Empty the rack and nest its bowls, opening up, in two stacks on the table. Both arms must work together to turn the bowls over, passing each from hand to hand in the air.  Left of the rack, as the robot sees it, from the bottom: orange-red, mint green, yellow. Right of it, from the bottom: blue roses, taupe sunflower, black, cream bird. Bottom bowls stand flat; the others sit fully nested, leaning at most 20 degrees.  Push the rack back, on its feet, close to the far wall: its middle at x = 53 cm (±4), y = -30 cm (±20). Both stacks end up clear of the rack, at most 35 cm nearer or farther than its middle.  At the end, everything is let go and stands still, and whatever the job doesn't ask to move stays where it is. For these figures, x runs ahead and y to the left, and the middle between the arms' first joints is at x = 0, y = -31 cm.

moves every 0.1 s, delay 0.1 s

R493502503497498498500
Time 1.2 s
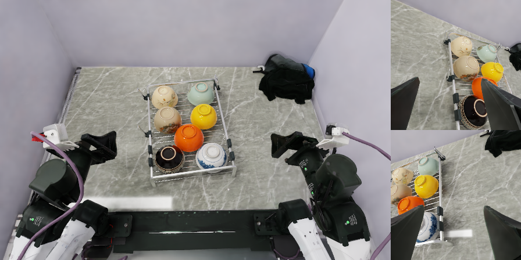C559 R566648330492516598594535502086 L430646331501507600590457502087

R485505506495496497500
R468510514488492492500
R459512521484491489500
R450511527481491485500
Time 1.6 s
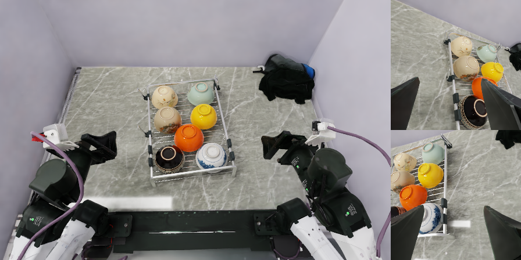C559 R558652332481526595595530511086 L430646331501507600590457502087

R447508530481491484500
R442506532480489484500
R437506531479486485500
R435507530477484485500
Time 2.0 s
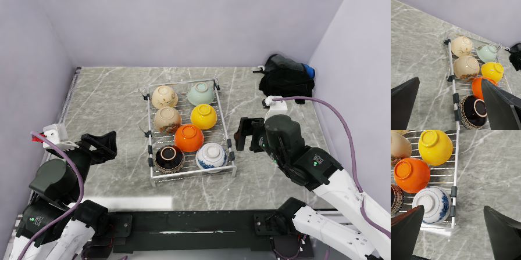C559 R539659341476554581597515519086 L430646331501507600590457502087

R431510526476481484500
R431511523475479484500
R431513521474478483500
R439519516474479483500
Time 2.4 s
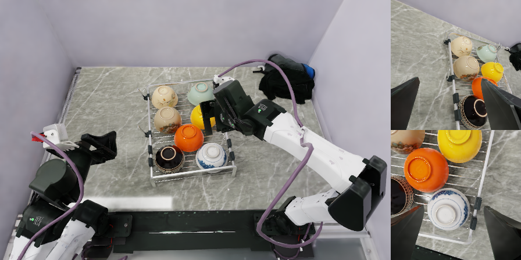C559 R519663352476575562595505530086 L430646331501507600590457502087

R447524511475481484500
R461528502480484486500
R472529498484487489500
R484521493488491492500
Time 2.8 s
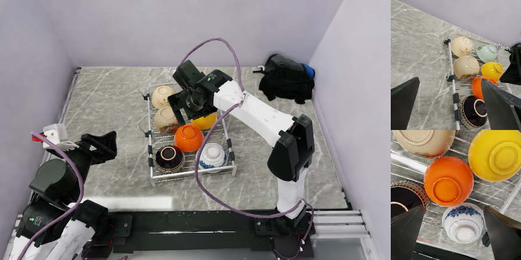C559 R497673362479591537588501547086 L430646331501507600590457502087

R490511494492494495500
R496501495496496497500
R499495495498497499500
R500493495
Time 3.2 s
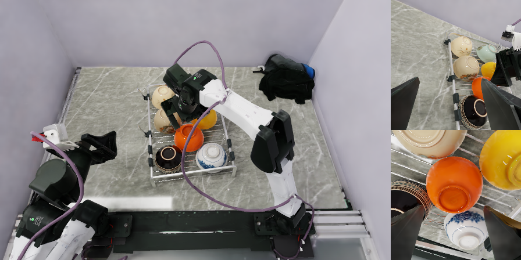C559 R493679362483594528586500552086 L430646331501507600590457502087

R499493496
R499493496
R499493497
R499494497
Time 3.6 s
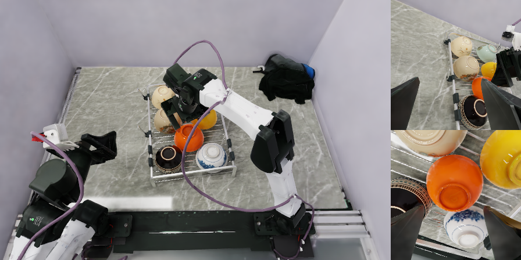C559 R493679362483595527585501552086 L430646331501507600590457502087

R500497497
R500499498
hold
hold
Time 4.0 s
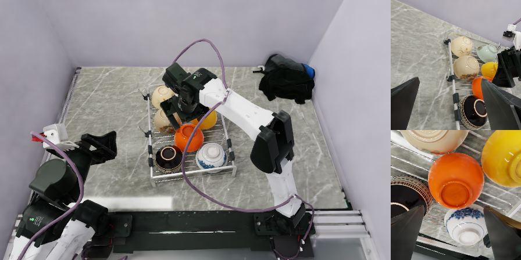C559 R493678361483595527584500553086 L430646331501507600590457502087

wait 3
R500504501
R500507501
R500516502
R500525502
R501529502
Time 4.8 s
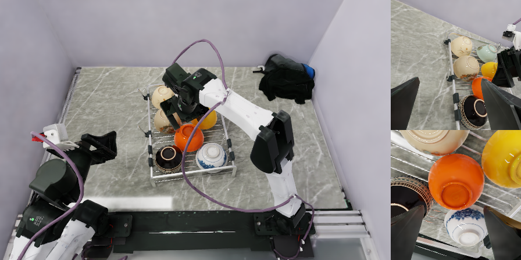C559 R493679361483595527584500554086 L430646331501507600590457502087

R500525503
R498518504
R499515504
R500510503
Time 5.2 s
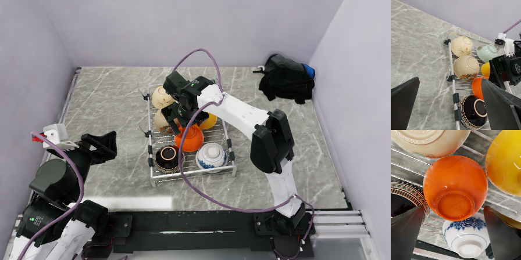C559 R493686361484595526584500554086 L430646331501507600590457502087

R500507503
R500503503
R501503502
R502503501
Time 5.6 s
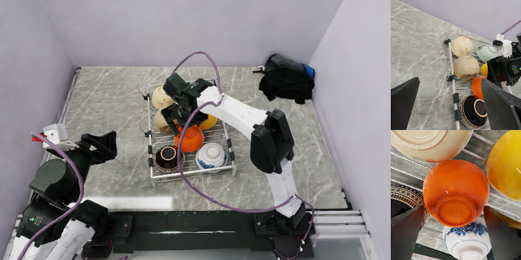C559 R492688361483595526584500554086 L430646331501507600590457502087

R503503500
R503503500
R503503500
R503502500
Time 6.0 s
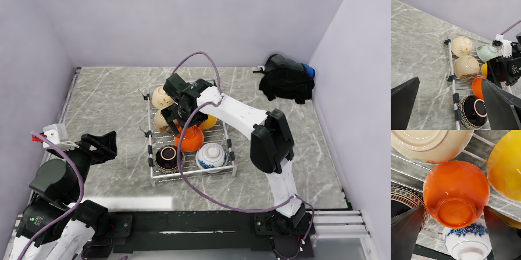C559 R492689361483595526584500554086 L430646331501507600590457502087

R502499501
R501497501
R500495501
R500494500
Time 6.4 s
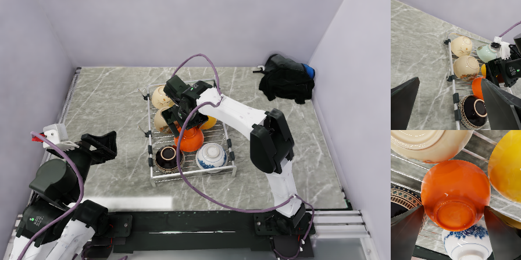C559 R493690361483595526584500554086 L430646331501507600590457502087

R500494500
R500495500
R500495500
R500496500
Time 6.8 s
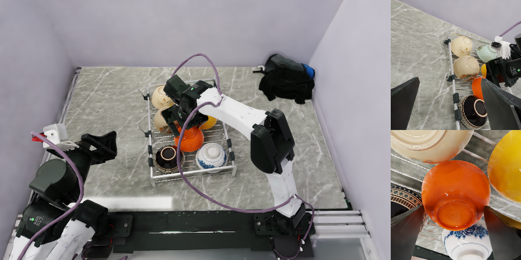C559 R493690361483595526584500554086 L430646331501507600590457502087

hold
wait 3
R500498500
R500496500
R500496499500500499460
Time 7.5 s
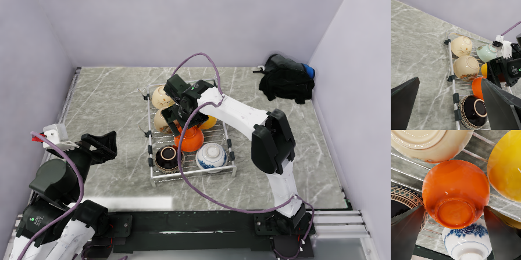C559 R493689361482595527584501554086 L430646331501507600590457502087

R500496500500500500460
R499496501501500500460
R500501501500501499460
R499501501500501500460
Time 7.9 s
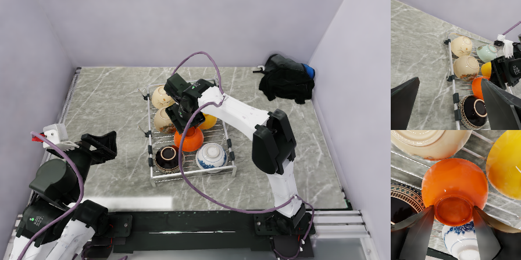C559 R493688361482595527584500554056 L430646331501507600590457502087

R500501502500501500460
R499500503
R498500502
R498498501 L504499502499502499464
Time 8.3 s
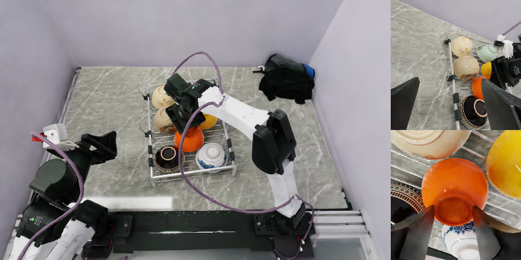C559 R493688361483595527584500554056 L430646331501507600590457502087

R499495501 L507499504497504497464
R499487500 L516497510493508494474
R500479499 L524494514491512490500
R501465498499501503490 L532487516490517487500
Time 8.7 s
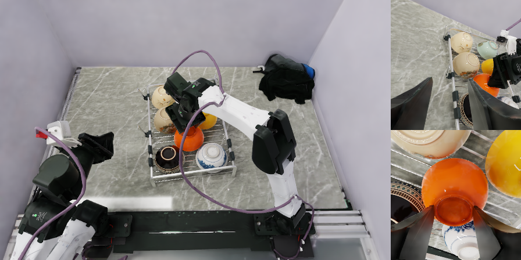C559 R493686361482595527584500554056 L432649334503513599590456503051

R503456497498502506490 L536479515491519484500
R506454496495504512490 L538473514493520482500
R509453495493506517490 L540471514493521482500
R514459497491508523490 L541471514493521481500
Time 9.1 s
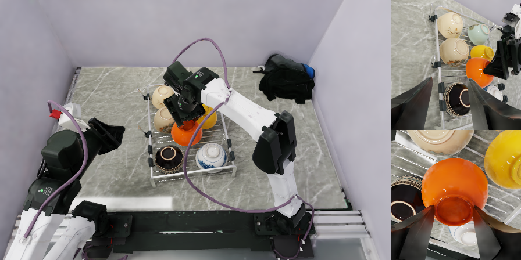C559 R492675361477594526584506554056 L440651340518529594584446500051

R514461500491509528490 L540470515494521481500
R510468499491509533490 L539468515495520481500
R504477499490509536490 L538467515495520481500
R498483500490508539490 L538464515496520481500
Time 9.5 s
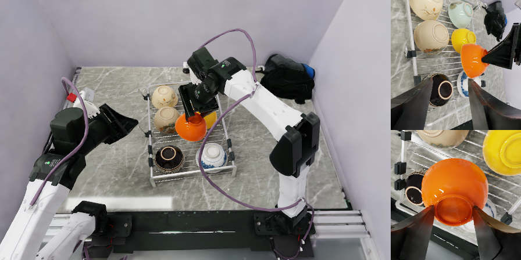C559 R499667361463590522586525544056 L449651345536538585576434497051

R495482503491508540490 L538464516496519481500
R493478505493507542490 L537464516496519482500
R493472506494507543490 L536465515495519482500
R493469506495507544490 L537462515496520482500
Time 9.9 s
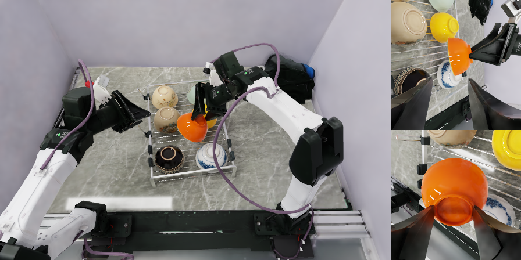C559 R504667361438577518578557526056 L460650352556543570562422498051

R494467506495507544490 L537464514495520481500
R496466506496506544490 L537466513494520481500
R497464505496506544490 L537466512494520481500
R499462505497505544490 L538466512494521481500
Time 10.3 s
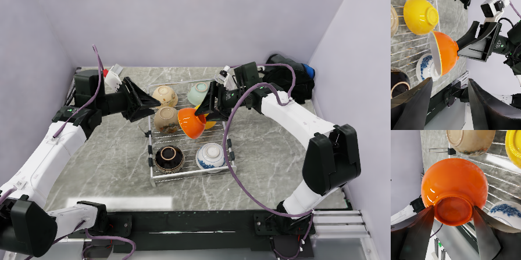C559 R506666362419554522557581510056 L469648359572542556550413501051

R501459504498505544490 L538466511494521481500
R502458503499504542490 L534467510495520483500
R504457501501503540490 L531468507495518484500
R504458500503501533490 L522469502499514487500
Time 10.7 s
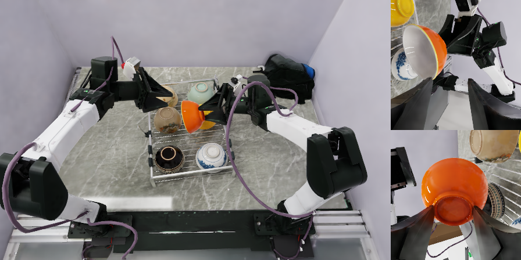C559 R507664364409528530527596495056 L479646365585536539537407506051

R504464499504500526490 L515471498501511490500
R504475498504499518490 L509473495504508492500
R503486497503498511490 L506474496505506494500
R503493496503498507490 L505477496506505495500
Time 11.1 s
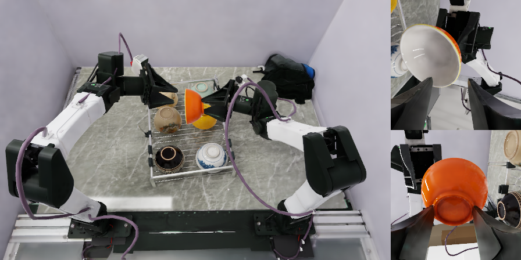C559 R507656365406506533505600495056 L483644366590532531531405509051

R503498497502498504490 L504479497505504496500
R503502498502499503490 L504480497506504497500
R503505498 L504482497505503497500
R503504499 L503488498504502498500
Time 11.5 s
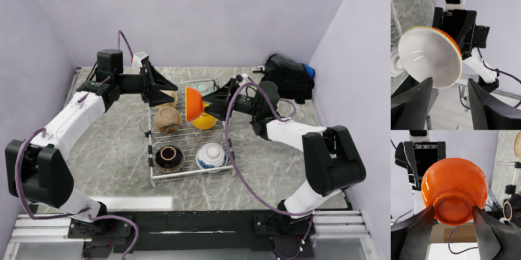C559 R507654365405502532501600497056 L483640366591529530528404506051

R502501500 L501495498
R501497500 L500498499
R500497500
hold
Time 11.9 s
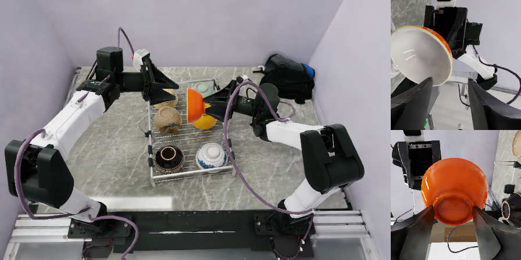C559 R508655364405501532500600497056 L484639365592527529527404503051

hold
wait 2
L503500499500500501500
L508502499
L517504498500501503500
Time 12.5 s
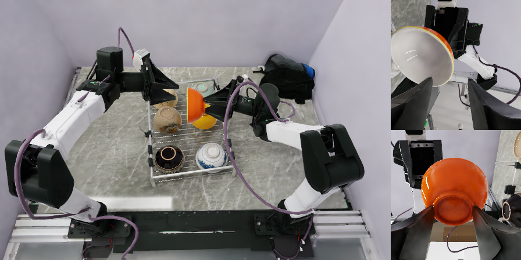C559 R508654364405500532500600499056 L484639365592527529527404503051

L525507499500501504500
L527508502500500504500
L527511506499498504500
L520514510498497503500
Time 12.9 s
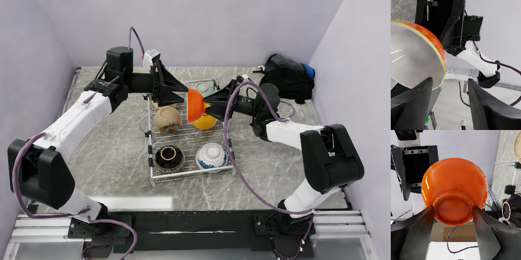C559 R508654364405500532500600499056 L492638362593527524528404500051

L515513512498496503500
L508510512499496502500
L504507512500496502500
L501506511500496501500
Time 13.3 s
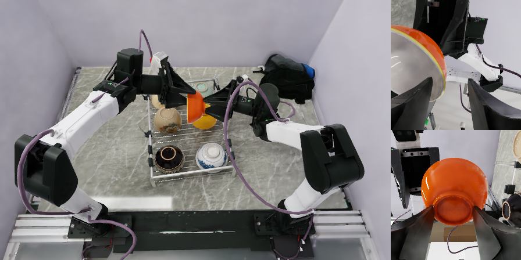C559 R508654364405500532500600498056 L497640362593529524530405501051

L501506510499497501500
L501506509499497501500
L501507509499497502500
L501507508499498502500
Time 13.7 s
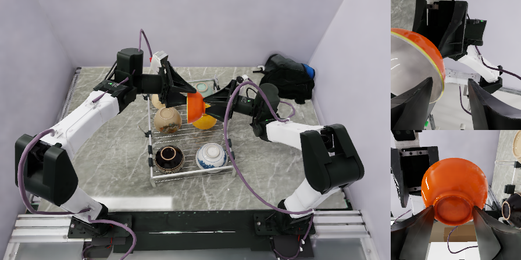C559 R508655364405501532500600498056 L497640363592529525530405501051

L500505505
L500502502
hold
hold
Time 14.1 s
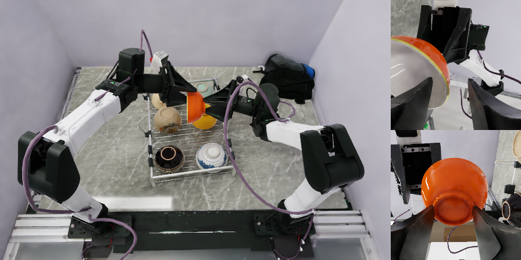C559 R508655364405501532500600498056 L497641365591530527531405502051

hold
L499501499
L499501498
L499501499
hold
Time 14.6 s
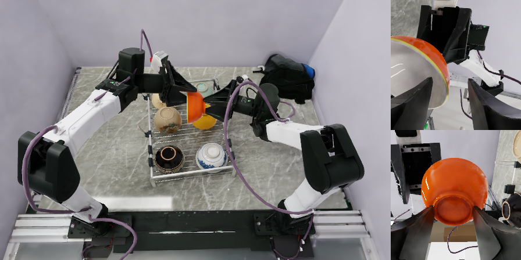C559 R508655364405501532500600498056 L497641365591531527531405503051

hold
hold
hold
L500499499501500500460
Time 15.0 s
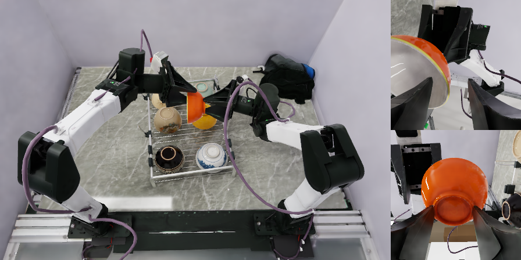C559 R508655364405501532500600498056 L497641365591531527531405503051

L500499499500500499460
L500499499500500499460
L500499500500500499488
L500499499500500499494
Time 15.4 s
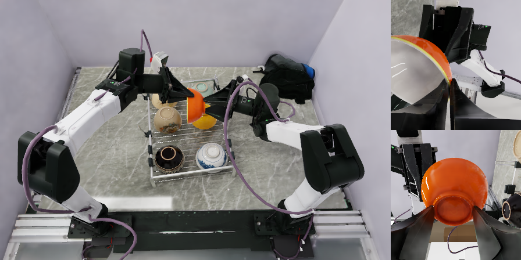C559 R508654364405500532500600498056 L497642365591531527532405503006

L500499499500500499495
L501499499500500499495
R500500499500500499520
R500500500500500499520
R500500500500500499519
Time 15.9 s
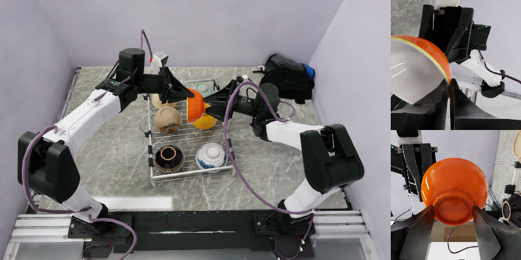C559 R508654364405500532500600498056 L497642365591531527532405503006

hold
hold
hold
hold
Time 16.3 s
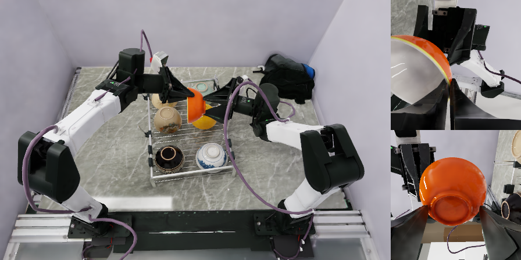C559 R508655364405501532500600497074 L497642365591531527531405503006

R503497500 L495499499501500501495
R507497500 L491500499501500502495
R512497502502500499508 L479504497501500511495
R517498505503500496508 L469509495500501519495
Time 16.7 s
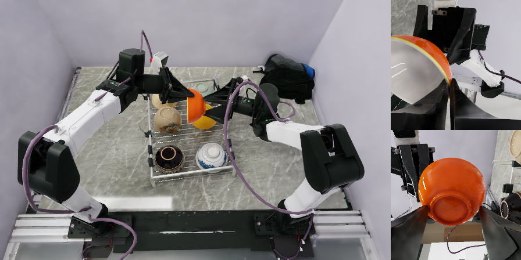C559 R508656365405502532501600497075 L497642365591531527532405503006

R513500512505500490506 L459512494501501529495
R507499517508500485500 L455511494503501536495
R501499521511499481500 L453519491501502542495
R499505522510500478500 L451533488497501546495
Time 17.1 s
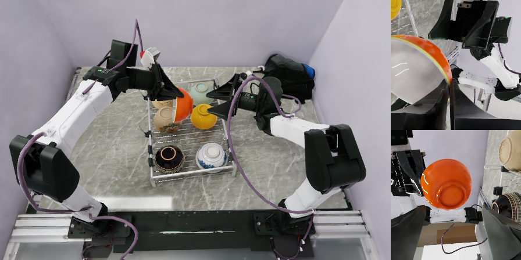C559 R511656369406509533510600501081 L487642365582549529552414499006

R499513525510501474500 L446542486494501548495
R498519528509502470500 L443543483493501549495
R497527533510503465500 L437539483494501549495
R495535535509503462500 L433535483496502549495
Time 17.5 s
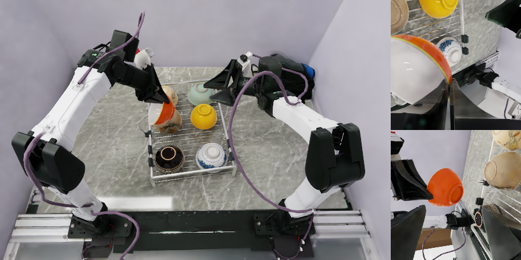C559 R511652378410523537531594517081 L475650364556577530581441501006

R496540535509504459500 L428534482496502549495
R498540536509504458500 L424534483496502550495
R501537536510504457500 L422534484496502550495
R502534537511504457500 L420536483495502550495
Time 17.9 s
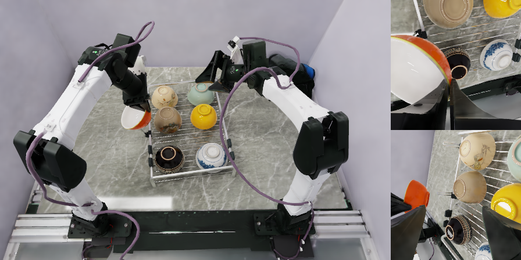C559 R508656389422544544558577526081 L460657362525592530596473502006

R504532537512505457500 L425541481494503544495
R505532538512505457500 L432540483496503537495
R506532536511505459500 L443541488499503527495
R507533536511505461500 L452542494502503519495
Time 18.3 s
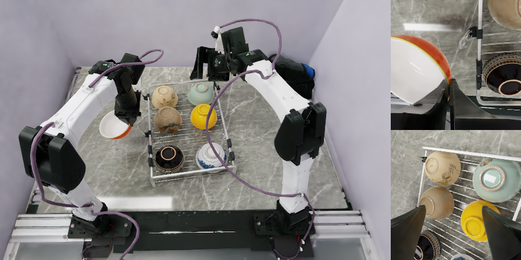C559 R505660402446564555584542534081 L442674357488596524599512501006

R509538530508505467500 L457545498503502514495
R509542527506505473500 L461548500503502512495
R508539522504504480500 L467542502502502511495
R506533520504503485500 L471535503502502510495
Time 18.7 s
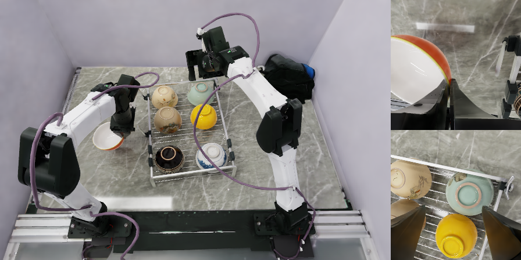C559 R505669410467572561593512535081 L433691355481595524598520501006

R503521514504503490500 L477519504502502509495
R500510511504502494500 L480510502501502509495
R497503508504502497500 L482503499499502509495
R496501508503501499500 L483501495497502509495
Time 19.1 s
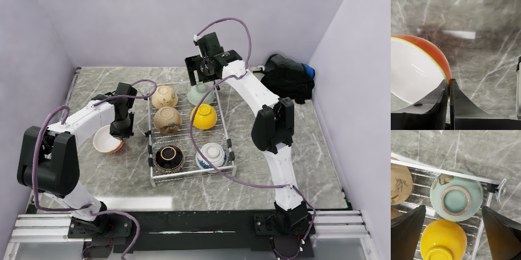C559 R507676413476574563594502534081 L430697357481594529598520501006

R496503507 L482501492495501509495
R496503507 L482501490494501510495
R496505506 L482501489494501510495
R496505505 L484502489494500509495
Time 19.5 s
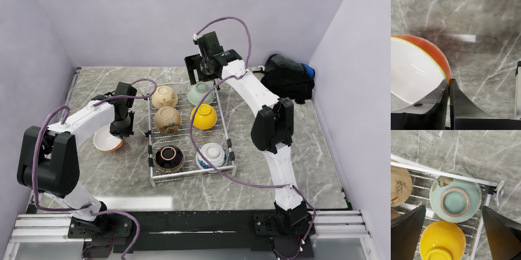C559 R507675414476573564594501534081 L430697358480593531598521501006

R497504503 L488502490494500507495
R498500502 L492502492495500504495
R499497501 L496502495497500502495
R500498501 L499501498
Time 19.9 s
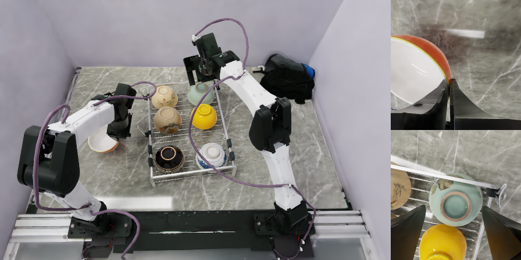C559 R506677415477573564594500534081 L426697356474593527596527499006

hold
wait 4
R501503499 L501502501
R501507499 L501504500
R502515499 L502509500
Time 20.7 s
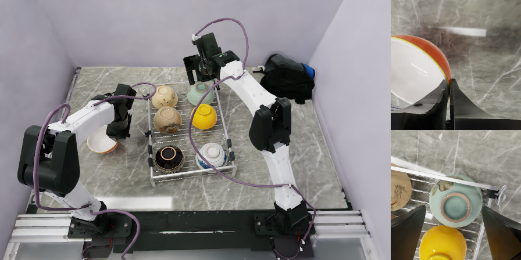C559 R506677415477573565594500534081 L426698355473593526596528499006

R503522498 L502513501
R503520498 L503513503
R502511500 L503513505
R501502502504500502500 L503510505
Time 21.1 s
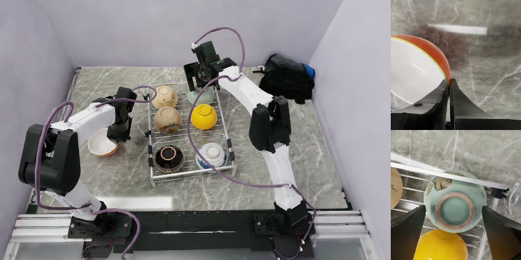C559 R506686414478575562594499534081 L426701354473593524596528498006

R501498502504500503500 L503509505
R501494501503501502500 L503506505
R502489500503500502500 L503504505
R501489498 L503503504
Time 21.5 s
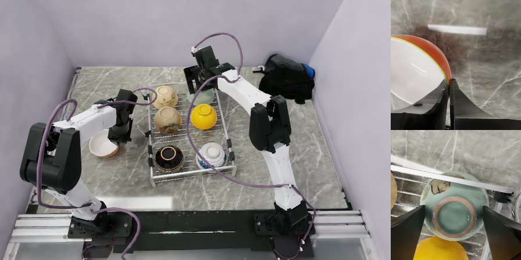C559 R506690415478574564594499534081 L426703354473593525596528499006

R502489498 L503502504
R502489497 L503502503
R502489497 L502502503
R502489497 L502502502
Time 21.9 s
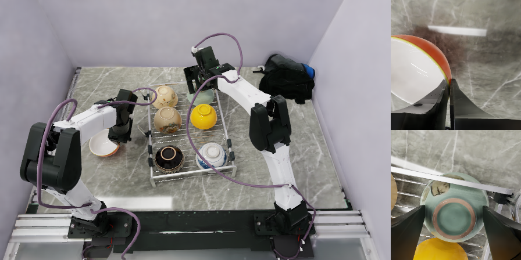C559 R506690415478573564594499534081 L426703355473593526596528499006

R501489498 L502502501
R500492498 L502502501
R500496499 L502502500
R500502499 L502502500
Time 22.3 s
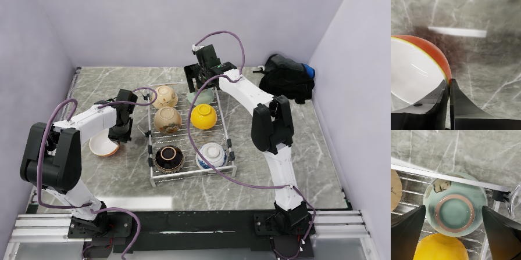C559 R506686415476572565594500534081 L426703355473592526596529499006

R500504499 L502501500
R500505499 L502501500
R500504499 L502501500
R501504500
R500504500
R500504500
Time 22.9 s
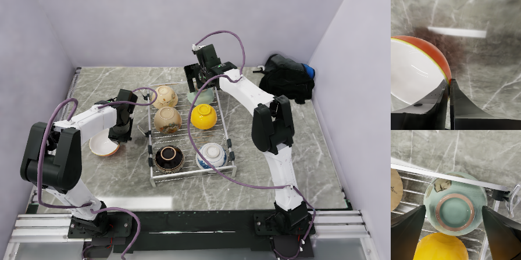C559 R506686414476572565594500534081 L426704356473592527596528499006

R500504500
R500504500
R500505500
R500506500
R500506500
R500506500
R500506500499500500460 L500500499499500500523
R500505500499500500460 L500500499499500500523
R500505500499500500460 L500500499499500500521
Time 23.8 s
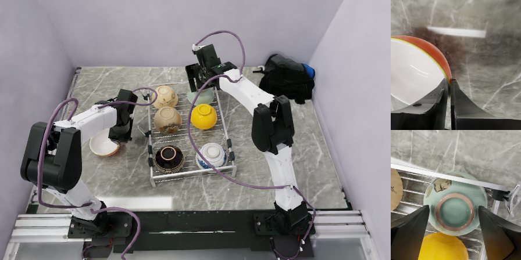C559 R506686414476572565594500534063 L426704356474593526596528499017

R499505500499500500460 L499498500
R499505500499500500460 L498497500
R500505500499500500460 L498497500
R500505500 L498497500
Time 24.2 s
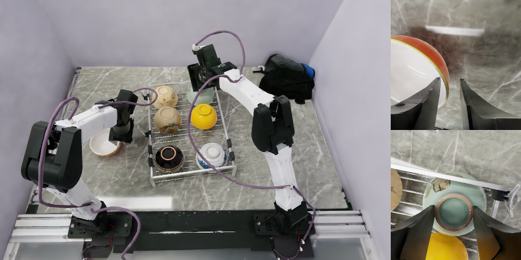C559 R506686414476572565594500534055 L426705355474593526596527499028

R500504500 L498497500
R499504499 L498497501
R499502499 L499494501
R498500499 L501491500
R495494496 L503483499
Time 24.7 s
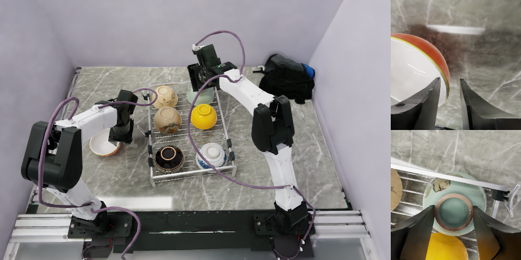C559 R506686414476572565594500534055 L426705355474593525596527499028

R492488494 L505476499
R486479489 L508463501503500499500
R479470483 L510454502504500497500
R475456479500501503490 L512445503504499494500
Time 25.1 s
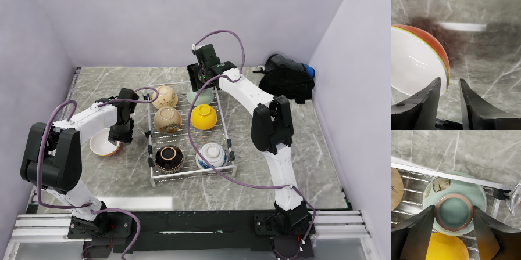C559 R506686414477573564594500534055 L427702353474594522596527498028

R475443479501502506490 L513442501503499492500
R485437479501504513490 L516441498501500489522
R495433481500505518490 L518442496500500487522
R504438478500506525490 L525448495499500482516
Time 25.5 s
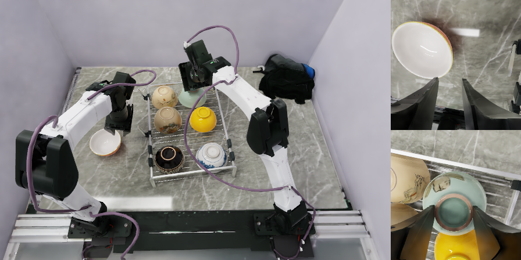C559 R497680407473575560594506534055 L431684357479594527598522500042

R508433473501507531490 L531452495498500477500
R511434470502508536490 L539458496498500471500
R508434473504509540490 L545462498498500466500
R502438477505509543490 L548465501498500464500
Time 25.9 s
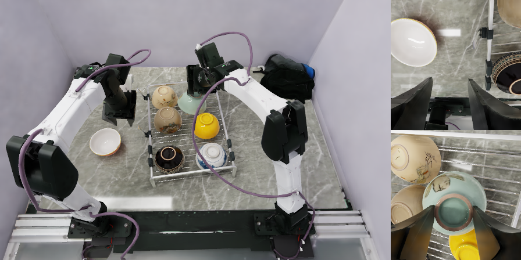C559 R500677397465576555593524526055 L437671358494596528600506499050

R499442478505508544490 L551466503497500462500
R497444478505508545490 L553465505498500461500
R497444477505507545490 L554465507498500460500
R497444475505507545490 L554463507498500460500
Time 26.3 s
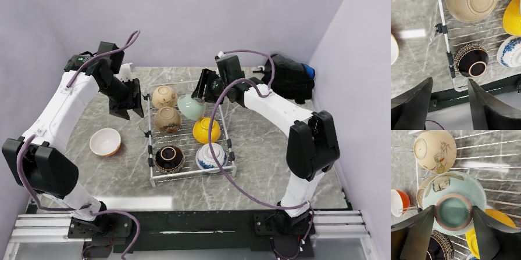C559 R504673386447562558581558512055 L451661358528592527596471501050

R498443474505506545490 L555459511500500459500
R499443474505506545490 L555456514502500458500
R501440476506506545490 L555454515503501458500
R502436478507507545490 L555453515504501458500
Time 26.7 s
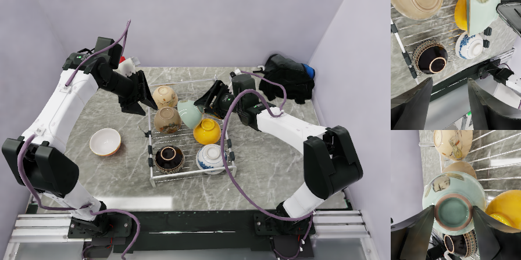C559 R506673375434547559558582498055 L464652360556579526581441505050

R503430479509508546490 L555453513503502458500
R503428481511508544490 L549458509503502461500
R504429482512507541490 L544456505505503465500
R502432489513505534490 L531460502506503473500
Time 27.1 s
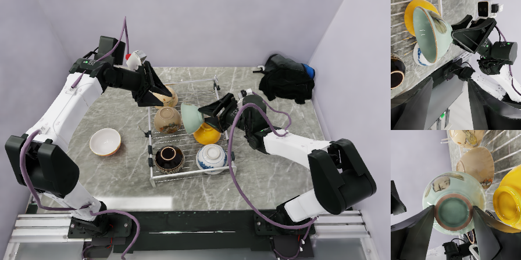C559 R508671366429530564528595487055 L477646365577558528557419510050

R501435493514504527490 L521463499508504480500
R501439499515503520490 L512470497508504487500
R501445499515502515490 L508478494507505491500
R500450499514502511490 L506483493505505493500
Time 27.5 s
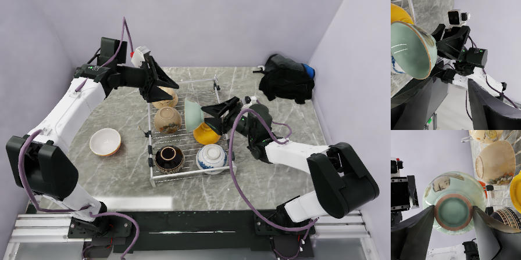C559 R508667364427517567509599486055 L483640367584545530545411509050

R500455499514502509490 L506486492505505494500
R501458499513501508490 L505487492505505495500
R501459499513501507490 L504489493505504496500
R501462499512501507490 L503491494504503497500
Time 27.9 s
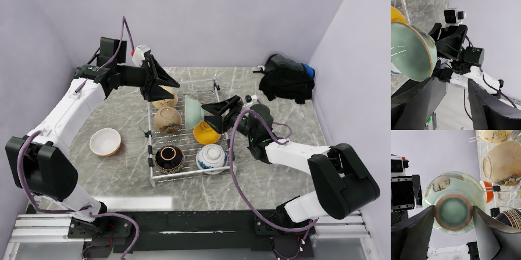C559 R508663364427512568506599488055 L484638366586541529541409506050

R500471500510501505490 L501496497502502499500
R500483501506501503490
R499494502 L500503501
R499499503 L500503502
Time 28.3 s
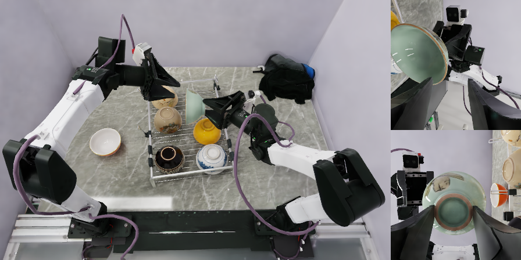C559 R508655363427502569500600498055 L484636365588538528539408502050

R499500502 L499503502
R499500502 L500503502
R499500502 L500503502
L500503502
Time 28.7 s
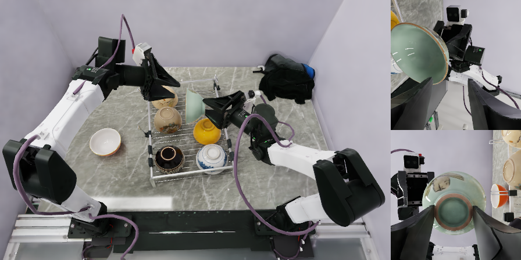C559 R508655364428502569500600498055 L484636365588538528539408503050

L500503502
L500502502
R500502501 L500502503
R500503501 L500501503
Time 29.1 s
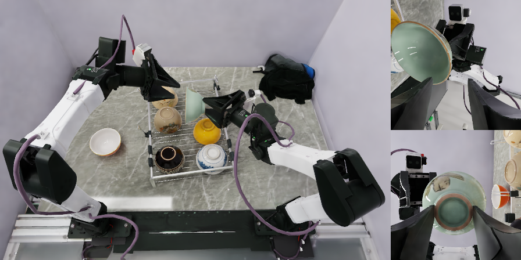C559 R508654364428501569500600499055 L484636365588539528540408503050

R500504500 L500499502
R500504500 L500498502
R500504500 L500497501
R500503500 L500497501
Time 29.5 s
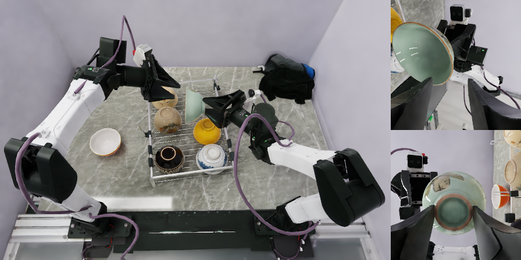C559 R508654364428501569500600498055 L484637365588539527540408504050

R500503500
R500503500
R500502500
hold
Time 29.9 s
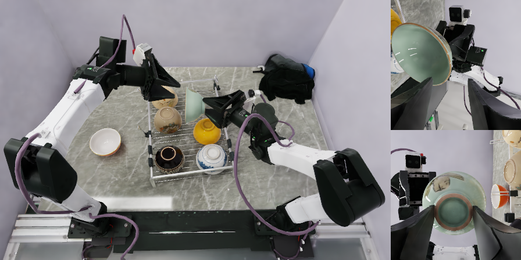C559 R508655364428502569500600498055 L484636365588539528540408503050

hold
L502501500
L504503500
L511507500
L516510500
L520513501
L522516502
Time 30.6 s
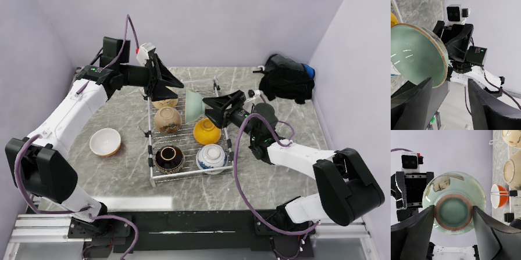C559 R508655364428502569500600498055 L487636365588539528541409501050

L517517503497499500500
L514517505496498500500
L507516505496498500500
L503514504496498500500
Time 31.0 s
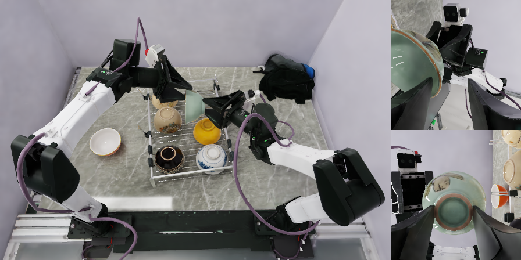C559 R508655364428502569500600498055 L493637364588539527540408499050

L501512503497498500500
L500513502496498500500
L500513502496498500500
L500513501496499500500
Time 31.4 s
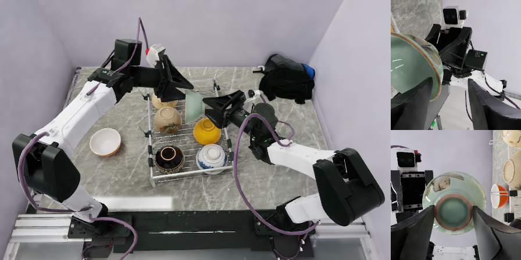C559 R508655364428502569500600498055 L494638365588538528540408499050

L500511500496499500500
L500506501
L500502501
hold
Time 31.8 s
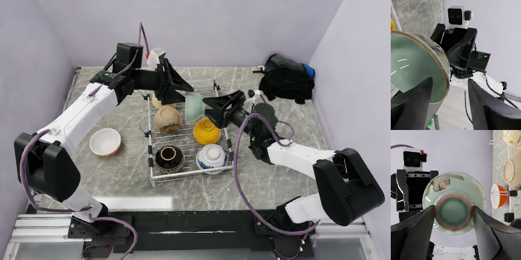C559 R508655364428502569500600498055 L494640365588539527540408503050

hold
hold
L499501500500500500460
L499501500500500500460
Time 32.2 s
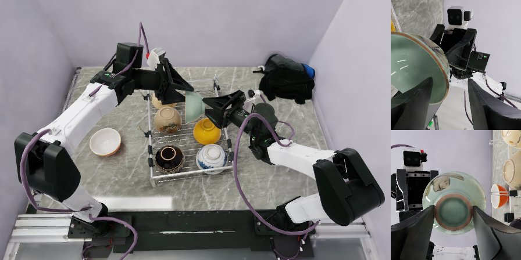C559 R508655364428502569500600498055 L494640365588539528540408503045

L499501500500500500461
L500500500500500500488
L500499499501501500495
hold
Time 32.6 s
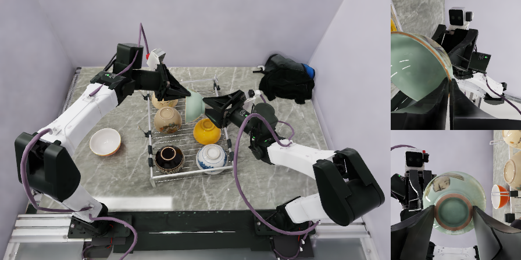C559 R508655364428501569500600498055 L494641365588539528540408503006

L500499499500500500495
hold
R500501500500500500520
R500501500500500500520
R500501500500500500519
R500503500 L500498499
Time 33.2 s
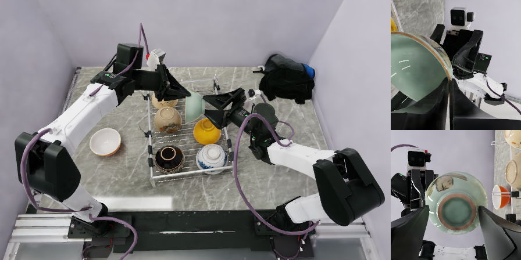C559 R508654364428500569499600499072 L494641365587540528541409504006

R500506500 L500497499
R500506500 L500496499
R500506500 L500497499
R504506500498500499507 L496497499501501500496
R508506500498500499507 L492498499501501502496
R512507501498499495505 L481502498501501510496
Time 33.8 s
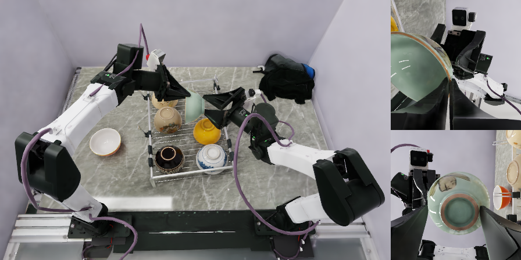C559 R508653364428499569499600500077 L494642365587541528541409504006

R516508502498497492500 L472504496501501518496
R513510505499495485500 L463506497502500527496
R506506506500492479500 L459508497503500534496
R498502507502489475500 L456516493501501540496
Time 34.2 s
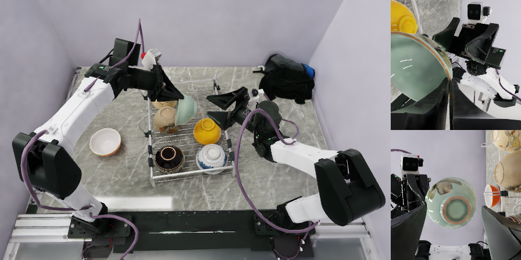C559 R512657366427508568507600496080 L487643365580554527555416503006

R496502508503488472500 L453523489499501544496
R498511508501487466500 L451527487497501546496
R499521509499486461500 L448527485497500547496
R500529511497485456500 L445526484498501547496
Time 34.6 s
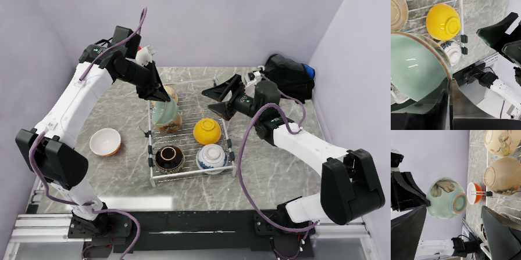C559 R510653370424521562531595505080 L476648364555579529582443502006

R500535509496484453500 L440526484498501547496
R502539506495483451500 L432526486499500547496
R502538503495483450500 L428526489500500547496
R505537501495483449500 L426527490500500547496
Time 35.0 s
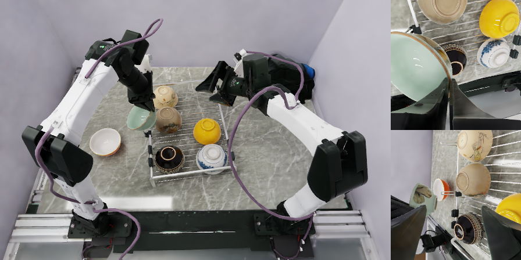C559 R508656379431549553564576513080 L462656361520594527598479502006

R508534500496483448500 L424529487499501548496
R512533500496484449500 L428529486499501543496
R514532500496485449500 L432527489502501537496
R517538498496487454500 L440529494505501527496
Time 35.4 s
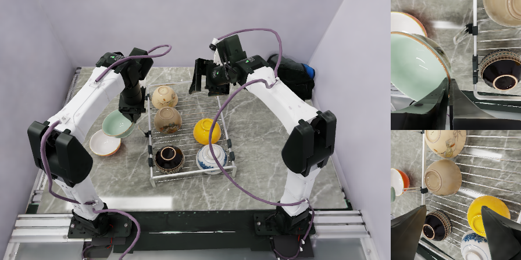C559 R504662385450574545587543526080 L445669358483596521598517500006

R519542497496489458500 L446532498507501520496
R521542494495491466500 L453529502507500514496
R519536497496494473500 L460525505507500512496
R515521497498496482500 L472510508507501510496
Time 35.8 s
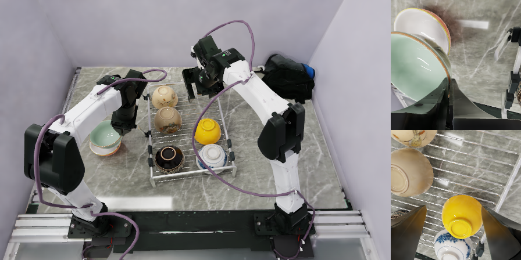C559 R505673386474588539592512536080 L433683354470593521595531499006

R512510497499498489500 L480500507506501509496
R508500496500498493500 L484491505505501508496
R506498496500499495500 L484489502504500508496
R505498495499499496500 L483489498502500508496
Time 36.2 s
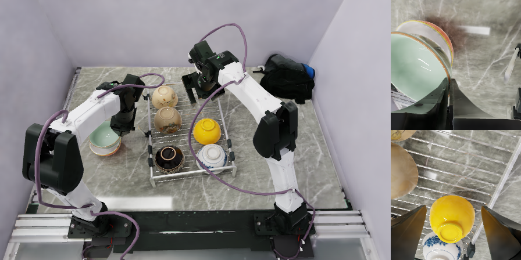C559 R507677387481591537592503538080 L431687356469592524595532499006

R505498495499500496500 L483489496501499508496
R504498495499500497500 L482489495501499508496
R504498495499500497500 L482489494501499508496
R503498495 L484490494501499508496
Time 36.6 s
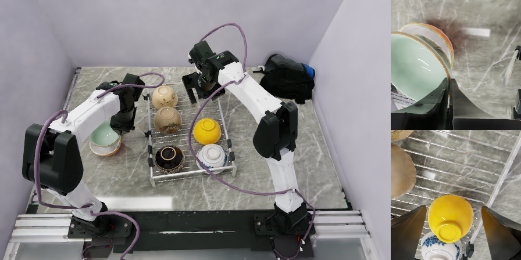C559 R507677387482591538592502539080 L430687357469591526595533499006

R502498496 L487493495500499507496
R502498498 L492497496499500505496
R501498499 L496501497498500503496
R500498500 L498502498
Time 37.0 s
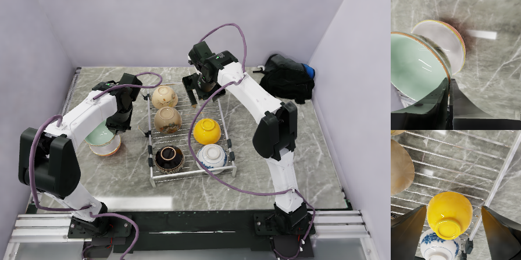C559 R508677386484592537592500539080 L427684356464589528593538500006

R500498501 L500502499
R500498501 L501502500
R500498501 L501502500
R500498501 L501502500
R500498501 L501502500
R500498501 L501502500
L501502500
L501502500
L501502501
R500500497 L501504501
R501501494 L501507501
R503505485 L501513502
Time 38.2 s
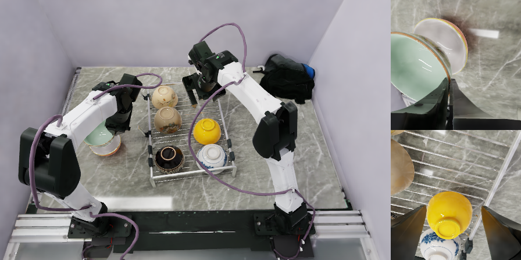C559 R508677386484592537592500539080 L426684356463589527592539500006

R505507477 L501518504501500498496
R505504471 L501520506
R501500472503500502500 L502519507502500498496
R500501474504501503500 L503516508502500498496
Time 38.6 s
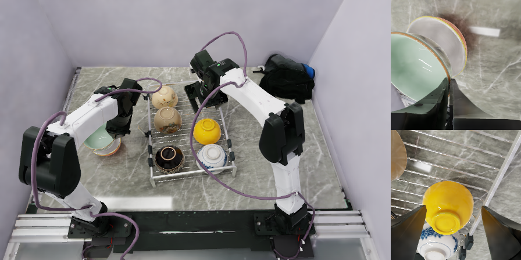C559 R511681379486593533592499540080 L426688354462589525592539499006

R501504475504501503500 L504515508502501498496
R502509479503502502500 L504514507502501498496
R502510483502502502500 L504514506502501498496
R499511492503503502500 L504513506
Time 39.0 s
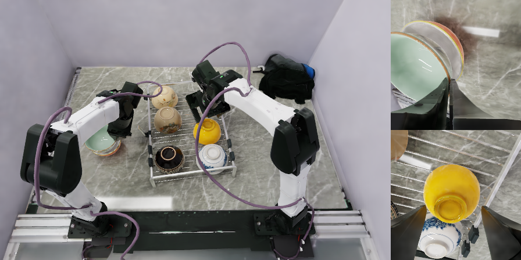C559 R512683370485593534591499542080 L426693355462589525592539500006

R499513496502503502500 L504513506
R499512498502502502500 L503512506
R499509499502502502500 L503510505
R499506498 L503507504
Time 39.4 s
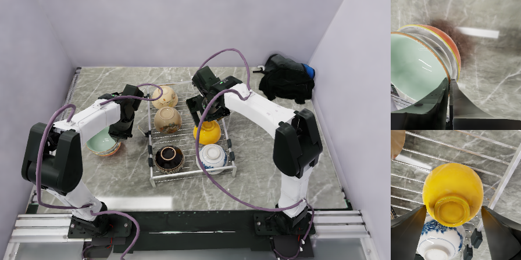C559 R512686369485592535591500541080 L426696355462589526592539500006

R499502498 L503505503
R500501497 L503504503
R501501496 L502504502
R501501496 L502504502
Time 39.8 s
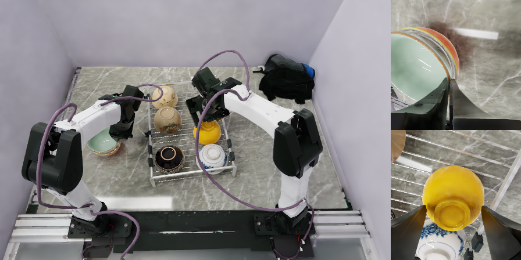C559 R511687369484592536591500541080 L426697356463589527592539500006

R501501495 L502502501
R501500496 L502501501
R500499498
hold
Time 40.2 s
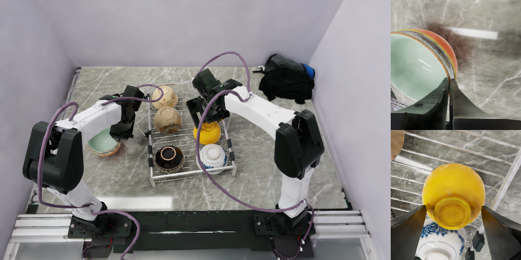C559 R512687368484592537592500540080 L426698356463589527592538500006

hold
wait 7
R500502500
R500503500
R500503500499500499460 L500500500500500500524
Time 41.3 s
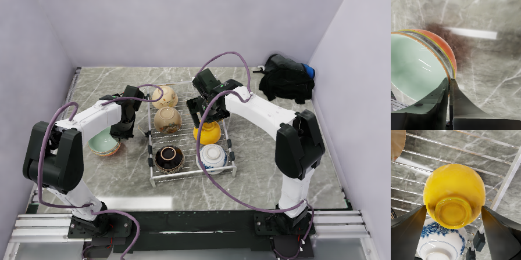C559 R512687369484591537592500539080 L426698356464589527593538500006

R500503500499500499460 L500500500500500500524
R500503500499500499460 L500500500500500500521
R500503500499500499460
R500503500499500499460
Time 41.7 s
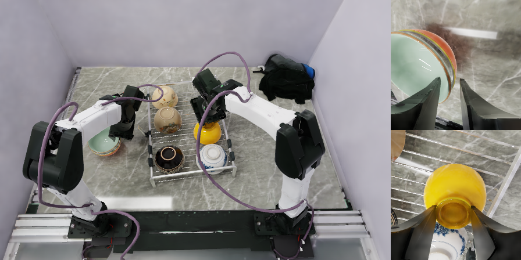C559 R512687368484591537592500539049 L426698356464589527593538499029

R500503500499500499460
R500502500
hold
R500501500
R500499500 L501496499
R500497501 L503493498
R500488503 L506483496
R500479504500500501490 L510474494500499499500
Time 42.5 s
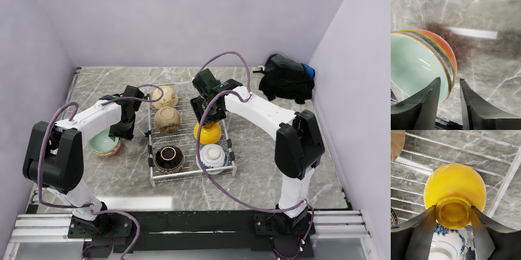C559 R512687368484592537592500539049 L426698356464589526593538499029

R499463506500500504490 L515457497502499494500
R498450507500501507490 L520444500503499490500
R497444505498502514490 L525435501503499483522
R498446502496503520490 L528433499502499478522
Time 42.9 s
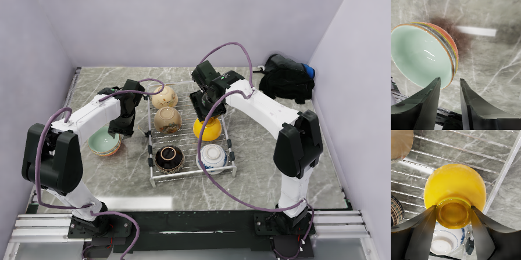C559 R510678369482591537592502539049 L429689356466590526594535499031

R502461497493505525490 L534443496500499471516
R501466493492506530490 L539453493498500465500
R496465491494506536490 L544461493497500460500
R492464491496506541490 L549462495497500457500
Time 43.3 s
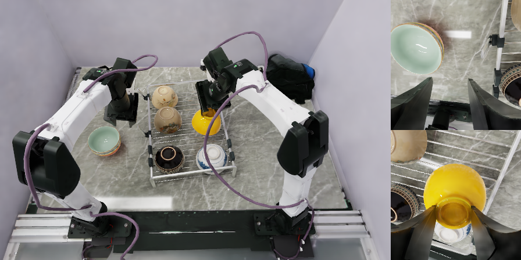C559 R512672371472591532593517533049 L436674359484594529599516500050

R487464494498506543490 L554461498499500454500
R484464499499506545490 L557459500500501453500
R482463501499505546490 L558458501500501452500
R482461501500505546490 L559454504502501451500
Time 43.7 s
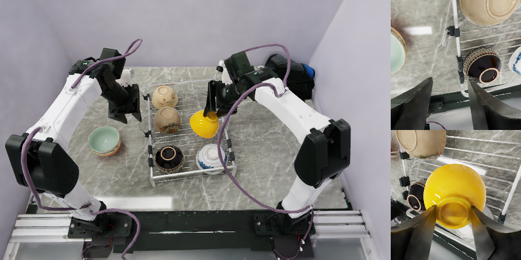C559 R514670366447580528585550519049 L448667359522594525597476503050

R483457501501505547490 L559449508504501450500
R484453501502504547490 L559446509505501449500
R485449501503504547490 L558446507505501449500
R486447501504504547490 L556447504504502449500
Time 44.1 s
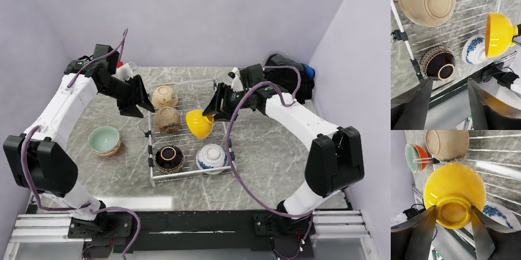C559 R512670365427561530565576504049 L461660362557578527580440506050

R488446500504503547490 L555446504504502449500
R490444498505503547490 L554442506505503449500
R493443499507502544490 L548443504506504454500
R496442498508502540490 L544442502508505458500
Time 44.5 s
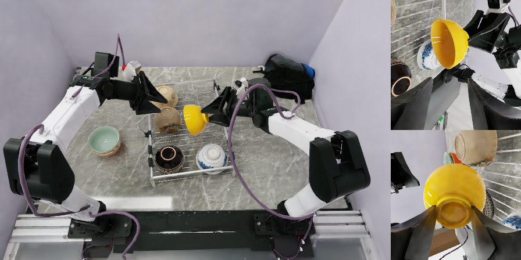C559 R509669365414535537534593491049 L474654365581550531549414511050

R498445497510500533490 L532447497509506469500
R500454497510499525490 L521453494509506478500
R501465497509497517490 L512460491509507486500
R502473496509497511490 L507469489507507490500
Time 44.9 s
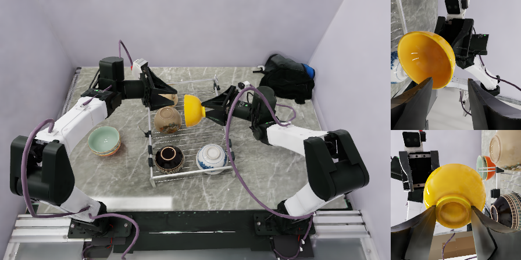C559 R507661365410512542508599490049 L482647368590527533526404510050

R503479495508497507490 L506477486506507493500
R503483495507497505490 L505481486505506495500
R503486495507497504490 L505484486504506496500
R503488496506497503490 L504486487504506497500
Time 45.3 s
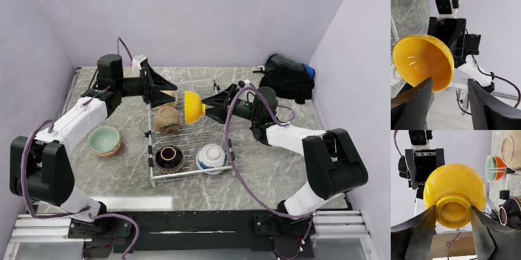C559 R507658365409506542503600492049 L483644368592523533522403507050

R503490497506498502490 L503491490503504498500
R502492499505499502490 L502497495
R501495499503500501490
R500497500 L500503501
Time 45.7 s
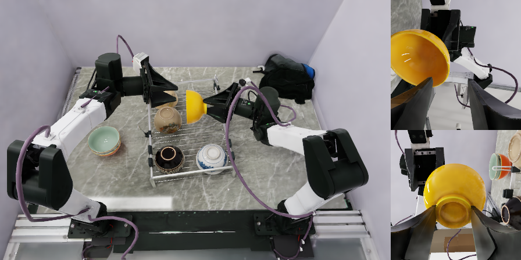C559 R508655364408502539500600497049 L484640365594518529519402502050

L500503502
L499503502
L499503502
L499503502
L500503502
L500502502
L500502502
L499502502
L502503501
L505504500499498499500
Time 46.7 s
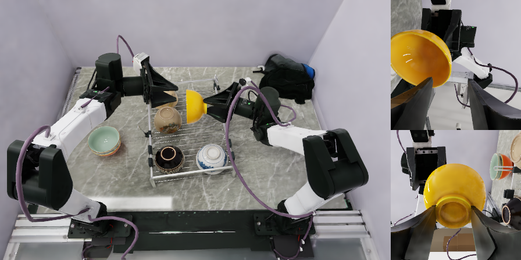C559 R508655364408501539500600498049 L484640365594518529519402502050

L513506498499497499500
L520507497500496498500
L524500499501496498500
L524495502503496497500
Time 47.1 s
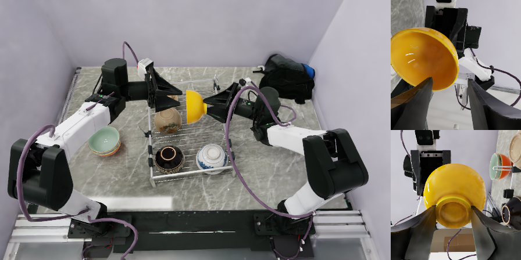C559 R508655364408502539500600497049 L488644363594520529519402506050

L519491506504496497500
L515492507503497498500
L509496508502497499500
L505498508501497499500
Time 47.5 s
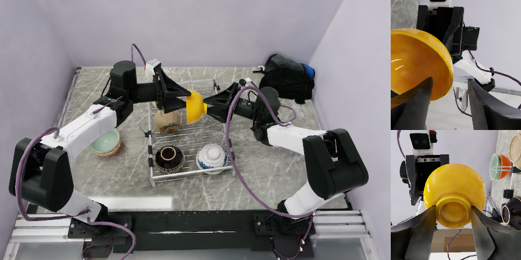C559 R508655364408502540500600497049 L494643362594518530518402504050

L503497508
L502496507
L502497506
L502497506
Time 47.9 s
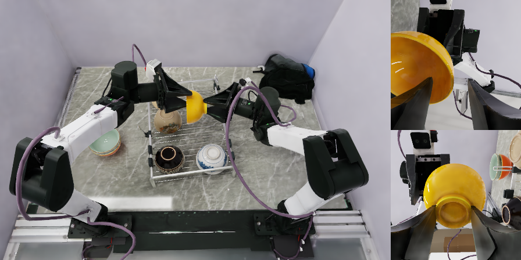C559 R508655364408502540500600497049 L494643363593518531518402505050

L502498505
L502497504
L501496502
L501495501
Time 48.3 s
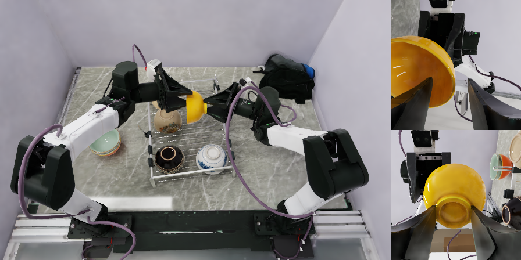C559 R508655364408501540500600497049 L495643364593518532517402505050

L500495501
L500496500
L500496500
L500496500
L500497500
L500498500
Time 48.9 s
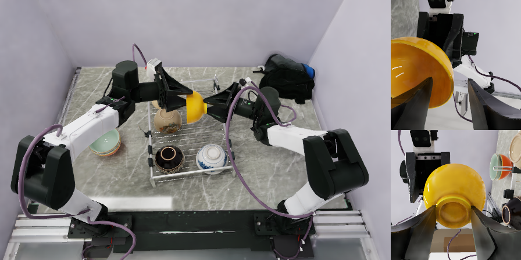C559 R508655364408501540500600497049 L495643364593517533517402504050

hold
hold
hold
L500500500500500500460
L500500500500500500460
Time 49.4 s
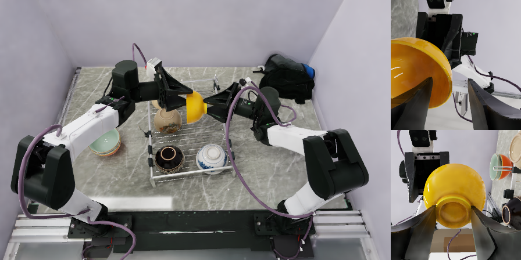C559 R508655364408501540500600497049 L495642364593517533517401504045

L500500500500500500461
L500500500500500500489
L500500500500500500495
hold
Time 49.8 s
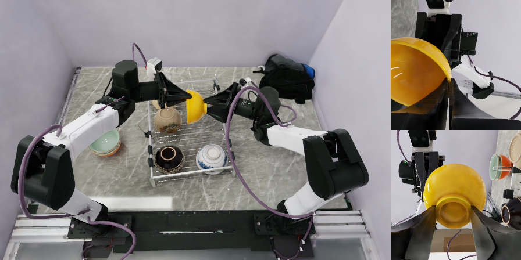C559 R508655364408502540500600497049 L495642364593517533517401504005

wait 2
R500500500501500500520
R500500500501500500520
R500500500501500500519
R500502500
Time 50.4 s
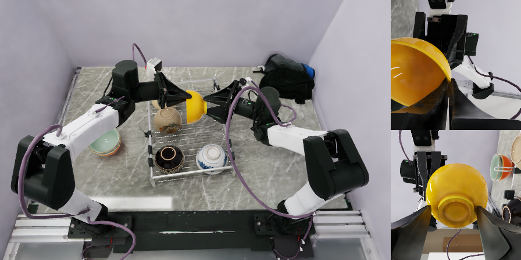C559 R508654364408501540500600498066 L495642364593517533517401504005

R500505501
R500506501497500499500
R500506501497500499500
R503506501 L496499499501501501496
R507505501 L491500499501501502496
R516504500498500497500 L480504498500501511496
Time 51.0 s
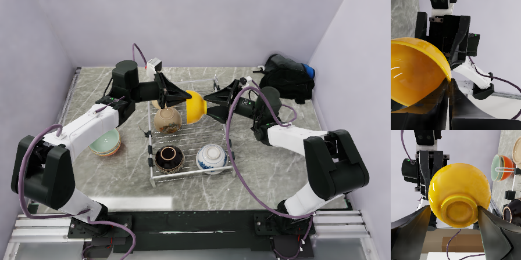C559 R508653364408500540500600499068 L495643364593518533517402504005

R525502500500501495500 L471507496500501518496
R533497498504502489500 L460511494499501529496
R535494493507501484500 L456515490499501535496
R535495489508500479500 L455520485497502540496
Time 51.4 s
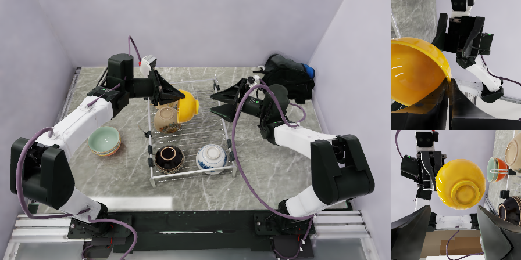C559 R515652365410504543504600500068 L488644366588533534533406504005

R535497489508500476500 L454528482495502543496
R535504488507500474500 L451537481492502545496
R535509486504500473500 L448542481490501547496
R536512485503500473500 L442542481490501547496
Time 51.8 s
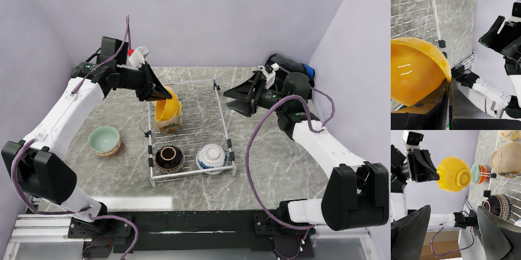C559 R526645364413516548525596513068 L477645365571561535565424501005

R537511484503500473500 L438539480491501547496
R538510484504501473500 L432538480492501547496
R539509484505501473500 L428537480492500547496
R539507484505501473500 L425535481493500547496
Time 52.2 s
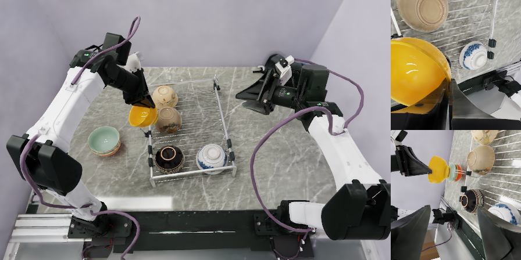C559 R537643362421532552547586520068 L462655363539586532590457505005

R539506485505501473500 L424533483493500546496
R539504485505501473500 L427536484494501542496
R539504485505501473500 L429543483493500538496
R539503485506502473500 L433551482492500530496
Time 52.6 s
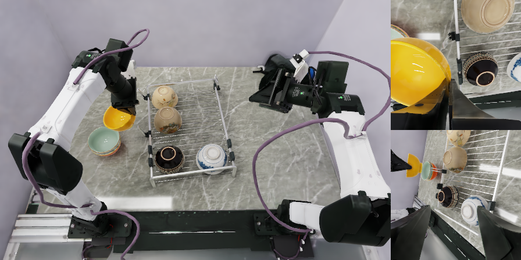C559 R547641359430543557565572525068 L447661362508595532599490505005

R539502485506501474500 L438547486496500522496
R533502487504501478500 L449535491500500515496
R528502489503500482500 L460524493502501510496
R517505492500500488500 L474510496503502507496
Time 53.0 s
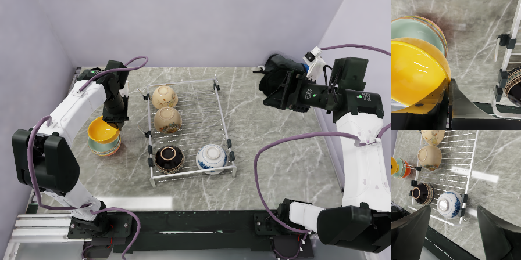C559 R559639356445553564582550529068 L431679358486596523599513506005

R510507494499499493500 L483503495502502506496
R505506496498499496500 L487500492500501506496
R504504498 L488499489499500505496
R503503498 L488500487498500505496
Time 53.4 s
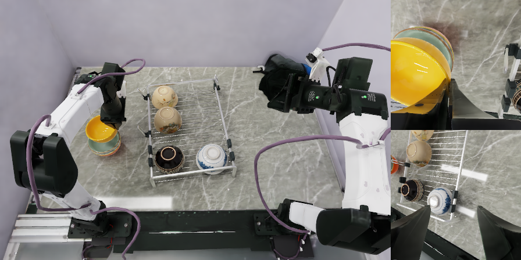C559 R561639355449557564585543530068 L428681360486595527599513505005

R503502499 L488500486497500505496
R502502499 L489500487497500505496
R502501500 L491500490497499504496
R501502501 L494501492497499502496
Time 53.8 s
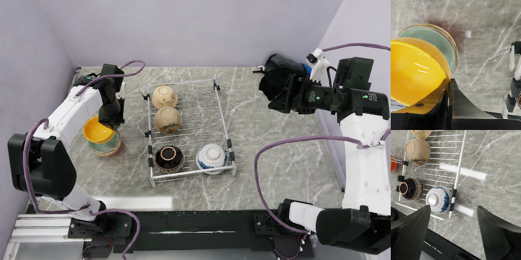C559 R562639354449558564585543530068 L427681358483595528599516504005

R500502501 L497502494
R500502502 L499501496
R500502501
R500502501
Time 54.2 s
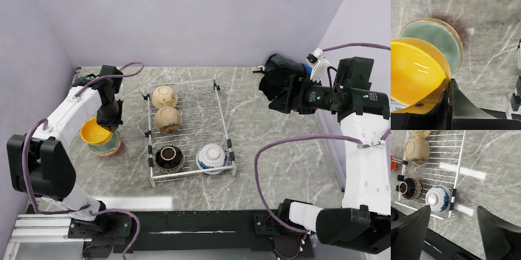C559 R562639354449558564586542530068 L425681357481595525598518505005

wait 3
L501505501501500500496
L501511502502500500496
L502520503503500500496
L502525506505500500496
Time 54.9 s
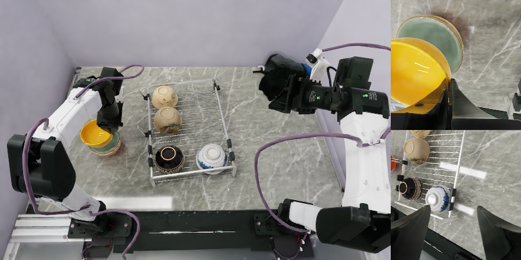C559 R562640355449558563586543529068 L425683355481595523598519504005

L503525510506500500496
L503522512506500500496
L503516514507500500496
L503513512505500500496
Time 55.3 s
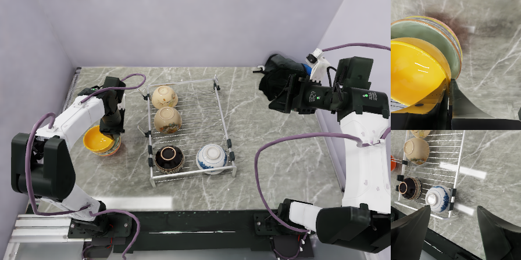C559 R562640355449558563586543529068 L425691354481595524598519505005

L502510509504500500496
L502506507
L502505506
L502503505
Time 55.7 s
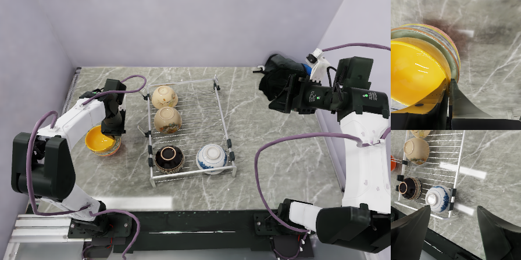C559 R562640355449558563586543529068 L425693355481594527598518505005

L502503505501500500524
L502503505501500500524
L502503504501500500522
L502503503
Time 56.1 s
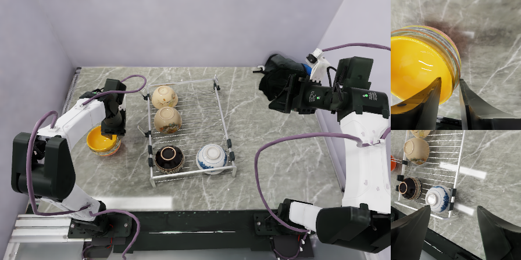C559 R562640355449558563586543529068 L424693356480594528598519506027

L503503502
L503503501
L502503500
L503499498
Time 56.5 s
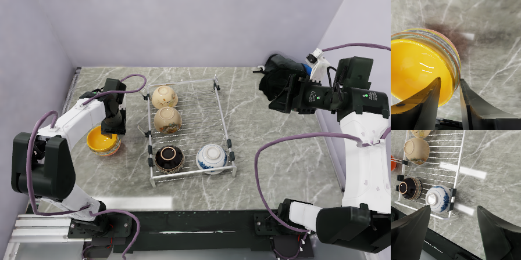C559 R562640355449558563585543529068 L424693357480594529598519506028

L504494497
L510479494499501499540
L514465491499502499540
L528448491500505498540
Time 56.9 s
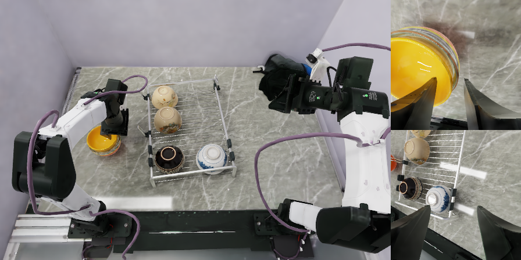C559 R562640355449558563585543529068 L426692356480594527598519504053

L538437491502507496514
L553443487501510495510
L562455481500512495500
L570471477498515494500
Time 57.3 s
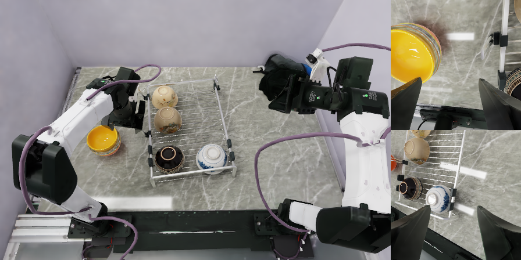C559 R562640355449558563585543529068 L439678356485594532598518494080

L575482477496516494500
L577488480496516494500
L579490483496516494500
L579490484497517493500
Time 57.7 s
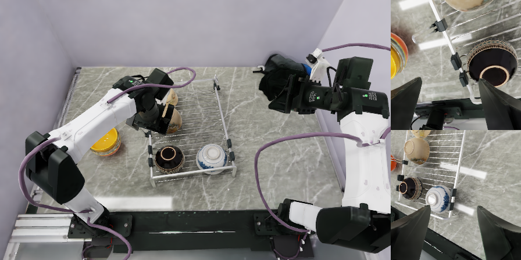C559 R562640355449558563585543529068 L464673351496594533595514473080

L579488485498517492500
L578487485498517492500
L578488485497518493500
L573494485497516494500
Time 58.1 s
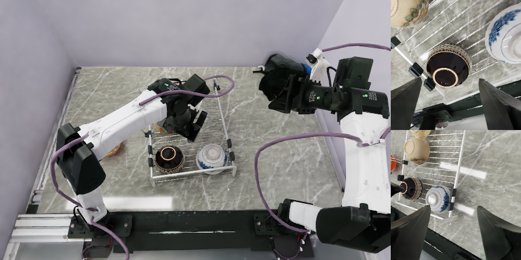C559 R562640355449558563585543529068 L489671347508594533588508453080

L567500485497515495500
L552512486497512496500
L543519489497509497500
L530518493498507497500
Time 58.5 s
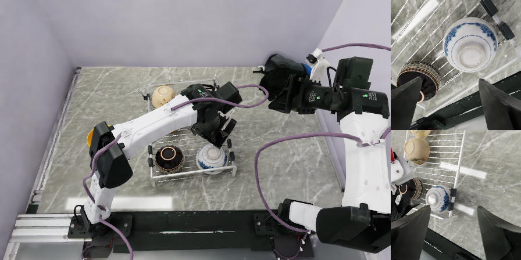C559 R562640355449558563585543529068 L510675343516594529580505441080

L526512498500505496500
L519501501501503495500
L513495501501502495500
L509492502500502495500
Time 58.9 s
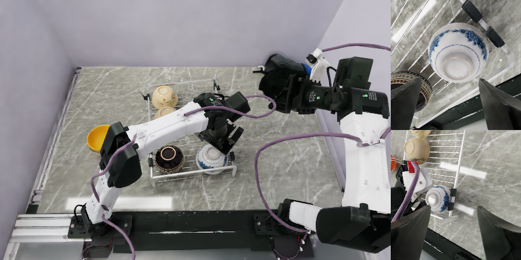C559 R562640355449558563585543529068 L516681342516595527578505438080

L507492501500502496500
L507492501500502496500
L506493501500501496500
L506493501500501497500
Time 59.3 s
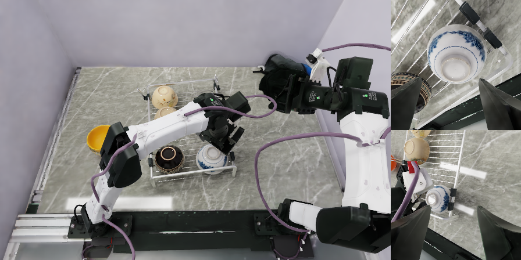C559 R562640355449558563585543529068 L516681342518595527578504437080

L504494501
L502496501
hold
L498503499
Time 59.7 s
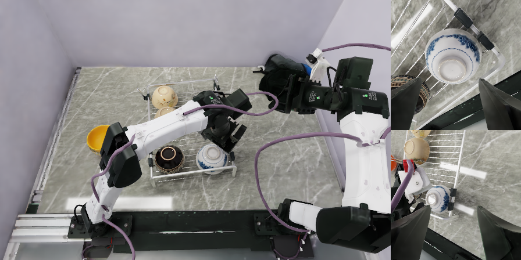C559 R562640355449558563585543529068 L518678342521594528577501437080

L498503499
L498502499
L498502499
L498502500
L498501499
L498501500
hold
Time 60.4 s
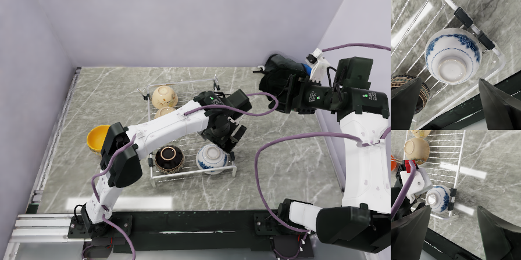C559 R562640355449558563585543529068 L518679342520594527577502436080

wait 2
L500503499
L500507498
L500515496
L499523495
L499525494
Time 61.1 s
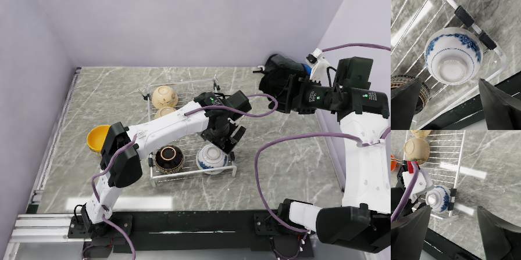C559 R562640355449558563585543529068 L517682342519595526577502436080

L502519496501500497500
L506510498503500495500
L507505499503500494500
L506499499503500495500
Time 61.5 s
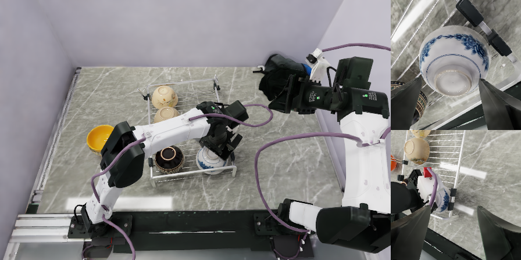C559 R562640355449558563585543529068 L516690340517596524577503436080

L504499499503500496500
L503498499503500496500
L502497499502499497500
L501497499502499497500
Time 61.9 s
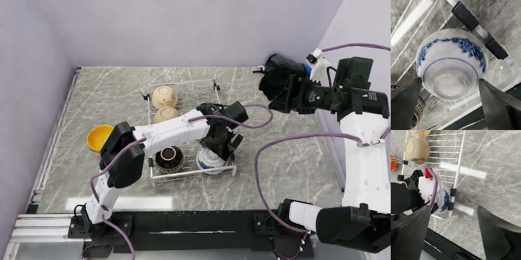C559 R562640355449558563585543529068 L517691341519595525577502436080

L501497498
L501497498
L501497499
L501497499
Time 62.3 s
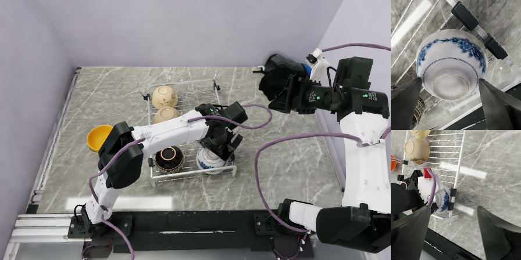C559 R562640355449558563585543529068 L517691341520594526577501436080

L500497499
L500497499
L500497499
L500497499
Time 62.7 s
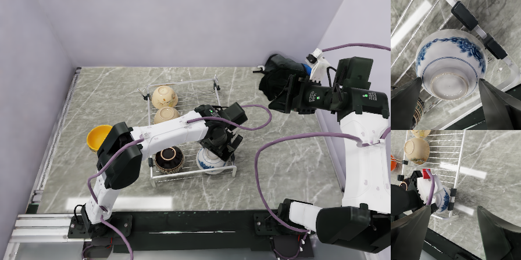C559 R562640355449558563585543529068 L517691340521594527577501436080

L500497501
L499497501
L499497501
L499496501
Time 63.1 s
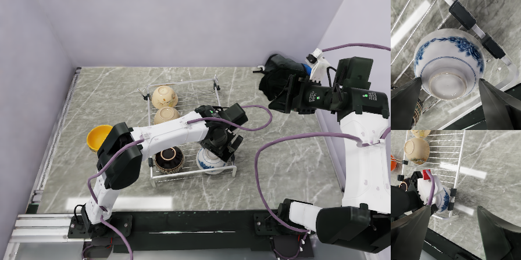C559 R562640355449558563585543529068 L518691340521594527577501436080

L499496501
L499497501500500501460
L499498501500500501460
L499499501500500501460
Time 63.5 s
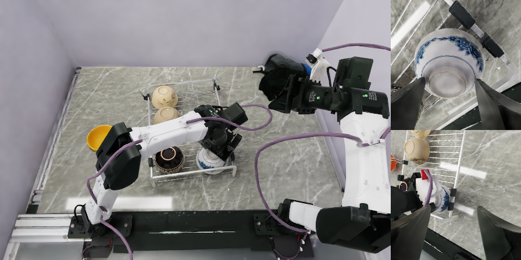C559 R562640355449558563585543529068 L518689340522594527577501436060

L498504501499500502460
L499504501499500502460
L499504501499500502460
L500503501
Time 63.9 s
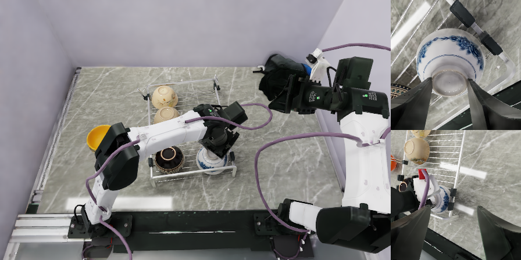C559 R562640355449558563585543529068 L517689340521594527577501436049

L501502502
R496499501499500501482 L502500503
R493499501498500502482 L502498504
R485499503496499505487 L502490506
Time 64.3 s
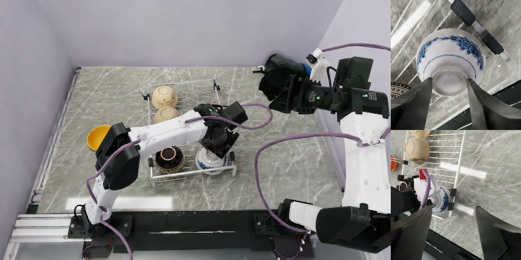C559 R562640355449558563585543529057 L517689340520594527577501436049

R478498504494498507500 L501482508
R471498506493497509500 L498467511499500497490
R468498508491497510500 L494456512499499495490
R468495510491498511500 L488451512496497490490
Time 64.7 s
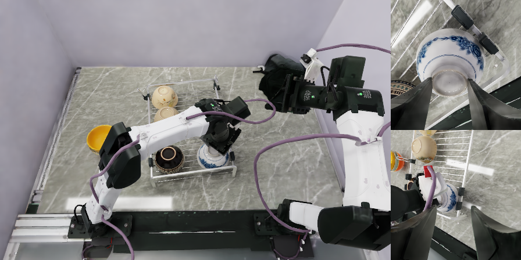C559 R557641354445559559582549528050 L518683342521594527578501437049

R467493510492498511500 L484449511494496486490
R467490510492498512500 L479455508492495480490
R466489510493498512500 L478453507492494474490
R466489510492498512500 L479456506492492467490
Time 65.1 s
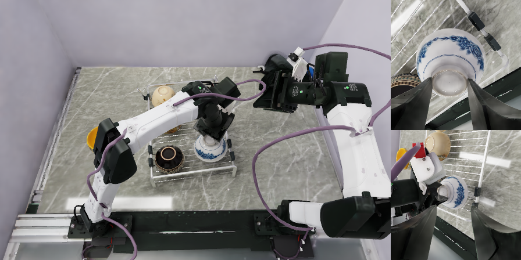C559 R548641356438559552577560524050 L513675347527593523582490443049

R466490510492497512500 L482464506492492463490
R466489510492497512500 L488473508491491461490
R466489510493497512500 L492477511491492459490
R465489509493497512500 L496475513492492458490
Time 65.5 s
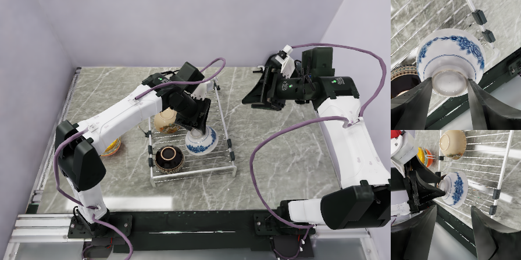C559 R539641358431556546570569520050 L501669350547586520583464457049

R464489509493497512500 L497471513493492457490
R464489510493497512500 L497465512494492456490
R464489510492497512500 L496462511495493455490
R464489510492497512500 L494460511496493455490
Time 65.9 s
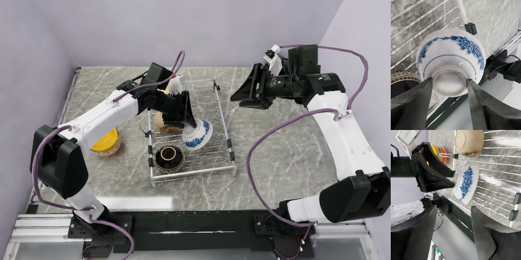C559 R530640359425553539562577515050 L494669356568570521573436476049

R464488510493497512500 L492460511496494455490
R464488509493497512500 L490459511497494456490
R464487509493497512500 L489457510498495456490
R464488509493497513500 L487455509499495457490
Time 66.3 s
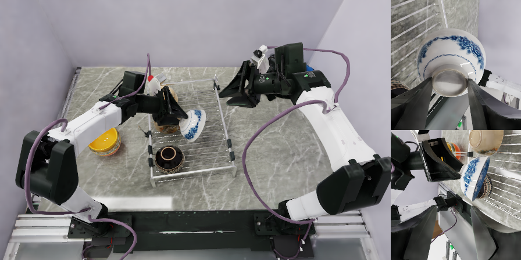C559 R522640360420549534555583509050 L489668360582550527554416493049

R464488510493497513500 L485453507500496458490
R464488509493497512500 L486454504502497462490
R464490508492496512500 L488457501504499467490
R470491507493497510500 L493467497505502476490
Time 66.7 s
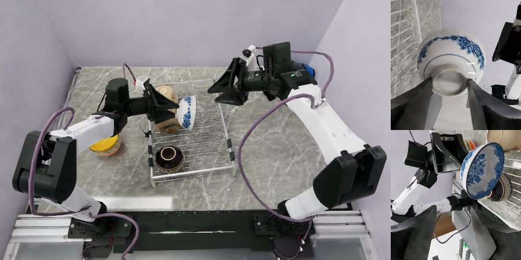C559 R513639362414542529545589503050 L483663366590524538523403506049

R475491507495497509500 L496476493505504484490
R483491505498498506500 L498481491505504490490
R487492504500498504500 L498486490506504494490
R490494502 L498492490505504496490
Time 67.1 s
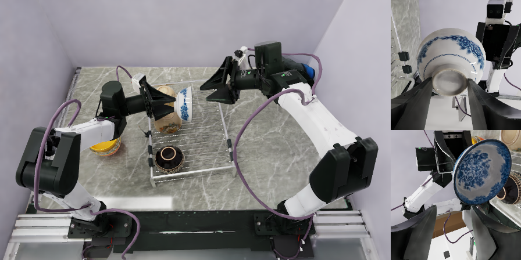C559 R507638364411537525538593498050 L482656368591507540504400506049

R491496502 L498496491504503497490
R492497502 L498497491503503498490
R492497501 L498498493503502498490
R493497501 L499496495504502499490
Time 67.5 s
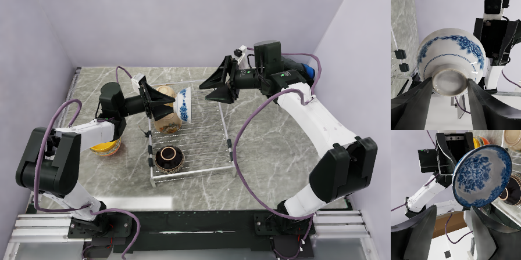C559 R506637364410536524537593498050 L482656366592504538502400506049

R496496501 L499496498504501499490
R499496501 L500497499
R500498501
hold
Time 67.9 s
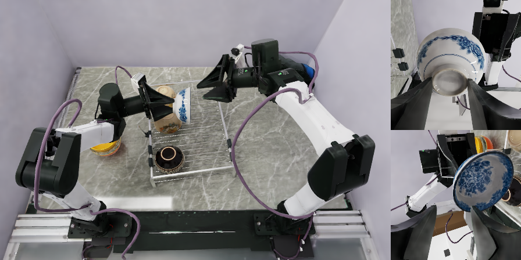C559 R505636364410536523536593499050 L482655365593502537501400502049

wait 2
R497503500
R494504500500501501500
R487508500
R481512500499502502500
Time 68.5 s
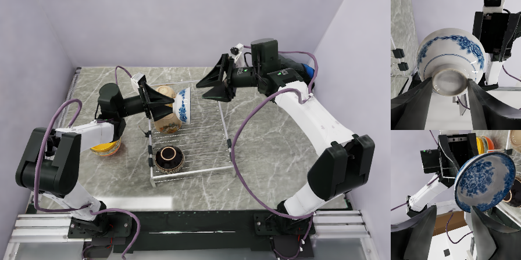C559 R504635364409534523535594500050 L482655365593502537501400502049

R477517500498503500500
R477519502497504499500
R482516505498505499500
R487514506499505499500
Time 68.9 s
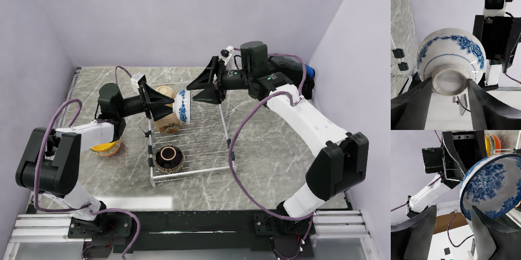C559 R496637362408532522533594501050 L482655365593502537501400502049

R495514507499505498500
R498513506498504498500
R501513505498504498500
R501512504498503498500
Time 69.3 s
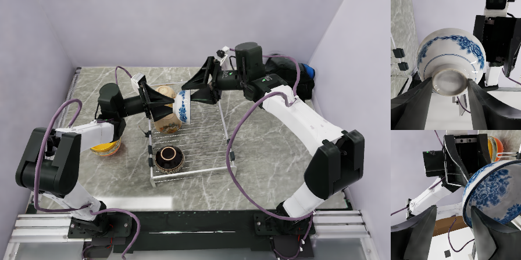C559 R493637363408531523532595500050 L482655365593502537501400502049

R502512503498503498500
R502512503498503497500
R502512502498503497500
R501508501499502498500
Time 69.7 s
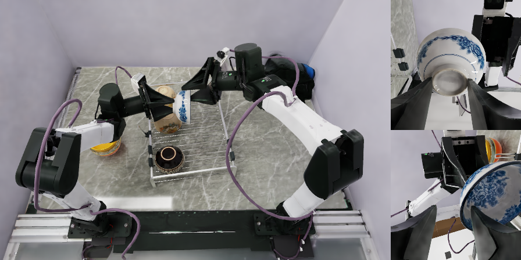C559 R493638364408532524533594500050 L482655365593502537501400503049

R501505500
R500502499
hold
hold
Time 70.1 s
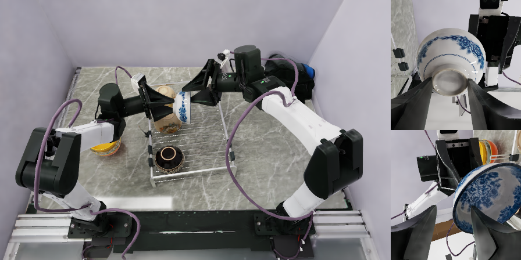C559 R494641364409534525534594498050 L482655365593502537501400503049

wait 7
R499499499
R498500499
R498500499500500500460
R498500500500500500460
R499500501500500500461
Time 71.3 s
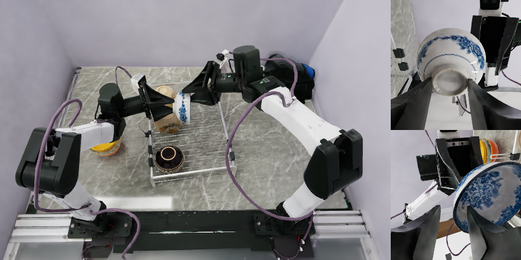C559 R493641364409534525535594498039 L482655365593502537501400503049

R500500502500501500488
R500498501501500501495
R500498501
R500498501
R500498501
R500498501 L500500500500500500520
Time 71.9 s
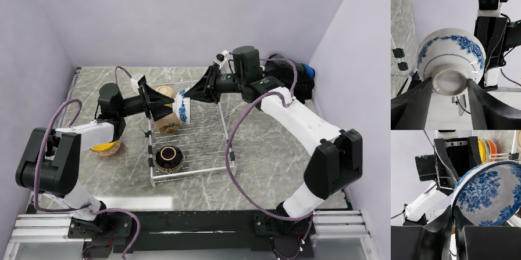C559 R493641364410535525535594497005 L481655365593502537501400503049

R500498501 L500500500500500500520
R500498501 L500500500500500500519
R500497501
R499496501
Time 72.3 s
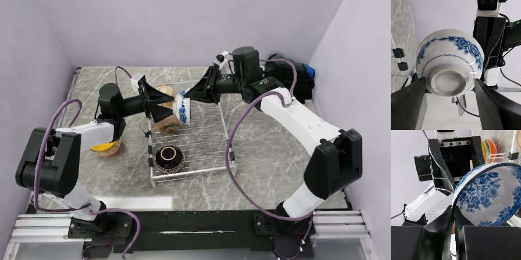C559 R493642363410535525535594497005 L481655365593502537501400503068

R500496501
R500496501
R504498501501500499496 L496500500
R508499500500500498496 L493500500
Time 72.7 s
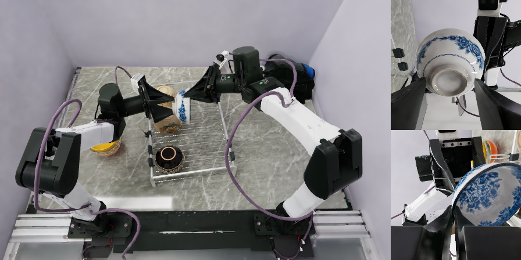C559 R493641364409534525535594498005 L481655365593502537501400503068

R517503498501499490496 L488501500501500503518
R526507497500499481496 L483501501501501505518
R534510497501500471496 L485504502502503511514
R539515497502500463496 L490506503502505516500
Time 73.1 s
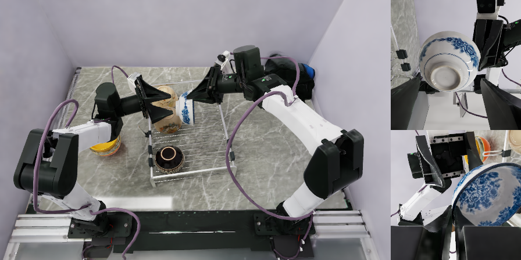C559 R496642363412541524542591498005 L478655366592504539503400502086

R542526493500500457496 L496506505502506521500
R546536489498500453496 L498508505502507524500
R548540485496500451496 L498513503501507527500
R550538483496500450496 L498519503500507530500
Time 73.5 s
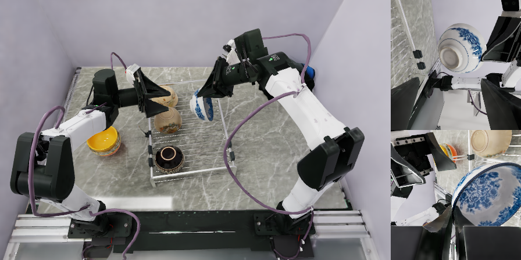C559 R503642366427562528565576501005 L477654369592516537518402497086

R553535481496499450496 L497525504500507535500
R558534481497499450496 L498532504498507538500
R567535482497499449496 L497538503497507541500
R573535483498499449496 L494540501496507543500
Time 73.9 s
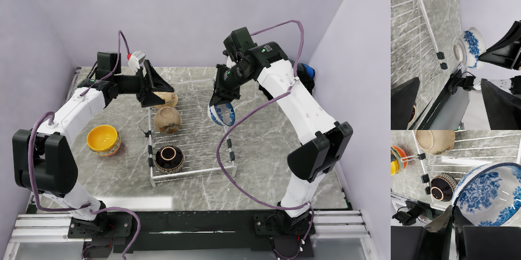C559 R513651364458586528590544500005 L476653374586537536544411487086

R575533485498499449496 L491537501497507544500
R576532485498499448496 L489533502498507545500
R573537484497499452496 L488531502499507545500
R569539485497498456496 L486530502499506545500
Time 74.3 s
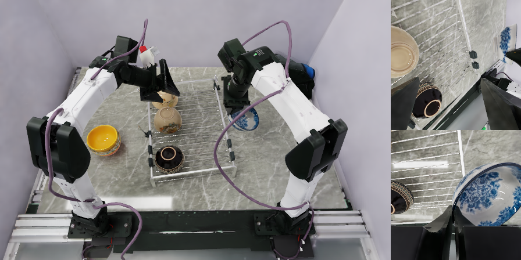C559 R530662362499596529600501499005 L477659378565569533576438480086

R560544487498498467496 L485531502499506544500
R550542492501497476496 L484530503499505543500
R543541496504497483496 L483535503499504538500
R539539500505498487496 L483538503499503534500
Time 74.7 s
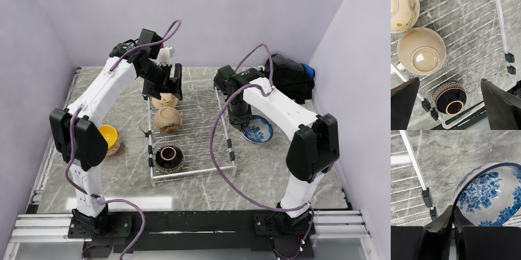C559 R542681357524595522597475502005 L477664381537586534592472472086

R537535502506499489496 L483539501498502527500
R534531503505499489496 L486536503498502522500
R528516503505498490496 L490528503498501515500
R523504503504498490496 L493522501498501511500
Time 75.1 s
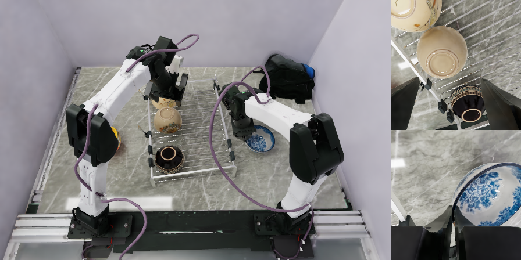C559 R548696357526593524596472502005 L475673382517592535595494469086

R521494501503498490496 L495517499497501507500
R521491498501499490496 L497515498497501505500
R523491493499499489496 L498515497496501504500
R524491491498500489496 L498515496496501504500
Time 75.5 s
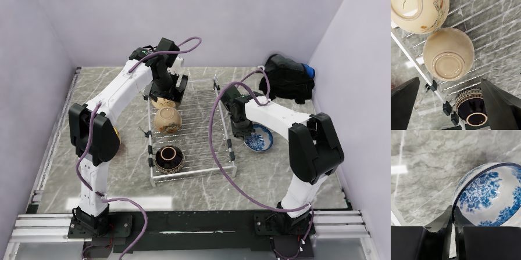C559 R548699359525592529596474501005 L474674383513592536595499469086

R524491490498500489496 L499515496496501504500
R524491490497500489496 L499514496496501503500
R522491490497500489496 L500511497496500502500
R517491492498500491496 L499506497
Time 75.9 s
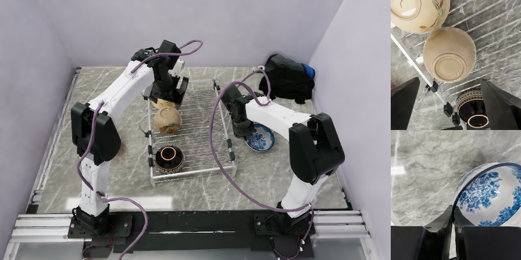C559 R550698359527592529596471501005 L474677383511593534595501469086

R512493493498500493496 L499501498
R507496495499500496496 L499497498
R503499497 L499497498
L499496499
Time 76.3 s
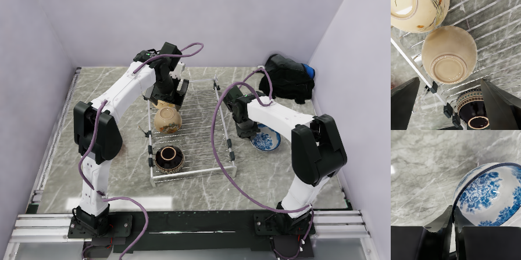C559 R554696358534590528593465502005 L473678382510594532595501468086

L500496499
R498501500 L500496500
R498501500 L501496501
L501496501
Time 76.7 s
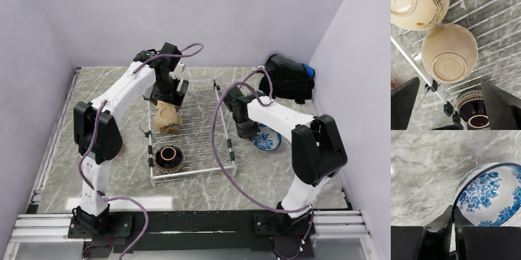C559 R554696357534590528593464502005 L473679382509595531595501468086

R498501500 L501496501
L501496501
L501496501
L501496501
L501496501
R498503501 L500500502
R498505501 L500504502
R497510501 L499512503
R496514501 L498520503
R496516502 L497525502
R497516503 L498522502
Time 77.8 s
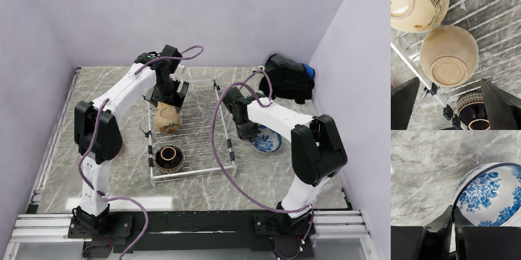C559 R554697357534590528593464502005 L473682382509595530595501468086

R497516503 L499514504503501499500
R497515503 L499510505504501499500
R497514502 L499505504503500499500
R498513502 L498502503503500499500
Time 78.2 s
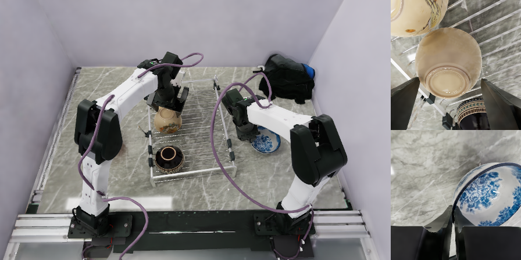C559 R554699357534590529593464502005 L473688382509595530595501468086

R498512501 L498499502
R498511500 L497499501
R498511500 L497499500
R499511500 L497499499
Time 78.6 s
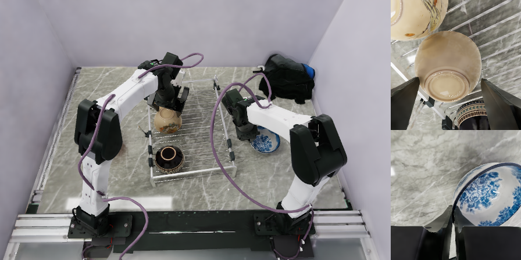C559 R554700357533590529594465501005 L474688382510595531595501468086

R499510500 L497499500
R499506500 L498498501
R498501500 L498499502
R499500500
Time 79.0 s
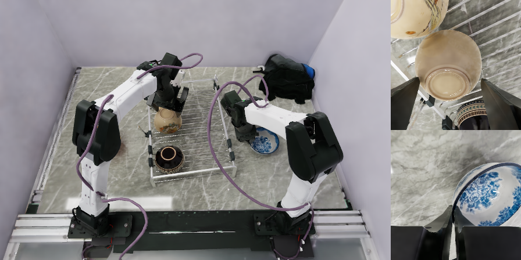C559 R554702357534590527593464502005 L473688382510594532595501469086

hold
hold
hold
hold
R499500500500500501524 L500501499500501500460
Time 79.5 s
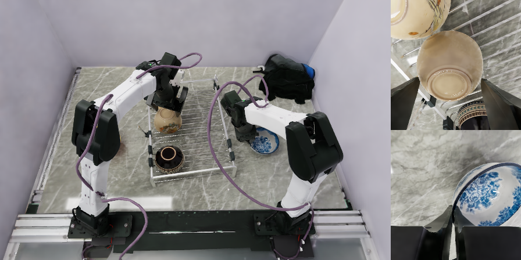C559 R554702357534590527593464502005 L473688383510594533595501469086

R499500500500500501524 L500501499500501500460
R499500500500500501521 L500500499500500500460
L500505498498500501460
L501504500499500501460
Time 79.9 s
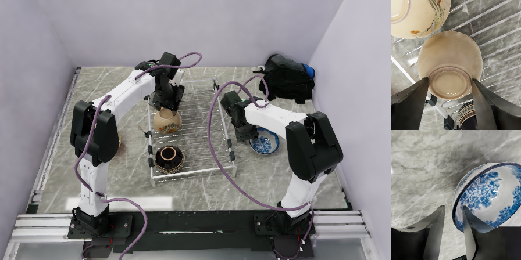C559 R554702357534590527593464502027 L473687382510594534595501468061

L501504500499500501460
L501504500
L501504500
L501504500
L501504500
L501504500
L501504500
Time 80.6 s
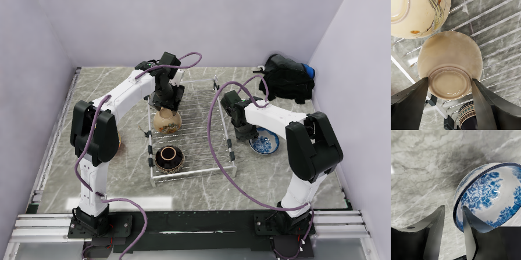C559 R554702357534590527593464502027 L473687382510594534595501468061

L500504500
L500503500
L500503500
L500503500
L500503499
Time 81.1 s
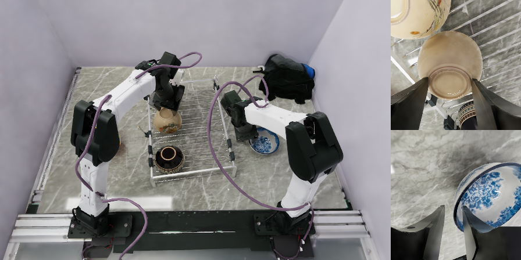C559 R553702357534590527593465502027 L473687383510594533595501468061

L499503499
L499503499
L499503499
R499496499 L500501499
R498493498 L500499499
R495485496 L499492499
R492478494 L499484500
R489465495501500503500 L499470498499499498490
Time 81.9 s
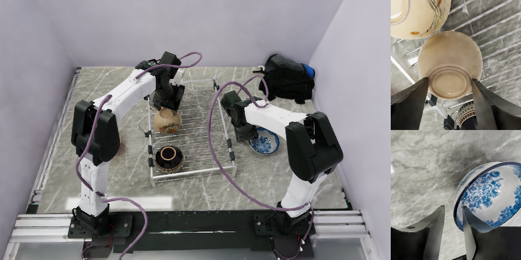C559 R553702357534590527593464502027 L473687383510594533595501468061

R487454499502500506500 L500456497499499496490
R486443502502501510500 L501442494500498490490
R486439501501501512500 L503430493501497485490
R486440498499501514523 L503433490501496478490
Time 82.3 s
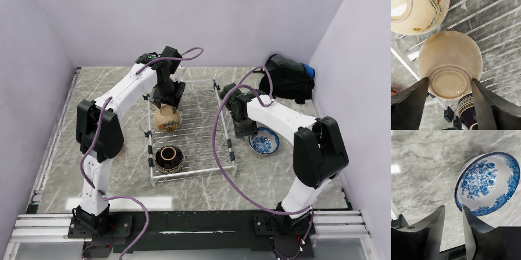C559 R549691357528591529595470502027 L473682383510595529595499468061

R486443496497500515523 L503439487500495475490
R484452495496500520516 L505449484499495471490
R481459496496500525500 L508449482501494467490
R476465497496500530500 L510450482502494464490
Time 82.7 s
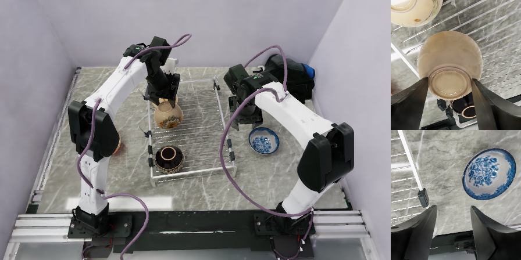C559 R544676358514595529599485502050 L472676381524594524595482475061

R471466499497499534500 L514450486504494462490
R466466502498498536500 L517449491506495461490
R464465503499498538500 L519451493507495461490
R461463506501498539500 L519450492507495460490
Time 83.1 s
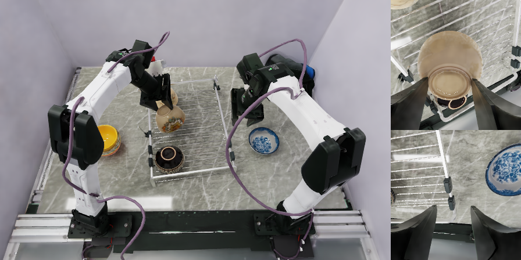C559 R538669357487596524599514500050 L472674376545587521589457486061

R459460508502498540500 L519448492507496460490
R459458510503499541500 L519445493508496459490
R459457510503499542500 L519443493509496459490
R460458510503499542500 L518443492509496459490
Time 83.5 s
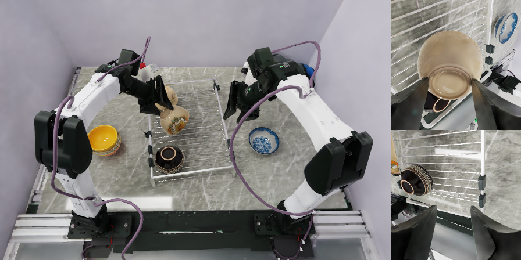C559 R531663358460589522591542499050 L473673373562575523578437495061

R460459508502498542500 L517441492509497459490
R461459508502498542500 L516439492509498459490
R461457509503498542500 L514438492510498459490
R463454510504498542500 L513437490510498460490
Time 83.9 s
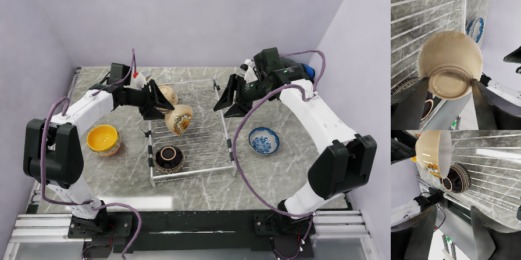C559 R520656360429567523568573495050 L476673370579554529554416507061

R464451511505498542500 L511436489511499460490
R467449510506497541500 L509434489512499462490
R469449509506497538500 L507433489514500464490
R476454506507496530500 L505434489515501470490
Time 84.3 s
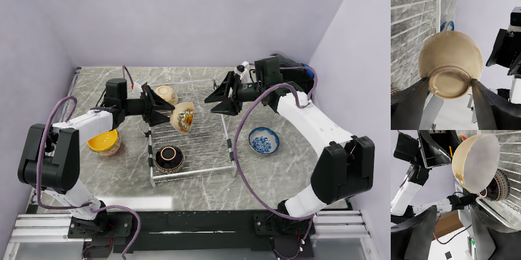C559 R511651363412540525539592491050 L479671368588531536527405516061

R483458503508496523500 L503437489516502475490
R489466499508495515500 L502445489516504482490
R493476498507496509500 L501455489514504488490
R495484496506496506500 L500464489512505492490
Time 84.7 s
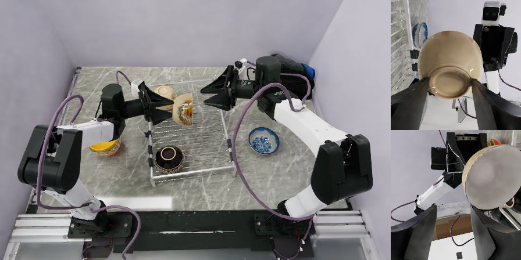C559 R507644365406522526521598493050 L480664368591513540508401513061

R496488496505496504500 L500471490511504494490
R496491495504496503500 L500475490510504496490
R496492495504496502500 L500477490509504496490
R497493496504497502500 L500479491509503497490
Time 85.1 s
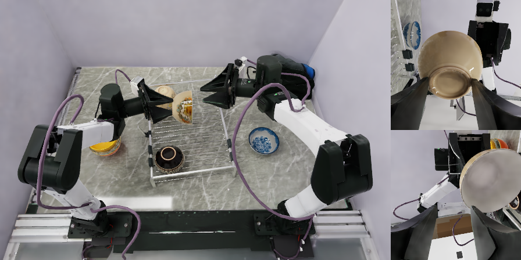C559 R506642365405518525517598495050 L480660368592507539504401510061

R498495498503498501500 L499481493508502498490
R499496499 L499485495506501499490
R500498500 L499488497505500499490
L499493500
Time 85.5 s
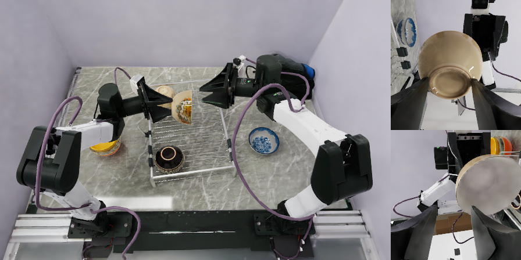C559 R505641364404516524516599497050 L480656366593503536502400504061

L499499502
L499503503
L499503503
L499503503
L499503503
L500503502
L500503502
L500503502
L500503501
L500503501
R497499500 L500503501
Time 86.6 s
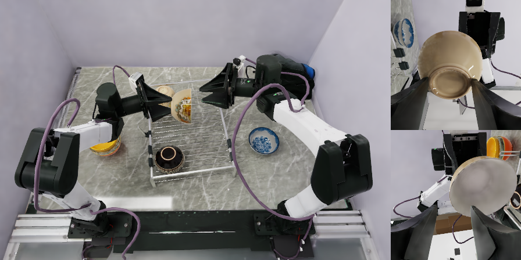C559 R505641364404516523516599497050 L480654365593501536501400501061

R494499500 L500502501
R487500499500500501500 L500502500
R481501499500501502500
R477501501
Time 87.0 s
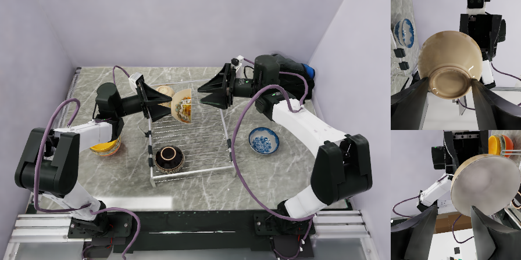C559 R503640363404516522516599498050 L480655366593502537501400502061

R476502504
R480505507499503501500
R483507510499503501500
R489508512499503500500
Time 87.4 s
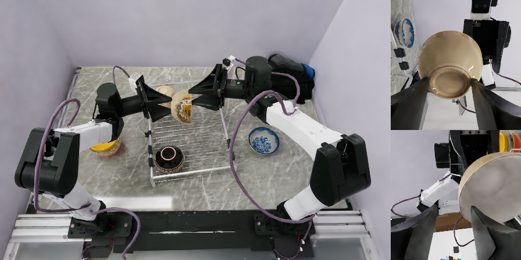C559 R497639360403514521515599500050 L480655366593502537501400502061

R493508511499503500500
R496507510499503500500
R497507509498503500500
R497507508
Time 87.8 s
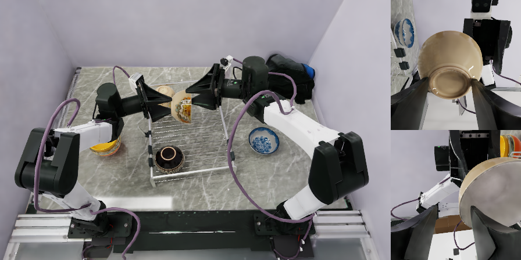C559 R495639361404514522515599500050 L480655366593502537501400502061

R497507508
R498507507
R498506505
R499503503
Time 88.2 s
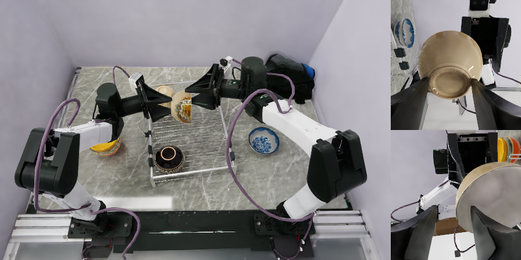C559 R494640363404515524515599498050 L480655366593502537501400502061

hold
hold
hold
hold
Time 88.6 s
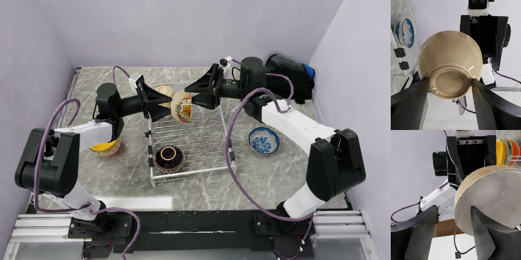C559 R494641364404515524514599498050 L480655366593502537501400502061

hold
R500500499500499500460
R500500499500499500460
R500500499500499500462
R500500499500499500489
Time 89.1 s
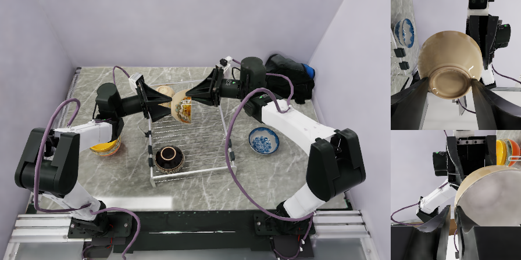C559 R494641364404515524515599497008 L480655366593502537501400502061

R500499499500499500495
R501498499
R501498499
R501498499
R500499499 L501501500500500500520
R500498499 L501500500500500500520
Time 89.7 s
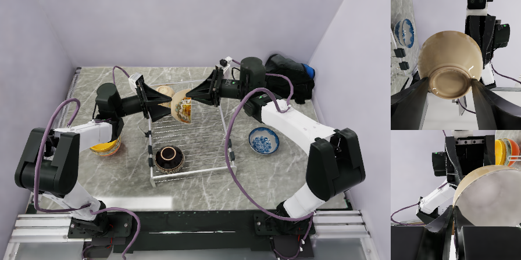C559 R494641364404515524515599497004 L480655366593502537501400502061

R500498499 L501500500500500500519
R501497499
R501495499
R501494500
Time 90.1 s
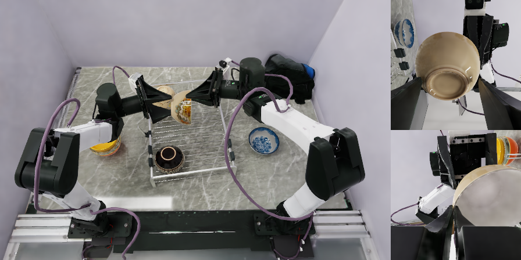C559 R494642363404516523516599495004 L480655366593502537501400502080

R500494500
R504495500502501500497 L496500501
R509497500502501499497 L492500500
R518503499502501490497 L488502498500501504500
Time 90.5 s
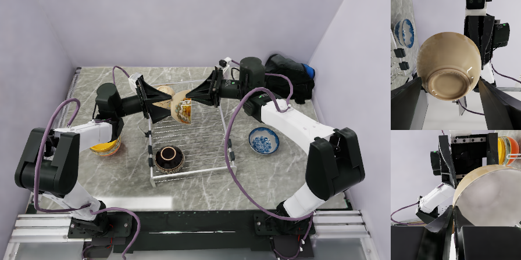C559 R494642363404516523515599496004 L480655366593502537501400502080

R526506497502500482497 L483503496501502507500
R534510495502501472497 L487506489503506514500
R539515491502500465497 L494503483506509519500
R541524486501501459497 L500500479508512524500
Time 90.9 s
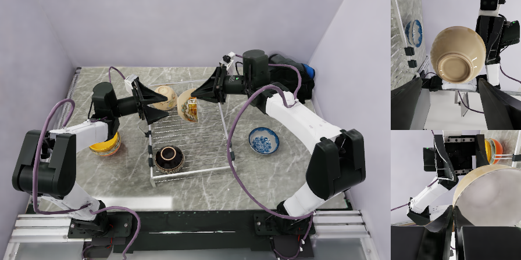C559 R499641365407529524530595500004 L476658366592509538508400504080

R543533483498501455497 L502503476509513527500
R546542484496502452497 L502511472507514533500
R548548484494502450497 L503519468506515537500
R552554484493502449497 L502523465506515542500
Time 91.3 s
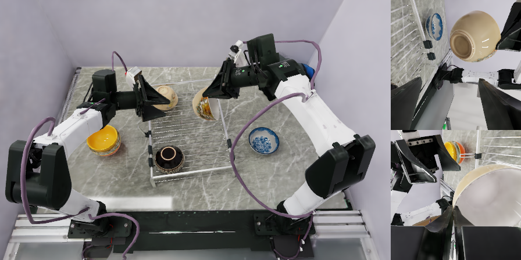C559 R509641364423557529561579507004 L476657363591528531532406493080

R555554482492501449497 L499524462506516544500
R561552481493501450497 L496526462506516547500
R565548482495501450497 L493525463506516548500
R569546484496501450497 L491525466507515548500
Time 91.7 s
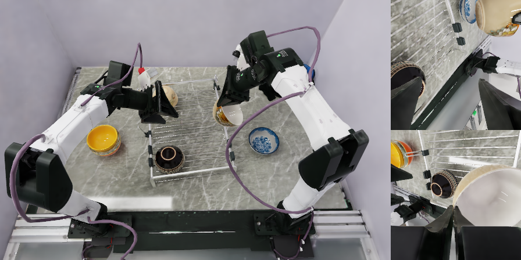C559 R521651363454584529588547504004 L480660355577559523564426478080

R570544485496501449497 L488527468506514549500
R568549485496501454497 L486526471506513548500
R567555484495501457497 L485524474507512547500
R563563484494501466497 L484527478507510541500
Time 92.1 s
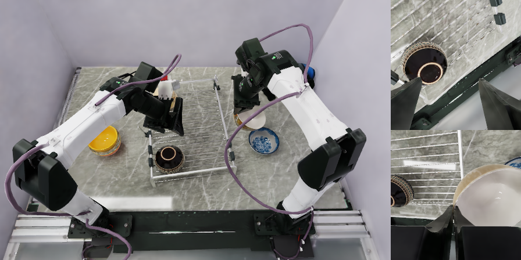C559 R533658362483593532599516504004 L481666347553583519582456463080

R557558488498501474497 L483530481507508536500
R548546493501500482497 L483529487505506528500
R543536496503501486497 L484530490504504523500
R534520499504501489497 L485525492501502517500
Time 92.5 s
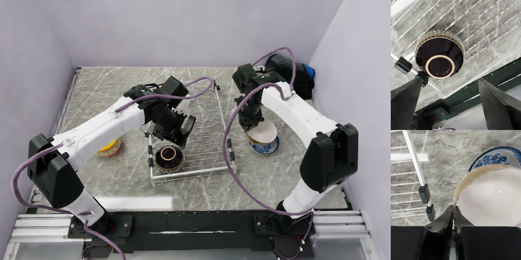C559 R547680357506597524600493505004 L481674341524594523587490451080

R527511497503501491497 L488518494500502512500
R522504494501501491497 L492508497500501507500
R520501491500501491497 L493505497499501504500
R521502488499501491497 L494504496499501503500
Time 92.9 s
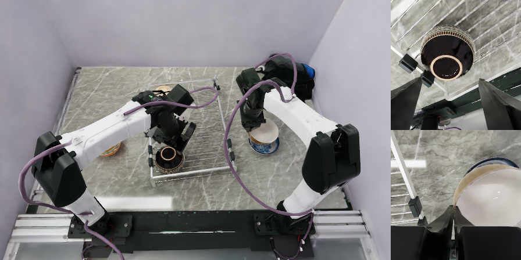C559 R549683360506596528600492505004 L479678340515596524587499450080

R521502486498502491497 L495504495498501503500
R521503486497502491497 L495504496498501503500
R520502487497502491497 L497502497
R516502490497501493497 L497502496
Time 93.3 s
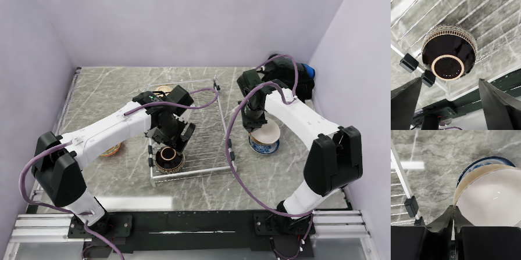C559 R551683359509595529599489505004 L479679340514596524587500450080

R511502492497501495497 L497502496
R505501495498500497497 L498501497
R502500498 L498501498
hold
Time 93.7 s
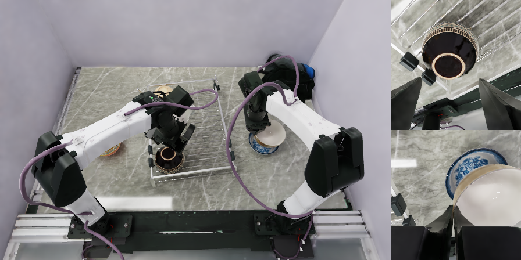C559 R554684357515595527599484504004 L478679339512597523586501450080

hold
R498500501
R498500501
R498500501
R498500501
R498500501
R498500501
R498500501
R498505502 L501503501
R498510502 L500507501
R497519504 L500516502
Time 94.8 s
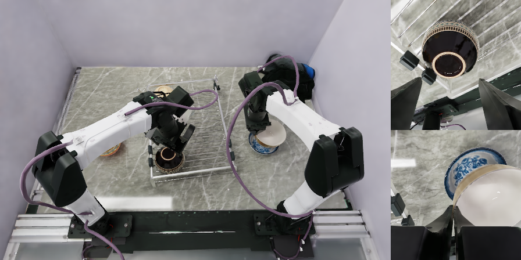C559 R555684357515595527598483504004 L478680338512597522586501450080

R497528505 L500522504
R497531504 L502523506
R497532505 L504520507503500498500
R497530505 L505514508503500497500
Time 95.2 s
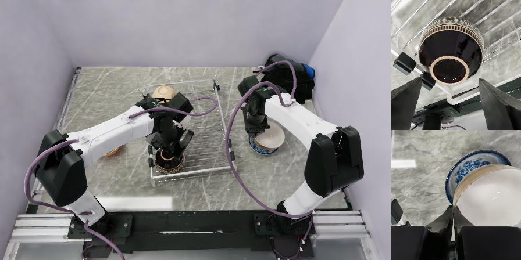C559 R555689356515595527599483504004 L476686337509598520586502449080

R497527505 L505510508503500497500
R497520505 L505505508503500497500
R497515505 L504503507503500497500
R497512504 L503501506502499498500
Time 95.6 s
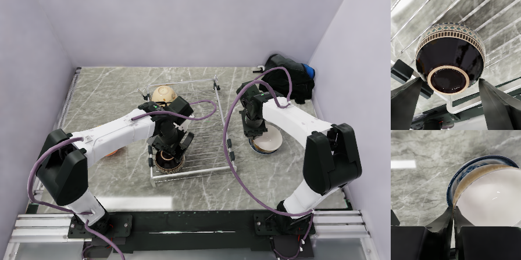C559 R554694357515595528599484504004 L477689338510597521586502449080

R498511502 L503500505502499498500
R498511501 L503499505
R499511500 L503500505
R499510499 L502499505
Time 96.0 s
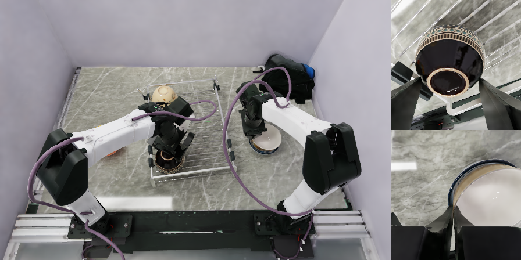C559 R554694358514595529599484504004 L477690338511597521586501449080

R499507499 L501500503
R499502500 L500500502
R499502500
R499502500
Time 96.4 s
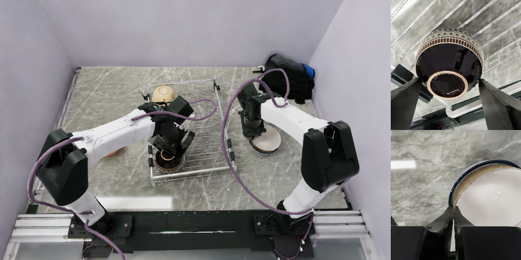C559 R554696358515595527599483504004 L478690339512597523586501449080

R499502500
R499502500
R500502500
R499502500
R500502500
R499502500
hold
R499502500500500500525 L500500500500500500460
R499502500500501499525 L500500500500500500460
R500501500500501499522 L499500500500500500460
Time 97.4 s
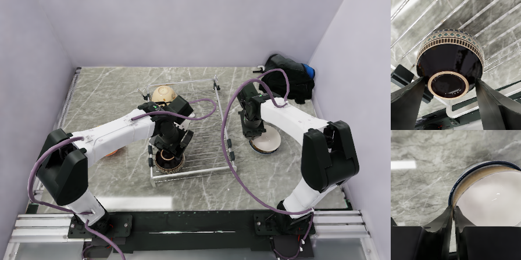C559 R554697358515595527599483504016 L478690339512597523586501449071

R501496499 L500500499500500500460
R501493499 L500500500500500500460
R501493499
R501494499
R501494499 L499499500
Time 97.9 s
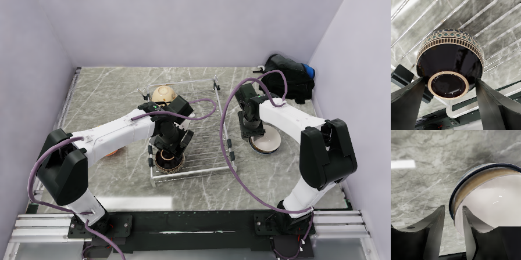C559 R554698358515595527598483504027 L478690339512597523586501449071

R500494500
R499491499 L500497500
R498488499 L500495500
R496481498 L501485500
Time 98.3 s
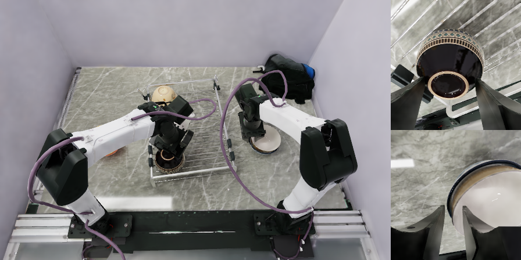C559 R555698357517595526598482504027 L478690339512597523586501449071

R495475498 L501476500
R492466499501499504500 L502460502499499497490
R490460499501499507500 L502448504498499494460
R486453500500500511523 L503442507497497487460
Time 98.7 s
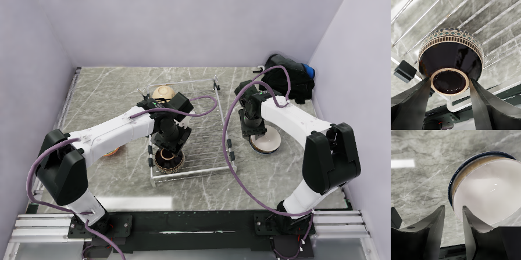C559 R554693356516595527598482504027 L478687339512597523586501449055

R482450498499500516523 L505439510496496482460
R477453498497499521516 L506450509494495476460
R473459497496499526500 L507457508493496472490
R470466497495499530500 L510465508493496468490
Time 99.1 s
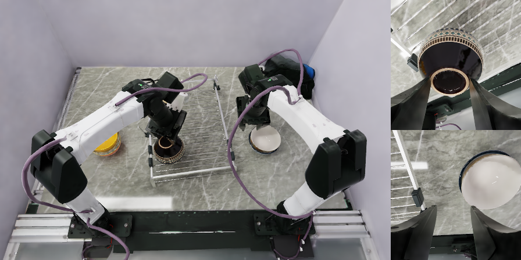C559 R548676358503595530600495504050 L476674345522596520590488457055

R466471498495499534500 L514465509495496464490
R461471500496499537500 L518464511497496461490
R458468503497498539500 L520465511498495459490
R456465505498498541500 L521465511497495459490
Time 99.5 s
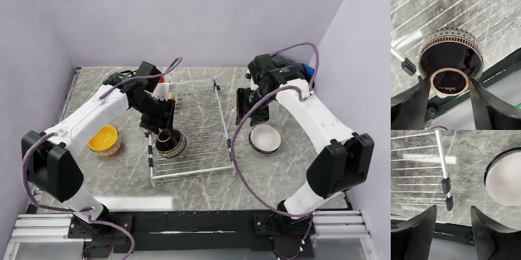C559 R541669358478594525598522502050 L474671349543589515587463469055

R455462508500498542500 L521464513497496458490
R454461510501498543500 L522461514498496457490
R455458511502498543500 L521459515499496457490
R455458510502498543500 L520457514500496457490
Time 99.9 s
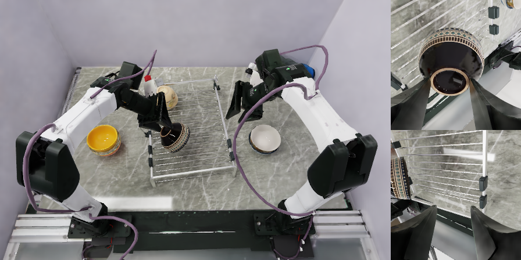C559 R531662359449583523585553499050 L475671354565574515576436484055

R457460508501498543500 L520453515501496456490
R458461508501498543500 L519450515502496456490
R459459509502498543500 L517447516503497456490
R460455510503497543500 L515445516504497456490
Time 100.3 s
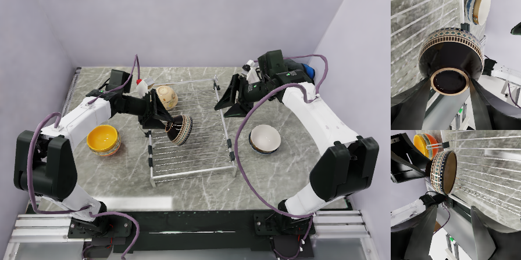C559 R520655360425561523562578495050 L477671359582553521554416500055

R461452510504496543500 L512442515505498457490
R465453508506496539500 L510443513506499460490
R469455504507495534500 L508445511507500464490
R478461500508494525500 L507452507507503471490
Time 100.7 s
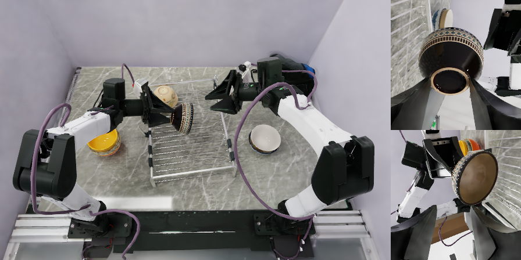C559 R510650364410534527533594490050 L479666364592526530524403509055

R487466498508494518500 L505460503507504478490
R494476497507494511500 L503464498509505485490
R497487495505494507500 L502467495510505490490
R498494494504494504500 L501473493510505494490
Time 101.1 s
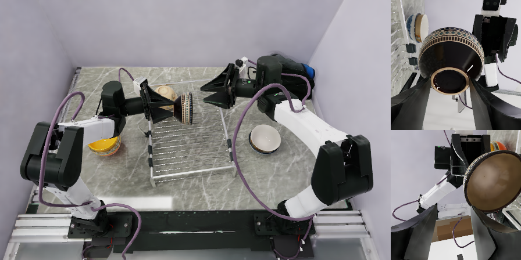C559 R506642366406519528518598493050 L480662367594510533507401511055

R498497494504495503500 L501479494509505496490
R499499495504496502500 L501483494508505497490
R499501497503497502500 L501485495507504498490
L501488497506502498490
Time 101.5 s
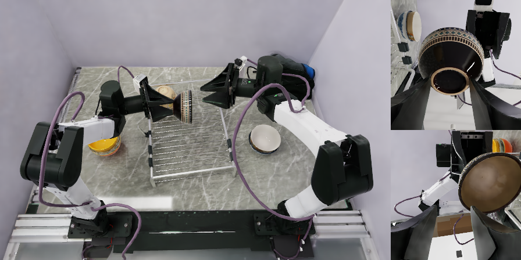C559 R506641364404515525515599496050 L481658366595505530503400507055

L500491500505501499490
L500493501503500499490
R500503501 L500495502
R500503501 L500496503
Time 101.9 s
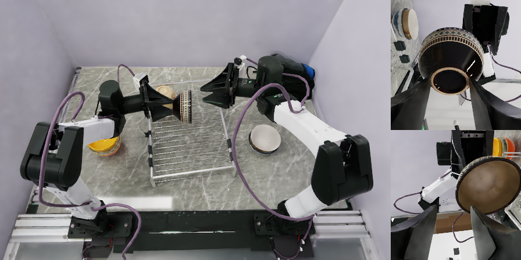C559 R506640364404513523513599499050 L481656365596502528501400503055

R500503501 L500497503
R500503502 L500497503
R500503502 L500497503
R500503501 L500497503
R500503501 L500498502
R500503502
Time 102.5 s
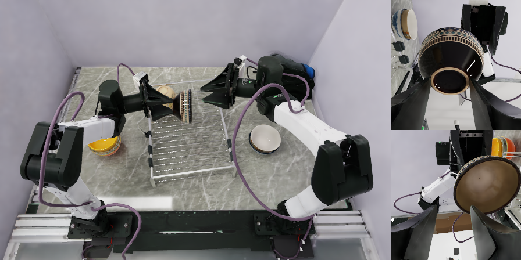C559 R506640364404513523513599499050 L481656365596502528501400503055

R500502502
R500502501
hold
hold
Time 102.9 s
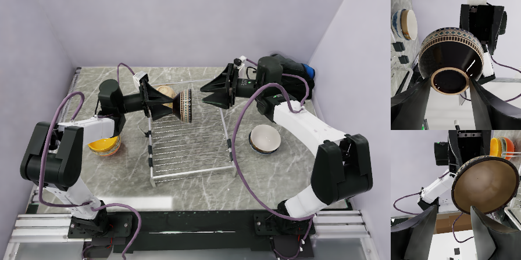C559 R506641364404514524514599499050 L481655365596502528501400502055

hold
R497500500
R494501500
R487501500
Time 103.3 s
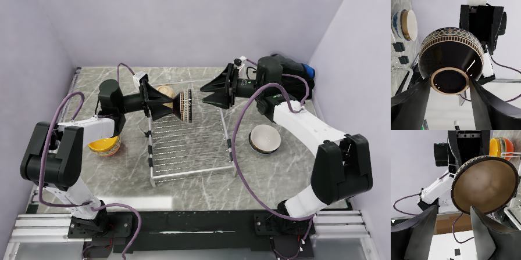C559 R506641364404514524514599498050 L481655366596502528501400503055

R481502500500501500500
R477501501
R475497502502502501500
R480494504503502502500
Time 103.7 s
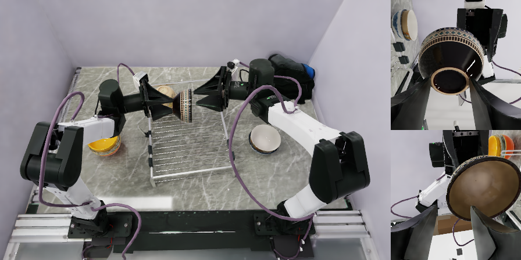C559 R500643363404516523515599495050 L481656366596502528501400503055

R484491505504502502500
R491489506505502502500
R495487506506502502500
R497485505506501503500
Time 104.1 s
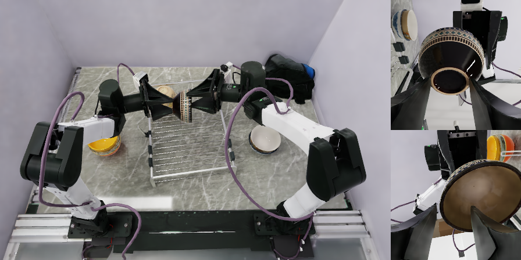C559 R496645363404517523516598493050 L481656366596502528501400503055

R498485504506501503500
R498485503506500503500
R498486503506500502500
R498487502505500502500
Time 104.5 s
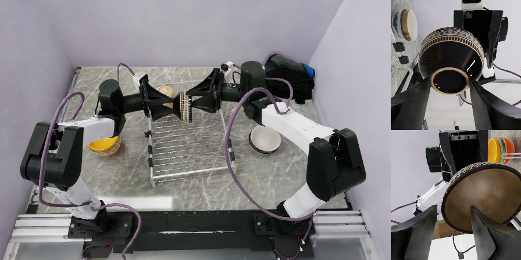C559 R495645363405517525516599493050 L481656366596502528501400503055

R498489502504500502500
R499492501
R499496500
hold
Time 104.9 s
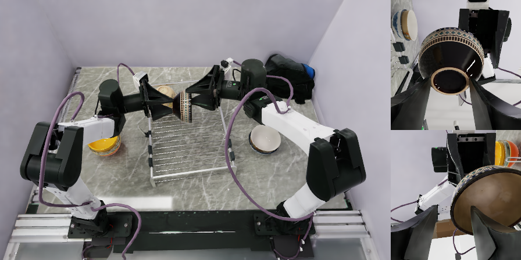C559 R495642364404514526514599498050 L481655366596502528501400503055

hold
hold
hold
R501500500500500500460
R501500500500500500460
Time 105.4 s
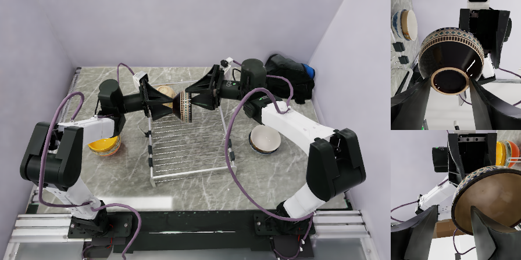C559 R495642364404514525514599498044 L481655366596502528501400503055

R501500500500500500462
R500500500500500500488
R501500500500500500495
hold
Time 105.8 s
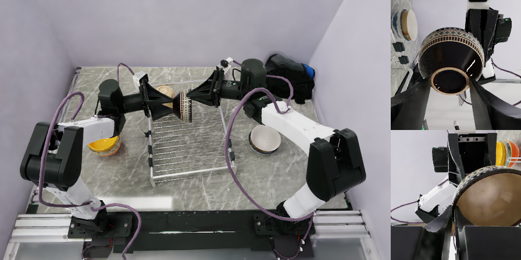C559 R495642364404514525514599498005 L481655366596502528501400503055

hold
L500500500500500500521
L500500500500500500521
L500500500500500500520
hold
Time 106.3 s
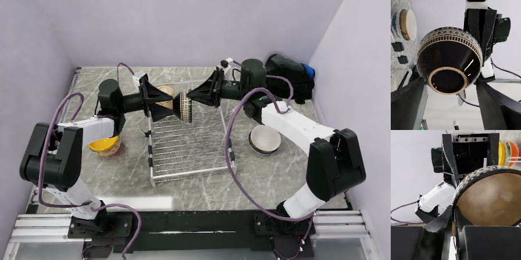C559 R495642364404514525514599497005 L481655365596502528501400503074

L500504501
L500505501
L500505501
R504499500500500499496 L496504501499500501512
R508500499500499498496 L492505501499500501512
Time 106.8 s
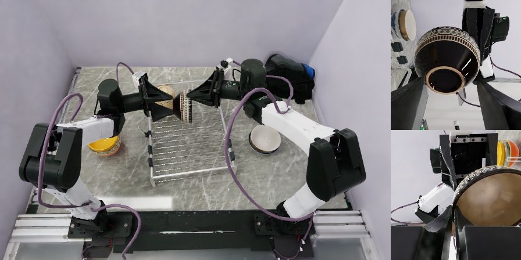C559 R495642364404514525514599497005 L481654365596501528501400502076

R517504498500499489496 L487506505500500504509
R526506497501499482496 L484507507501500508500
R533508496502499472496 L487508512503501515500
R537510492503498465496 L491507516506501521500
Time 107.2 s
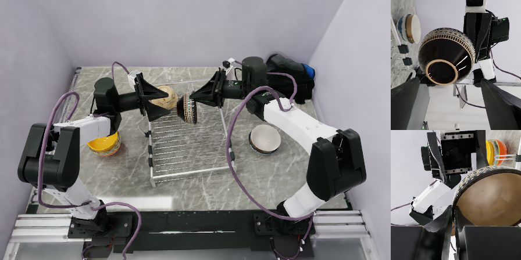C559 R498645365406524525524597496005 L476656368595505532504400503086

R539516487501498460496 L495508518507502527500
R541525483499498456496 L496515519506501531500
R544537483495499454496 L495524522505500537500
R546545484492499452496 L494534524504499542500
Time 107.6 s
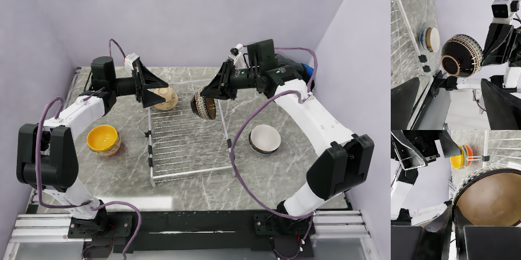C559 R507642365419551529554584503005 L474651378591521535526404489086

R550547483492499452496 L493545527502498546500
R555543481493499452496 L493549525501498549500
R559540479494498453496 L491546526502498551500
R562537480495498453496 L488542527503498551500
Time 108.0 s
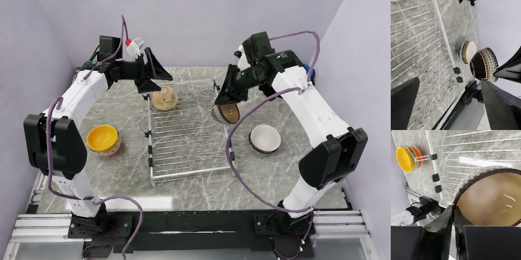C559 R519652365448580529584555499005 L473655390575550543561423483086

R564536483496498453496 L485538528504497552500
R566536484496499452496 L482537528504497552500
R564538485496498457496 L481540527504497549500
R563544485495499462496 L481542525503497545500
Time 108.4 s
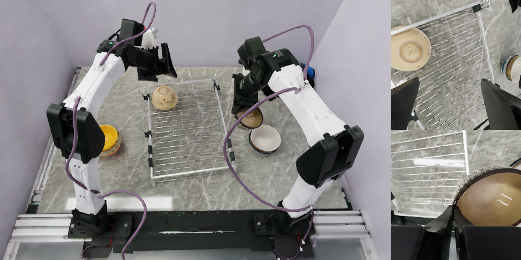C559 R534660363482594529598519499005 L472659402546572552589459479086

R560550484494499470496 L481548519501497537500
R555547488497499478496 L483548516500498530500
R543531493501499486496 L486540510500499522500
R535516497503499490496 L491529508500500515500
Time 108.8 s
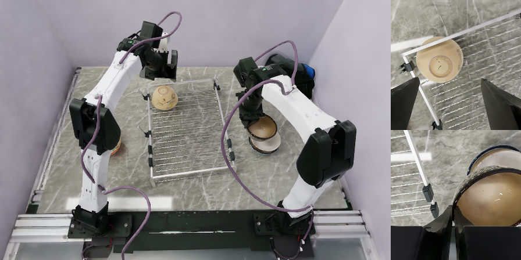C559 R547677359506598521600494500005 L468670409519581556598490481086

R523502499504499493496 L497519505500501510500
R516497497503498494496 L501517502499501507500
R515496493501499494496 L503517500498502505500
R516496490499500494496 L505515499498502504500
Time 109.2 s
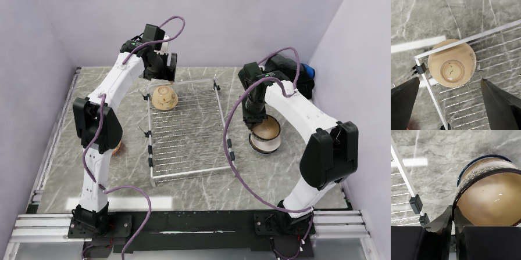C559 R550680361508596525600492501005 L466673411512581558598498483086

R516496488498500494496 L505514499498502503500
R516497488498500494496 L505514498498502503500
R515497488498500494496 L505513498498502502500
R511498490498500495496 L503511498498502502500
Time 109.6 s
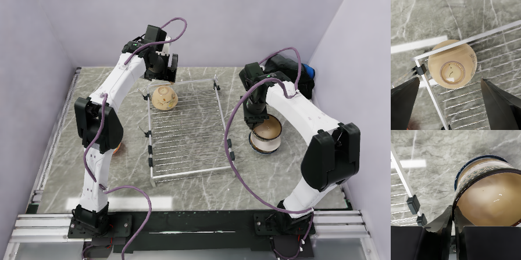C559 R552680360510596527599490501005 L466674411511581558598500482086

R507500493497500497496 L500508498
R503502496 L498505499
R501502498 L498503499
R499502500
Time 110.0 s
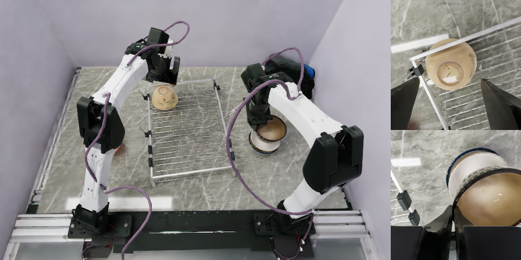C559 R554679358513596525599486501005 L467676410510582556598501480086

R499502501
R499502501
R498502501
R498502501
R498502501
R499502501
R499501501
R499502501
R498502501
R499505502 L500502500
R499509502 L500506501
R499516502 L500514501
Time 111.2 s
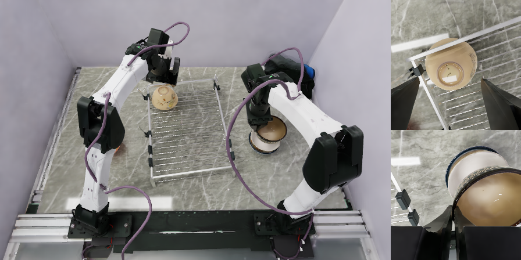C559 R554679358513596525599486501005 L467677410510582556598501480086

R499523502501500501496 L500517502
R500524502 L500518503
R499522503 L501512504503500498500
R498518506 L501506506504500498500
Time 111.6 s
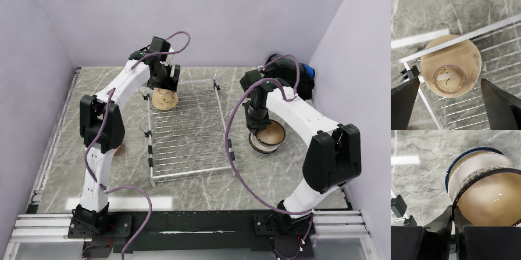C559 R555685357514596523599486501005 L467686409509585553598502480086

R497517506 L501504506505500498500
R498516505 L501500506505500498500
R498515504 L501500505504500498500
R498511503 L501500504503500498500
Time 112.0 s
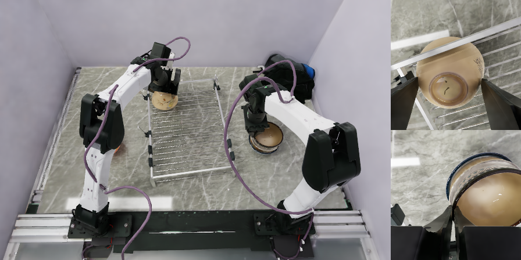C559 R555689358513596524599486501005 L467691410509584554598502480087

R498508503 L501500504503500498500
R499505502 L500500503
R499504502
R499503501
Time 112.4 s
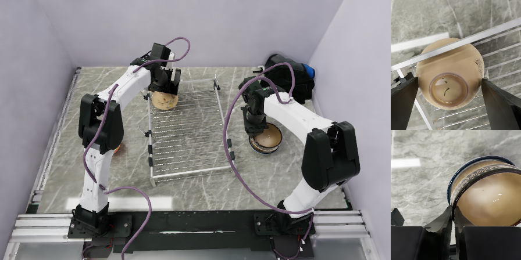C559 R555692358513596525599486501005 L467691410510583555598502480087

R499503501
R499503501
R499503501
R499501501
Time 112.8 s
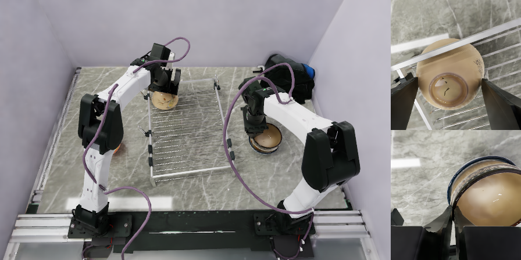C559 R555692358513596525599486501005 L467691410510582556598502480087

hold
hold
hold
R500500501500500500524 L499500500499499500460
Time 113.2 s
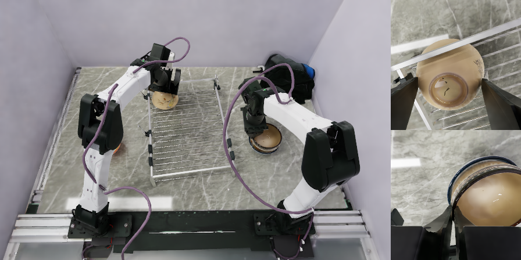C559 R555692358513596525599487501005 L467691411511582556598501480087

R499500501500500500524 L499500500499499500460
R500500501500500500521 L499500500499499500460
hold
hold
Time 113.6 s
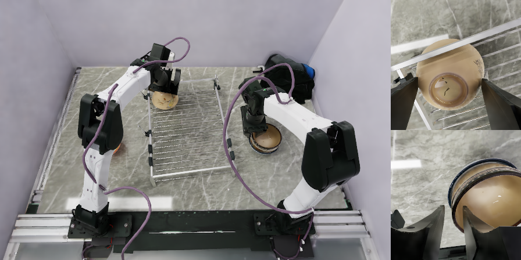C559 R554692359512596526599487501028 L467691411511582556598501480087

hold
hold
hold
hold
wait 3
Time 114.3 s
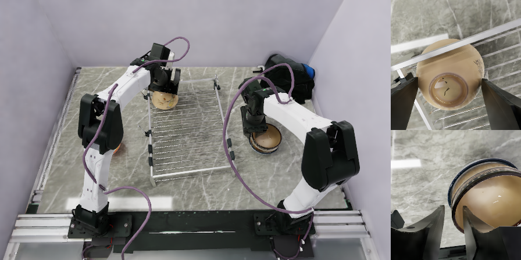C559 R554693359512596526599487501028 L467691411511582556598501480087

hold
hold
hold
hold
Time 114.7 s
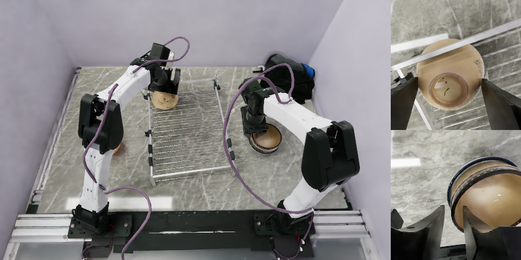C559 R555693358513596525599487501028 L467691411510582556598501480087

hold
R499497501 L502499498
R498495500 L504499497
R498489499 L508497493
R497485497 L512494489
R496480496 L517489483
R494476494501500502500 L521485479
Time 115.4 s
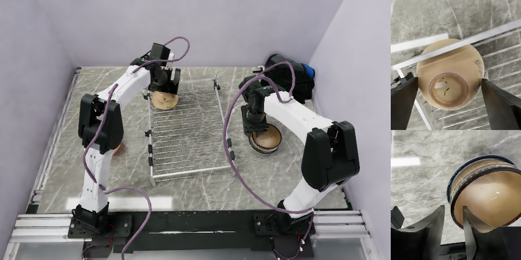C559 R555691358513596524599486501028 L467691410510582556598501481087

R491469495502500505500 L525475474
R488464496502500508500 L527465470500503498490
R483458497502500512522 L525450469501503494490
R479455497502500516522 L520435472502502490490
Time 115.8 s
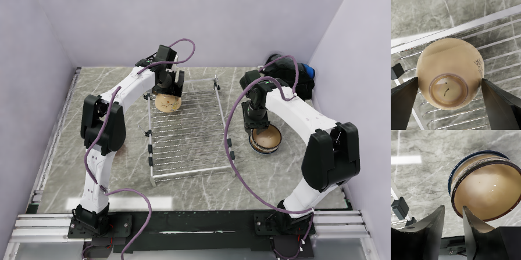C559 R553684358511597523599489502031 L471691405508585553599501483087

R475458496501500519516 L515425476505500484490
R473462494500501522500 L515417479507499478490
R471466494500501525500 L515424479508499473490
R468468495500501527500 L513437478507499470490
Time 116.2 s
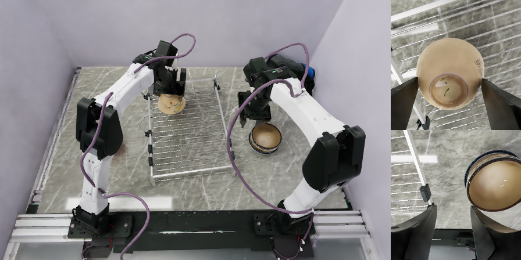C559 R548674360496597524600504502049 L475680398516585550598490485087

R465467497500501529500 L511456475505499468490
R463465498501500530500 L514466477504499467490
R462463499501500530500 L518467480505499465490
R462464499501500530500 L522461483508500464490
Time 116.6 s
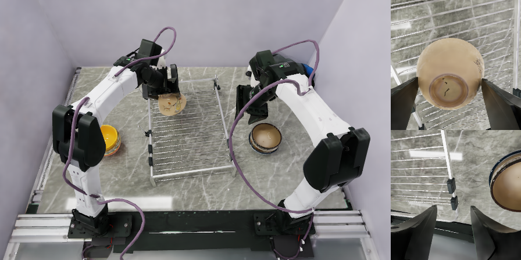C559 R540669360475594522597526500049 L474674390532581548594467493087

R461462501502500531500 L523456483510500463490
R461461503503500532500 L523452483511500463490
R461459504504500532500 L523450483511500462490
R461457505505500532500 L522451483511500462490
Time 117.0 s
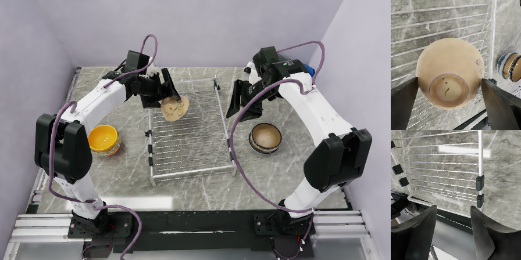C559 R532663360454586520588548498049 L475673383549572549582443501087

R461456504505500533500 L521452482511500462490
R462456503504499533500 L520452481511501462490
R463458501503499533500 L519450480512501462490
R463459500503499532500 L518448480513501462490
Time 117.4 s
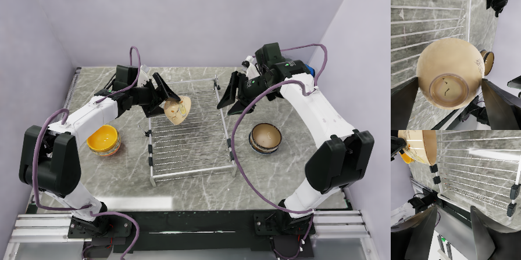C559 R523656362434572522573568497049 L477672377564557552562422509087

R464459499503498532500 L517447478513501463490
R463457499504498532500 L516446477513501463490
R463455498504497532500 L514445477514501464490
R464455497505497532500 L512446475514501464490
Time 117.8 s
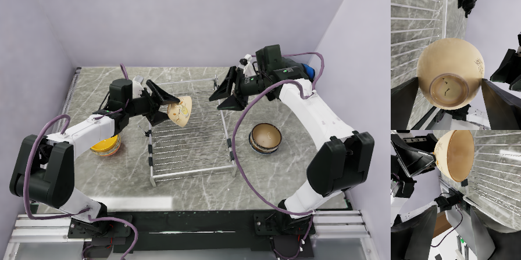C559 R516651364421556524557582494049 L480670373572540556540409514087

R469458495505495527500 L511447477515501468490
R475461493506495522500 L510448478516502472490
R483466492506495516500 L509449482517503480490
R488474490506495511500 L509454483517504485490
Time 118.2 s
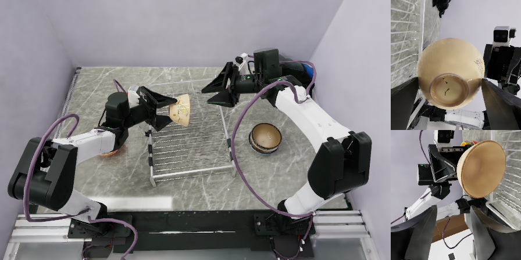C559 R508645367411537526536593492049 L481666369576520561512402517087

R491480487505495508500 L508461484515504490490
R492483486505495506500 L507469484514504493490
R493485485504495505500 L506473484512504495490
R493486485504495505500 L506475485512504496490
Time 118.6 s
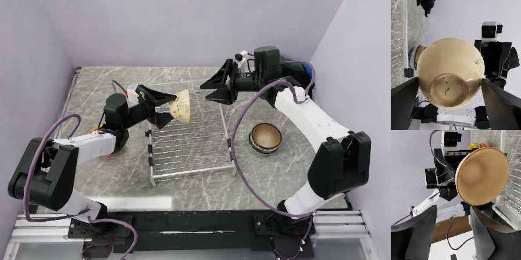C559 R507642368409532527532595493049 L481662369577512562505401514087

R494487486504495504500 L506476485512504497490
R497491492503497503500 L505477487512504497490
R499496497 L503479491511503497490
L501485495508502498490
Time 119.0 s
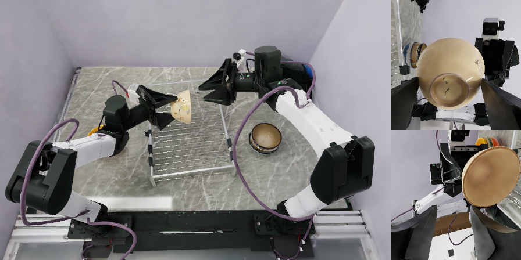C559 R505639364407528524528596498049 L483659367579509561503401510087

R500504501 L500493499505500499490
R500504502
R500503502
R501503502 L500502501
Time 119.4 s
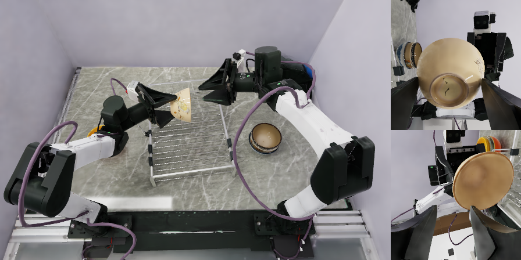C559 R505638364407527524527596499049 L483655365580502560501400502087

R500503502 L500502501
R500503502 L500502501
R500503502 L499502502
R500503502 L499502502
R500503501 L499502502
R500503501 L499502502
R500503501 L499502501
R500503501 L500502501
R497504502 L500502501
R493505502499499499500 L500502501
R485507502 L500502501
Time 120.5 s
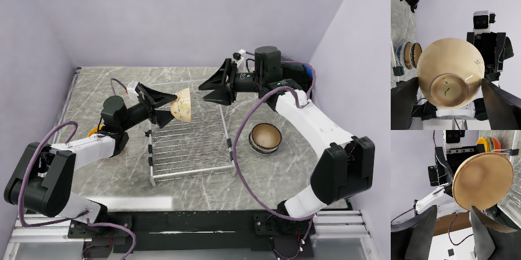C559 R505638364407527524527596499049 L483655365580502560501400502087

R477509503500497500500
R473505503
R473501504503499501500
R478495506504500502500
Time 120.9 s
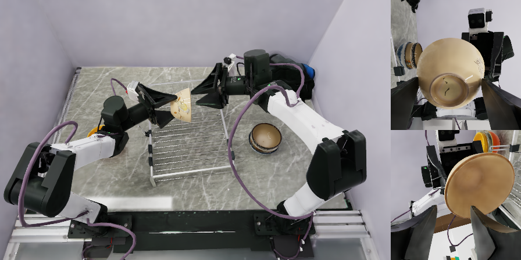C559 R499643363406530519529596496049 L483655365580503560501400503087

R483491507505501502500
R490489508505502502500
R494488508505502502500
R496487507505501502500
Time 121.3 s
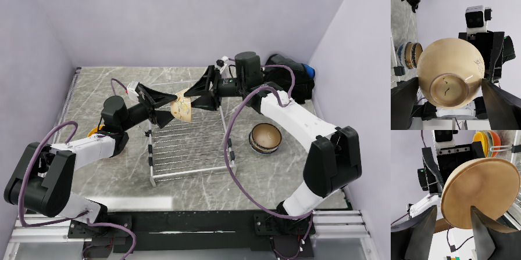C559 R494645363407530519530595495049 L483655365580503560501400503087

R497487506505501502500
R497487505505500502500
R497487505505500502500
R497488505504500502500
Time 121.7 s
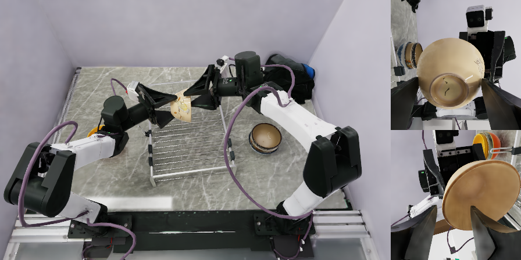C559 R494644363407530520530595496049 L483655365580503560501400503087

R498493503503500502500
R499498501
hold
R500503500
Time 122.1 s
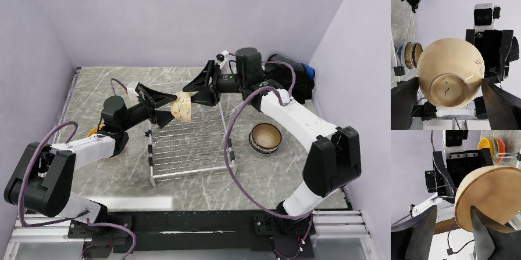C559 R494641364406527521527596500049 L483655365580503560501400503087

R500503499
R500503499
R501503499
R501503499
R501502499
R501503499
R501502499
R501503499499500499460
R501503499499500499460
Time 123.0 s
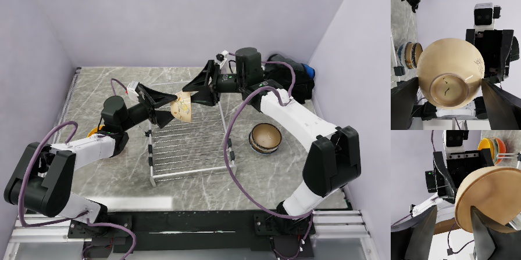C559 R493641365406527521527596500044 L483655365580503560501400503087

R501503499499500499462
R500501499499500500489
hold
hold
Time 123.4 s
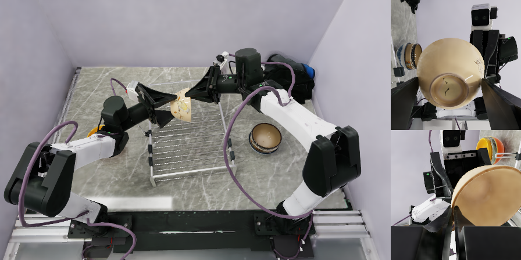C559 R494642365406528522528596498005 L483655366579502561501400502087

hold
L500501500499501500514
hold
hold
hold
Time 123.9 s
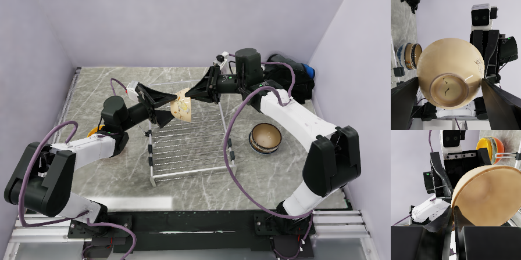C559 R494642365406528522528596498005 L483655365580502560501400503087

hold
R504499499501499499496 L496500499
R508499500501499498496 L492500499
R518502499501499490496 L489501492499501505500
R527506498502499482496 L485503487499501509500
R535507498503500472496 L491506475498502518500
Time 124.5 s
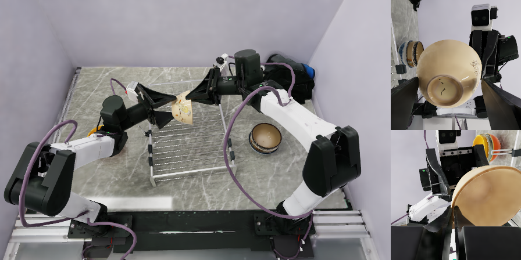C559 R495644363407533519533594497005 L482656365580505560503400504087

R540507500506500465496 L498510465498504525500
R543514498506500460496 L505519457495505533500
R546522495503500456496 L508527454493505538500
R549529492501500453496 L508538449489504546500
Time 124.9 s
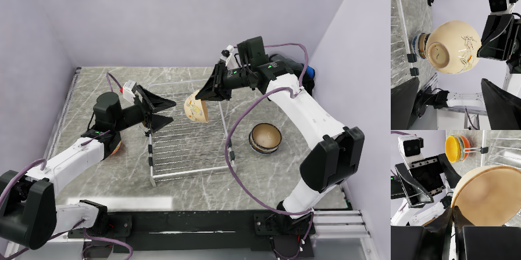C559 R503644364420556522558582503005 L482653356580518557522402501087

R550528490501500452496 L504547445488503552500
R555528489502500452496 L499551442487502557500
R558526487502499453496 L493552440488501560500
R564526488502499453496 L487551440489500562500
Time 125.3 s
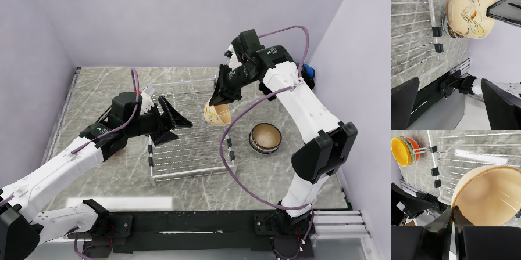C559 R515652363449583523586552503005 L490657340571552548558419502087

R569525492503500452496 L484551443490499563500
R571525493504499452496 L479553448491498561500
R572525494504499452496 L475550452493497558500
R572530493503499456496 L471549462496495548500
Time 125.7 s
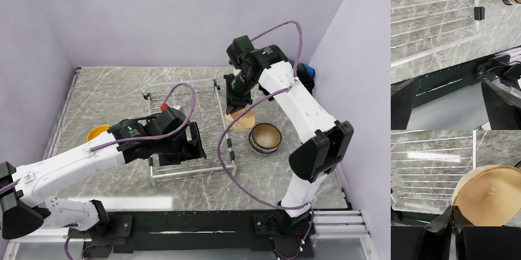C559 R529660361485596525599515505005 L496666320539584537591458499087

R572529492503500460496 L471548470499495539500
R566525495504499470496 L472545479501494529500
R560516500507499479496 L477541485502495522500
R546503505509499486496 L479532491502495517500
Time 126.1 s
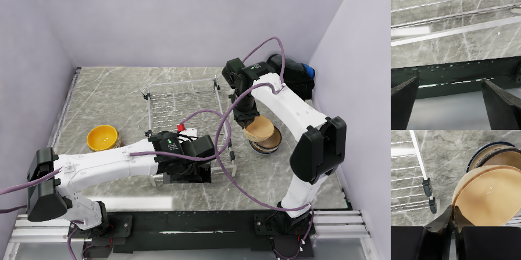C559 R544675357515597520598483508005 L495679310511594533599489499087

R537495507509500490496 L478527494501496514500
R526490506507500491496 L478519498502497511500
R520488504506499492496 L478514499502497510500
R519485501505500493496 L479512499502498509500
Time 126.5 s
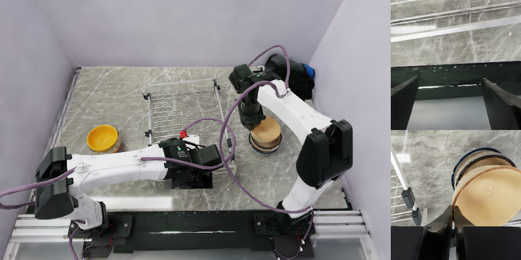C559 R550679358519595524598479507005 L495683308505594533600495500087

R520485499504501492496 L481511499502498509500
R520485498503501492496 L481511499502498509500
R520485498503501492496 L481511499502498509500
R519486498503501493496 L482510499501499508500
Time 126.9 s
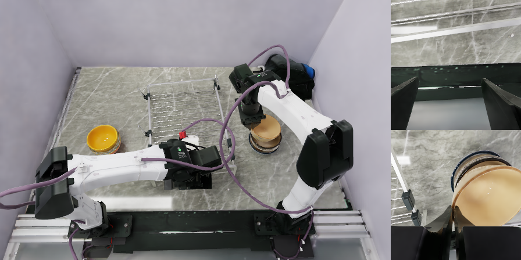C559 R550678359519595526597478508005 L494684308503594534600496501087

R515489498502501494496 L486507500500499506500
R509495498500501495496 L491503500500499504500
R504500498499500497496 L496500501
hold
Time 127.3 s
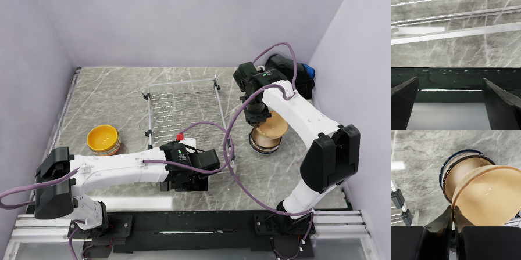C559 R555675359524593529596473506005 L490686308497594535600502502087

R498502501
R498502502
R497502502
R498502502
R498502502 L502500500
R498502502
R498502502
R498502502
R498502502
R498501502
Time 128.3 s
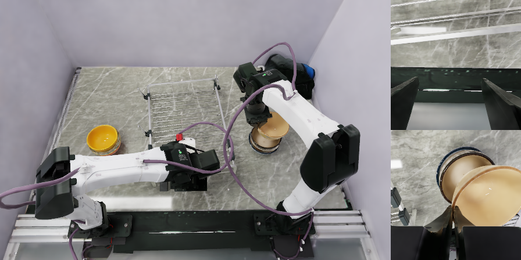C559 R555675358525593528596472506005 L489686308496594535600503502087

R498500501
R498499501
R498499501
R498499501
R498504500 L501502499
R498510500 L501506499
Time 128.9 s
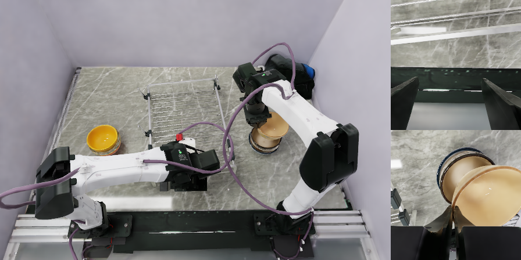C559 R555675358525593528596472506005 L489686308496594535600503502087

R497520499 L501513499
R498531496 L501520500
R499536494 L499527499
R499534495 L500529500
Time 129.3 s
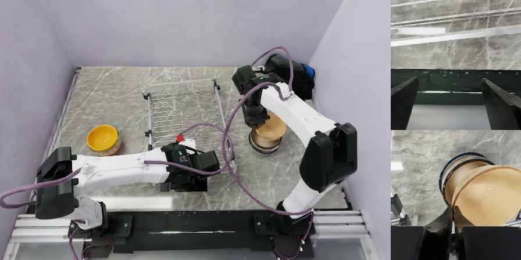C559 R555680359525593528596472506005 L490689308497594535600503502087

R498526498 L501525500
R498523499 L502520500
R499517498 L502513500
R499514498 L501508500
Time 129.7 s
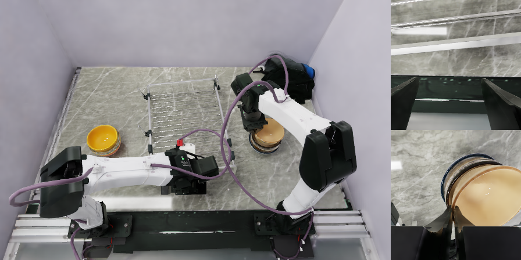C559 R555686359525593528596472506005 L489695308496594535600504502087

R499510498 L500506500
R499509498 L499505499
R499509497 L498505499
R499509497 L497504499
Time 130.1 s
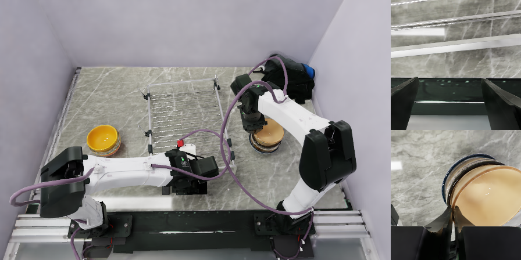C559 R555687359525593528596472506004 L490696308497594535600502502087

R499508497500501500524 L499503499
R499505498500501500524
R499502499500501500521
R500501497
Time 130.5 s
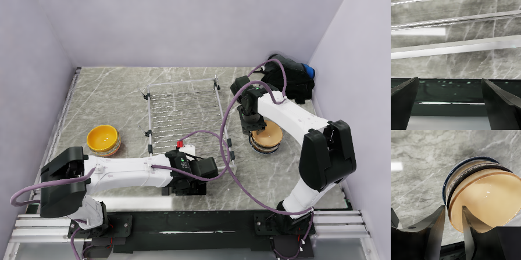C559 R555688359525592529596473506026 L490697308497594535600502502087

R501502496
R501502496
R501501496
R500497495 L499500506
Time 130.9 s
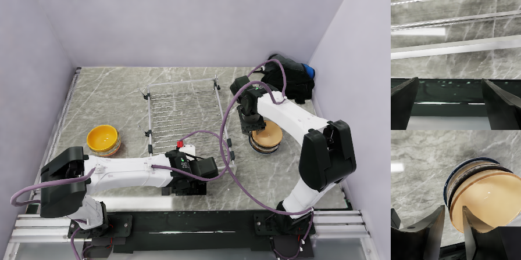C559 R554688359524592529596473505027 L490697308497594535600502502087

R499492494 L499500512
R497478492 L499500526
R495464492 L500499538
R495444496 L502497548
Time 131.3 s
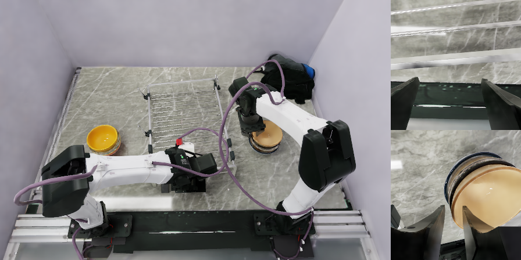C559 R554688357525593528596472506027 L489698310496594534600503504087

R497431498 L506494552501504498500
R501435498 L510490557503505496500
R504445494 L511490559504505496500
R506466490 L512489560504505496500
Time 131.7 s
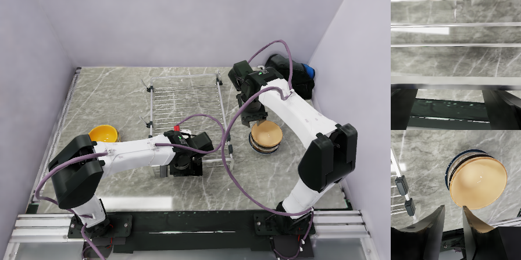C559 R551671359524592531596474505027 L486700325492595531600506506087

R506481490497500498500 L513489561504505496500
R504490493 L511490561504505496500
R503492497 L509490561504504496500
R501492500 L508490558504504496500
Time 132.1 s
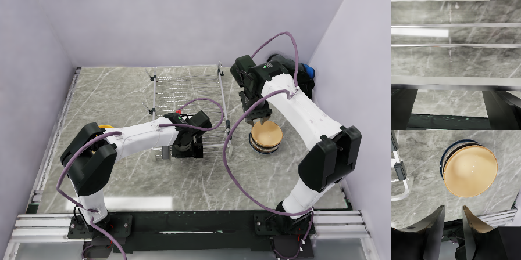C559 R552666356525593528596472505027 L487700338493595531600506505087

R500492502 L508490555504504497500
R500493502 L507490542504503497500
R500496501 L507490530504503497500
L506484512503503497500
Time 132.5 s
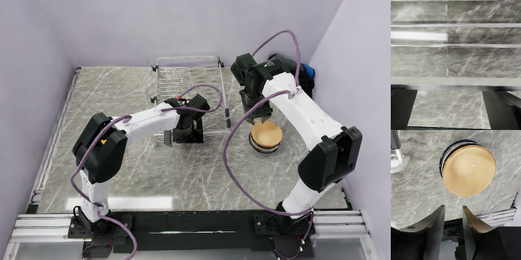C559 R552665357525593528596472505027 L487700353494595531600504504087

L507478502503503497500
L505466492503502497500
L503453483503502497500
L496436478504501497500
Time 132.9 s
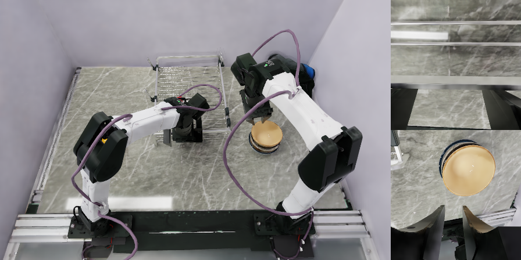C559 R552664356525593528596472505027 L487700353494595531600505504087

L491422475505501495500
L487421479506500495500
L483429481505499496500
L487449486503499498500
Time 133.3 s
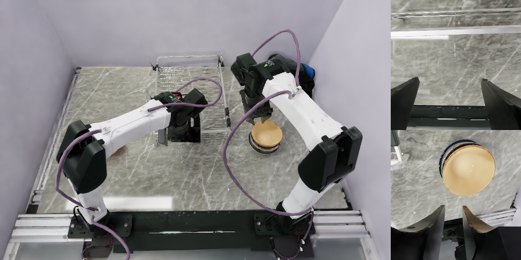C559 R552664356525593528596472505027 L484683346496595532600503501087

L491467490
L496478495
L499482498
L501481500503500498500
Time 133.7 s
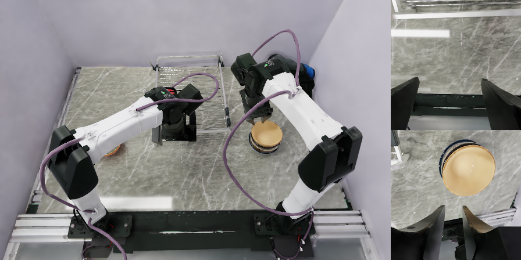C559 R552664356525593528596472505027 L481677343495595531600505502087

L503481501504500497500
L504481502504500497500
L503484502504500497500
L501488501503499498500
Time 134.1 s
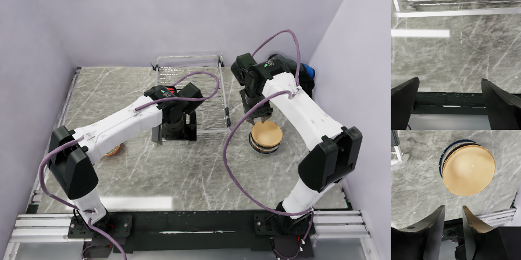C559 R552664356525593528596472505027 L482675343496595532600504502087

L499492501
L499496501
hold
hold
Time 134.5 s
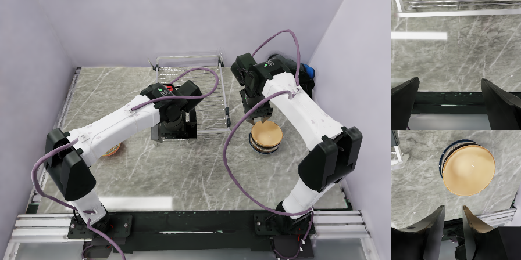C559 R552664356525593528596472505027 L482672343497594534600502502087

hold
hold
hold
hold
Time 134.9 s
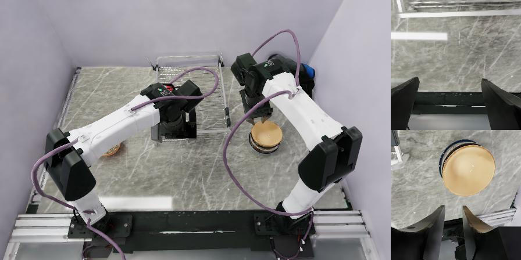C559 R552664356525593528596472505027 L482672343497594534600502503087

hold
hold
hold
hold
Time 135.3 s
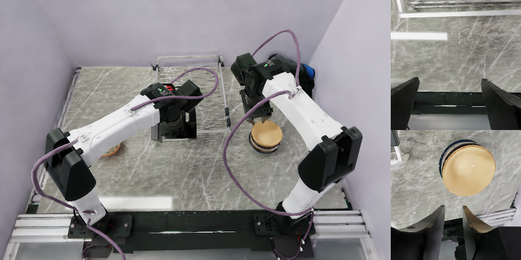C559 R552664356525593528596472505027 L482672343497594534600502503087

hold
hold
hold
hold
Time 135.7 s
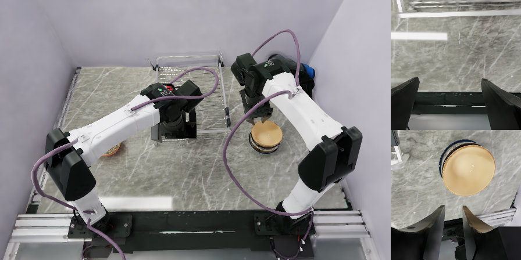C559 R552664356525593528596472505027 L482672343497594534600502503087

done
